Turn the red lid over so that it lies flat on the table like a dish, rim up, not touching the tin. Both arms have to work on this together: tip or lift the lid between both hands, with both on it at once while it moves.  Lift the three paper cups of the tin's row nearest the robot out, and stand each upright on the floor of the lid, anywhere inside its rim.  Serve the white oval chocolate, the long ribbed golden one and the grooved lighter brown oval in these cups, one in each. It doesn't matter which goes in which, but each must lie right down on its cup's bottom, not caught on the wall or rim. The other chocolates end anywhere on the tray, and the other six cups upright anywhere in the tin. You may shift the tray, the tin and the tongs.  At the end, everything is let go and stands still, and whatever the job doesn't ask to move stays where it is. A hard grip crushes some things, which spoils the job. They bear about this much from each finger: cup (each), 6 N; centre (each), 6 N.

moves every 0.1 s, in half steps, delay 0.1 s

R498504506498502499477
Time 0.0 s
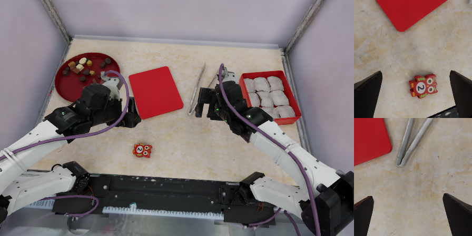C563 R530673351478565573597524507089 L457675342541569559591470472090

R497506512499504497477
R493516529497508493483
R490520544497514491500
R485522567497520486500
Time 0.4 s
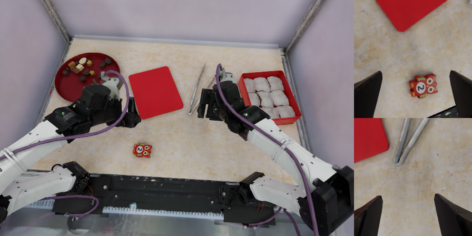C563 R530677353482569570598521505067 L457675342541569559591470472090

R480522580500524486500
R476524590501528484500
R479524594504530483500
R479524594505530482500
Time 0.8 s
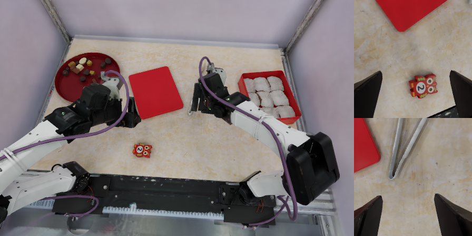C563 R526685363495575566599512494067 L457675342541569559591470472090

R481524593503530481500
R486528582502528482500
R492534567502526482500
R503546538501520484500
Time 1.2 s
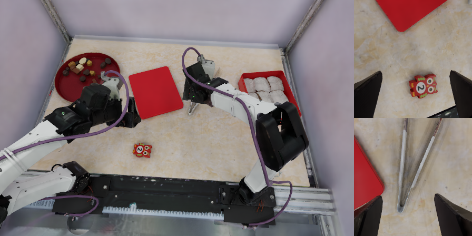C563 R522691377507576565598505483067 L457675342541569559591470472090

R509554523502516487500
R512552511504510491500
R513548509506508494500
R526536500508504496500
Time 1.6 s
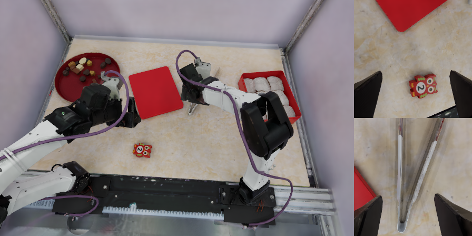C563 R522699378513577562598500479067 L457675342541569559591470472090

R540524498508500496500
R553510497509494497500
R558492500510486499500
R559472505513478502500
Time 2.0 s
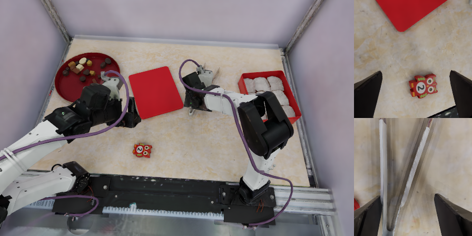C563 R529707374514578560598497481067 L457675342541569559591470472090

R554466509512470503500
R553470511512464503500
R554478509509460501500
R553482511509458501500
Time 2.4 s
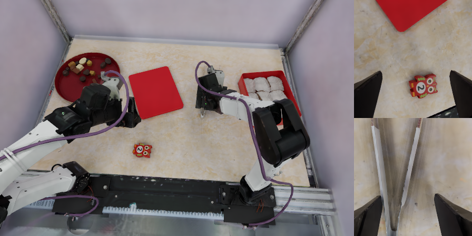C563 R540704374506578563600500491067 L457675342541569559591470472090

R552482513509458501500
R536474514509460501500
R523466513510464499500
R494446513510472499500
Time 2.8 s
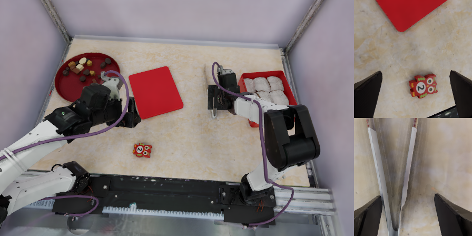C563 R549704375496578563600501505067 L457675342541569559591470472090

R474430514510480499500
R460418521507488500500
R451410527507492500500
R457426522504494501500
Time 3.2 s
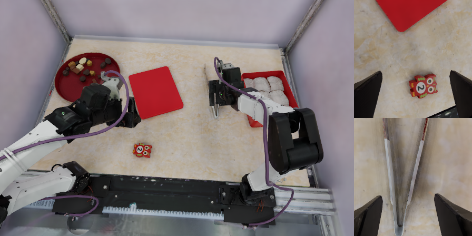C563 R544694379491575565599501513067 L457675342541569559591470472090

R472448510
R489476498
R497490493
R501494496
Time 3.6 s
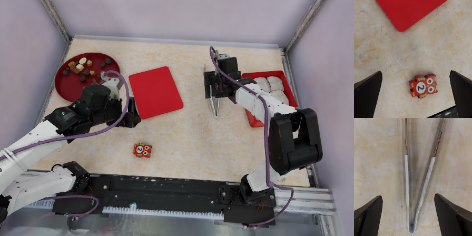C563 R541689381489575565599501516067 L457675342541569559591470472090

R500492500
R499490502
R498490503
R498490503
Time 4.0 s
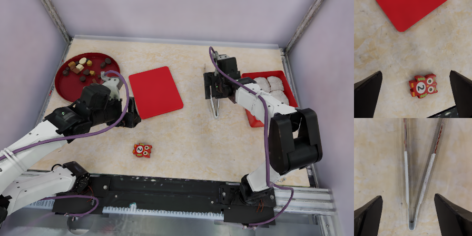C563 R541689380490576565599501515067 L457675342541569559591470472090

R501494503
R501494503
R501496503
R499496502
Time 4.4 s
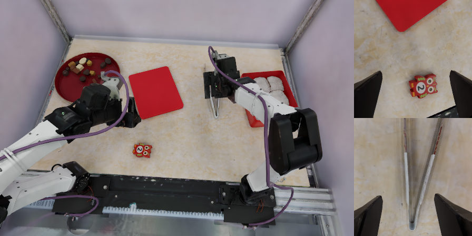C563 R541688380491575565599500514067 L457675342541569559591470472090

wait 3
R498498503 L499500504500500500477
R494498506 L498500511500498500477
R485498512499496504500 L498502525498496499483
R476500518500492507500 L496502538497494498500
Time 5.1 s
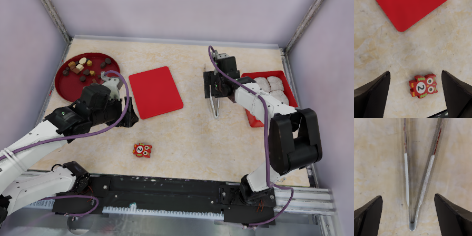C563 R540687381490575566599500514067 L456676342540570559592470473067

R465506525498488511500 L494500560498490496500
R452518528494484513500 L499488578501490491500
R439524534492480516500 L504476592505490489500
R430524537492478519500 L508468601509490487500
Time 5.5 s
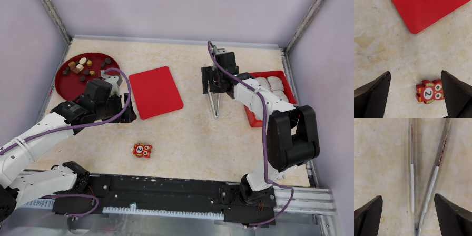C563 R536686386485573566598504518067 L453681349534575557594471483067

R427520538493476522500 L508468604509492487500
R427518538493476522500 L506468603509492487500
R427518538493474522500 L505470604508492488500
R426518540493474522500 L504470603508490488500
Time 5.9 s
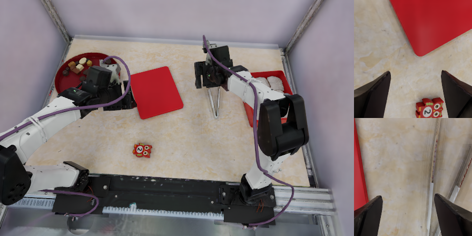C563 R527686393473572564596513526067 L452682362531576557594468491067

R424520536493474522500 L504472603508490488500
R426522532492474523500 L502474602506488487500
R425524530490472522500 L499476603506488487500
R427522531490472522500 L499476603504486486500
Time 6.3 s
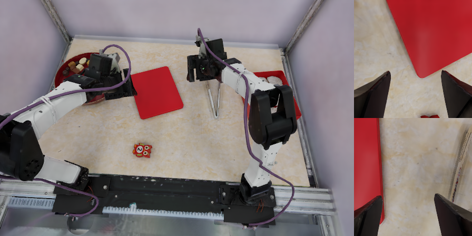C563 R518687401461570560591521535067 L450682375529576558594466498067

R425522530490472522500 L499476603504486486500
R426524525490472522500 L499476603503486488500
R425528522488472521500 L499478600503486488500
R428528522488472521500 L497480599502486489500
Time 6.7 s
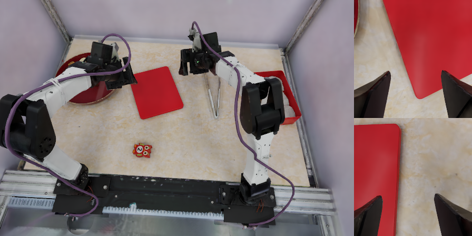C563 R508686408449565556585530543067 L449682389526576559593464505067

R428528522488472521500 L493490594501484488500
R430528519487472520500 L493496591498484489500
R448528506487478516500 L493496565497488491500
R449528505487478516500 L494502549497490491500
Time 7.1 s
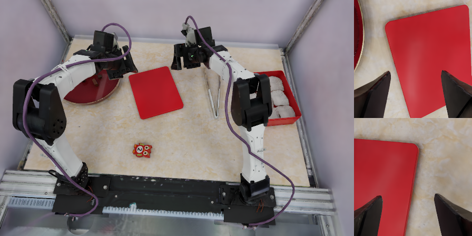C563 R499687416439561551578537551067 L448684402524576561592461512067

R452530500486478514500 L496504536498492492500
R453526505488480514500 L498504532500494493500
R457530500488480514500 L497510529502496494500
R462534492486482510500 L501510524503496495500
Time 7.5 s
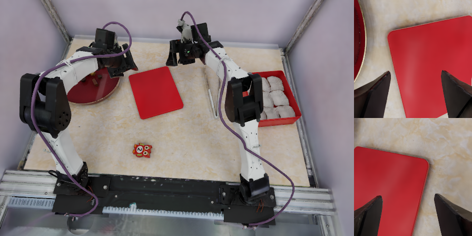C563 R494687419433558546573541555067 L448687405523578559591461516067

R467530492486484510500 L501506524504498493500
R471530493487486508500 L500506522506498494500
R474532488487486508500 L500510519506498494500
R477532487488486507500 L499514516506498494500
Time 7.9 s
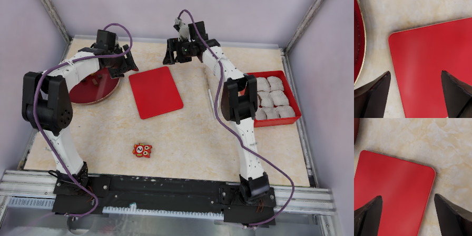C563 R491687421429556544570543557067 L448689406523577559591461516067

R477532487488486507500 L498518513503498495500
R479530488488488507500 L498518513
R483532486489488505500 L498512513
R488532482489490505500 L498508513
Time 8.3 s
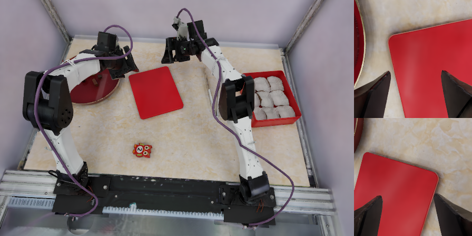C563 R489687422428555542568545558067 L448691406523577560591461516067

R489532481491490503500 L498504511
R491532482491492503500 L498502511
R491532482491492503500 L498504511
R491532484491494503500 L498504511
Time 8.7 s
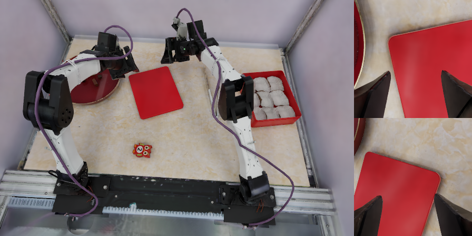C563 R488687421426555540566546559067 L448691406523576560590460516067

R493530488492494502500 L497502508
R496522495 L499502504
R498508499
R500494500
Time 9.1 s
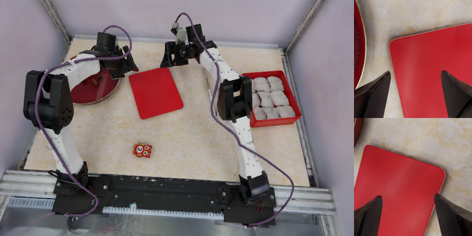C563 R488693419425556535564550558067 L448691408524576561590459516067

R501482503
R501480506
R501480506
R502480504
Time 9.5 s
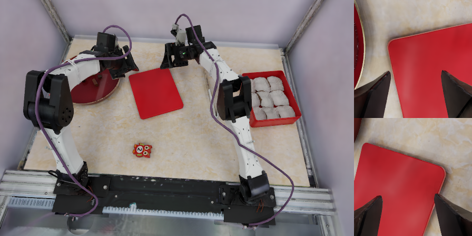C563 R487692419425556535564550558067 L448691408524575561589458516067

R501488503
R503494499
R503494499
R503494499
R503494499
R503494499
R503494499
R503496499
R503494499
R502494501
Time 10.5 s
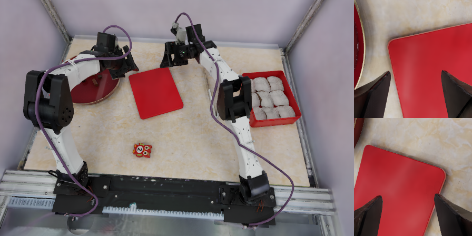C563 R487692420425556535564550558067 L448691408524575561589458516067

R502492501
R502492501
R508512506 L498526499
R515534510503498499500 L495552497500498500500
R514550512 L497560498
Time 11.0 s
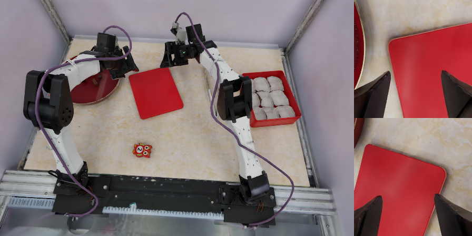C563 R488692419425556535564550558067 L448694407524576560590459516067

R510554514 L498556503
R504552515 L500532514506498499500
R503550514 L501514520510498499500
R503544514 L501508520510498499500
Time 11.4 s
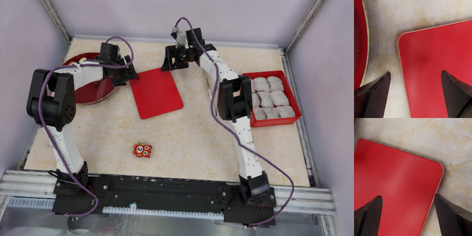C563 R488697418425557534564549559067 L447703405524578558590460517067

R501542513 L499508516507498500500
R499542512 L503510514
R496538509 L504508512
R490536508 L510504514
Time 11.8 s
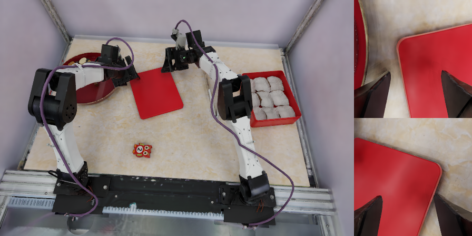C563 R488698419425556535564549559067 L447705406524577560590459517067

R486538503 L516502515
R470534487497494505500 L531500511503502495500
R454532472492488509500 L543500507502506489500
R439526455487482513500 L559496505503510485500
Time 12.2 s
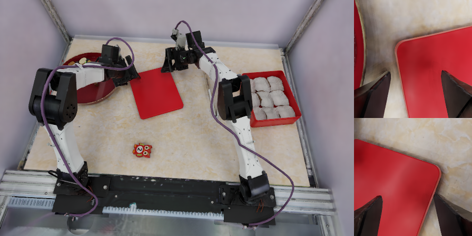C563 R487700418424556535563549560067 L449704407525575561589458516067

R425520443486478517500 L568492502503514481500
R442518457488482514500 L560482506505512482500
R463518473491488511500 L548472510507510486500
R483506493496494507500 L535458516509508489500
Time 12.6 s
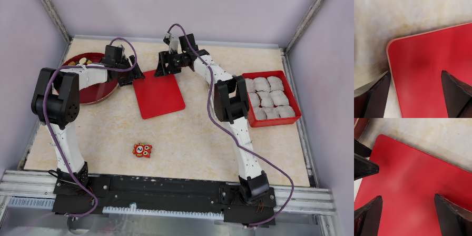C563 R478699411419553525555554564067 L455704407531573560587452513067

R492498502497498505500 L526444522513506492500
R498480503500498507500 L527426520518506491500
R502466501502498508500 L527406518525508490500
R514436497503500509500 L534376510531514489500
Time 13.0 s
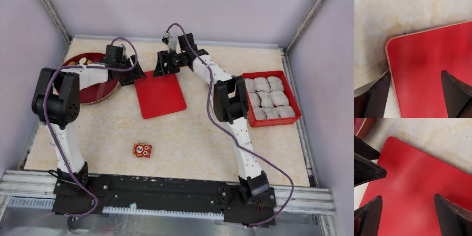C563 R478698411418551525554555564067 L456703407533573560586451511067

R526404493507502512500 L541342503538518489500
R522416495505502511500 L539358502535518490500
R535406497507504512500 L544358495536522493500
R545412497507506512500 L548370489535526494500
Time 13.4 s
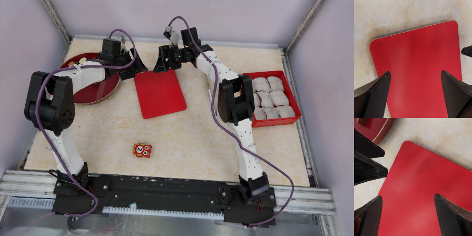C563 R480682410416547528552553567067 L460687408540563567584446500067

R563418489503510509500 L559368484534530496500
R570404489507512512500 L568352480538534494500
R575392492511514512500 L575340480538536494500
R549422499509510511500 L557364490532528495500
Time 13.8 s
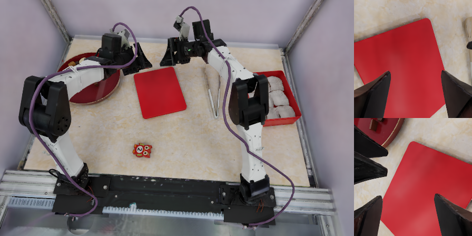C563 R491669406417544533554554565067 L467676405549555567583446485067

R550428497511510509500 L558366488530528494500
R553438497506510509500 L560370482529530493500
R567436489504512508500 L569362479530534494500
R573416488506514509500 L580346476532538492500
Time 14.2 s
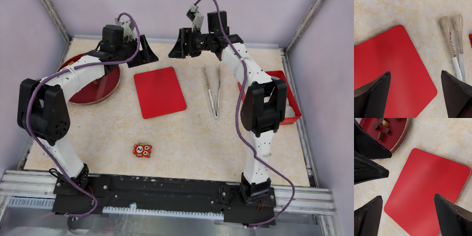C563 R499656405417539540556552565067 L475665404558548566579446471067

R557436494504512508500 L559370479528530494500
R554438490503512507500 L557376480525528495500
R541460489508508506500 L541400474531524497500
R536470485513506506500 L540398469541524496500
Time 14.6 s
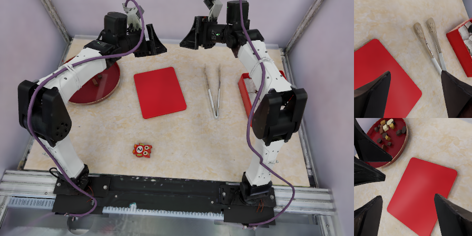C563 R509641403419533549559548565067 L483650403567540563573447456067

R526482472527502506500 L531416453552520498500
R518480469542502509500 L521420439562514498500
R511496454551500510500 L510434423567508496500
R508502452557500509500 L506438422571504494500
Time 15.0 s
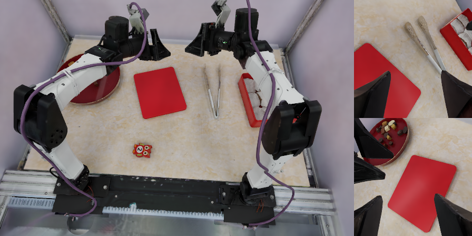C563 R513641393420527553559543568067 L487650394572533561569455443067

R505500470551500507500 L503438445565500493500
R506504473543500507500 L502446451554498490500
R507510471536502504500 L500452452547496490500
R505518474527502503500 L500458457537494491500
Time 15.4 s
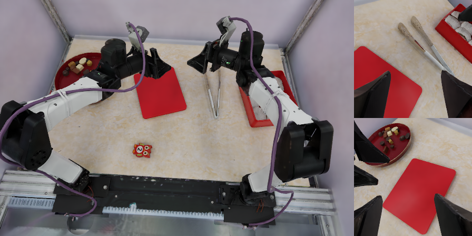C563 R515644383419515557558532575067 L487653383573521565567466434067

R506524466515502503500 L501462448527494492500
R505524463509502501500 L500464445520494492500
R503526471 L496466459517494492500
R503534466491502499500 L496478452503494492500
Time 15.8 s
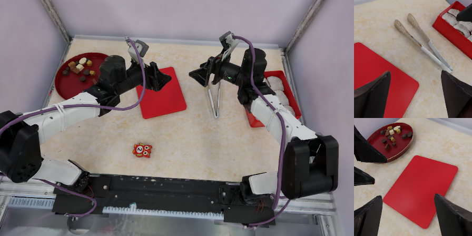C563 R517648374419512557558530576067 L488655373574518565567469432067

R502542461482502498500 L497484450494494491500
R501546469481502497500 L499488458494494491500
R503564459469504496500 L499504447483496493500
R504574457460504495500 L498518446474494492500
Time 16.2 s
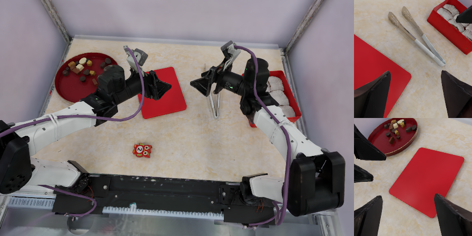C563 R517649367419514556558531575067 L488656366574518565566466434067

R504576462460504495500 L496520452474494495500
R504584457456504495500 L498530446470494495500
R505590456453504495500 L497536447467494495500
R505584463457506496500 L497532455472494496500
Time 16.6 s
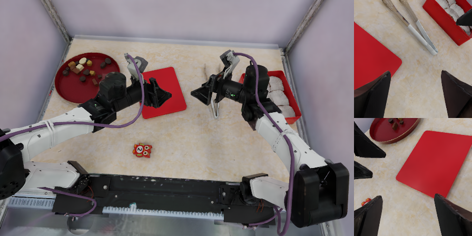C563 R518657359419523554559541570067 L489662359574527562567456440067

R504592462454506493500 L498542453469492496500
R504594462454508493500 L501546455469492496500
R502586468458506494500 L501538462473492497500
R502596468457508493500 L502546465471490497500
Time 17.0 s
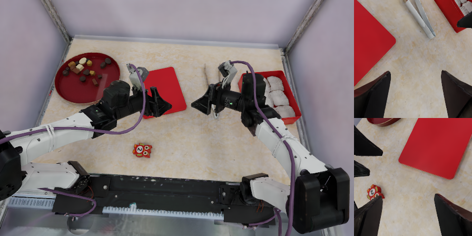C563 R519667352420534550560551561067 L489671351573538557568447449067

R502598472456510490500 L503552471469488499500
R500590478462510489500 L504548476474490500500
R499600480461512486500 L507562478472488503500
R500600486462514485500 L507566483472488506500
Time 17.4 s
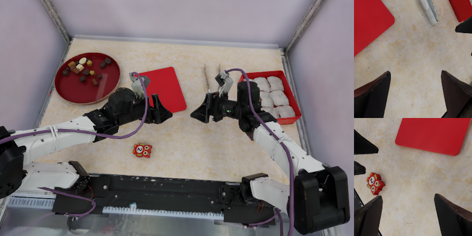C563 R519676347423543546563557553067 L489679347571545554569441459067

R501596488466514487500 L507556486478488505500
R502588494466514487500 L506550492478488505500
R500576500470512487500 L507538497481488504500
R499566504472510488500 L506532502483490503500
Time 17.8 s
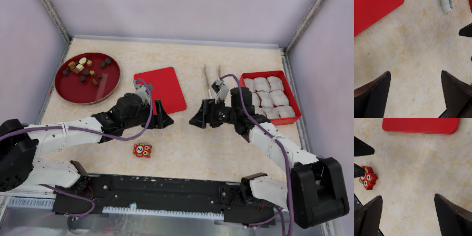C563 R519686345427553543568559543067 L490688344567555550573438470067

R499562504476510489500 L508526503486492503500
R501554506479508491500 L508514506492494502500
R499548504484508492500 L510508507496496499500
R499542504486506493500 L510500507
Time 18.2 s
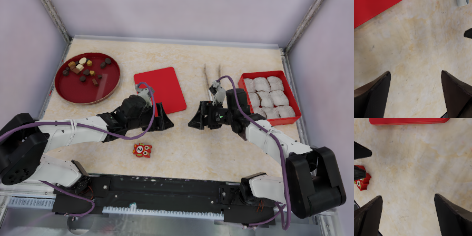C563 R519691345430558541571560537067 L489694344564560548575439477067

R499542504487506494500 L511498509498496499500
R499544504487504494500 L511498509
R498546506487504494500 L512500511499498497500
R498542506489504495500 L512496511
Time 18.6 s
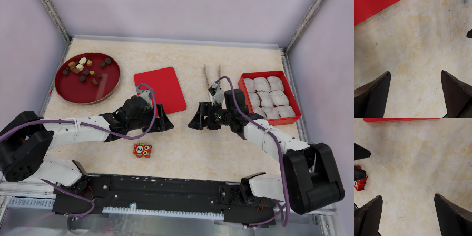C563 R519694344431561539572560534067 L489697343562563546577439479067

R498534506491504496500 L514488512
R500528507492504497500 L514482512506498494500
R499526509494504498500 L514478512506498494500
R499526509495504497500 L514478512506498494500
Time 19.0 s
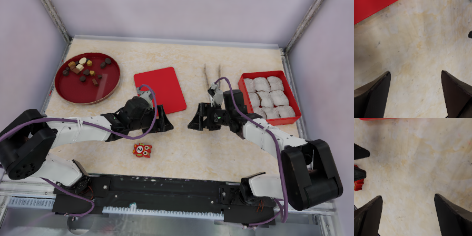C563 R519695344431561539573560533067 L489698343562564546577440480067

R498526506493504496500 L513480513506498494500
R499524504493504496500 L513480513506498494500
R501514503 L511480512506498494500
R499504504 L511484509
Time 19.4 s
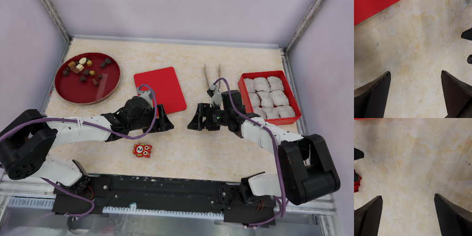C563 R519698345433564538574560530067 L490697344563562547576439480067

L507488507
L505494503
hold
hold
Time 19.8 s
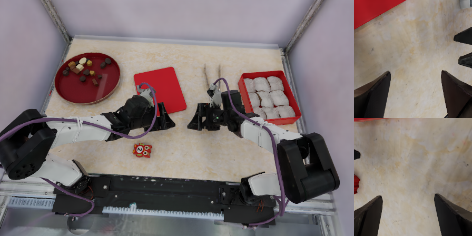C563 R519698345433564539574560530067 L491696345563561548575438479067

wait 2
R498496503 L496498502
R496492509 L494496506
R493480522502498501500 L488486518499498502500
R488468536 L481478526
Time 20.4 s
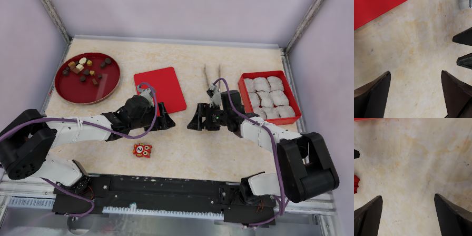C563 R518698346433564538574560530067 L491695345564560549575438479067

R484452549504496501500 L468470541497496505500
R482446556504494501500 L459466547496496507500
R481450557503492499500 L455466547494498508500
R481456557501492498500 L452466543494500508500
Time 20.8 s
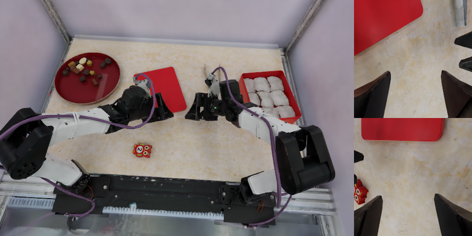C563 R515690356432561541574559533067 L488689355560560553577438484067

R480466556501490498500 L451476542493500510500
R480474556499490497500 L448484542493502510500
R479482561501490498500 L449496545492502512500
R477490564501488498500 L449510548491502511500
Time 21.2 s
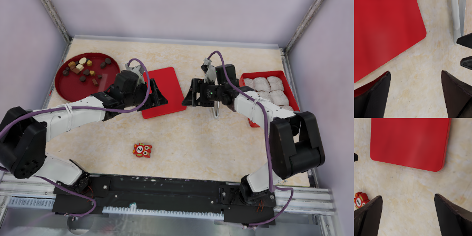C563 R512685368432561542574558536067 L481682366556560557578439487067

R475496567503488499500 L449524548489500512500
R474496569504488501500 L449526548488500511500
R474496569504488501500 L450522551491500511500
R474494572504486501500 L452514555492500509500
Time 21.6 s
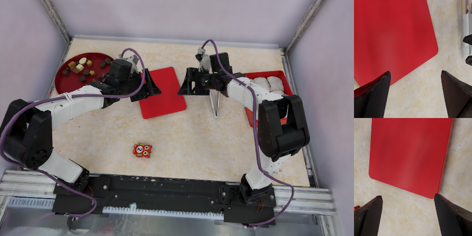C563 R508686381432560541573556539067 L474684377551563558581442492067

R473492573507486500500 L452514555493500507500
R474494572506486499500 L451516552491500506500
R476498568504488501500 L451518552490500508500
R475500570504488501500 L450520553490500508500
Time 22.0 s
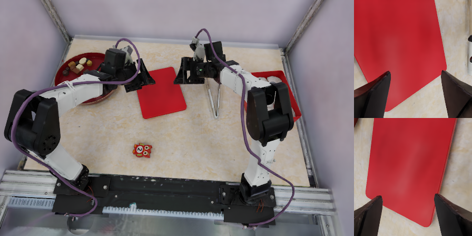C563 R503685395430559541572554544067 L467684388546565561583444497067

R476506568503488499500 L453524553490500508500
R476510568503486499500 L452530550491500506500
R478516562503488499500 L454538544491500506500
R483518551500488500500 L460540536491502506500
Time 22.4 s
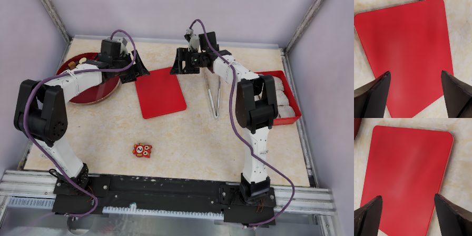C563 R498687409429557542570552549067 L461686400541567562585447501067

R488516533500490500500 L470534523491504503500
R492514526498490499500 L475528517492504502500
R495510518500490500500 L478524512493504503500
R495506518500490500500 L480522508493504503500
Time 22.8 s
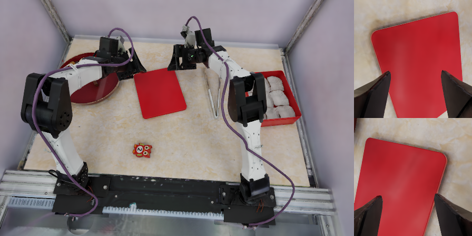C563 R496691415429557541570551551067 L457689405539568562585448503067

R497508512499492502500 L483522508493504503500
R499506509497492501500 L483522503493504500500
R499504504497494501500 L484520502493504500500
R500502507499494502500 L484520499493504500500
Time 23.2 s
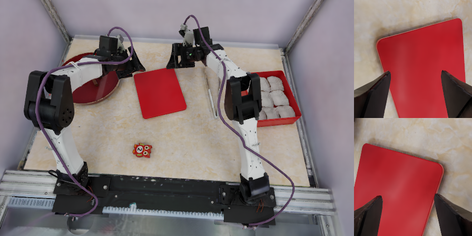C563 R495692419428557540569550552067 L455691408538569562586449504067

R500502507499494502500 L484518502494504501500
R499504509499492502500 L487518501494504501500
R501502503499494502500 L487516498494504501500
R503502495497494501500 L489514495494504501500
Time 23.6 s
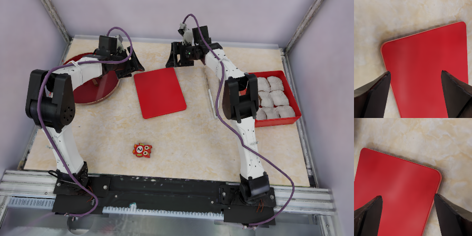C563 R494693421428556541569550553067 L454692409537569562586449505067

R506500492497494501500 L490510493494506501500
R506498492497494501500 L491510492496506499500
R506496492497494501500 L491510492494506501500
R506496492497494501500 L491512489493504500500
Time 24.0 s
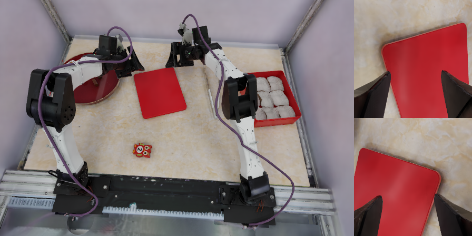C563 R494694421428557540569550553067 L454692410537569562586449504067

R505496496 L492512490493504500500
R504498498 L497510491494504498500
L502506494
R502504497 L502500497
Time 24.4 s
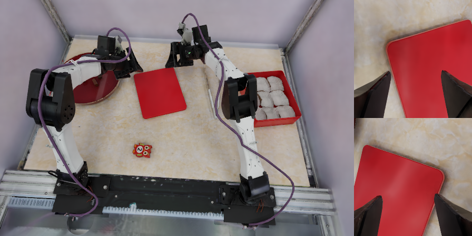C563 R493693420427557537567551554067 L453694409538571559586449504067

hold
hold
hold
hold
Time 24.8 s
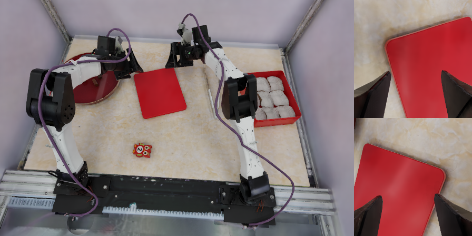C563 R494693419426557537567551554067 L453694408539571559586449504067

hold
R503520502 L499512502
R506540502 L499528502
R505550503 L499540502
R501550506 L500552500
R498536511506500502500 L499554497
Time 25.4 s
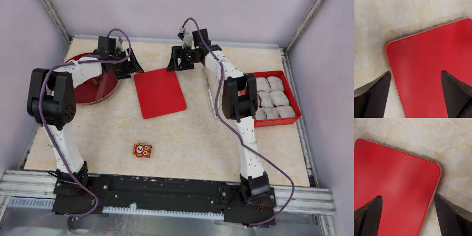C563 R495700418427559536568552552067 L453696409539570559586449504067

R495528511508500503500 L499552494
R495522511508500503500 L499542494
R495520511508500503500 L498536496
R494514508506500502500 L501528496
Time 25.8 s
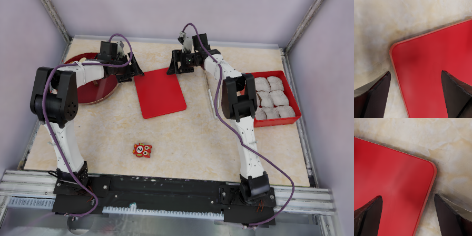C563 R495704419427558536567552553067 L453701409539571559586449504067

R493510507 L502524497
R491510503 L506522494
R487510501 L509520494
R484510499 L513520494
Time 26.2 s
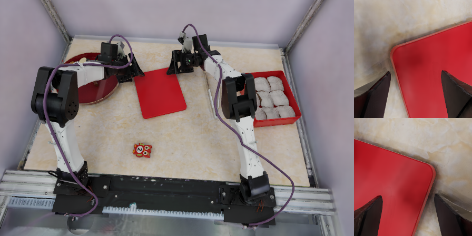C563 R495704419427557537567551554067 L453702410539570560586449503067

R483510501 L518518495
R467510485498496503500 L527516492499502497500
R452508471494490508500 L539510488500504493500
R435506457492484512500 L552502487501508488500
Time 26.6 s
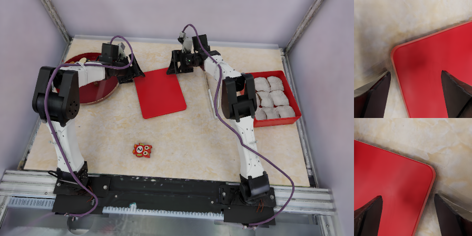C563 R494703419426556537566551555067 L455704409540570559586449503067

R424504445488480514500 L560498485501512484500
R431500449488482514500 L557490490504512483500
R432494450490482515500 L558480493507512483500
R431484452490482515500 L558466495508512481500
R431474452490482515500 L559452501510512481500
R434456451495480516500 L562432498515514481500
R437438451498480518500 L564412497522516481500
R447404446501482520500 L572380490529520481500
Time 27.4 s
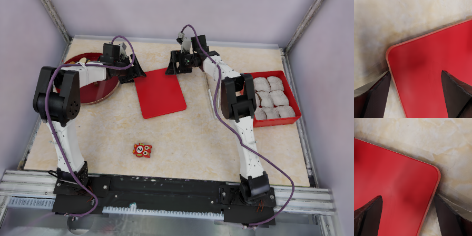C563 R493703419426556536566552555067 L455703409540570559586449502067

R457370442505482522500 L579346485535524480500
R455372444505482522500 L577354486535522480500
R464342452511484527500 L588346479537528481500
R458366455510484525500 L582388478527526482500
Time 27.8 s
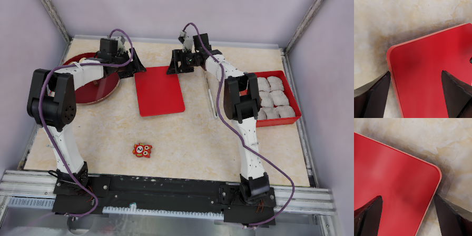C563 R495696417425555538566552555067 L457690410543563565585448495067

R469358449510484525500 L589386470527530484500
R479340448514486526500 L598372469528534483500
R473356451514484526500 L592380470527532482500
R483338450517486525500 L600358468529536481500
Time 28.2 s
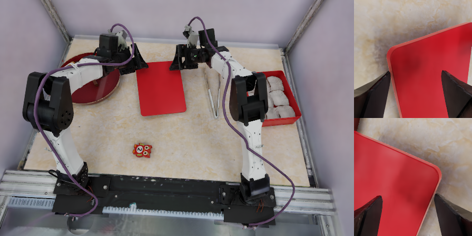C563 R500687414426553541566552554067 L461682409546559566585449487067

R470364458515484524500 L588378472525530481500
R481362449515488524500 L599368467527536482500
R472388452512486522500 L590390466522532481500
R485372447512488522500 L601374459524538482500
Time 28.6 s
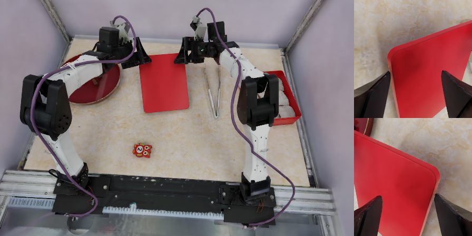C563 R505676412426549545567551554067 L466673409550554568584450479067

R473382458513486523500 L590388461522534481500
R485368450514488522500 L601370456525538481500
R474386452513486520500 L592388455520534480500
R487372448513488520500 L601372452522538481500
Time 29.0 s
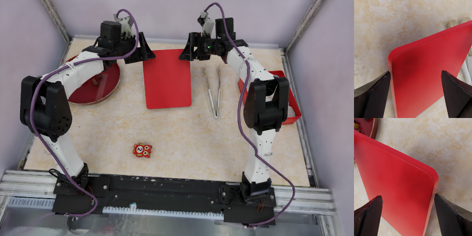C563 R510667411426546550568549554067 L471666409554550567582451471067

R477390451511486519500 L591388453519536482500
R486378445511488519500 L601372449522540481500
R475398447508484520500 L589392449519536482500
R484384441509486518500 L599378445522540481500
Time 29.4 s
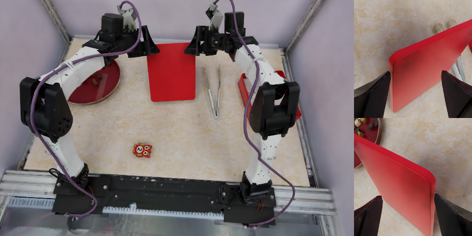C563 R515657410428542555569548554067 L476657408558546567580452463068

R474400445508484517500 L587398448518536481500
R472402438519482518500 L585396441528536483500
R467402435531482518500 L579400435540536483500
R460416419544480520500 L572412416553532485500
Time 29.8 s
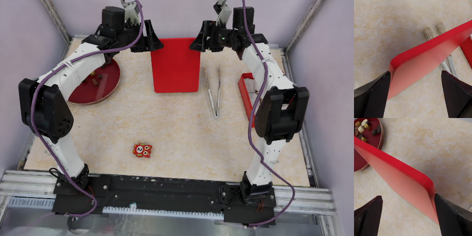C563 R519652407429540558570547554067 L479651407562542566577454456068

R458414415557478519500 L566418400563530484500
R455426408564478519500 L562434388566528484500
R456432406570478518500 L558442390566524484500
R453438419561478516500 L556448405557520483500
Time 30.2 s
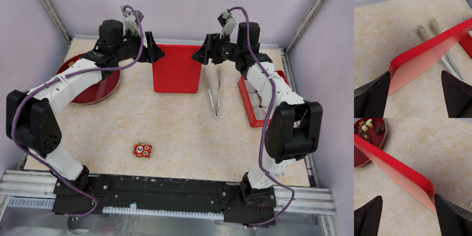C563 R521652395428528563569538561067 L481650395566529569574466443068

R454452417551478514500 L553464406544518484500
R453466416538478511500 L550478403533518483500
R452468425529478510500 L548478417524518485500
R452480413518478509500 L547488407514518486500
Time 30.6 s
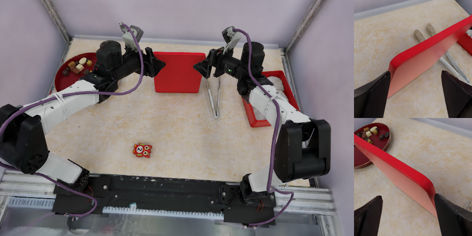C563 R522652386427516567568529567067 L482651385567518572574474438068

R454494410506478509500 L545496403505518484500
R453494419504478508500 L544496412504518486500
R454508410488480507500 L545508403490518486500
R455522408477480506500 L544520402478518486500
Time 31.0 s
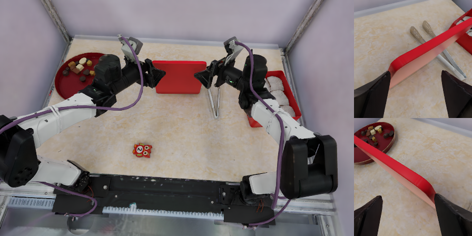C563 R522653379427514567568527569067 L482652378566516573574475438068

R455522415477480506500 L544520409477518485500
R459540406465480506500 L543536399467520485500
R460556401457482507500 L542550396459518485500
R460556409457482507500 L541552402461520486500
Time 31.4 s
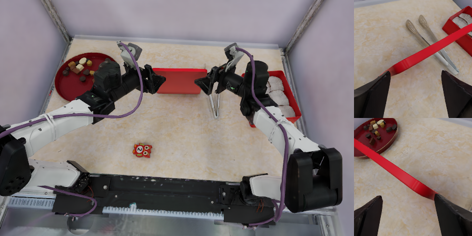C563 R523655372427517566568530567067 L482653371566518573574469441068

R460574401448482506500 L541570395456520487500
R461584400443482506500 L541580395450518489500
R460566409452482507500 L540562407458518487500
R460556411457484507500 L540550411461516483500
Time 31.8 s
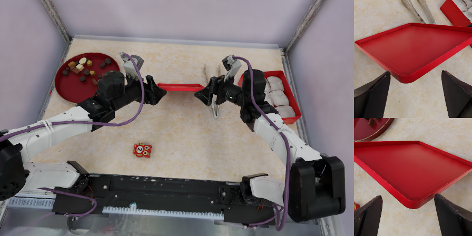C563 R523668362428533561569543558067 L483666361565535567575459448068

R461548417460486510500 L538540417463512480500
R461536429469486511500 L539528427470512480500
R463546430466490508500 L542536429467508481500
R461550436467492507500 L543540435467506481500
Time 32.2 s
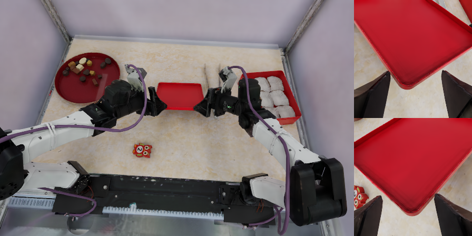C563 R523678355430544555571550550067 L483676354564546561576452456068

R463540444471492507500 L544532445473504480500
R462548449470494506500 L546544449471502483500
R459548456472496506500 L547542454473502482500
R460540462475496505500 L547530462478502483500
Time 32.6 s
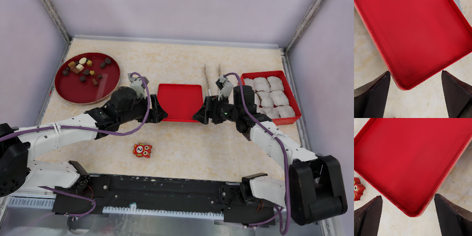C563 R523687350433554551574553540067 L484686350561556557579448466068

R460536466477496506500 L548524467479502481500
R462522477480496508500 L550510475483502479500
R462514482482496509500 L551502481486502478500
R461510483485494512500 L550496483488504478500
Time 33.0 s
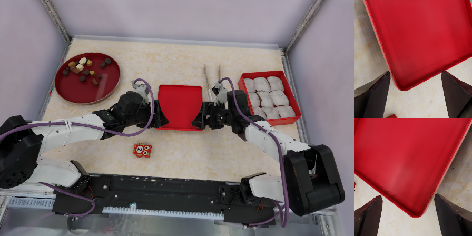C563 R523696347437563546578554532067 L484695347557564552582448475068

R461502486489494512500 L550488485492504476500
R461498491494494513500 L552482487495506475500
R461492493497494512500 L551476488498506474500
R461490493498494513500 L553474489499506476500
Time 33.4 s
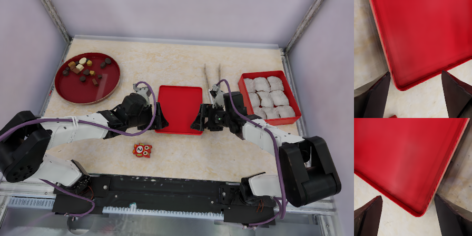C563 R522700346439567542579555528067 L484699347554568549583448480068

R462490496498494513500 L553474492500506474500
R463492497500494514500 L553476492500508474500
R462488499501494513500 L555470493502508472500
R463482502504492515500 L555464493504508472500
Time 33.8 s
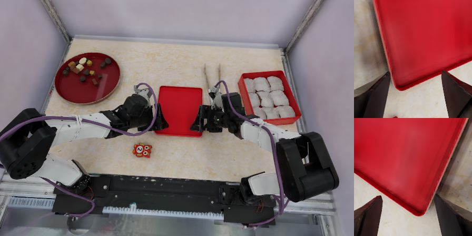C563 R522703345439569540579555525067 L484702346553570548584449482068

R463476502506492516500 L554458495504508472500
R465474503506492516500 L554456495505508470500
R465474503506492516500 L554456495505508470500
R465474503506492516500 L554456495505508470500
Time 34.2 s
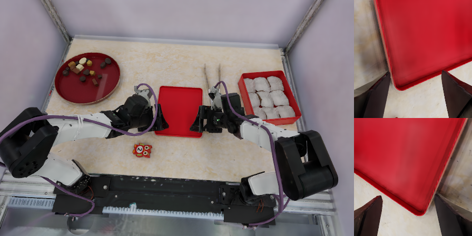C563 R522703345440569540580555525067 L484702346553570548584448483068

R463474502506492516500 L552456494506508473500
R463472502506492516500 L552456494507508471500
R463472502506492516500 L552456494507508471500
R477482506506498509500 L534474496505506482500
R491492511508502503500 L516492494501502491500
R503494514508504498500 L502498494501500496500
R515496517508508496500 L487506494500498500500
R516488515508506496500 L483498493
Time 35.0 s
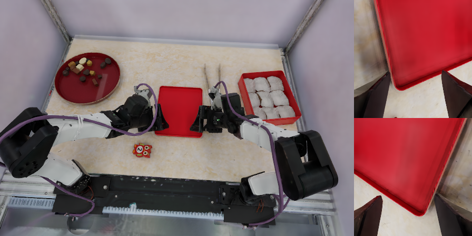C563 R522703345440569541580555525067 L484702346553570547584448483068

R519478515508506496500 L480490494
R514462512508504496500 L480472494
R512444511507504497500 L477458495502496504500
R523440515503502495483 L454458515501490510500
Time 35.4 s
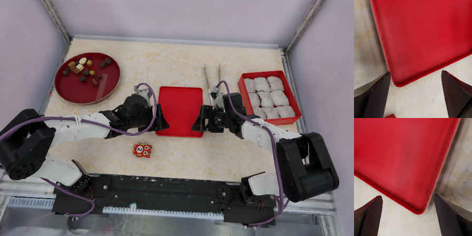C563 R524701345441569542580554524067 L484699344556569546582446482068

R538448518498502492483 L435462536501484513500
R550464511493500488488 L416470555501480517500
R552474501489496488500 L404480554498480521500
R551478495486494488500 L406480548497484522500
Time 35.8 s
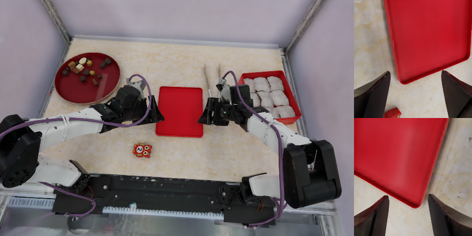C563 R530694350445571543583551522050 L476693352550570551585448489068

R549478494485492490500 L410476546500484522500
R549478494483492489500 L411474544500486522500
R549480492483492489500 L409474543500486522500
R549478492483492489500 L408474545498486521500
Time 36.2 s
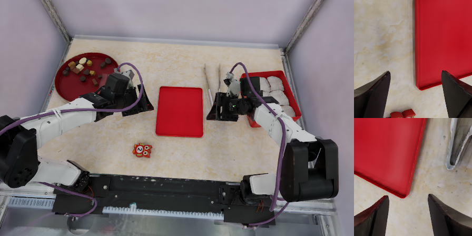C563 R539690352448576539585548520050 L465688361541573554588453497068

R549478492484492492500 L408476545497486522500
R549480492484492492500 L409482543497486522500
R548480489484492492500 L411490540495486523500
R548482489484492492500 L410498539492486523500
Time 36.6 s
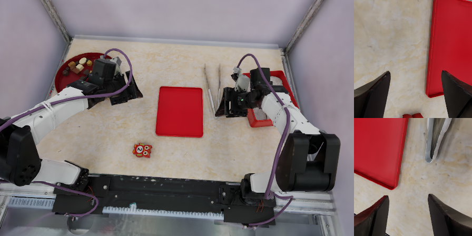C563 R547687353451580534587546518050 L454681370533574559590457504068

R548480489486492493500 L408498537491484525500
R549482492486492493500 L407500542492484523500
R549486492487492494500 L406504541493484524500
R549488492487492494500 L403514541493482524500
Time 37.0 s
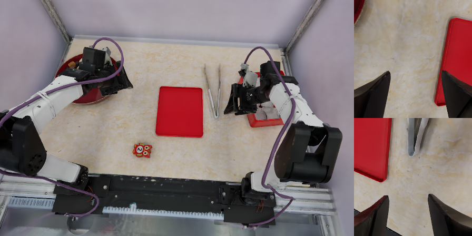C563 R555685355453583530588543517050 L444679379524576560592462511068

R552490491487492494500 L402522543492482526500
R550490493489494495500 L401524545492480526500
R552490494489494495500 L400524546492480526500
R552492494489494495500 L400524546493480524500
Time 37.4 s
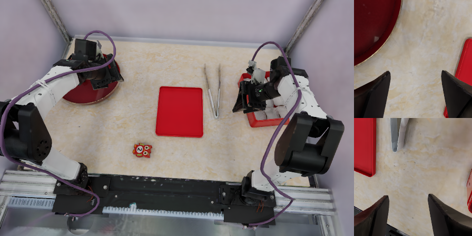C563 R564684356455585526589542517050 L433681387515579560593468519068

R552492494489494495500 L398524545495480526500
R552494494490494493500 L398524545495480526500
R553494492488494492500 L397522547494478527500
R553496492488494492500 L398520550495478526500
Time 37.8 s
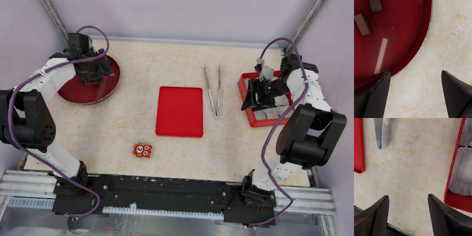C563 R572683358456586524590541517050 L422683396506580560592473527068

R556498492487494491500 L398518550495478526500
R557502490486496493500 L396520544492478526500
R555504489486496493500 L396520541492478526500
R554508490484494492500 L397522540492478526500
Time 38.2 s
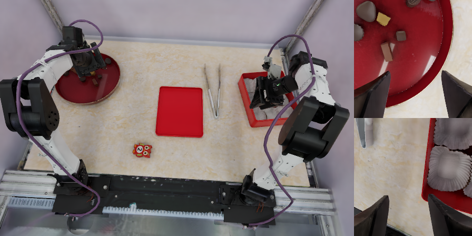C563 R581684360458588522590539516050 L410685406495580560591479535068

R553510489485494490500 L396522537491478525500
R553512489485494490500 L395522536490476527500
R554512488483494489500 L394522537490476527500
R551512488482496491500 L397522532490476527500
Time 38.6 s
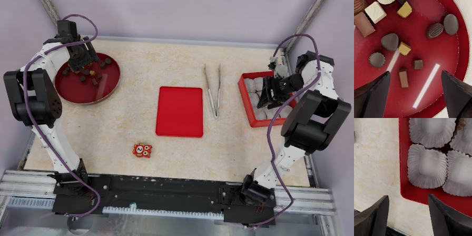C563 R589686362460590518591537516050 L399687416485579560589484543068

R545510489484496492500 L402522524489478524500
R534508484486496493500 L417520512488480521500
R527504482487496494500 L425516505488482518500
R519500482487496494500 L435514500488484518500
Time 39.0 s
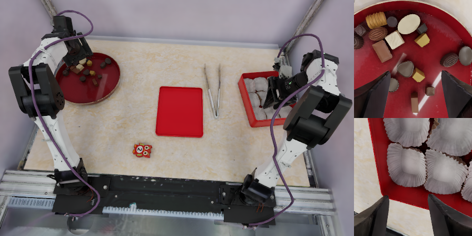C563 R595689363463592515592535516050 L390689423477578558587489549068

R515498484489496495500 L439512498489486517500
R513500484489498495500 L444514494489486517500
R511500483489498498500 L447516489487488516500
R510498485489500498500 L451514487487488516500
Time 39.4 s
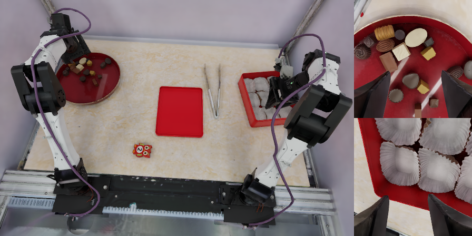C563 R597689363464592514593534516050 L386689426473578557585491552068

R510498485489498498500 L453514488487488516500
R508496484491498496500 L453512488490488515500
R507496483489498498500 L453512488490488515500
R507496483489500498500 L455512485488488514500
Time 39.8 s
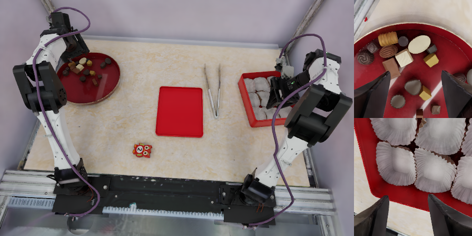C563 R598690363464592513593534516050 L384690428471578556584493553068

R505496484489500498500 L458510484489490512500
R504496483489500498500 L463508480489490512500
R501496484489500498500 L466510475489492512500
R499496483492500497500 L468510476489492512500
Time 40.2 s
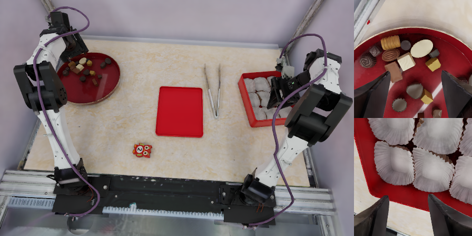C563 R599690363464592513593534516050 L383690428471577556584493554068

R499496483492500497500 L468510476489492512500
R500496486492500497500 L471510478491492511500
R499496487494500498500 L478508483492494509500
R498496492 L489508488494496506500
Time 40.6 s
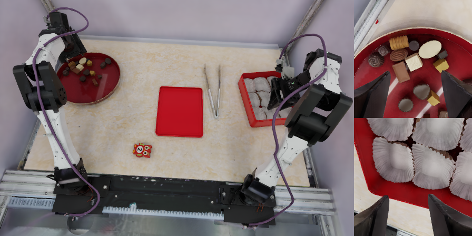C563 R599690361465593510593533515050 L379690426465578553583498556068

R498496499 L497506493
R499496502 L502506497
R501496503 L504506501
R501496503 L504506501
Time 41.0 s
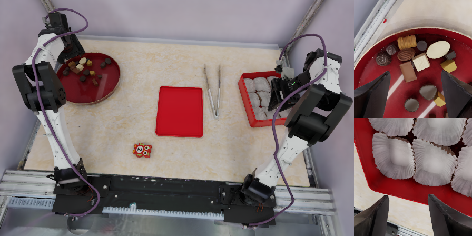C563 R599690361465593509593533515050 L378691425463578551582501557068

L506506502
L504504501
L504504501
L504504501
L504504501
L504504501
L504504501
L504502501
L503500502
L503498502
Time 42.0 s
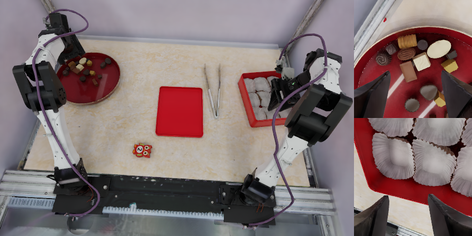C563 R599689361465593509593533515050 L378692425464578551582501557067

L502498504
L503498502
hold
L501498503
hold
R499504502
R500508500 L501498503
R502522501501500503500
R503538499
R501550498
R502558497
R503554499499498504500
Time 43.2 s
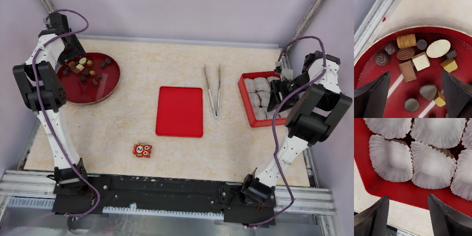C563 R599693360465593509593533515050 L378692425464578551582501557067

R503550502
R502548501
R499550497498498506500
R498552496496498507500
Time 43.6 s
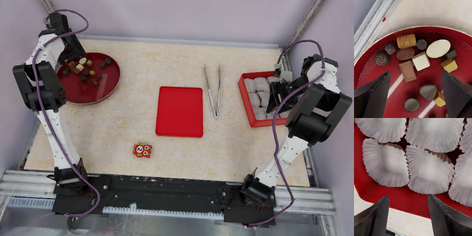C563 R600695361466593510593532515050 L378692425464578551582501557067

R498550496496498507500
R498548496497498505500
R496546495497498505500
R494540494496498507500
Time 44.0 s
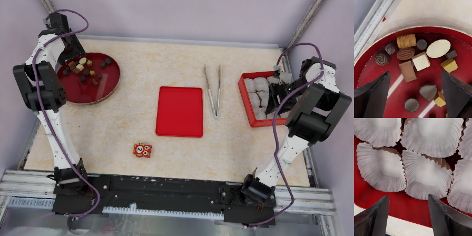C563 R600698361466593510593533515050 L378692425464578551582501557067

R496534495497498505500 L501496503
R496532495497498505500
R496532495496498507500 L499496502
R496530492496498507500 L499496502
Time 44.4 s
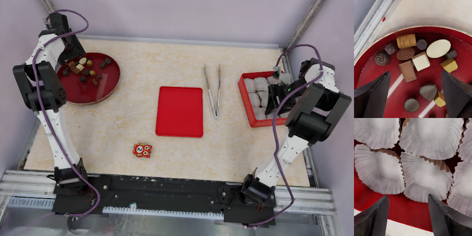C563 R600699361466593511593532515050 L378692425464578551582501557067

R496530492496498507500 L499496502
R496528492496498507500 L501496503
R498518496 L499496502
R500508500 L499496502
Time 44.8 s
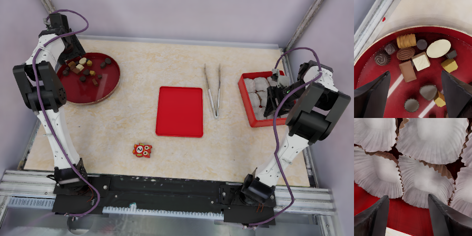C563 R600703360463593509592535515050 L378692425464578551582501557067

L499496502
L499496502
hold
hold
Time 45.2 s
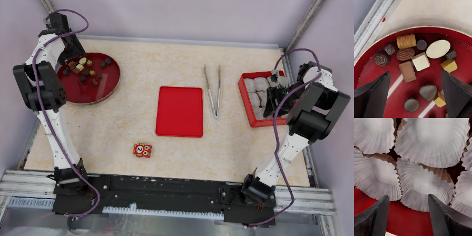C563 R600703360463592509592536515050 L378692425464578551582501557067

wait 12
R511496502
R522496503
R531496504499500497500
R535502502498498496500
R526510498497498491500
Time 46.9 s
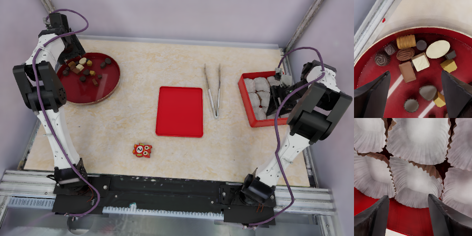C563 R604702362464593512593534515050 L378692425464578551582501557067

R521512494497496483500
R516514494497496472500
R515516496502498461500
R516510498505498453500
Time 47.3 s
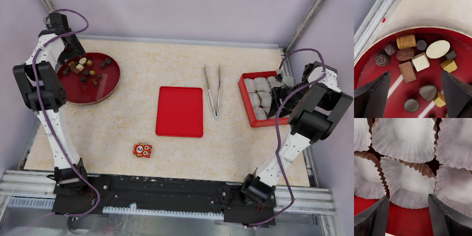C563 R605705359469595508594530514050 L378692425464578551582501557067

R518498512511498447500
R522494522515500445500
R523496520515502445500
R519496515512504446500
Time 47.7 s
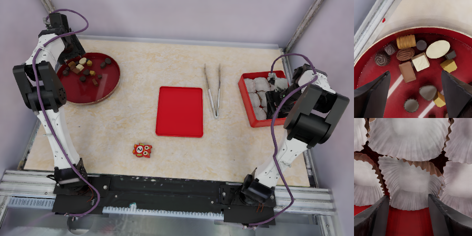C563 R605706359488599510598510518050 L378692425464578551582501557067

R516490515513504444500
R512484518513506451500
R508482517512506460500
R503482517512506467500
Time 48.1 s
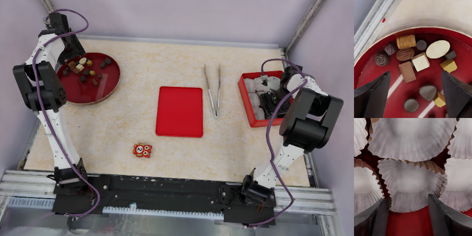C563 R604706359506599513598491519050 L378692425464578551582501557067

R501486513510506473500
R502488511509506479500
R504488512507504486500
R507490512508504488500
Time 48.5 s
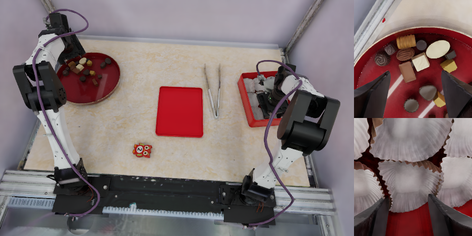C563 R603706359513598514597484518050 L378692425464578551582501557067

R508490510507504490500
R506490509507504490500
R506490509507504490500
R506490509507502490500
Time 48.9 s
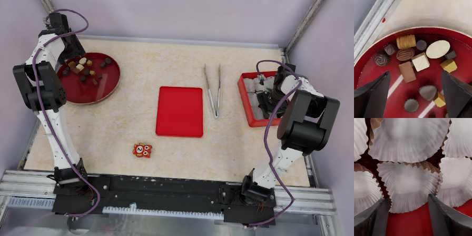C563 R603706359515598515597483517050 L378692425464578551582501557067

R504490508504502493500
R506492506
R503498502
hold
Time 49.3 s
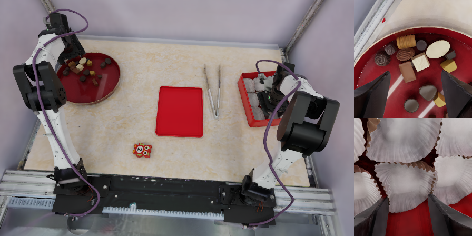C563 R604704360518597516597479516050 L378692425464578551582501557067

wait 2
R491502499
R482504498
R476506496500500500482
R474508495500500500482
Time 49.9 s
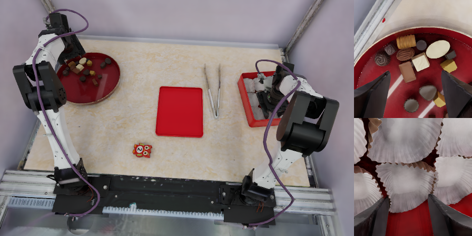C563 R603704361518597517596479516045 L378692425464578551582501557067

R481506492500500500487
R484502495500500500482
R483502493500500500483
R481502492499500502478
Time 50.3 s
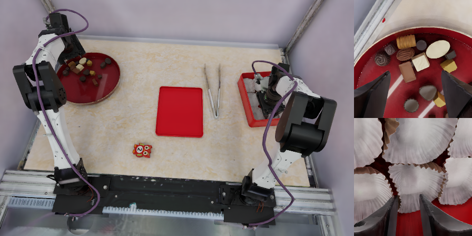C563 R600705360519597517596479516017 L378692425464578551582501557067

R485500490499500502489
R491498492500502500494
R494496491
R496498492
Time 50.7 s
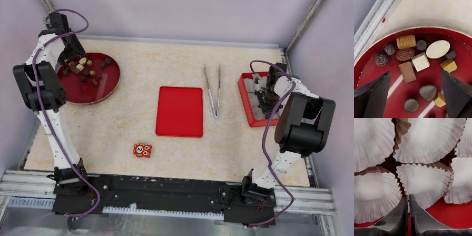C563 R599704360519597518596479516002 L378692425464578551582501557067

R496500492
R497502491
R497502491
R497502491
R498502492
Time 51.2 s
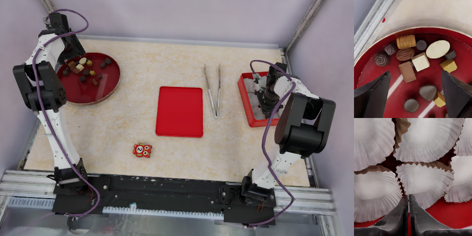C563 R598704360519597518596478515002 L378692425464578551582501557067

R497502493
R499502494
R499502494
R501502496
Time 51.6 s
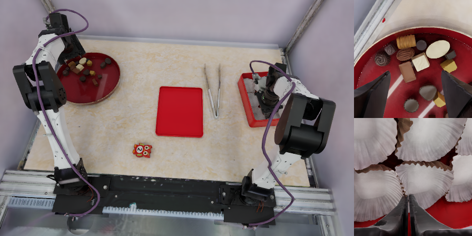C563 R598704360519597517596479516002 L378692425464578551582501557067

R501502496
R501502496
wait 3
R501496498
R500492500
R500480500
R499470502
R498452506
R500440514
R500420519
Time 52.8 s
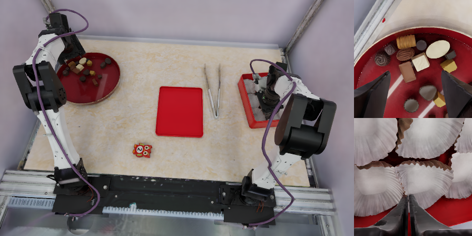C563 R598701359518597516596479516002 L378692425464578551582501557067

R496408521
R492406519
R488410514
R479428503497498501500
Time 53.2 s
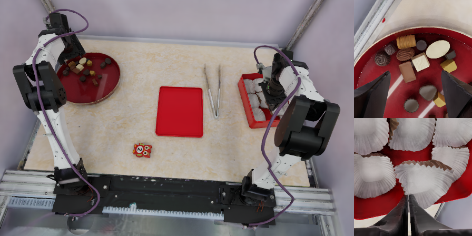C563 R598688363519596518596478516002 L378692425464578551582501557067

R469442499496496502500
R454460493496494502500
R442470493499494502500
R433480492502494501500
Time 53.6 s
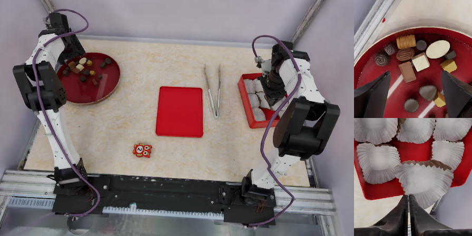C563 R592682362518597516596479519002 L378692425464578551582501557067

R428486493503494499500
R427494490502496501500
R427502487500496500500
R428504489500496500500
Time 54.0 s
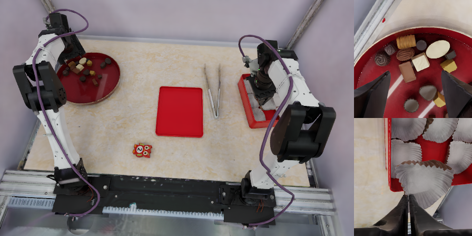C563 R580680361517597518595479524002 L378692425464578551582501557067

R427502487
R428500489503498499500
R428500489503498499500
R428502489502496501500
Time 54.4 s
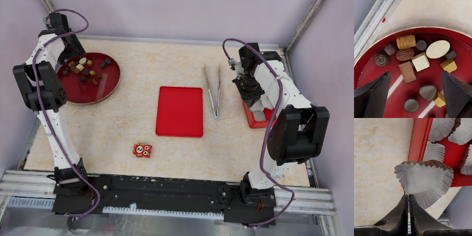C563 R568681359516597519593479528002 L378692425464578551582501557067

R428502489502496501500
R428502489500498500500
R428502489501498498500
R428502489501498498500
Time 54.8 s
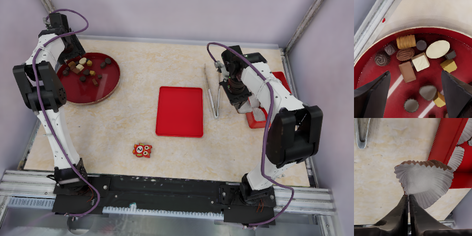C563 R556681357515597520592479533002 L378692425464578551582501557067

R429504491501498498500
R428504493500498500500
R428506496500498500500
R425506498498498499500
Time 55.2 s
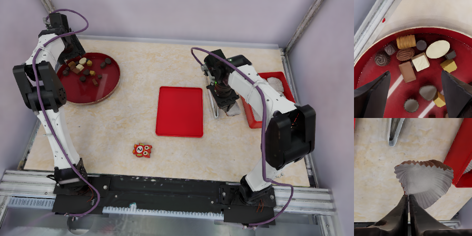C563 R545680354514597521591479536002 L378692425464578551582501557067

R423508500499496497500
R423508500499496497500
R425510498499496497500
R425510498499498497500
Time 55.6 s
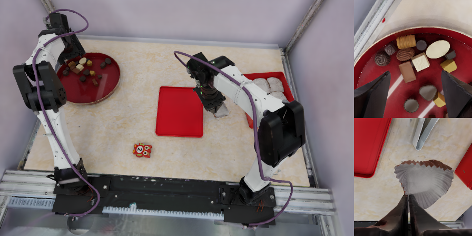C563 R533681352513597522589478541002 L378692425464578551582501557067

R425514498499498497500
R427522497499498497500
R432528498499498497500
R438538500499498497500
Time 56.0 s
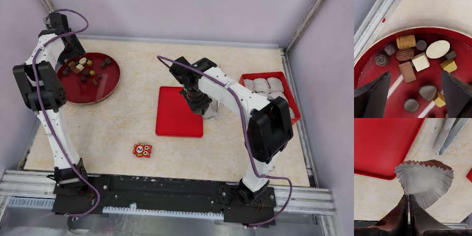C563 R522683350513597522587478544002 L378692425464578551582501557067

R443542503
R445552507503498499500
R446560512
R450564515
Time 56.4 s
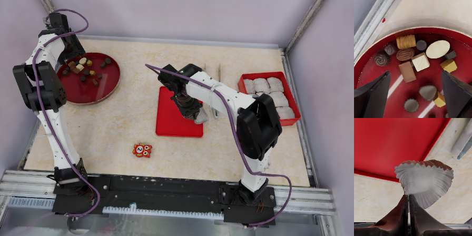C563 R515688349514597521586478546002 L378692425464578551582501557067

R456566512503498502500
R466556511
R473550511
R478546512
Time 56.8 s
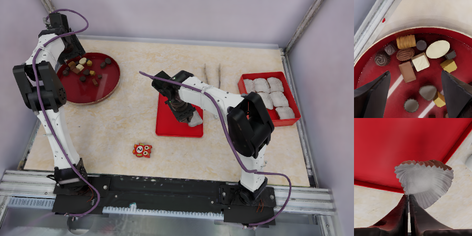C563 R511695349513597522586478547002 L378692425464578551582501557067

R483546511
R484542509
R487540508
R487538508
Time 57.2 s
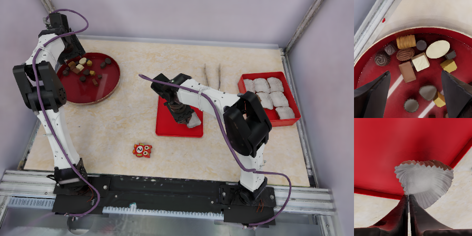C563 R510698349512597523586478546002 L378692425464578551582501557067

R488540507
R489534505
R491532506
R491530506
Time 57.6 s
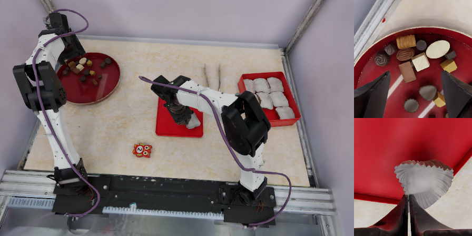C563 R510701349512597523586478546002 L378692425464578551582501557067

R491528506
R491526506
R492524504
R492522504
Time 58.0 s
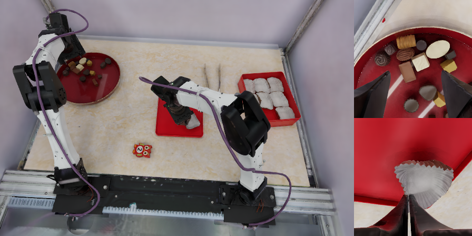C563 R509701350512597523586478546002 L378692425464578551582501557067

R492522504
R492522504
R493520503
R495510504
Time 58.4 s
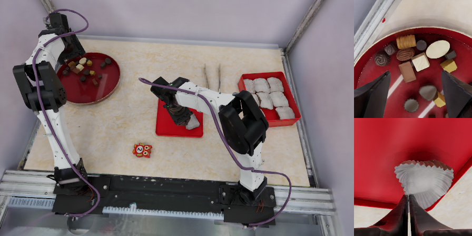C563 R509704350513597522586478547002 L378692425464578551582501557067

R497500505
R499496504
R501496503
hold
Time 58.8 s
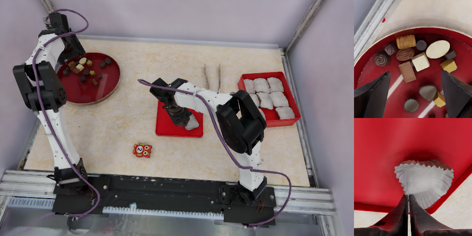C563 R509704350513597523586478547002 L378692425464578551582501557067

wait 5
R499498502500500500523
R500498500500500500523
R500498500500500500517
hold
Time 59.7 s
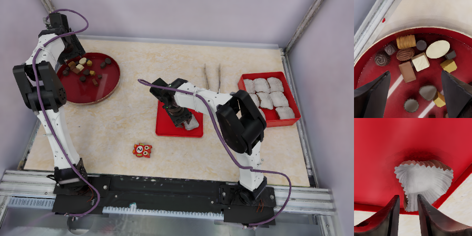C563 R509704350513597523586478547024 L378692425464578551582501557067

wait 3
R498492499
R497486498
R497468493
R497454486
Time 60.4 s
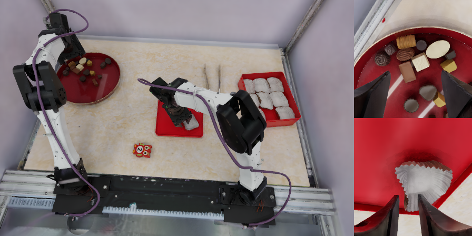C563 R508703351512596524586478546024 L378692425464578551582501557067

R517446485501504496500
R533440486501506496500
R562442493503510492500
R583446502503514492500
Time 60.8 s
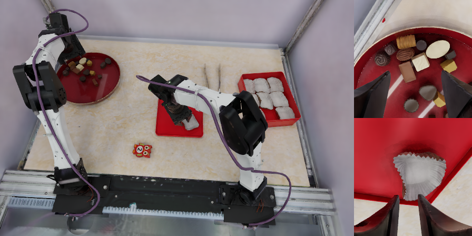C563 R509697349514596524586477545024 L378692425464578551582501557067

R598454507502516489500
R609464505502518487500
R610470501498516484500
R605472497498512484500
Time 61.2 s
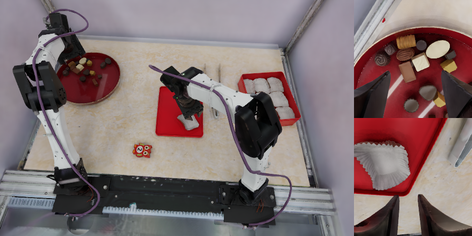C563 R522691353519595525590473535024 L378692425464578551582501557067

R604470499498512484500
R605470500500510486500
R605472500500510486500
R604476499500508486500
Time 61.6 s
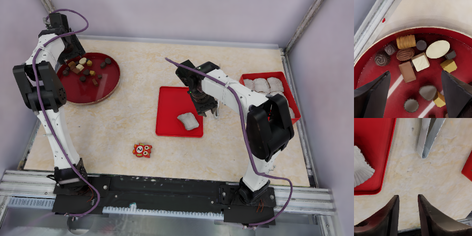C563 R536686355525594525591468526024 L378692425464578551582501557067

R605480497497506486500
R603484496496506488500
R605488497496504488500
R603490496497502491500
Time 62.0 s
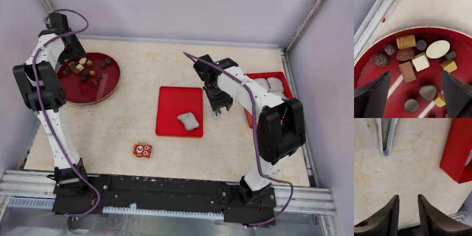C563 R551684356531592523591464520024 L378692425464578551582501557067

R601492495497500491500
R597492502500500493500
R595494508502500494500
R594496510502498494500
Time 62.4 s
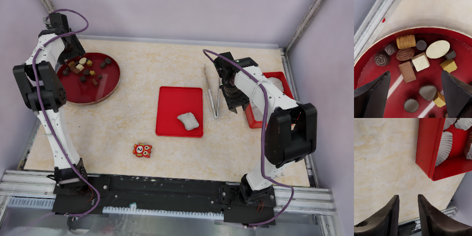C563 R566682356535591520591462516024 L378692425464578551582501557067

R594502510503498492500
R592504510503498492500
R590512512503500492500
R591516515504502493500
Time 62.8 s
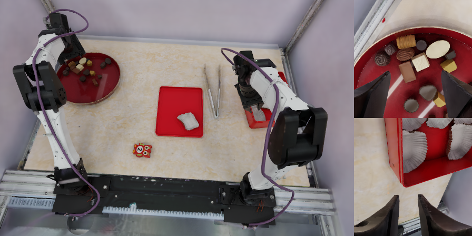C563 R580683357538591519590459513024 L378692425464578551582501557067

R589524514506502492500
R588530515504502491500
R585534516504502491500
R583536519504504491500
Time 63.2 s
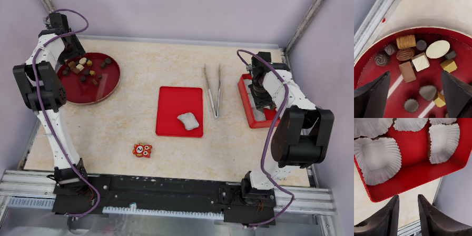C563 R594685358542589519590456507024 L378692425464578551582501557067

R561536516502502494500
R551542514
R542542513501498496500
R540542512
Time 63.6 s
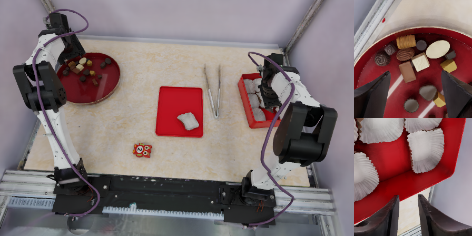C563 R602689360545587519589454504024 L378692425464578551582501557067

R534544510
R528542509
R521540509
R516536508
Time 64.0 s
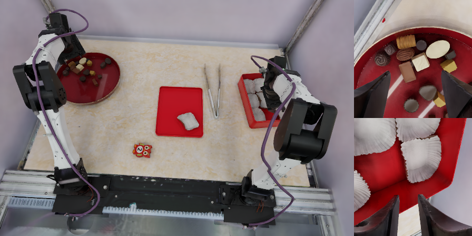C563 R607693361546587519588453504024 L378692425464578551582501557067

R514534507
R511530505
R509532504
R509534504
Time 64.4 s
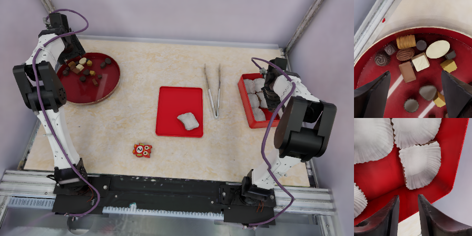C563 R608695362546586520588452504024 L378692425464578551582501557067

R509532501
R507528500
R503524499
R503520499
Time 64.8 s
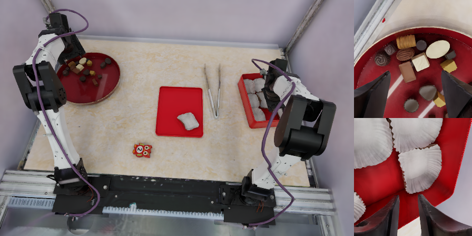C563 R609696362547586520588452504024 L378692425464578551582501557067

R501520498
R501522498
R499520497
R498514499
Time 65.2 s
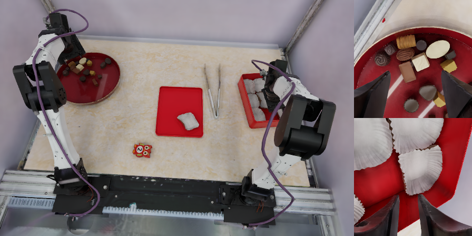C563 R610698362547587519588452505024 L378692425464578551582501557067

R498506503
R498500503
hold
hold
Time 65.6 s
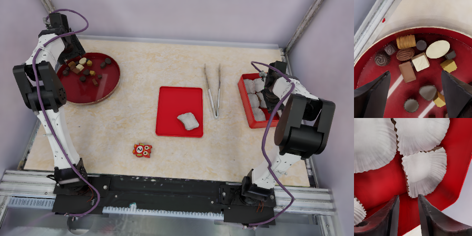C563 R609699362545587519588453505024 L378692425464578551582501557067

hold
R503500499
R504504498
R509512497
R512520496
R511520498
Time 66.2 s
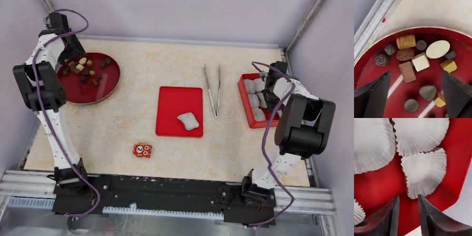C563 R610700362545587520588453505024 L378692425464578551582501557067

R509520501
R508516506
R508516506
R509518504
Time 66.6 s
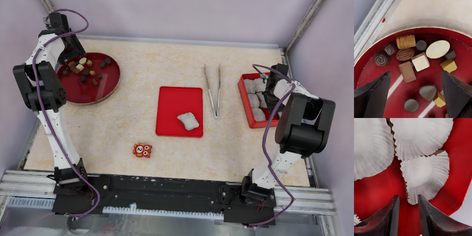C563 R612703362545587519588453505024 L378692425464578551582501557067

R508518503
R508516503
R505510503
R503506502
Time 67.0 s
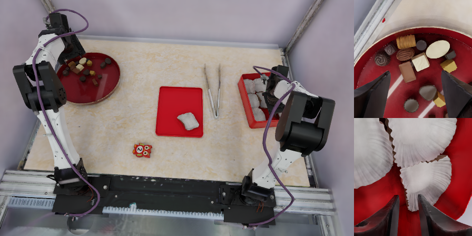C563 R613705362545587519588453505024 L378692425464578551582501557067

hold
hold
hold
hold
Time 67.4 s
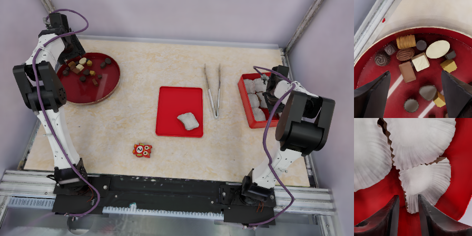C563 R613705362545587520588453505024 L378692425464578551582501557067

hold
hold
hold
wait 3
R500500500500502500481
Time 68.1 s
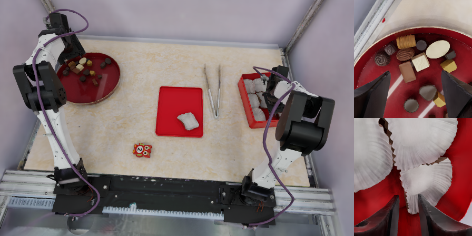C563 R613705362545587519588453505024 L378692425464578551582501557067

R500500500500502500481
R500500500500502500488
hold
hold
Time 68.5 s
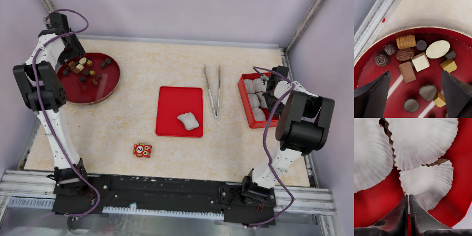C563 R613705362545587519588453505002 L378692425464578551582501557067

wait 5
R497494501
R497490501
R494480501
R493468500
R492454502
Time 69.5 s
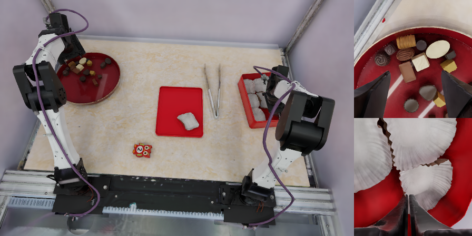C563 R613705362545587519588453504002 L378692425464578551582501557067

R492442502
R491418506
R489398509
R488388511
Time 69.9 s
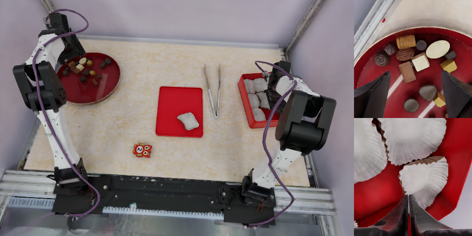C563 R613698364544588517589454504002 L378692425464578551582501557067

R487388508
R477404502501496496500
R469420496498494496500
R452440492498492496500
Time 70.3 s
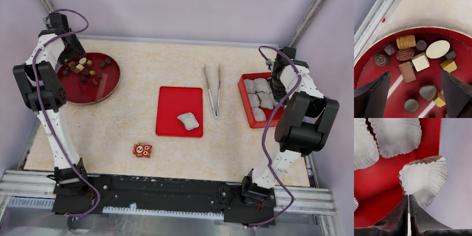C563 R611687367544588519589454505002 L378692425464578551582501557067

R441450495499492497500
R433460496502492497500
R428464500503492495500
R427466502506492494500
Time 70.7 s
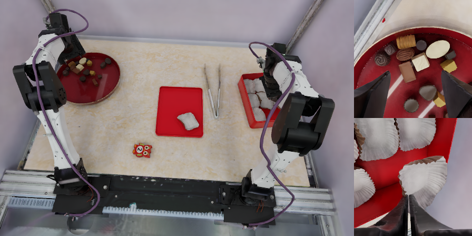C563 R600685368542589519589455511002 L378692425464578551582501557067

R427466502506492494500
R428466500506492494500
R428468500506492494500
R430468501508494496500
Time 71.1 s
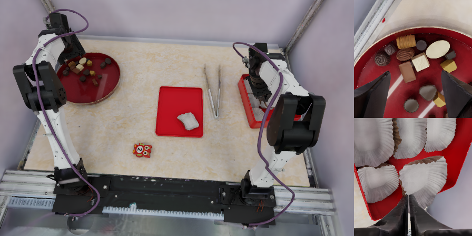C563 R588685369541589521588455517002 L378692425464578551582501557067

R430468504508494496500
R430472504508494496500
R430476504506494494500
R430482504503492495500
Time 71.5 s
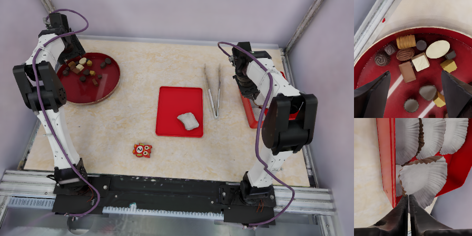C563 R576683371540588526587455520002 L378692425464578551582501557067

R430486504502492494500
R433490504499492494500
R431492502499492494500
R431490502499492494500
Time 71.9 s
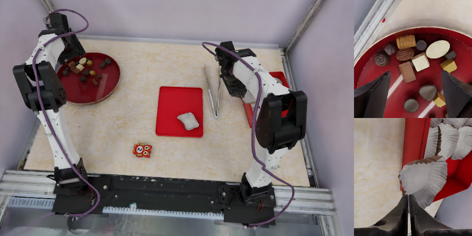C563 R563683373538588528586455525002 L378692425464578551582501557067

R431490502502492494500
R432490501502492494500
R432490501502492494500
R432490501500492493500
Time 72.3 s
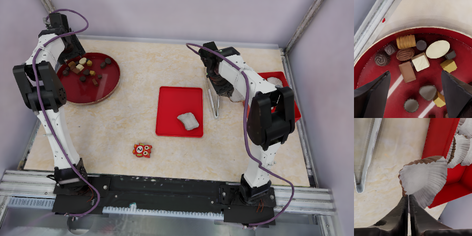C563 R551683374537588530584455529002 L378692425464578551582501557067

R433490504500492493500
R432490501500492493500
R435490500500492493500
R435488500500492493500
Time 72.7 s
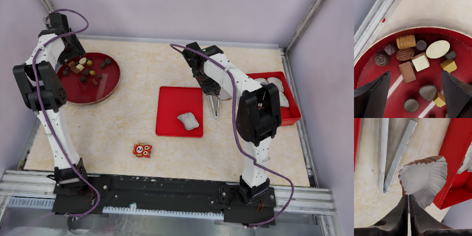C563 R539684376535588532583455533002 L378692425464578551582501557067

R435488500500492493500
R435492500500492493500
R435496497500490493500
R440502496500490493500
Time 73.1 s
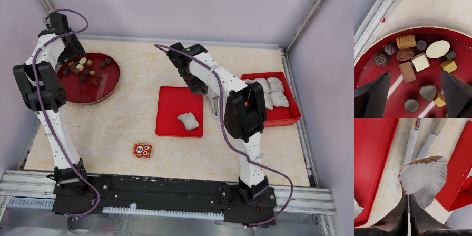C563 R526685377533588534581455537002 L378692425464578551582501557067

R445508497500490493500
R451518498500492493500
R457524500500494493500
R461534501501494491500
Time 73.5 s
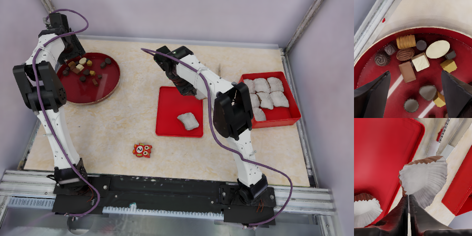C563 R517689378532588535579455541002 L378692425464578551582501557067

R466542501503494492500
R477526502504494493500
R477524506507496497500
R480522508507496497500
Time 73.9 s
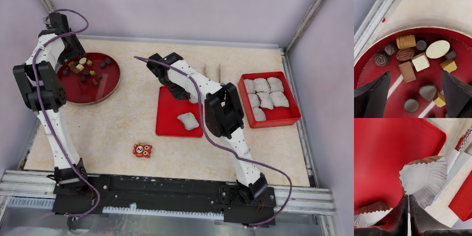C563 R512695378532588535578455543002 L378692425464578551582501557067

R483522508505496496500
R487528506503496495500
R489524502505496496500
R491518503507496497500
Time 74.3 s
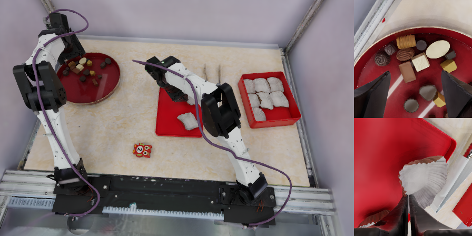C563 R510700378532588535577454544002 L378692425464578551582501557067

R493512503507496497500
R496510502505498496500
R496510502505498496500
R500514500503498495500
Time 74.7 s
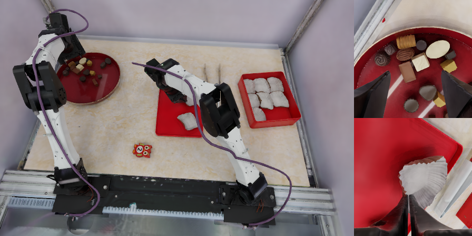C563 R509702379531588536578455544002 L378692425464578551582501557067

R501514498503498495500
R501512498503498495500
R501510498503498495500
R500506500503498495500
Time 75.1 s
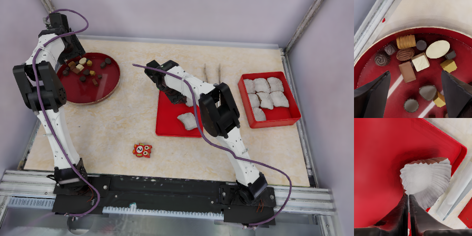C563 R509704379531588536578455544002 L378692425464578551582501557067

R501504498503498495500
R501504498503498495500
R501504498503496495500
R501504498503498495500
hold
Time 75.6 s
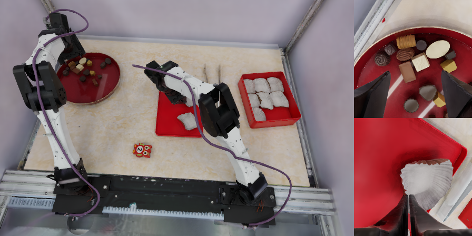C563 R509705379532587537577453543002 L378692425464578551582501557067

hold
hold
hold
hold
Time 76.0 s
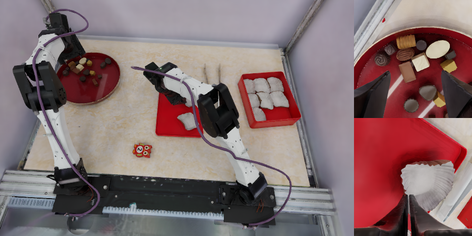C563 R509705379533586538576452543002 L378692425464578551582501557067

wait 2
R501498498497500501523
R501498498497500501523
R500496500499500502517
hold
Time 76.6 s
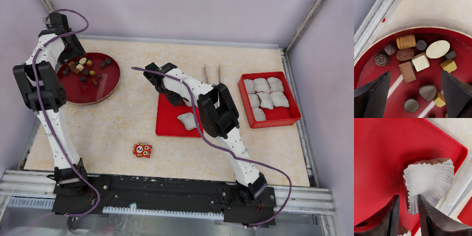C563 R509705378533586538576452543025 L378692425464578551582501557067

hold
R498496499
R500496500
R497490498
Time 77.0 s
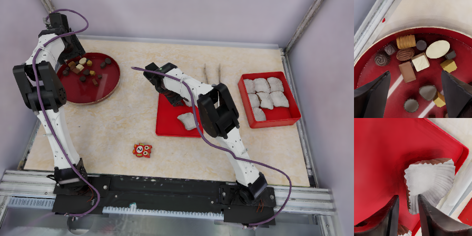C563 R509706378533587537576452544025 L378692425464578551582501557067

R496484495
R491468489
R486454486
R499440483500502507500
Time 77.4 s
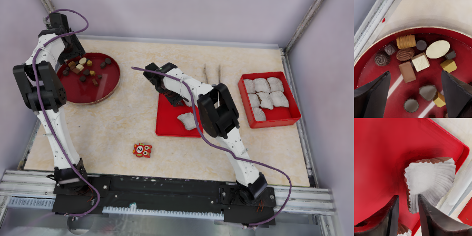C563 R509704378533587536576452544025 L378692425464578551582501557067

R513436477498504513500
R543438475495508523500
R566434479495510530500
R579436490496512536500
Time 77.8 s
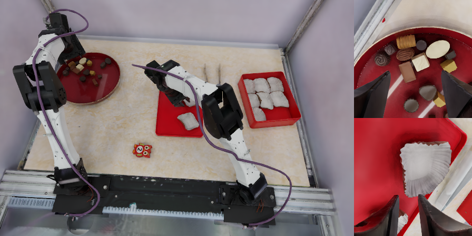C563 R514699373529590531580459545025 L378692425464578551582501557067

R579442500496512538500
R568452502497510541500
R560460499495506540500
R558460495495504540500
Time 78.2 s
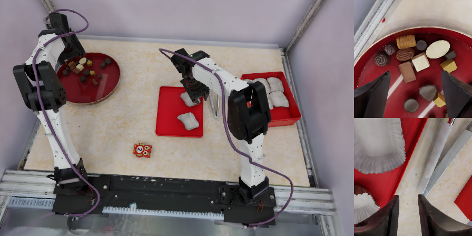C563 R530692372518596524589474537025 L378692425464578551582501557067

R558458495497504541500
R561460495498504539500
R564460494499502538500
R563466491500500533500
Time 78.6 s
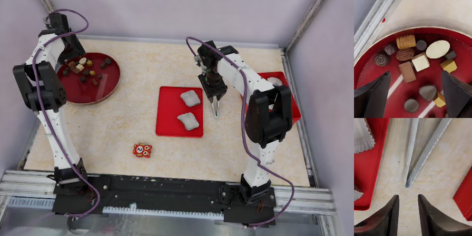C563 R542688370503598519595491531025 L378692425464578551582501557067

R563472489499498531500
R566476484498496528500
R568478480498496525500
R571480475499496523500
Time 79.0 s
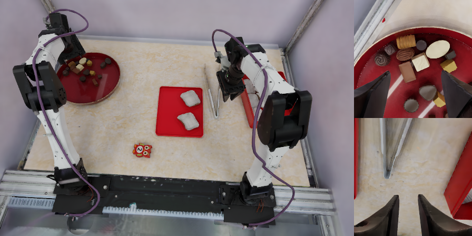C563 R556685369492598517596503526025 L378692425464578551582501557067

R571482473498496521500
R571482473498494521500
R570482474498494521500
R568486473499494523500
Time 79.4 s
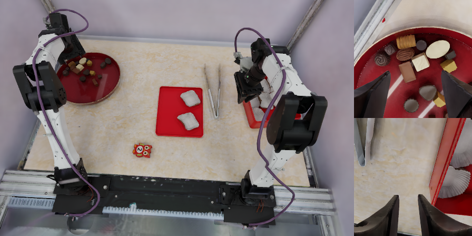C563 R570685366485598515597512522025 L378692425464578551582501557067

R567488475499494523500
R566494479498496525500
R565500481498496528500
R565512485497496529500
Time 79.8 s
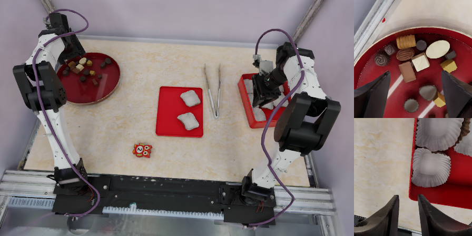C563 R584684362477596514596520518025 L378692425464578551582501557067

R563524484493496532500
R560526485493496532500
R552524487496496531500
R531514489500496526500
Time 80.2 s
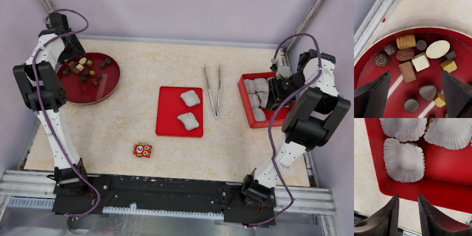C563 R597689360467594511594532514025 L378692425464578551582501557067

R514516493499496523500
R504520498501496520500
R496518502501496517500
R489522502502496516500
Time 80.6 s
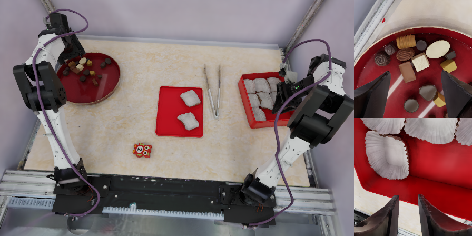C563 R601693358460591510591538513025 L378692425464578551582501557067

R485520504502498511500
R481518507503498509500
R479522506503498509500
R480524508504498508500
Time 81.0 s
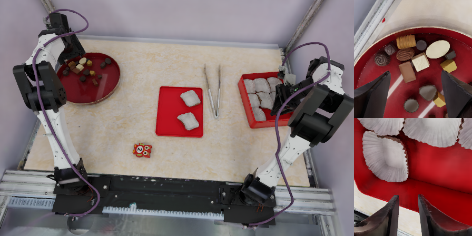C563 R601695358459591509591540513025 L378692425464578551582501557067

R484518509504500508500
R483518511504500508500
R482516512504500508500
R481516511504500508500
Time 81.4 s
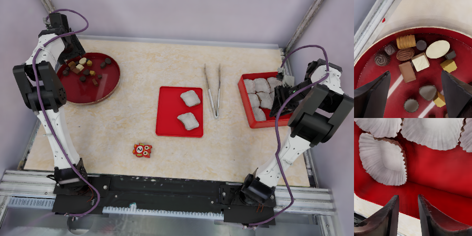C563 R601697358459590510591540513025 L378692425464578551582501557067

R480514508503500507500
R482510509503500507500
R482506509503498507500
R482504509503498507500
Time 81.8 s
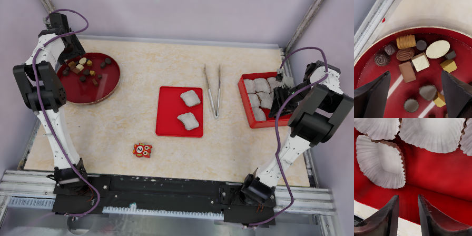C563 R600699358459590510591540514025 L378692425464578551582501557067

R482504509502500508500
R483504508503500507500
R488504504
R494504501
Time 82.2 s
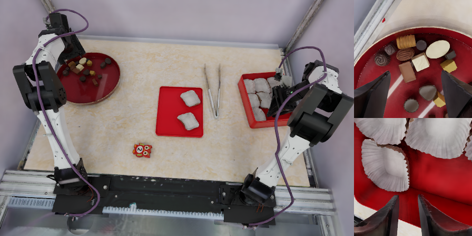C563 R598699359456589511590542515025 L378692425464578551582501557067

hold
hold
hold
hold
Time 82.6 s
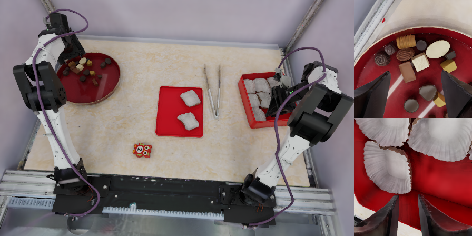C563 R598699359456589511589543514025 L378692425464578551582501557067

R500502500
R497506501
R493516503
R489522502
R489520502
R491520503
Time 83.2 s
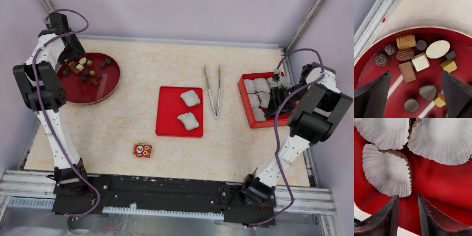C563 R597701359455589511589543514025 L378692425464578551582501557067

R493518503
R493518503
R493518503
R492516504
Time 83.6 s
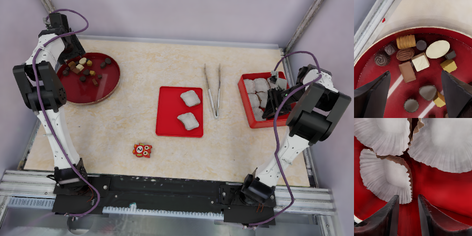C563 R596704359456589511589543514025 L378692425464578551582501557067

R492516504
R493512503
R498508503
hold
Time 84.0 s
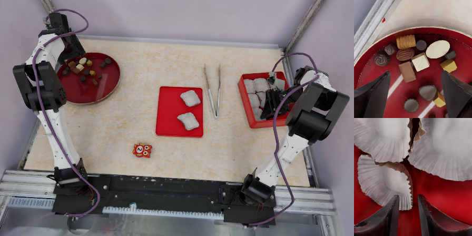C563 R595706360456589511589542514025 L378692425464578551582501557067

hold
hold
hold
hold
R498500499499498502481
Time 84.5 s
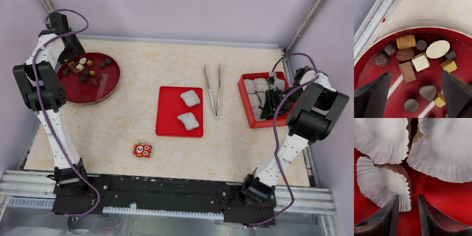C563 R595706360456589511589542514025 L378692425464578551582501557067

R498500499499498502481
R499500497497498501487
hold
hold
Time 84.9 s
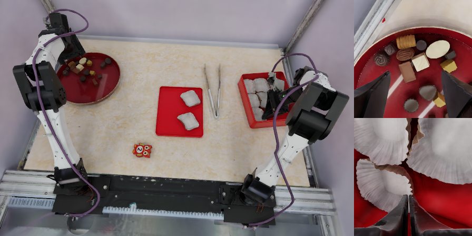C563 R595706360456589511589543514002 L378692425464578551582501557067

hold
hold
hold
hold
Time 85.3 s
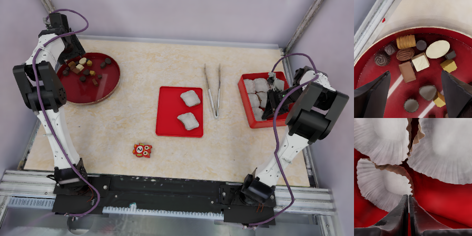C563 R594706360455589510589543514002 L378692425464578551582501557067

hold
hold
hold
hold
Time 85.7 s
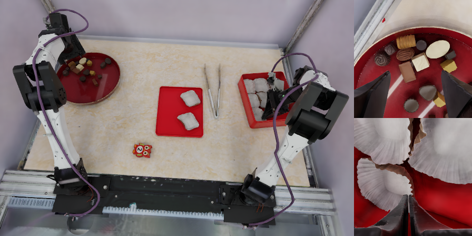C563 R594706360455589510589544514002 L378692425464578551582501557067

R503494502
R503490502
R506480502
R508474503
R508462503
R508452503
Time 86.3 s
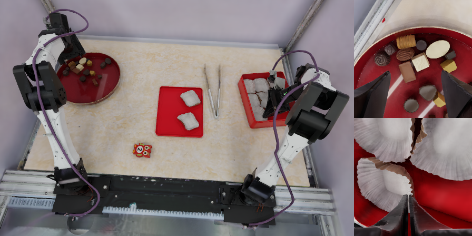C563 R595703361455589511589543515002 L378692425464578551582501557067

R505436503
R503420502
R499416502
R491420499
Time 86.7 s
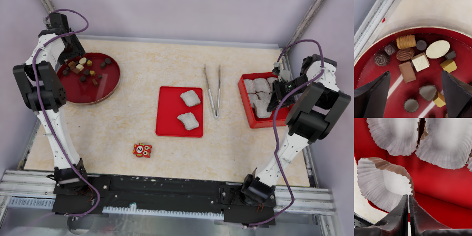C563 R597691365457589513590541516002 L378692425464578551582501557067

R477438492493500503500
R465450491491498503500
R449468493491498503500
R440476496493498503500
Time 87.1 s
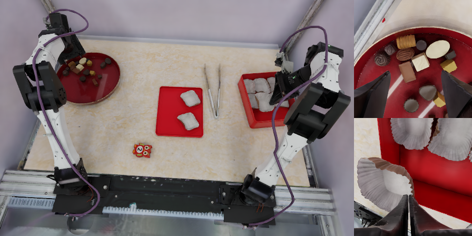C563 R593683365456589511589542519002 L378692425464578551582501557067

R432486498494496501500
R427488497497496501500
R425488498500496500500
R424484502504498498500
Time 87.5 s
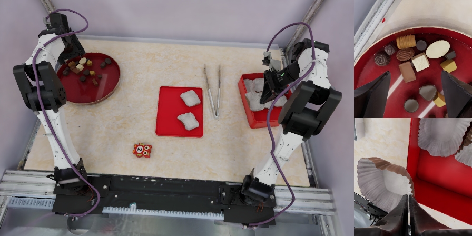C563 R582684365453588502587545522002 L378692425464578551582501557067

R427484509508498498500
R427486512509498497500
R429488513508498498500
R428490515508500498500
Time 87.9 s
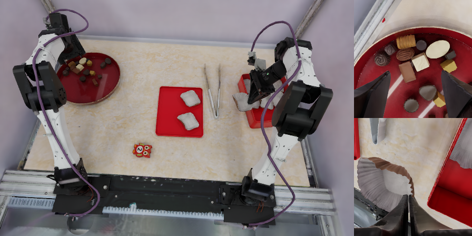C563 R569683365454589499585545527002 L378692425464578551582501557067

R428490515508500498500
R427490512510500499500
R426488514510498499500
R426488514509498501500
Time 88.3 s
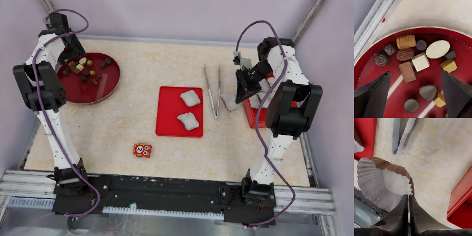C563 R557684366454589496584544531002 L378692425464578551582501557067

R427488516509498501500
R427488516509500501500
R426488521509500501500
R425490522509500501500
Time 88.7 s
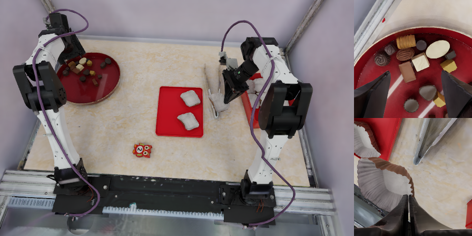C563 R546684365455589493582544535002 L378692425464578551582501557067

R424492524511498502500
R424498524508498503500
R424504524506498502500
R425506527504498501500
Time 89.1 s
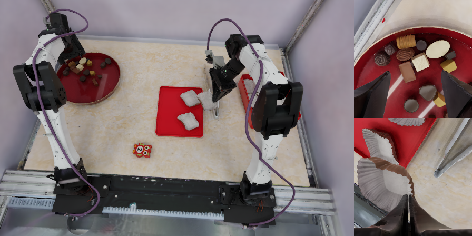C563 R534682366455589493580544541002 L378692425464578551582501557067

R423506526504498501500
R424504524504498501500
R425506522504498501500
R426508521503498502500
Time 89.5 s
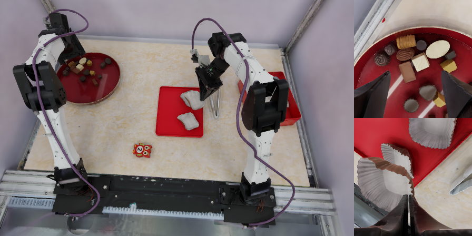C563 R521683368455589491577544546002 L378692425464578551582501557067

R430516519502500501500
R433524518502500501500
R441532516503500499500
R443538520
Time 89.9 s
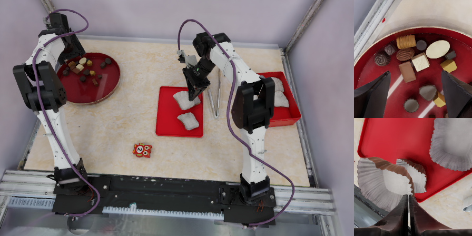C563 R511686368456589487575544548002 L378692425464578551582501557067

R448548523506502502500
R452554528508502503500
R458556530509502501500
R462554528509502501500
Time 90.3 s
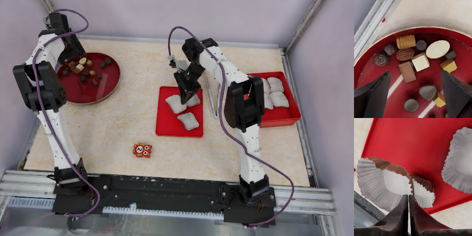C563 R504693369456589485574545550002 L378692425464578551582501557067

R472542524509502501500
R480538523508504503500
R487534520506504502500
R491536518504506501500
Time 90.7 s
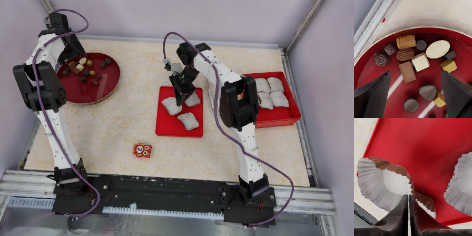C563 R501698370456589486573544552002 L378692425464578551582501557067

R493534514504506501500
R495534511
R495532511
R494530513504504501500
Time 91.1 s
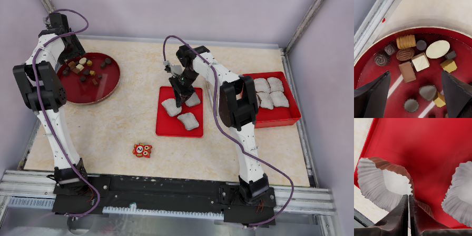C563 R501702370456589486574544551002 L378692425464578551582501557067

R494522513504504501500
R495522511
R496522509
R496520509
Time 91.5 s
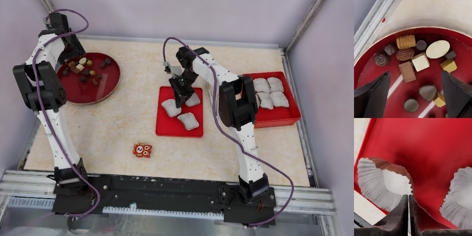C563 R500703370456589487574544551002 L378692425464578551582501557067

R496518509
R497518508
R497516508
R497514508
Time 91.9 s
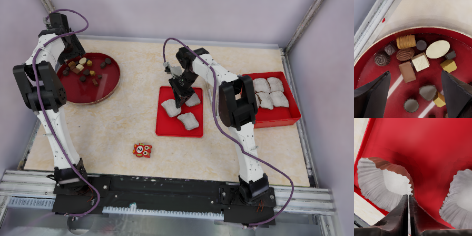C563 R500704371456589487574544551002 L378692425464578551582501557067

R497510508
R497508508
R499504504
hold
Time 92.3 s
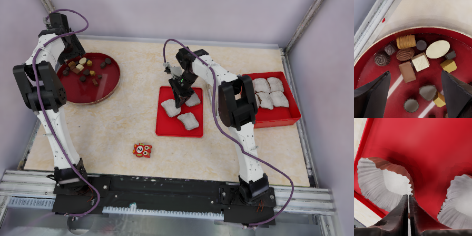C563 R500705372456589489574544551002 L378692425464578551582501557067

hold
hold
hold
R501500498500500500523 L499502502500500500474
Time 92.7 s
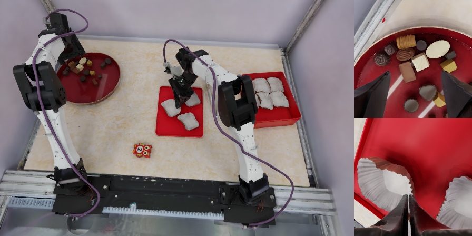C563 R500705372456589489575543550002 L378692425464578551582501557067

R501500498500500500523 L496502502500500500474
R503494499500500500518 L491508506500496500481
R505486503 L486512510
R511470505 L477518516501492498500
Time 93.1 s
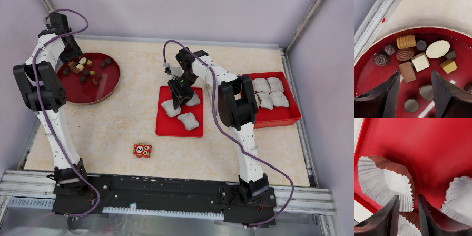C563 R500706371456589488575543550025 L378691426464578551582500557042

R520454506 L468526520500488500500
R534432503 L462534518498484499500
R547416502 L456538512497482498500
R559404494 L461532505496484499500
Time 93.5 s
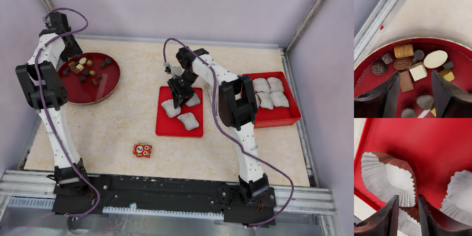C563 R502704371457589487575544550025 L376694430463577551580499559042

R568388488505498503500 L467524500496486499500
R570382484509500504500 L474516495497488501500
R571386480511500502500 L481512497497490501500
R577404474510504499500 L483512496497492501500
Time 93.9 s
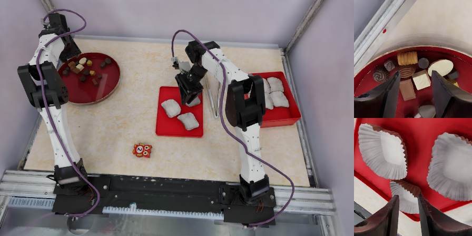C563 R510692371456589489576543549025 L373695430462578550578499562042

R585424470506506494500 L483512496497492501500
R593444468507510490500 L484512495497494501500
R598454471509514487500 L483514493497494501500
R600458473512516486500 L484512495497494501500
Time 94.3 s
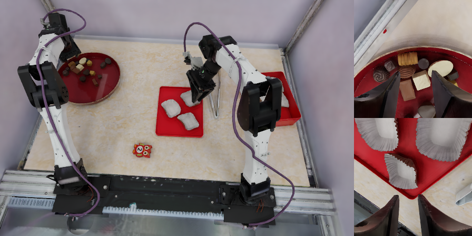C563 R522686366459591492580540545025 L373696430461578549578499563042

R600458480514518486500 L489510495
R599460484517520485500 L494504498
R600464487518520483500
R597468487518520483500 L502496501
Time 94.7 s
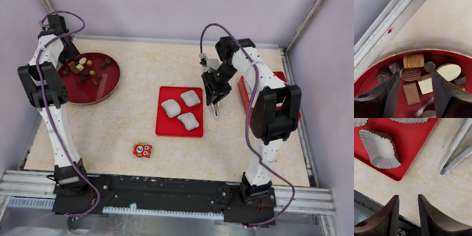C563 R537683362466594498587532537025 L371697430460578547576500565042

R598468490520520484500 L503496502
R595470491520520484500
R588470491517518485500
R571472494516512487500
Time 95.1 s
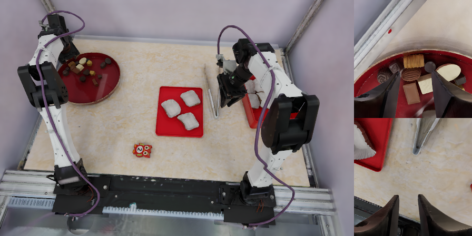C563 R550680359473596506593524527025 L371697430460578547576500565042

R558474495515508488500
R551478495514506490500
R547480495513506492500
R543478497513506492500
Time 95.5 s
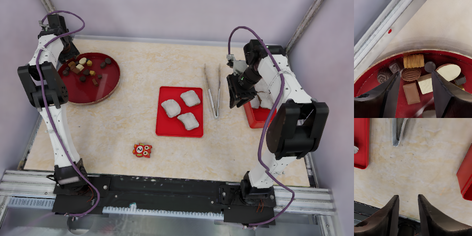C563 R557679358478597510595519523025 L371697430460578547576500565042

R536478500512504493500
R529478500512504493500
R527480499511502495500
R528480497511504495500
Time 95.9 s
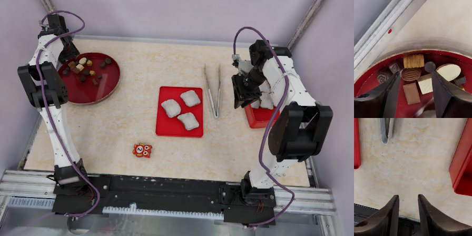C563 R561679357481597512596517521025 L371697430460578547576500565042

R531478497511504495500
R527480499511502495500
R519480500511500495500
R513482502509498497500
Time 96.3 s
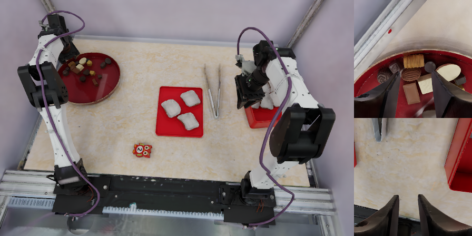C563 R563678357482598513597515519025 L371697430460578547576500565042

R511482502509498497500
R511482502509500497500
R511482502508500498500
R509484501508500498500
R507488500
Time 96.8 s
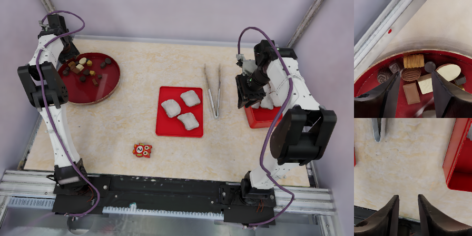C563 R564677357482597516597514520025 L371697430460578547576500565042

R504496501
hold
R500504500
R500504500
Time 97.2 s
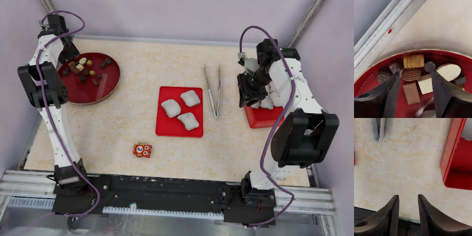C563 R564676357483597517597514520025 L371697430460578547576500565042

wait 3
L497504501
L492508502
L489518505
L488526507
L488526507
L488532507
L487540506
L487546506
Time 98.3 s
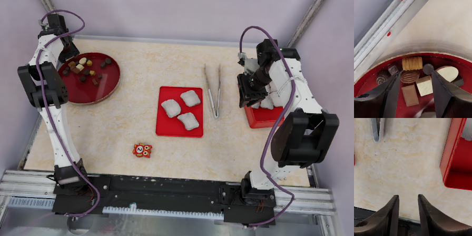C563 R564676357483597517597514520025 L371697431459577549576499565042

L486548503
L485546504
L485542504
L485538504
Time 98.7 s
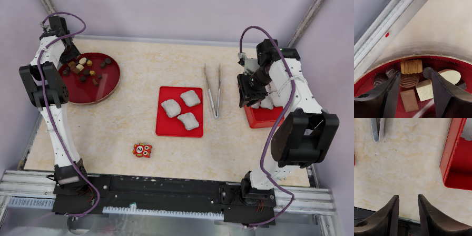C563 R564676357483597517597514520025 L370700431459577548576499565042

L486536503
L487530501
L487528501
L488526499
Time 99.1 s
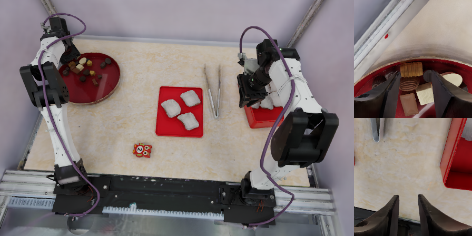C563 R564676357483597517597514520025 L370701432459577548576499565042

L488526499
L491526499
L496518499
L500508500
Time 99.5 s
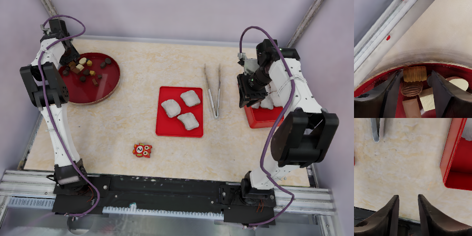C563 R564676357483597517597514520025 L368704432459578548576500565042

L504504501
L504504501
L503504499
L503504499
L503504499
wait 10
L500502500499498502483
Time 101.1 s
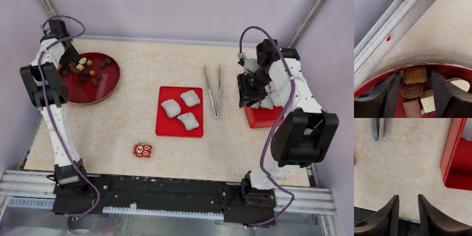C563 R564676357483597517597514520025 L368704432459578548576500565042

L500502500499498502483
L501502498497498501487
L502502497497498501495
L501502496497498501495
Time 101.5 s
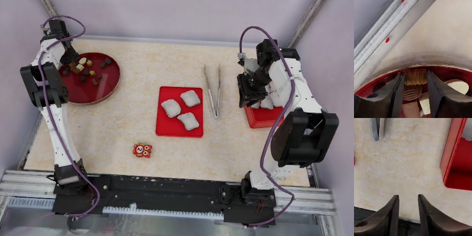C563 R564676357483597517597514520025 L368704432459578548576499565030

L501502496498498499495
L499496494498498499505
L499492494
L499478497
L499464497
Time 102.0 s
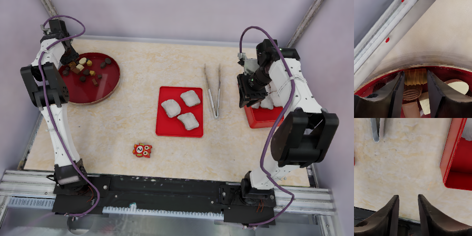C563 R564676357483597517597514520025 L368704432459578548576500565030

L504444498
L507422497502502501500
L520412492503506502500
L530414484504510501500
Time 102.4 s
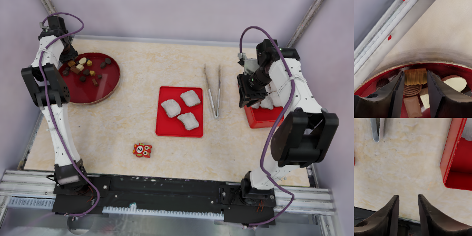C563 R564676357483597517597514520025 L368700432460579546576501565030

L551414469504518501500
L568398463506524502500
L581382460512528501500
L583374473518530502500
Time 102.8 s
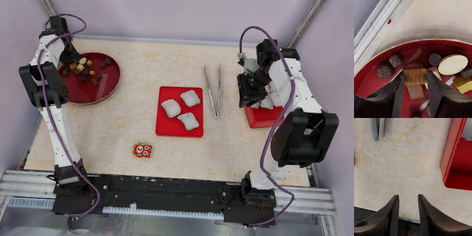C563 R564676357483597517597514520025 L376698425464583543581504559030

L580382474521532502500
L576390476521532502500
L577404474521532502500
L579414475521532502500
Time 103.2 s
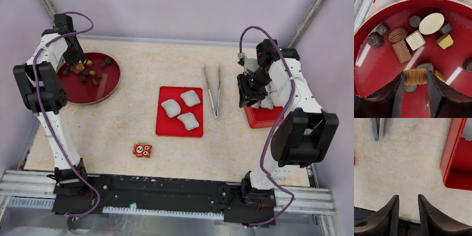C563 R564676357483597517597514520025 L388690418471583548588504547030

L583424473520534499500
L585428473520534499500
L585432473523534498500
L586436471523534498500
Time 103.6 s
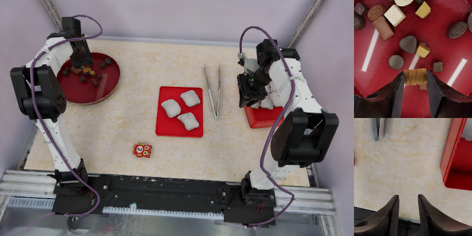C563 R564676357483597517597514520025 L400688411479583551594504534030

L588438472523534498500
L587438474521534497500
L587440474521534497500
L586444471521534497500
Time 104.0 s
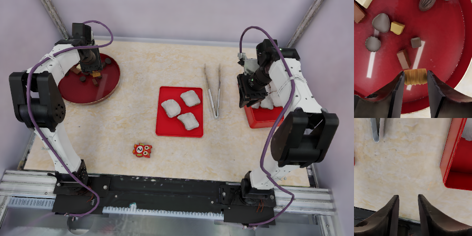C563 R564676357483597517597514520025 L413688404487583554598503518030

L586446468519534496500
L589446468521534494500
L588446469521534494500
L587450466519534493500
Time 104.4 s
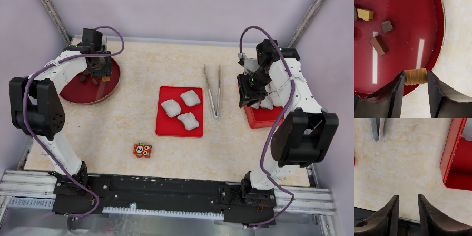C563 R564676357483597517597514520025 L425687398496583556600502503030

L588452465519534493500
L588454465519534493500
L589454463517532492500
L589454463517532492500
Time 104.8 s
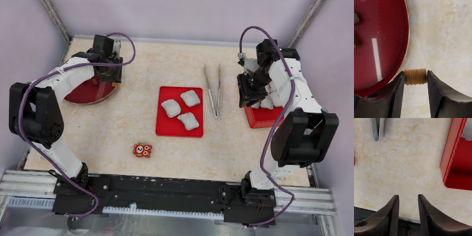C563 R564676357483597517597514520025 L438687391506583556599502487030

L589454463517532492500
L588458462516532491500
L589458460516534491500
L588458462516532491500
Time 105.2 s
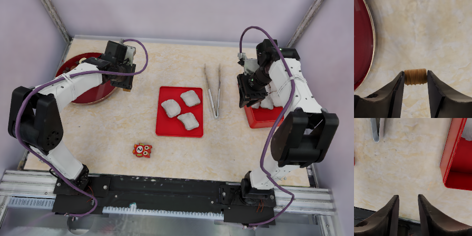C563 R564676357483597517597514520025 L451687384514583555596502472030

L587460459514532490500
L587460459514532490500
L587460459515532488500
L588460458513532487500
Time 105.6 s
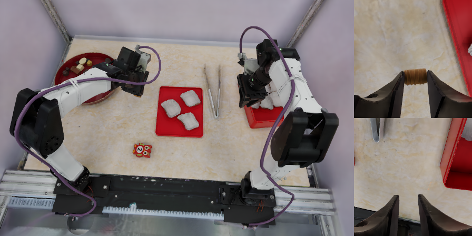C563 R564676357483597517597514520025 L464687377522583552591502458030

L589460456513534487500
L588458458513534487500
L590460459513532487500
L590460459511532488500
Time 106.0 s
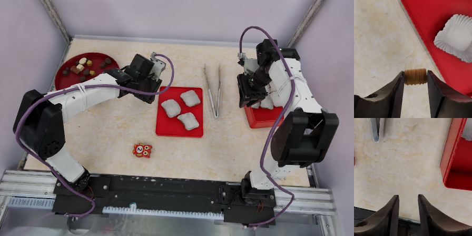C563 R564676357483597517597514520025 L476687369531582548583502444030

L592464463511532488500
L595468465509532487500
L598476471509532487500
L600482473509532487500
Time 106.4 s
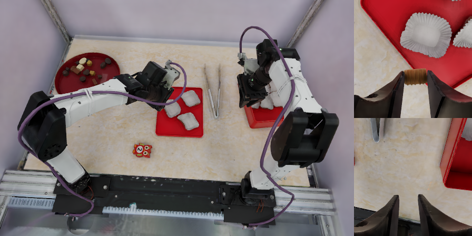C563 R564676357483597517597514520025 L488687362538582543573501432030

L599484474509530487500
L593480480510528485500
L580474488508522484500
L571472494509518482500
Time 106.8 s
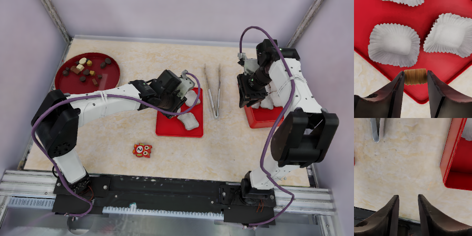C563 R564676357483597517597514520025 L499691356542583537564502423030

L564470497508516484500
L559470498508516484500
L554468498508514484500
L549466499508512484500
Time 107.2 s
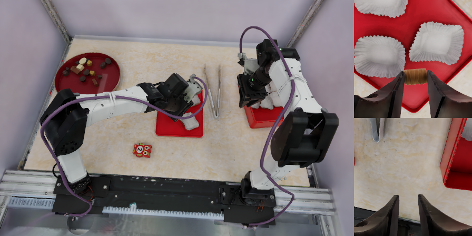C563 R564676357483597517597514520025 L504693355544583535560501420030

L545464501508512484500
L545464501508512484500
L545466501507512483500
L543466500505510484500
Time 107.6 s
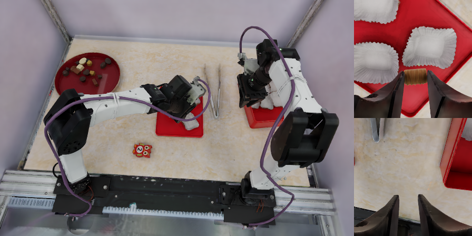C563 R564676357483597517597514520025 L506694354546582533557501418030

L540464500505510484500
L537462503507508486500
L529462503507506486500
L528462504507506486500
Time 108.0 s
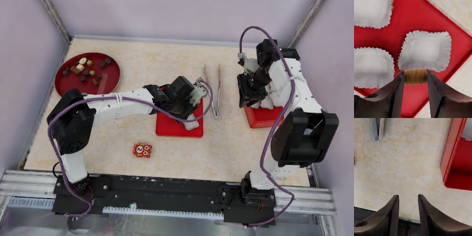C563 R564676357483597517597514520025 L508694353547582533556501417030

L526462505507506486500
L524462507507506486500
L523464505507504486500
L518468505505504489500
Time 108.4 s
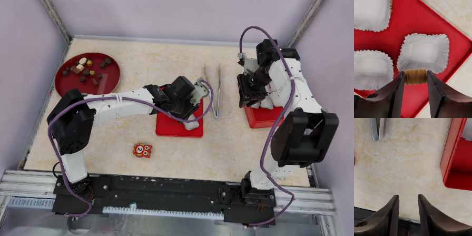C563 R564676357483597517597514520025 L510693354549581533555501416030

L512474503504502491500
L506478502502502494500
L502482501
L497486501
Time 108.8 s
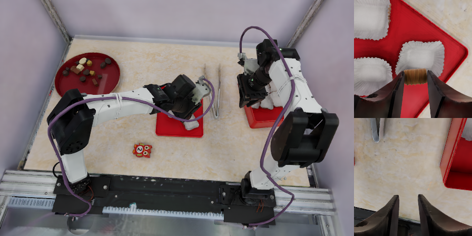C563 R564676357483597517597514520025 L512691354552579533553500415030

L497488501
L496492499
L496500499
L496504499
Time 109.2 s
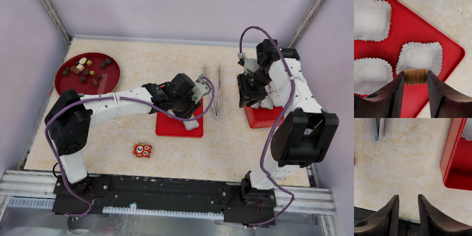C563 R564676357483597517597514520025 L512689354554578533553500415030

L496506499
L496506499
L496506499
L497506498
L497506498
L498506499
L497504501
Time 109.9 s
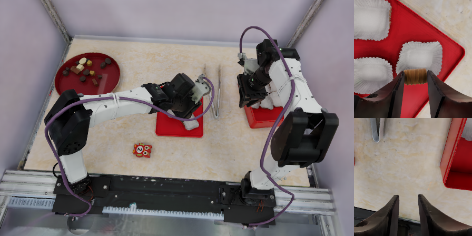C563 R564676357483597517597514520025 L512689354553578533553500415030

L498504499
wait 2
L503512499
L507522497
L511538498
L514554500
L513556499
L508570498
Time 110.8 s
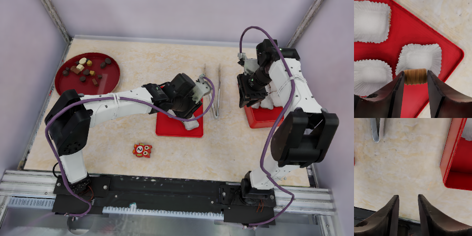C563 R564676357483597517597514520025 L514690354555577534553500415030

L504572498497498505500
L504570498
L504566498
L502556497
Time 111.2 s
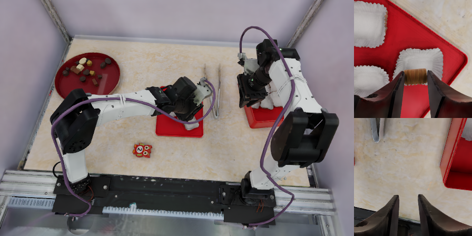C563 R564676357483597517597514520025 L515695355554577533553500415030

L499552497
L499552497
L501556496
L499562494497498505500
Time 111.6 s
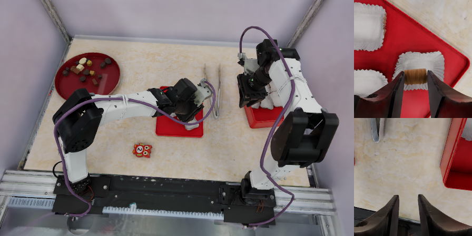C563 R564676357483597517597514520025 L516696355555576534553500415030

L497560493497498505500
L494552494497498505500
L494544494
L494540494
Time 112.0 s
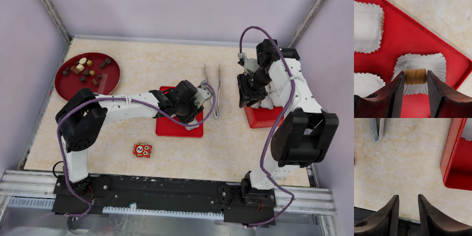C563 R564676357483597517597514520025 L516699355555577534553500415030

L494540494497498505500
L493542493497498505500
L493538493497498505500
L494526494
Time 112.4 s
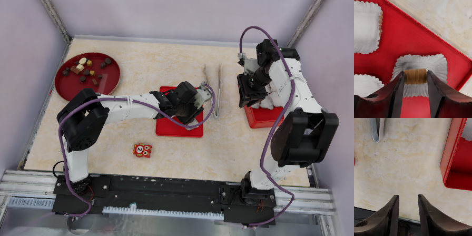C563 R564676357483597517597514520025 L515703355553578533553500415030

L501508498
L503494502
L502496501
hold
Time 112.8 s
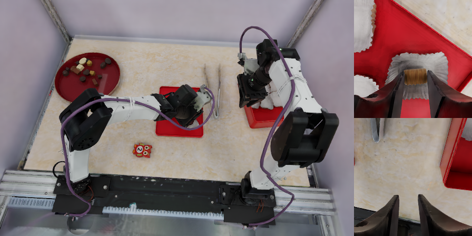C563 R564676357483597517597514520025 L515704354553578533553499415030

hold
hold
L500498500500500500514
L500498500500500500506
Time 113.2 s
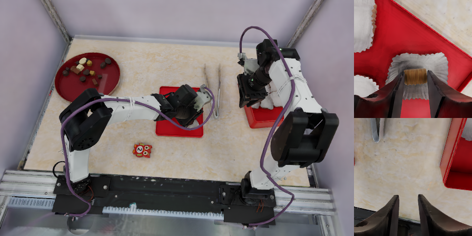C563 R564676357483597517597514520025 L515704354553578533553499415031

hold
L500498500500500500495
hold
hold
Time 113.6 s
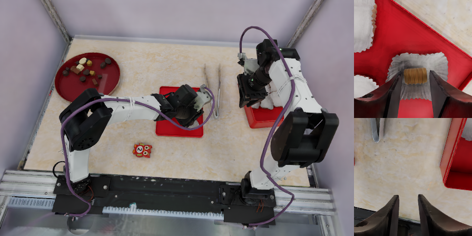C563 R564676357483597517597514520025 L515704354553578533553499415036

hold
L500494500
L500490500
L500476500
L502462501
L499442504
L499420509501498498500
L485414516502492497507
L467416521502486497507
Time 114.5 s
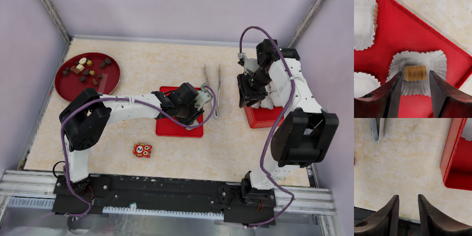C563 R564676357483597517597514520025 L515700354551580532554499416037

L441426531502478497506
L424436543502470497500
L408448549501466498500
L398462545500464500500
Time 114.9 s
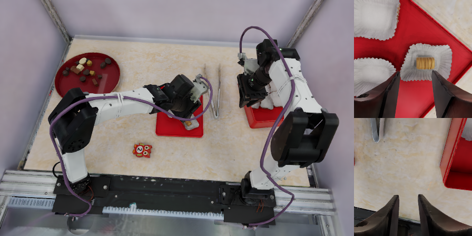C563 R564676357483597517597514520025 L508692359550578538562499422042

L397472540498466503500
L399476536496466502500
L401478537497466501500
L398482538497464501500
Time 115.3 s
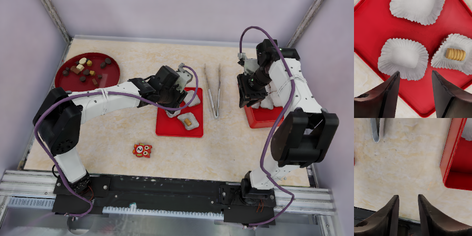C563 R564676357483597517597514520025 L494689365542579545574499433042

L398484538499464502500
L401484537499464502500
L401486537499466502500
L401486537500466500500
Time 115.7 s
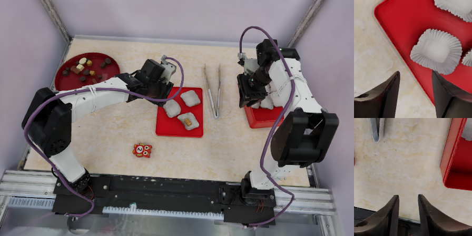C563 R564676357483597517597514520025 L481689372533579551585498447042

L399486536498466499500
L400486535498464499500
L402484536500466500500
L403486534499466502500
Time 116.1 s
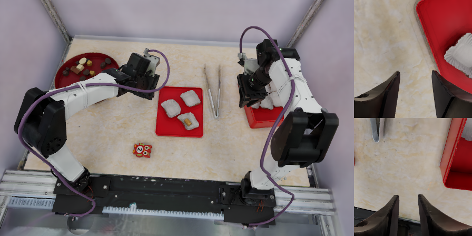C563 R564676357483597517597514520025 L468688379525579556593498462042

L402488531499466502500
L401488530497466501500
L401484533499464502500
L403484534499464502500
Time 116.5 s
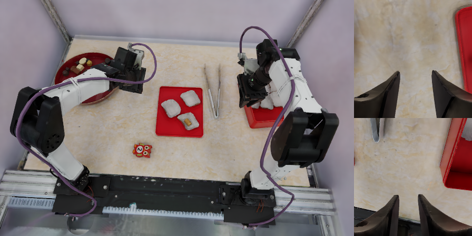C563 R564676357483597517597514520025 L454689384515580558598498478042

L404480537499466502500
L407478542500466500500
L407478546500466500500
L408486545499464502500
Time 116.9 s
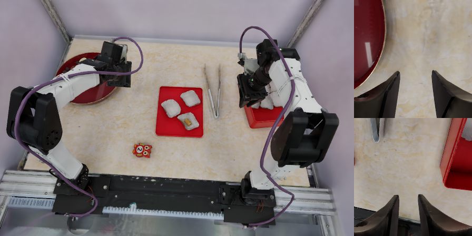C563 R564676357483597517597514520025 L440686390505580560600497495042

L407496542496466502500
L407500539496466502500
L404498540496466502500
L404494540496464502500
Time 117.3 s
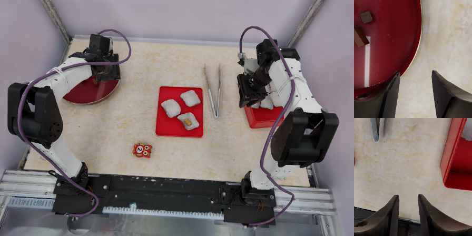C563 R564676357483597517597514520025 L428686397495580559599498512042

L404492540496464502500
L404494540496464502500
L404496537494464501500
L403498534494464501500
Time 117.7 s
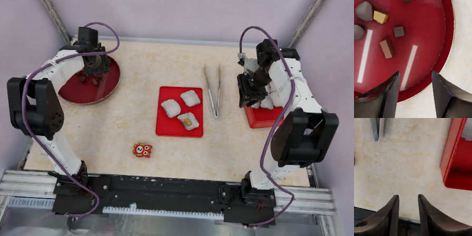C563 R564676357483597517597514520025 L415685404485580558596498528042

L403498534494464501500
L402498531494464501500
L405504531494464501500
L405510531494466501500
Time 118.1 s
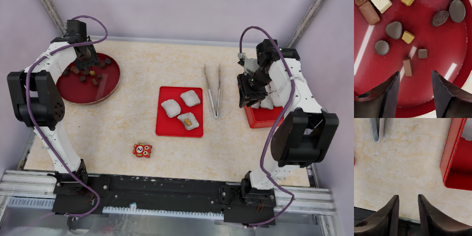C563 R564676357483597517597514520025 L402685411476581554590497544042

L408522530493466503500
L409528529492468502500
L415534527493468503500
L422534523494472501500
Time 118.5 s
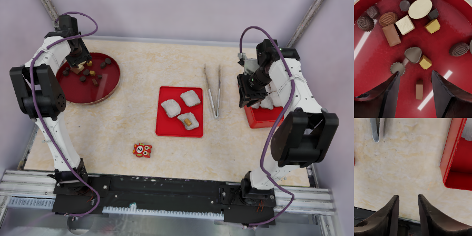C563 R564676357483597517597514520025 L390689417469581549583498556042

L435526515494476501500
L445520511494480501500
L452514511496482502500
L456514509496484502500
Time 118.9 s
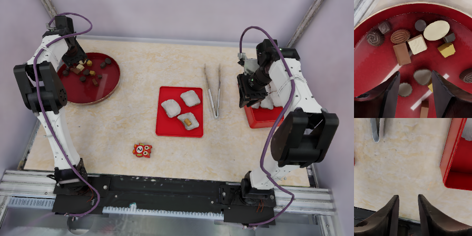C563 R564676357483597517597514520025 L383694421465582545577498564042

L459514504496486502500
L462514499493488503500
L463510497493488503500
L465506498496488502500
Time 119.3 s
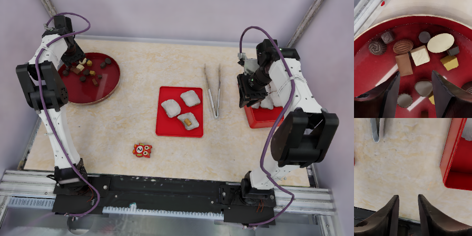C563 R564676357483597517597514520025 L380696423463582544574498567042

L466508497496488502500
L464510496496490502500
L469508496496490502500
L473504494496492502500
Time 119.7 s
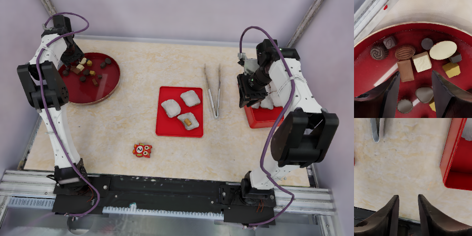C563 R564676357483597517597514520025 L378697424462582543573498569042

L477502492495494504500
L478498493496494502500
L478498493496494502500
L480500494496494502500
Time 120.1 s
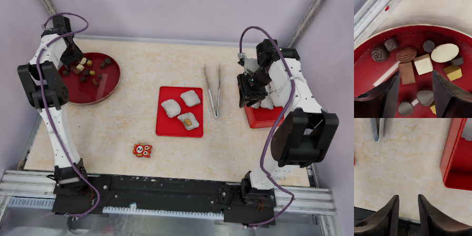C563 R564676357483597517597514520025 L377697425461582542572498569042

L482502491496496502500
L487504491
L494504494
hold
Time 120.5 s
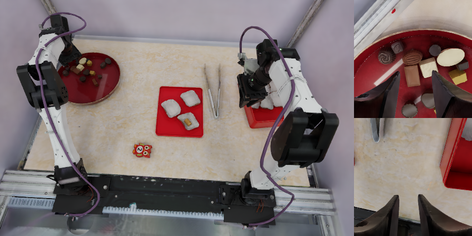C563 R564676357483597517597514520025 L375697423459582540570500571042

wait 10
L498506499501488503500
L494512498502478504500
L488522499504472505500
L486530500504470505500
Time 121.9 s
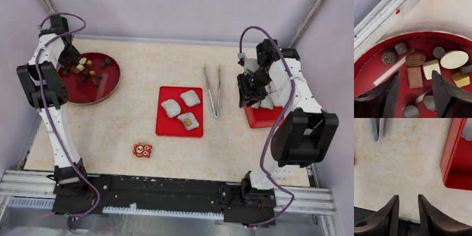C563 R564676357483597517597514520025 L373698423456581538566501575042

L491522503503478502500
L493520507503486502500
L495514511504492501500
L496508514506494502500
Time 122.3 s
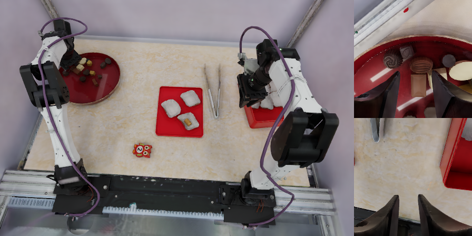C563 R564676357483597517597514520025 L372703422452582533560503580042

L495506516506494502500
L495512516506496502500
L495516516504496501500
L495520516
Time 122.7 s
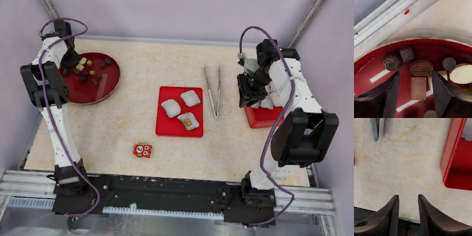C563 R564676357483597517597514520025 L371703423451580534559503580042

L498520513
L501514513
L503508507
L504508505
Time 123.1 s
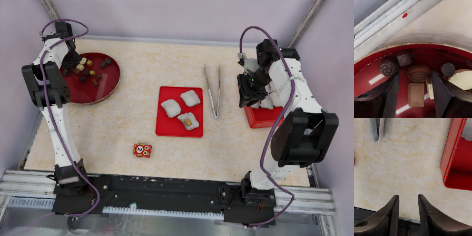C563 R564676357483597517597514520025 L371705424450580534559502581042

L504506505
L504506505
L504506505
L504504505
L503502502
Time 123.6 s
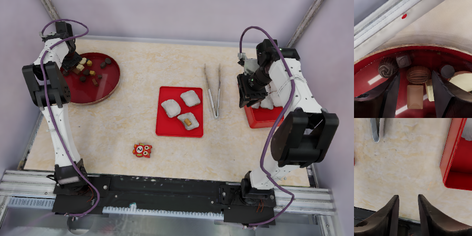C563 R564676357483597517597514520025 L370706425450580534558502581042

L504500501
L506500499
L504500498
L504500498
L504500498
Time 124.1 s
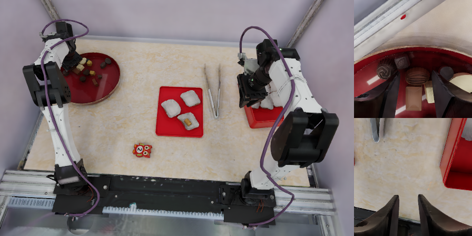C563 R564676357483597517597514520025 L370706425450580534558501581042

L504498498
hold
hold
hold
hold
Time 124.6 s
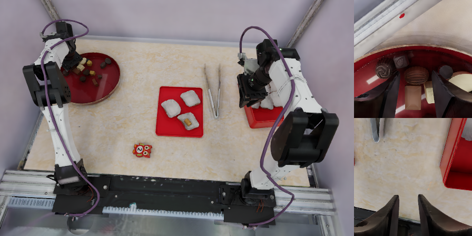C563 R564676357483597517597514520025 L371706425451580534558501581042

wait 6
L501498496
L503498495
L503498495500500500483
L502498494500500500483
L499498494500500500487
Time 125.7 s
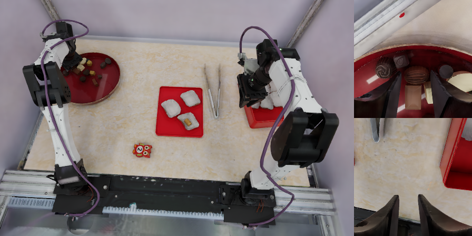C563 R564676357483597517597514520025 L371706425451580534558501581033

L501498496502500501493
L501496496502500501493
L501496496502500501493
L502496494
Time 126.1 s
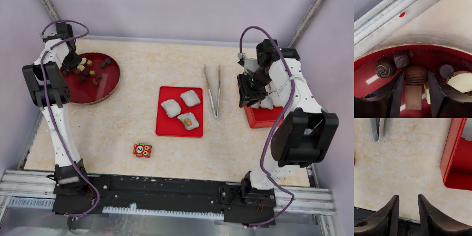C563 R564676357483597517597514520025 L371706424451580535558500581033

L502496494
L506494492
L509494489
L514490486
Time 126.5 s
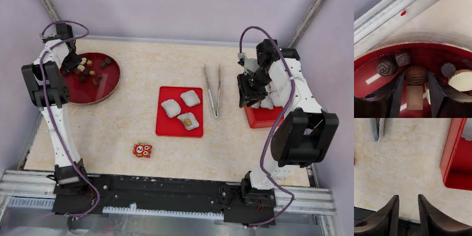C563 R564676357483597517597514520025 L371706423451580535558500581033

L519488482
L518476488
L515462496
L510442507
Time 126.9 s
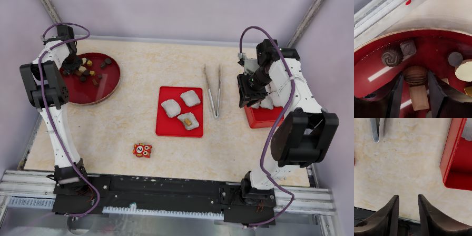C563 R564676357483597517597514520025 L374706420452581532559502581033

L505420511505500503490
L512404511508504503490
L519394515512510503504
L537400503512520503500
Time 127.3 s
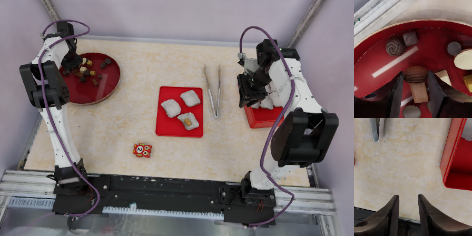C563 R564676357483597517597514520025 L376701418453583530560504580033

L551402495512528503490
L564410487512534503490
L570418489513538502504
L571430494513542502500
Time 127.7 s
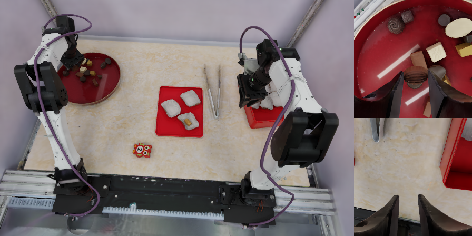C563 R564676357483597517597514520025 L385690412458583536570505572033

L572438500516544501490
L575448499516544501490
L578456499516546501504
L581460501519548500500
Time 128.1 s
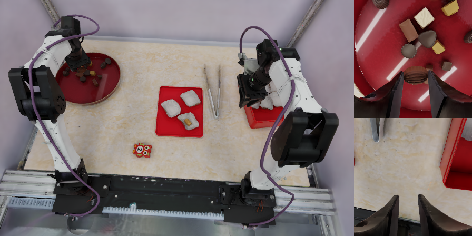C563 R564676357483597517597514520025 L396686406467584542582504556033

L583466502519548500490
L584468503519548500490
L585468506520548499504
L586468504520550499500
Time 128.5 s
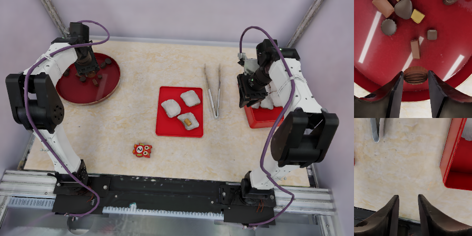C563 R564676357483597517597514520025 L409686399478585548593503537033

L586470504520550499490
L587470503520550499490
L589470504521548497504
L591470500519548496500
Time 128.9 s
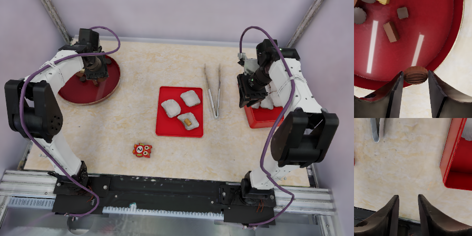C563 R564676357483597517597514520025 L421686393490585552599503515033

L591470500519548496490
L593470501519548496490
L594474500518550495504
L593474497518550495500
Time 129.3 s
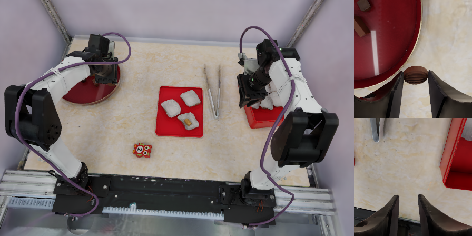C563 R564676357483597517597514520025 L434686388503585553600501492033

L594476495516550494490
L595474494516548494490
L598474493517548492504
L598474493517548492500
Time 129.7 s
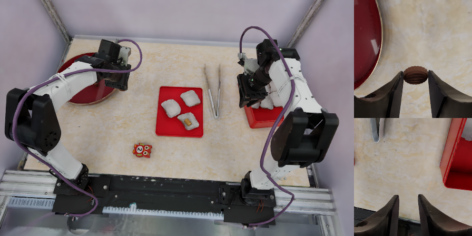C563 R564676357483597517597514520025 L446686382515585551595501470033

L599476491516550491490
L601474492516550491490
L602476491516550491504
L603478489514548490500
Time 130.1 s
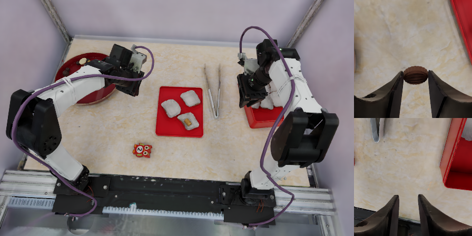C563 R564676357483597517597514520025 L459686376527585545586500449033

L605480490514548490490
L605486493512548489490
L606490496512548489504
L606500503512546489500
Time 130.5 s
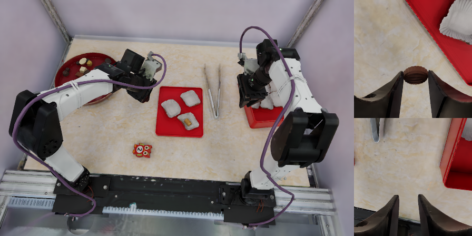C563 R564676357483597517597514520025 L471686369537585538573499432033

L603504511512542489490
L590498519513534487490
L583492524514528486504
L575488528514524486500
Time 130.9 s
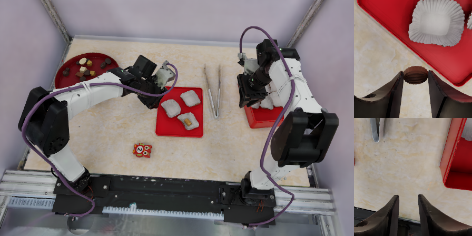C563 R564676357483597517597514520025 L480691365543585530561498421033

L572486529514522486490
L568488528512520486490
L562488526512516486504
L556486528512514486500
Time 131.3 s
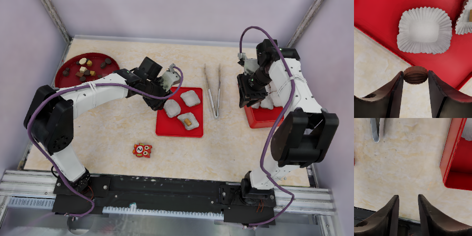C563 R564676357483597517597514520025 L484692365545585528555498416033

L556486528512514486490
L556486528512514486490
L558488529512514486504
L553486528512512486500
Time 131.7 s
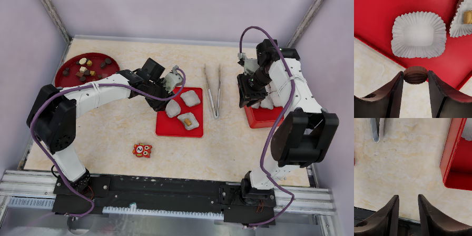C563 R564676357483597517597514520025 L487693364546585526552498414033

L549484530512510486490
L544482531512508486490
L543480533512508486504
L541480532511508488500
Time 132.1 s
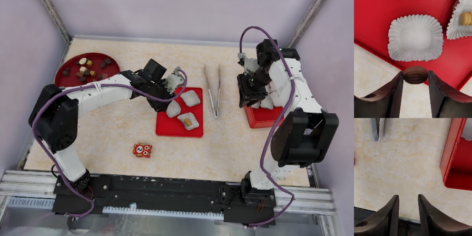C563 R564676357483597517597514520025 L487693364547584526550498414033

L541480532509506487490
L536484529509506487490
L523490515507504490504
L512494508503502495500
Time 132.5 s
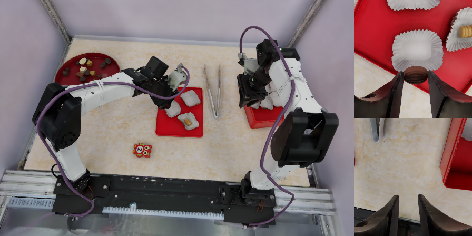C563 R564676357483597517597514520025 L492691367552581527548499412032

L505498503501500498490
hold
L498502499499500502504
hold
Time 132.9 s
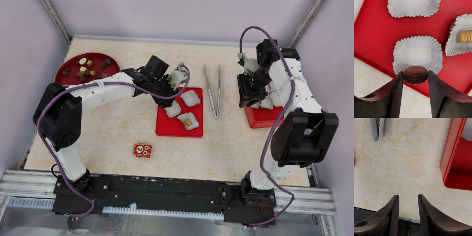C563 R564676357483597517597514520025 L493691368553580528548499412032

L498500499499500502490
L501510498
L505520496499502502504
L508540498
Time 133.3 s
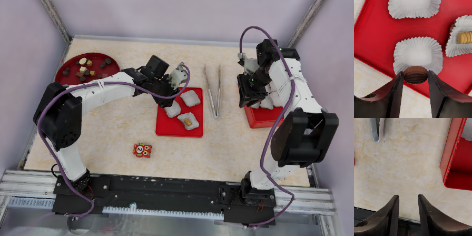C563 R564676357483597517597514520025 L493691368553580527547499412032

L512552501499502502490
L507546500
L502548497499500502504
L496546495
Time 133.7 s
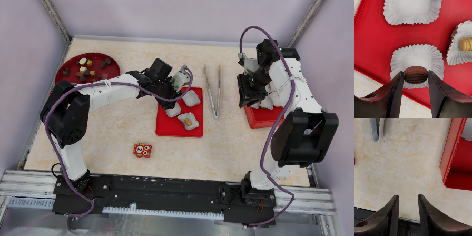C563 R564676357483597517597514520025 L496696369554580527546499411032

L496546495499498502490
L496546495
L493538493498498503504
L493534493
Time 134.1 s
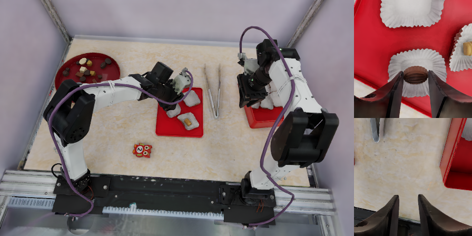C563 R564676357483597517597514520025 L497700370554580527546499411032

L493534493498498503490
L493538493
L491542492497498505504
L488540489497498505500
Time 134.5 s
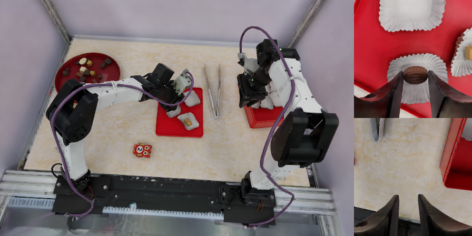C563 R564676357483597517597514520025 L498702370555579528546500411032

L488532489497498505490
L487524491
L487520491498498503504
L487520491
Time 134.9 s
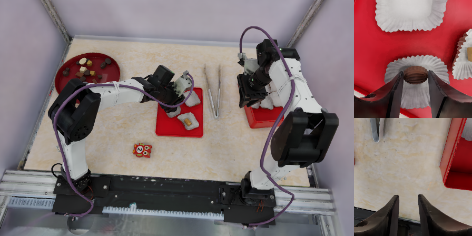C563 R564676357483597517597514520025 L498703370555579527546499411032

L485520490497498505490
L487518491497498505490
L491510496498498503504
L494506498
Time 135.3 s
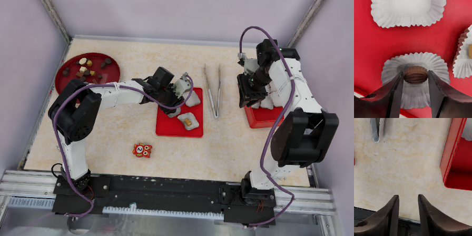C563 R564676357483597517597514520025 L497705369554580527546499411032

L494504498499498502490
L496502499
L497502501500498500504
hold
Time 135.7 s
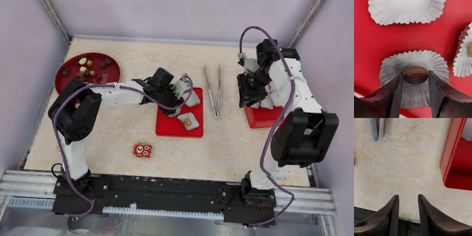C563 R564676357483597517597514520025 L497706368553581526546499411032

hold
L499498504500498500490
L501496503
L501498503500498500504
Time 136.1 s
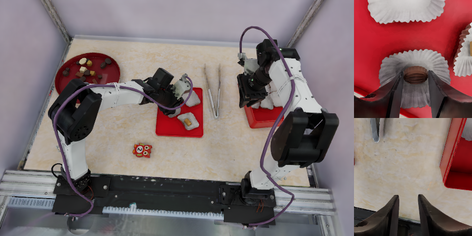C563 R564676357483597517597514520025 L496706368553581526546499411032

L502496501
L501496503500500500490
hold
L502496501500500500504
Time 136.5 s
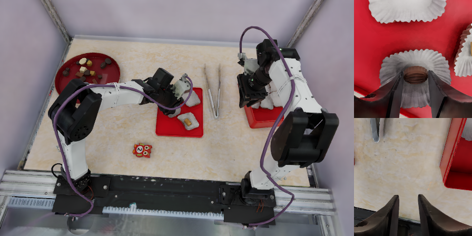C563 R564676357483597517597514520025 L496706368553581527546499411032

L502496501
L502496501
L502496501500500500490
hold
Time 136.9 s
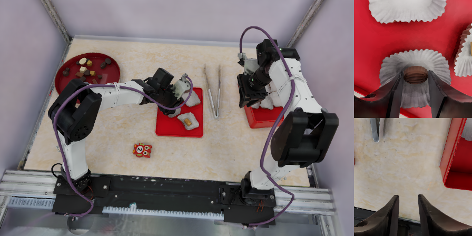C563 R564676357483597517597514520025 L496706368553581527546499411032

L502496501500500500504
L501498503500500500514
L501498503500500500506
hold
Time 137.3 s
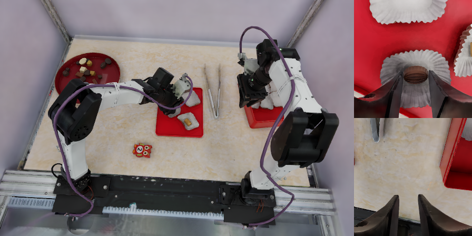C563 R564676357483597517597514520025 L496706369553581527546499411042

hold
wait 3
L501498498
L500492500
L502476501
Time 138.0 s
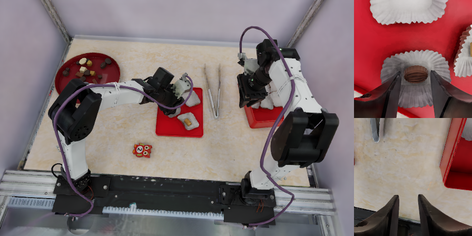C563 R564676357483597517597514520025 L496706369552581526546499411038

L502464501
L499446504501498498500
L494432506
L477428513504488498515
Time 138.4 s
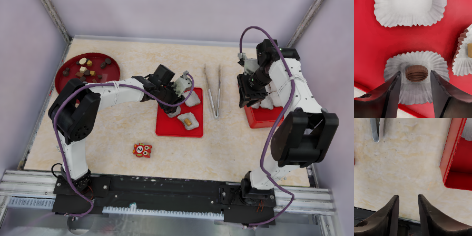C563 R564676357483597517597514520025 L497703369552582526546498411038

L462424518507480497515
L438424528508470496511
L422426542509460497500
L411438547509456497500
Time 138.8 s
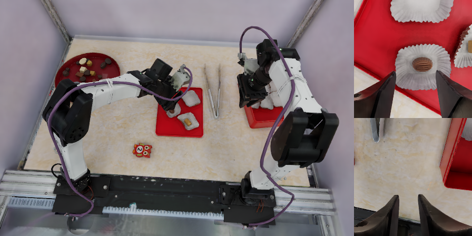C563 R564676357483597517597514520025 L492694373549581532555500416053

L406452544508454498500
L404466540507452500500
L402474536506452502500
L401480537507450500500
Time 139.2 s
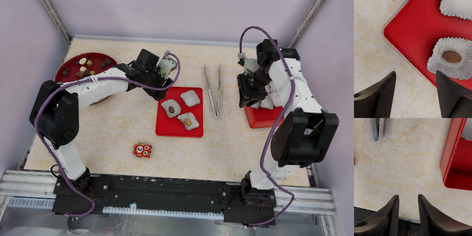C563 R564676357483597517597514520025 L479689381541579545572502431053

L401482540507450500500
L400482542508450498500
L404480547511450498500
L404478547514450497500
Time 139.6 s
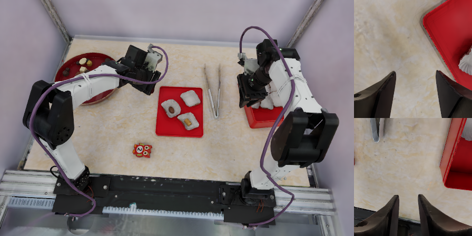C563 R564676357483597517597514520025 L466690387528580553586503449053

L405476550516450498500
L406472551517450497500
L405472552517450497500
L405472552517448497500
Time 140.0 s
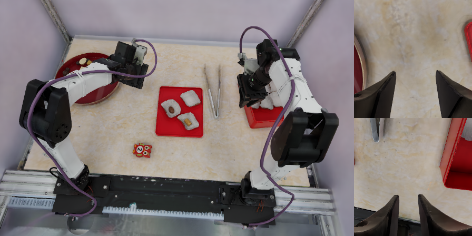C563 R564676357483597517597514520025 L453690394515579560595505470053

L406472555518448498500
L409472557517448499500
L409474562517448499500
L409478565517448499500
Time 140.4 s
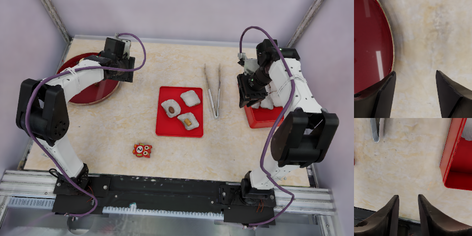C563 R564676357483597517597514520025 L440687400500576565600506493053

L405486560514448500500
L404488559513448502500
L404486559513448502500
L403484556513448502500
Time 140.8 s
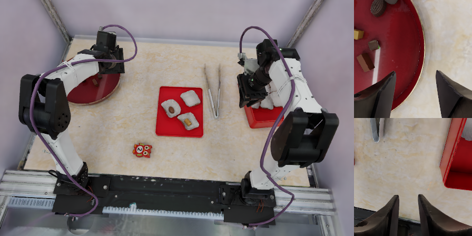C563 R564676357483597517597514520025 L427687409485573567599505516053

L400488549511446502500
L399492544508446503500
L399494541508446503500
L401498537508448503500
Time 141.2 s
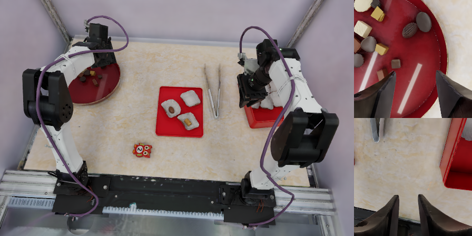C563 R564676357483597517597514520025 L415685418470570565592504539053

L400502535505448503500
L405510535505450503500
L405518535505450503500
L411530530502454504500
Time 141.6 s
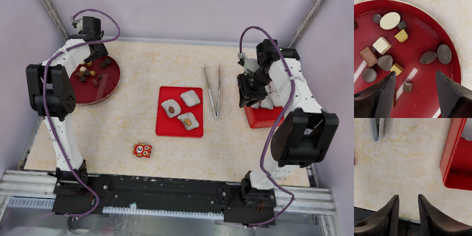C563 R564676357483597517597514520025 L402687426456568559581502558053

L419534525502458504500
L434528516502466504500
L445524511501470506500
L451516508501474506500
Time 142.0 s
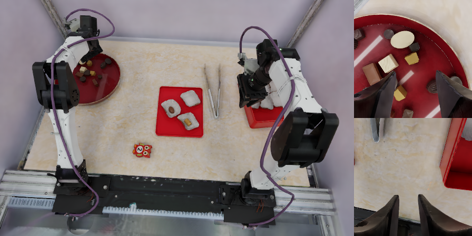C563 R564676357483597517597514520025 L394693431448568552571501570053

L455510511503478507500
L457510503501480506500
L460510500499482504500
L462506499499484504500
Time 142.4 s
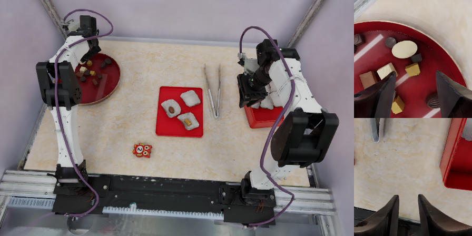C563 R564676357483597517597514520025 L391695433445567549566500575053

L467506500501484506500
L466508497498484506500
L468508498498484506500
L468506498498486506500
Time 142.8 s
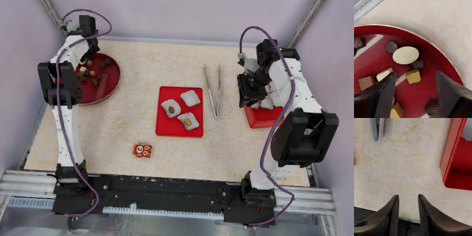C563 R564676357483597517597514520025 L389696435443567547563499577053

L469504492498488506500
L474500488498490506500
L476496489498492506500
L478496490498492506500
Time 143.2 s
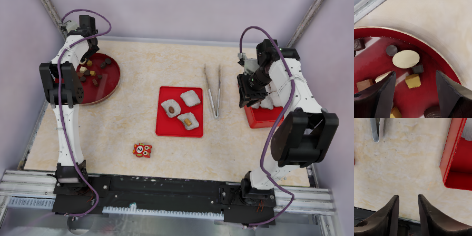C563 R564676357483597517597514520025 L388697435442567546562499579053

L478496490498492506500
L481496492499494504500
L486496496
L494498498
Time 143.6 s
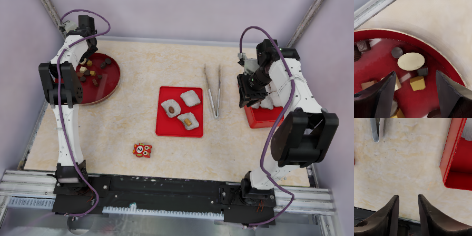C563 R564676357483597517597514520025 L385697434439566544560501580053

hold
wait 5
L498504499
L494510498
L490520501
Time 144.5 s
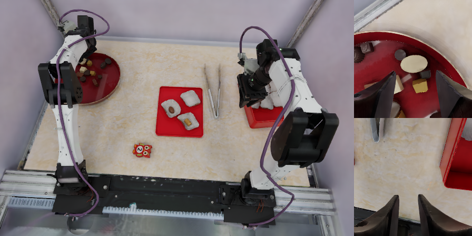C563 R564676357483597517597514520025 L385697434439566543559502581053

L486524503
L487516506
L486520507
L490524508
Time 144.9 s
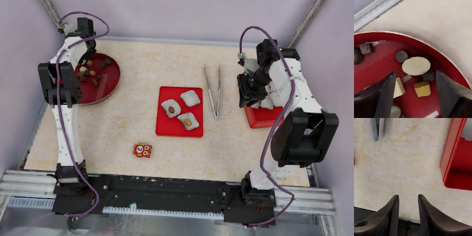C563 R564676357483597517597514520025 L383699434438566543558501581053

L491528506
L494532506
L493538503
L493542503
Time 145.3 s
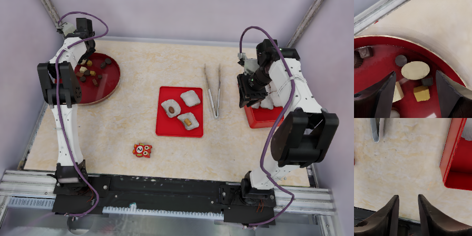C563 R564676357483597517597514520025 L382699435438565544558500582053

L493542503
L493538503
L496532502
L497526501
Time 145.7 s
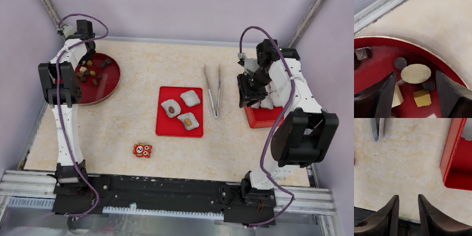C563 R564676357483597517597514520025 L381702435438565544558500582053

L499522502
L500522500
L500522500
L500522500
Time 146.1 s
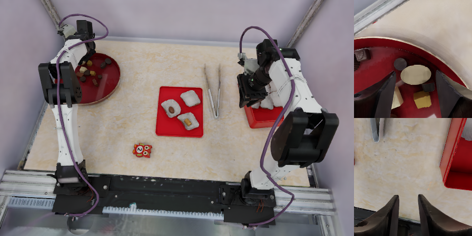C563 R564676357483597517597514520025 L381702435438565544558500581053

L500518500
L503512499
L503502499
L502496501
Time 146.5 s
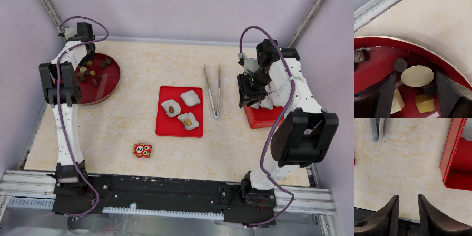C563 R564676357483597517597514520025 L381705435439566544559502581053

L501494503
L502494501
L502494501
L502494501
L500494500
L500494500
L502494501
L500494500
L500494500
L500494500
L500494500
L500496500
L500496500
L500496500
L500496500502498501481
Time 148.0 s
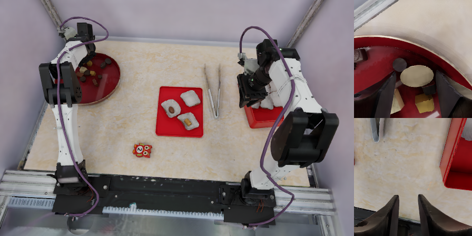C563 R564676357483597517597514520025 L381706435439566544559501580053

L500496500502498501481
L500496500502498501486
L500494500502498501494
L500494500502498501494
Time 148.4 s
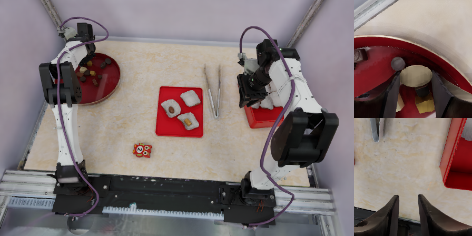C563 R564676357483597517597514520025 L381706435439566544559502580041

L500494500502498501494
L499490502502498501504
L499486502
L499472502500498500490
L499458504500500500504
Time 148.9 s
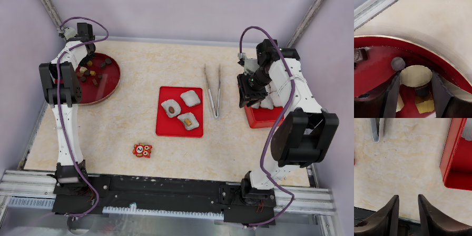C563 R564676357483597517597514520025 L381706435439566544559501581041

L502436504
L507424504502504501500
L522428493499510502500
L537432481496518502500
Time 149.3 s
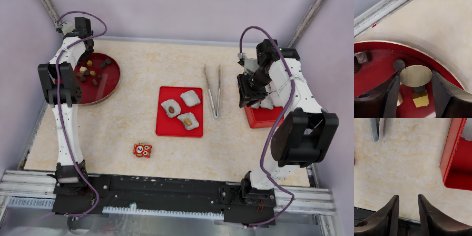C563 R564676357483597517597514520025 L381699436439566544559500581041

L555424472496528502500
L576418469497536501500
L586420475501544498500
L590426483504546498500
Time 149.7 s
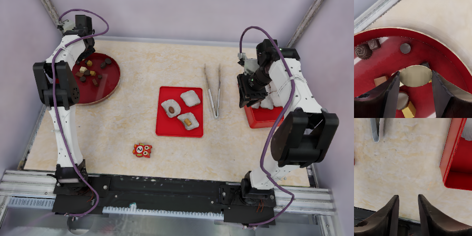C563 R564676357483597517597514520025 L389691430443567548567504574041

L590442483504548498500
L591454481503550499500
L596464482501552498500
L599468481504554498500
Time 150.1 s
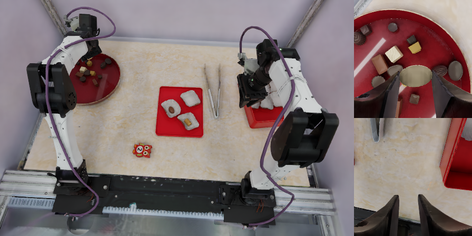C563 R564676357483597517597514520025 L401685424454568557581505559041

L602472484504554498500
L603478482504554498500
L605478483505554496500
L605480483505556496500
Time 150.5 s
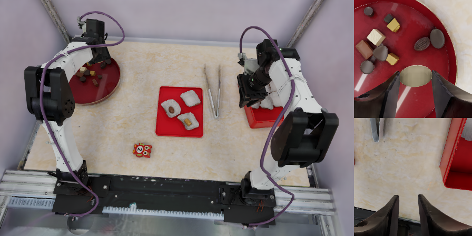C563 R564676357483597517597514520025 L415685419468569565592505540041

L604480480505556496500
L604480480505556496500
L607480480505556496500
L608480478505556496500
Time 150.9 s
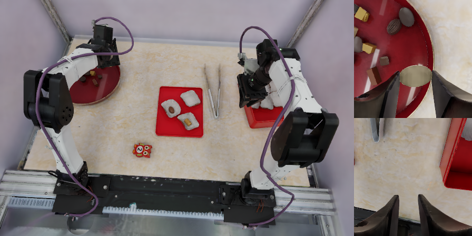C563 R564676357483597517597514520025 L428685414484570570598504518041

L608482475505556496500
L606482474505556496500
L606482474505556496500
L609482474505556496500
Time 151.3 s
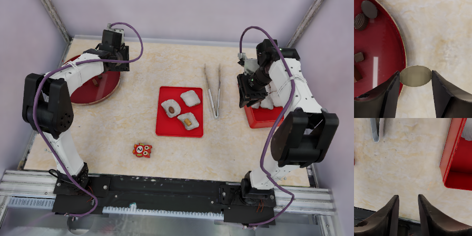C563 R564676357483597517597514520025 L442685408500571570600504496041

L610482472505556496500
L609484469503558495500
L608484468503558495500
L606484467503558495500
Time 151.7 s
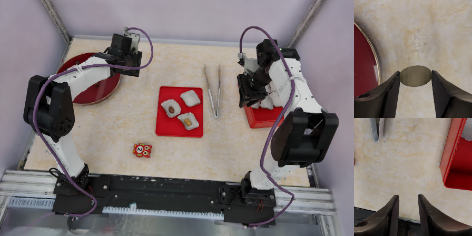C563 R564676357483597517597514520025 L456685403517572568596503473041

L608484464503556495500
L609486462503558495500
L610486460502558494500
L609486462502558494500
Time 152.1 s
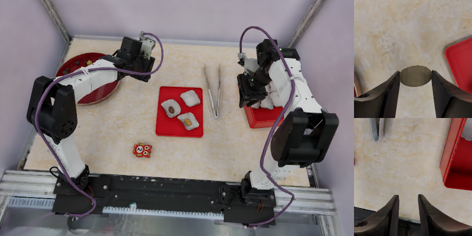C563 R564676357483597517597514520025 L469685398532572562588503452041

L609486462502558494500
L611488463501558496500
L612492464499558494500
L612504464498558496500
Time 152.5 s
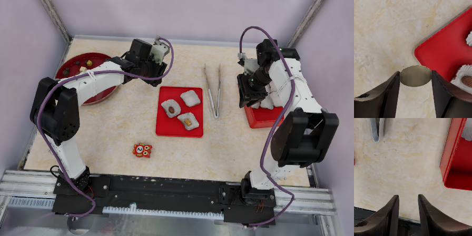C563 R564676357483597517597514520025 L483682392546570554575503433041

L609522462494556498500
L607530461493556500500
L604534463494554498500
L596532468494550498500
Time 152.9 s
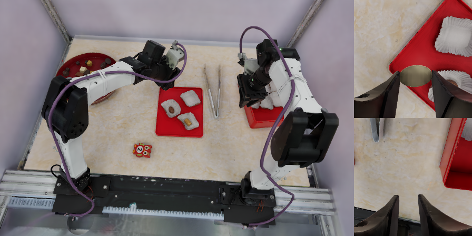C563 R564676357483597517597514520025 L497685388556571543559502419041

L578528473495542497500
L568524478495536497500
L559520479495532497500
L555518482495530497500
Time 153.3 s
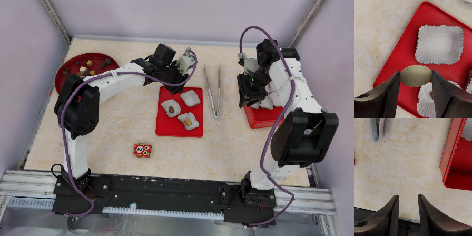C563 R564676357483597517597514520025 L505689385560572534547502412041

L553516482493528496500
L545516482493526496500
L541516482493524496500
L538514482495522497500
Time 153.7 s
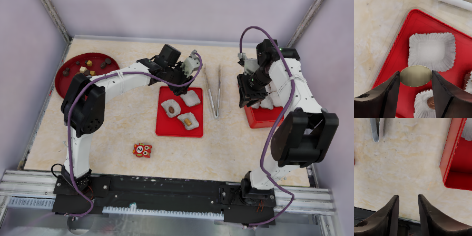C563 R564676357483597517597514520025 L509690385562572530542502409041

L538514482495522497500
L541514482495522497500
L537514484494520494500
L529512485493518496500
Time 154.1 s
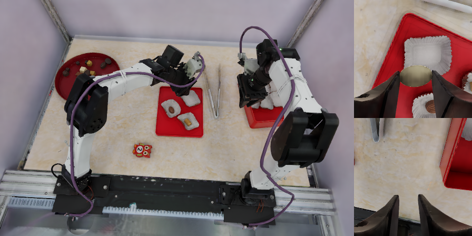C563 R564676357483597517597514520025 L512691384563572527538502408041

L525510488493516496500
L522510488495514497500
L522508488496514495500
L522510488496514495500
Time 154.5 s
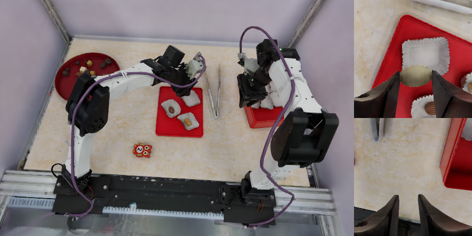C563 R564676357483597517597514520025 L512691383564572526537501407041

L519508489495512497500
L516504491495510497500
L509500494497506498500
L503496495
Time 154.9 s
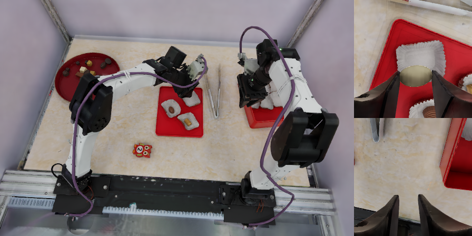C563 R564676357483597517597514520025 L515693382566572521532499405041

hold
hold
hold
L502504501
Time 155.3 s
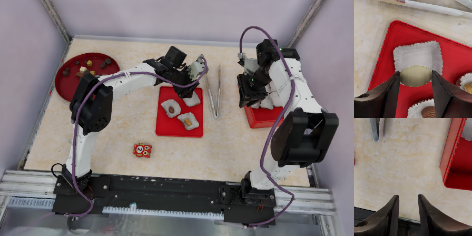C563 R564676357483597517597514520025 L515693382567572520531498405041

L506512499503496499500
L510526499
L513540499
L506542502
L501552506499492502500
L497552508498492503500
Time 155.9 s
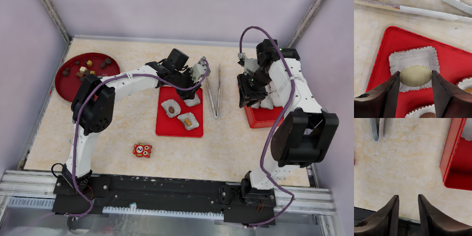C563 R564676357483597517597514520025 L517695381568571520529499404041

L499550509499492502500
L497548508499492502500
L497538505501492503500
L497536505501492503500
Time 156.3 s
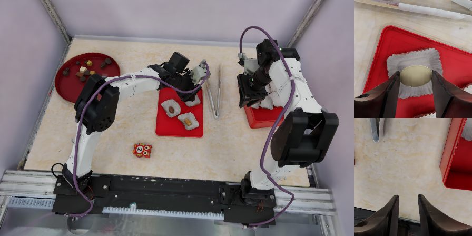C563 R564676357483597517597514520025 L518699381568571520529498404041

L497534505501492503500
L497538505501492503500
L494544506498492503500
L492540504498492503500
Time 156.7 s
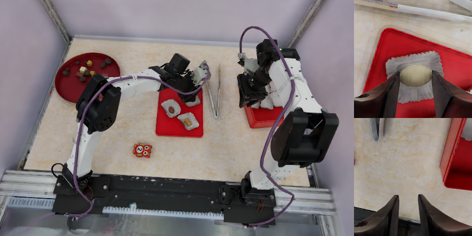C563 R564676357483597517597514520025 L519701382568570520529499404041

L491534503498492503500
L491526503501492503500
L491522503501492503500
L491522503501492503500
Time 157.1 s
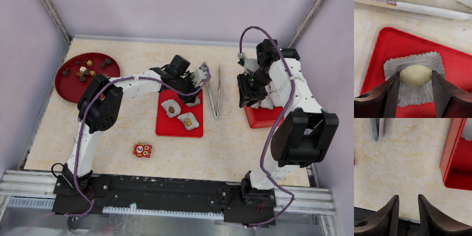C563 R564676357483597517597514520025 L519703382568571520529499404041

L491520503501492503500
L491518503501492503500
L495510504499494502500
L499502504
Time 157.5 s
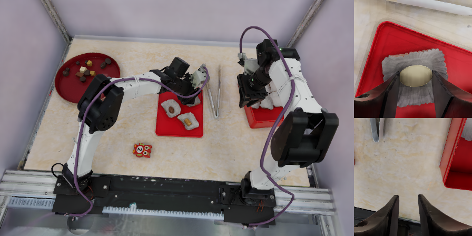C563 R564676357483597517597514520025 L518705381566572521532499405041

L501498503
hold
hold
hold
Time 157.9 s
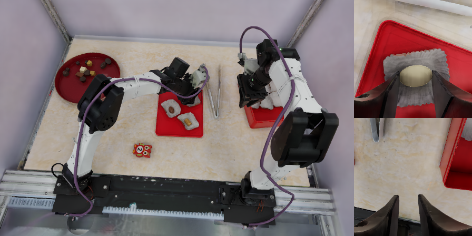C563 R564676357483597517597514520025 L518705382566571522533499406041

L502500501500500500514
L502500501500500500506
hold
L500498500500500500495
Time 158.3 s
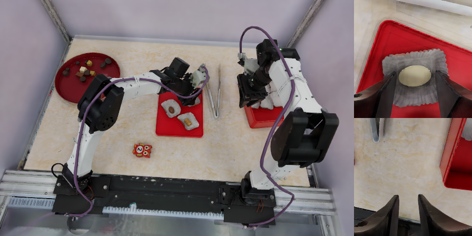C563 R564676357483597517597514520025 L518705382566572522533499406048

L502498501
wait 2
L502492501
L502488501
L502474501
L500460500
L497442498
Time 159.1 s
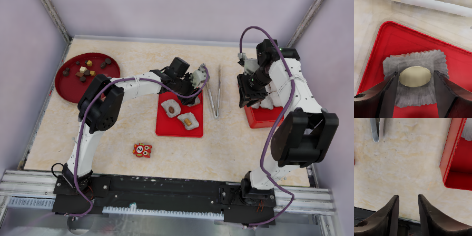C563 R564676357483597517597514520025 L518704382567571522533499406047

L494428494
L484418485500494500500
L475408476502488497500
L459400464505480496500
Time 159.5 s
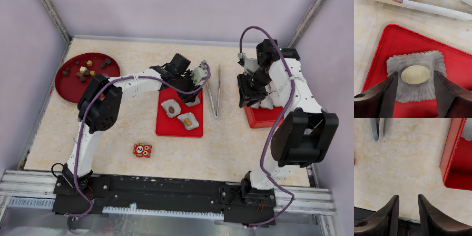C563 R564676357483597517597514520025 L518700382565572522535498406047

L449398454506474494500
L442406450506468494500
L443414452507464493500
L441422456508462491500
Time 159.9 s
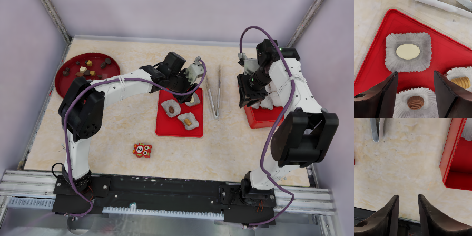C563 R564676357483597517597514520025 L510688374562572531546499411047

L441424459508460491500
L442424461508462491500
L445424464509462489500
L454438472508468491500
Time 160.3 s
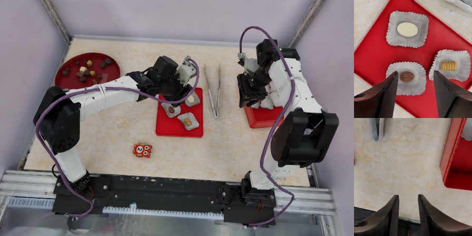C563 R564676357483597517597514520025 L503679367558569543560500420047

L461456479504474493500
L472472491503482495500
L477488495501488498500
L481494492502494501500
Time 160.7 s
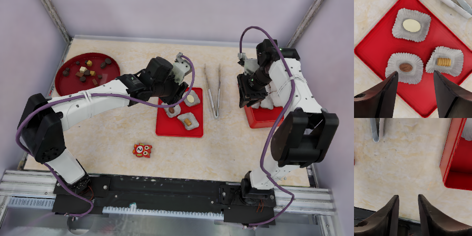C563 R564676357483597517597514520025 L500674365556567549566499425047

L484490495
L486490493
L486490493
L488490492
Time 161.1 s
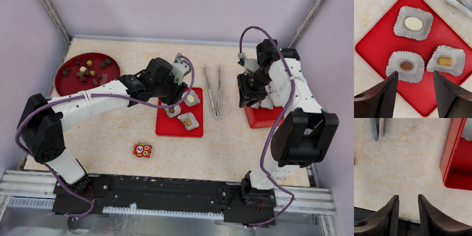C563 R564676357483597517597514520025 L499675365555567550567499426047

L492490494
L497494498
hold
L498508499
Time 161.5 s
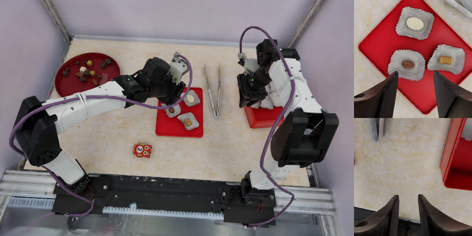C563 R564676357483597517597514520025 L498672364556565551568500426047

L498508499
L498508499
L500506500
L500504500
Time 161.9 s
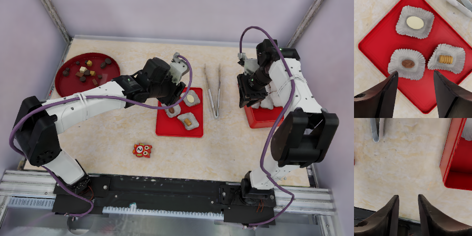C563 R564676357483597517597514520025 L498673364555566551568500426047

hold
hold
hold
hold
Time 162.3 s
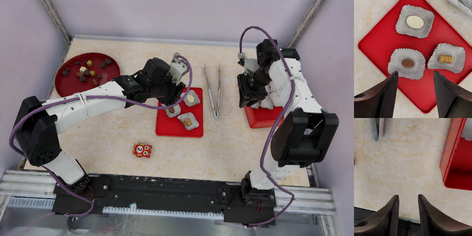C563 R564676357483597517597514520025 L498673364555566551568500426047

hold
hold
hold
hold
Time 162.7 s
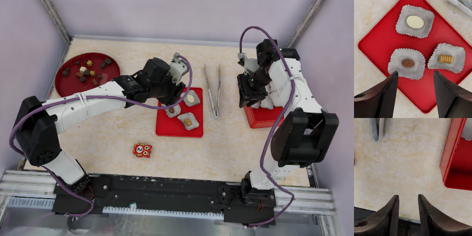C563 R564676357483597517597514520025 L498673364555566551568500426047

hold
hold
hold
hold
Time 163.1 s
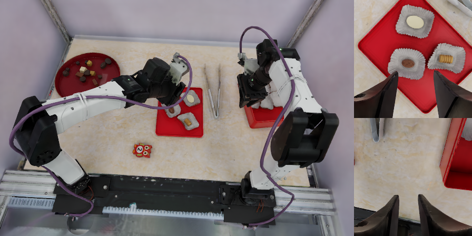C563 R564676357483597517597514520025 L498673364555566551568500426047

done
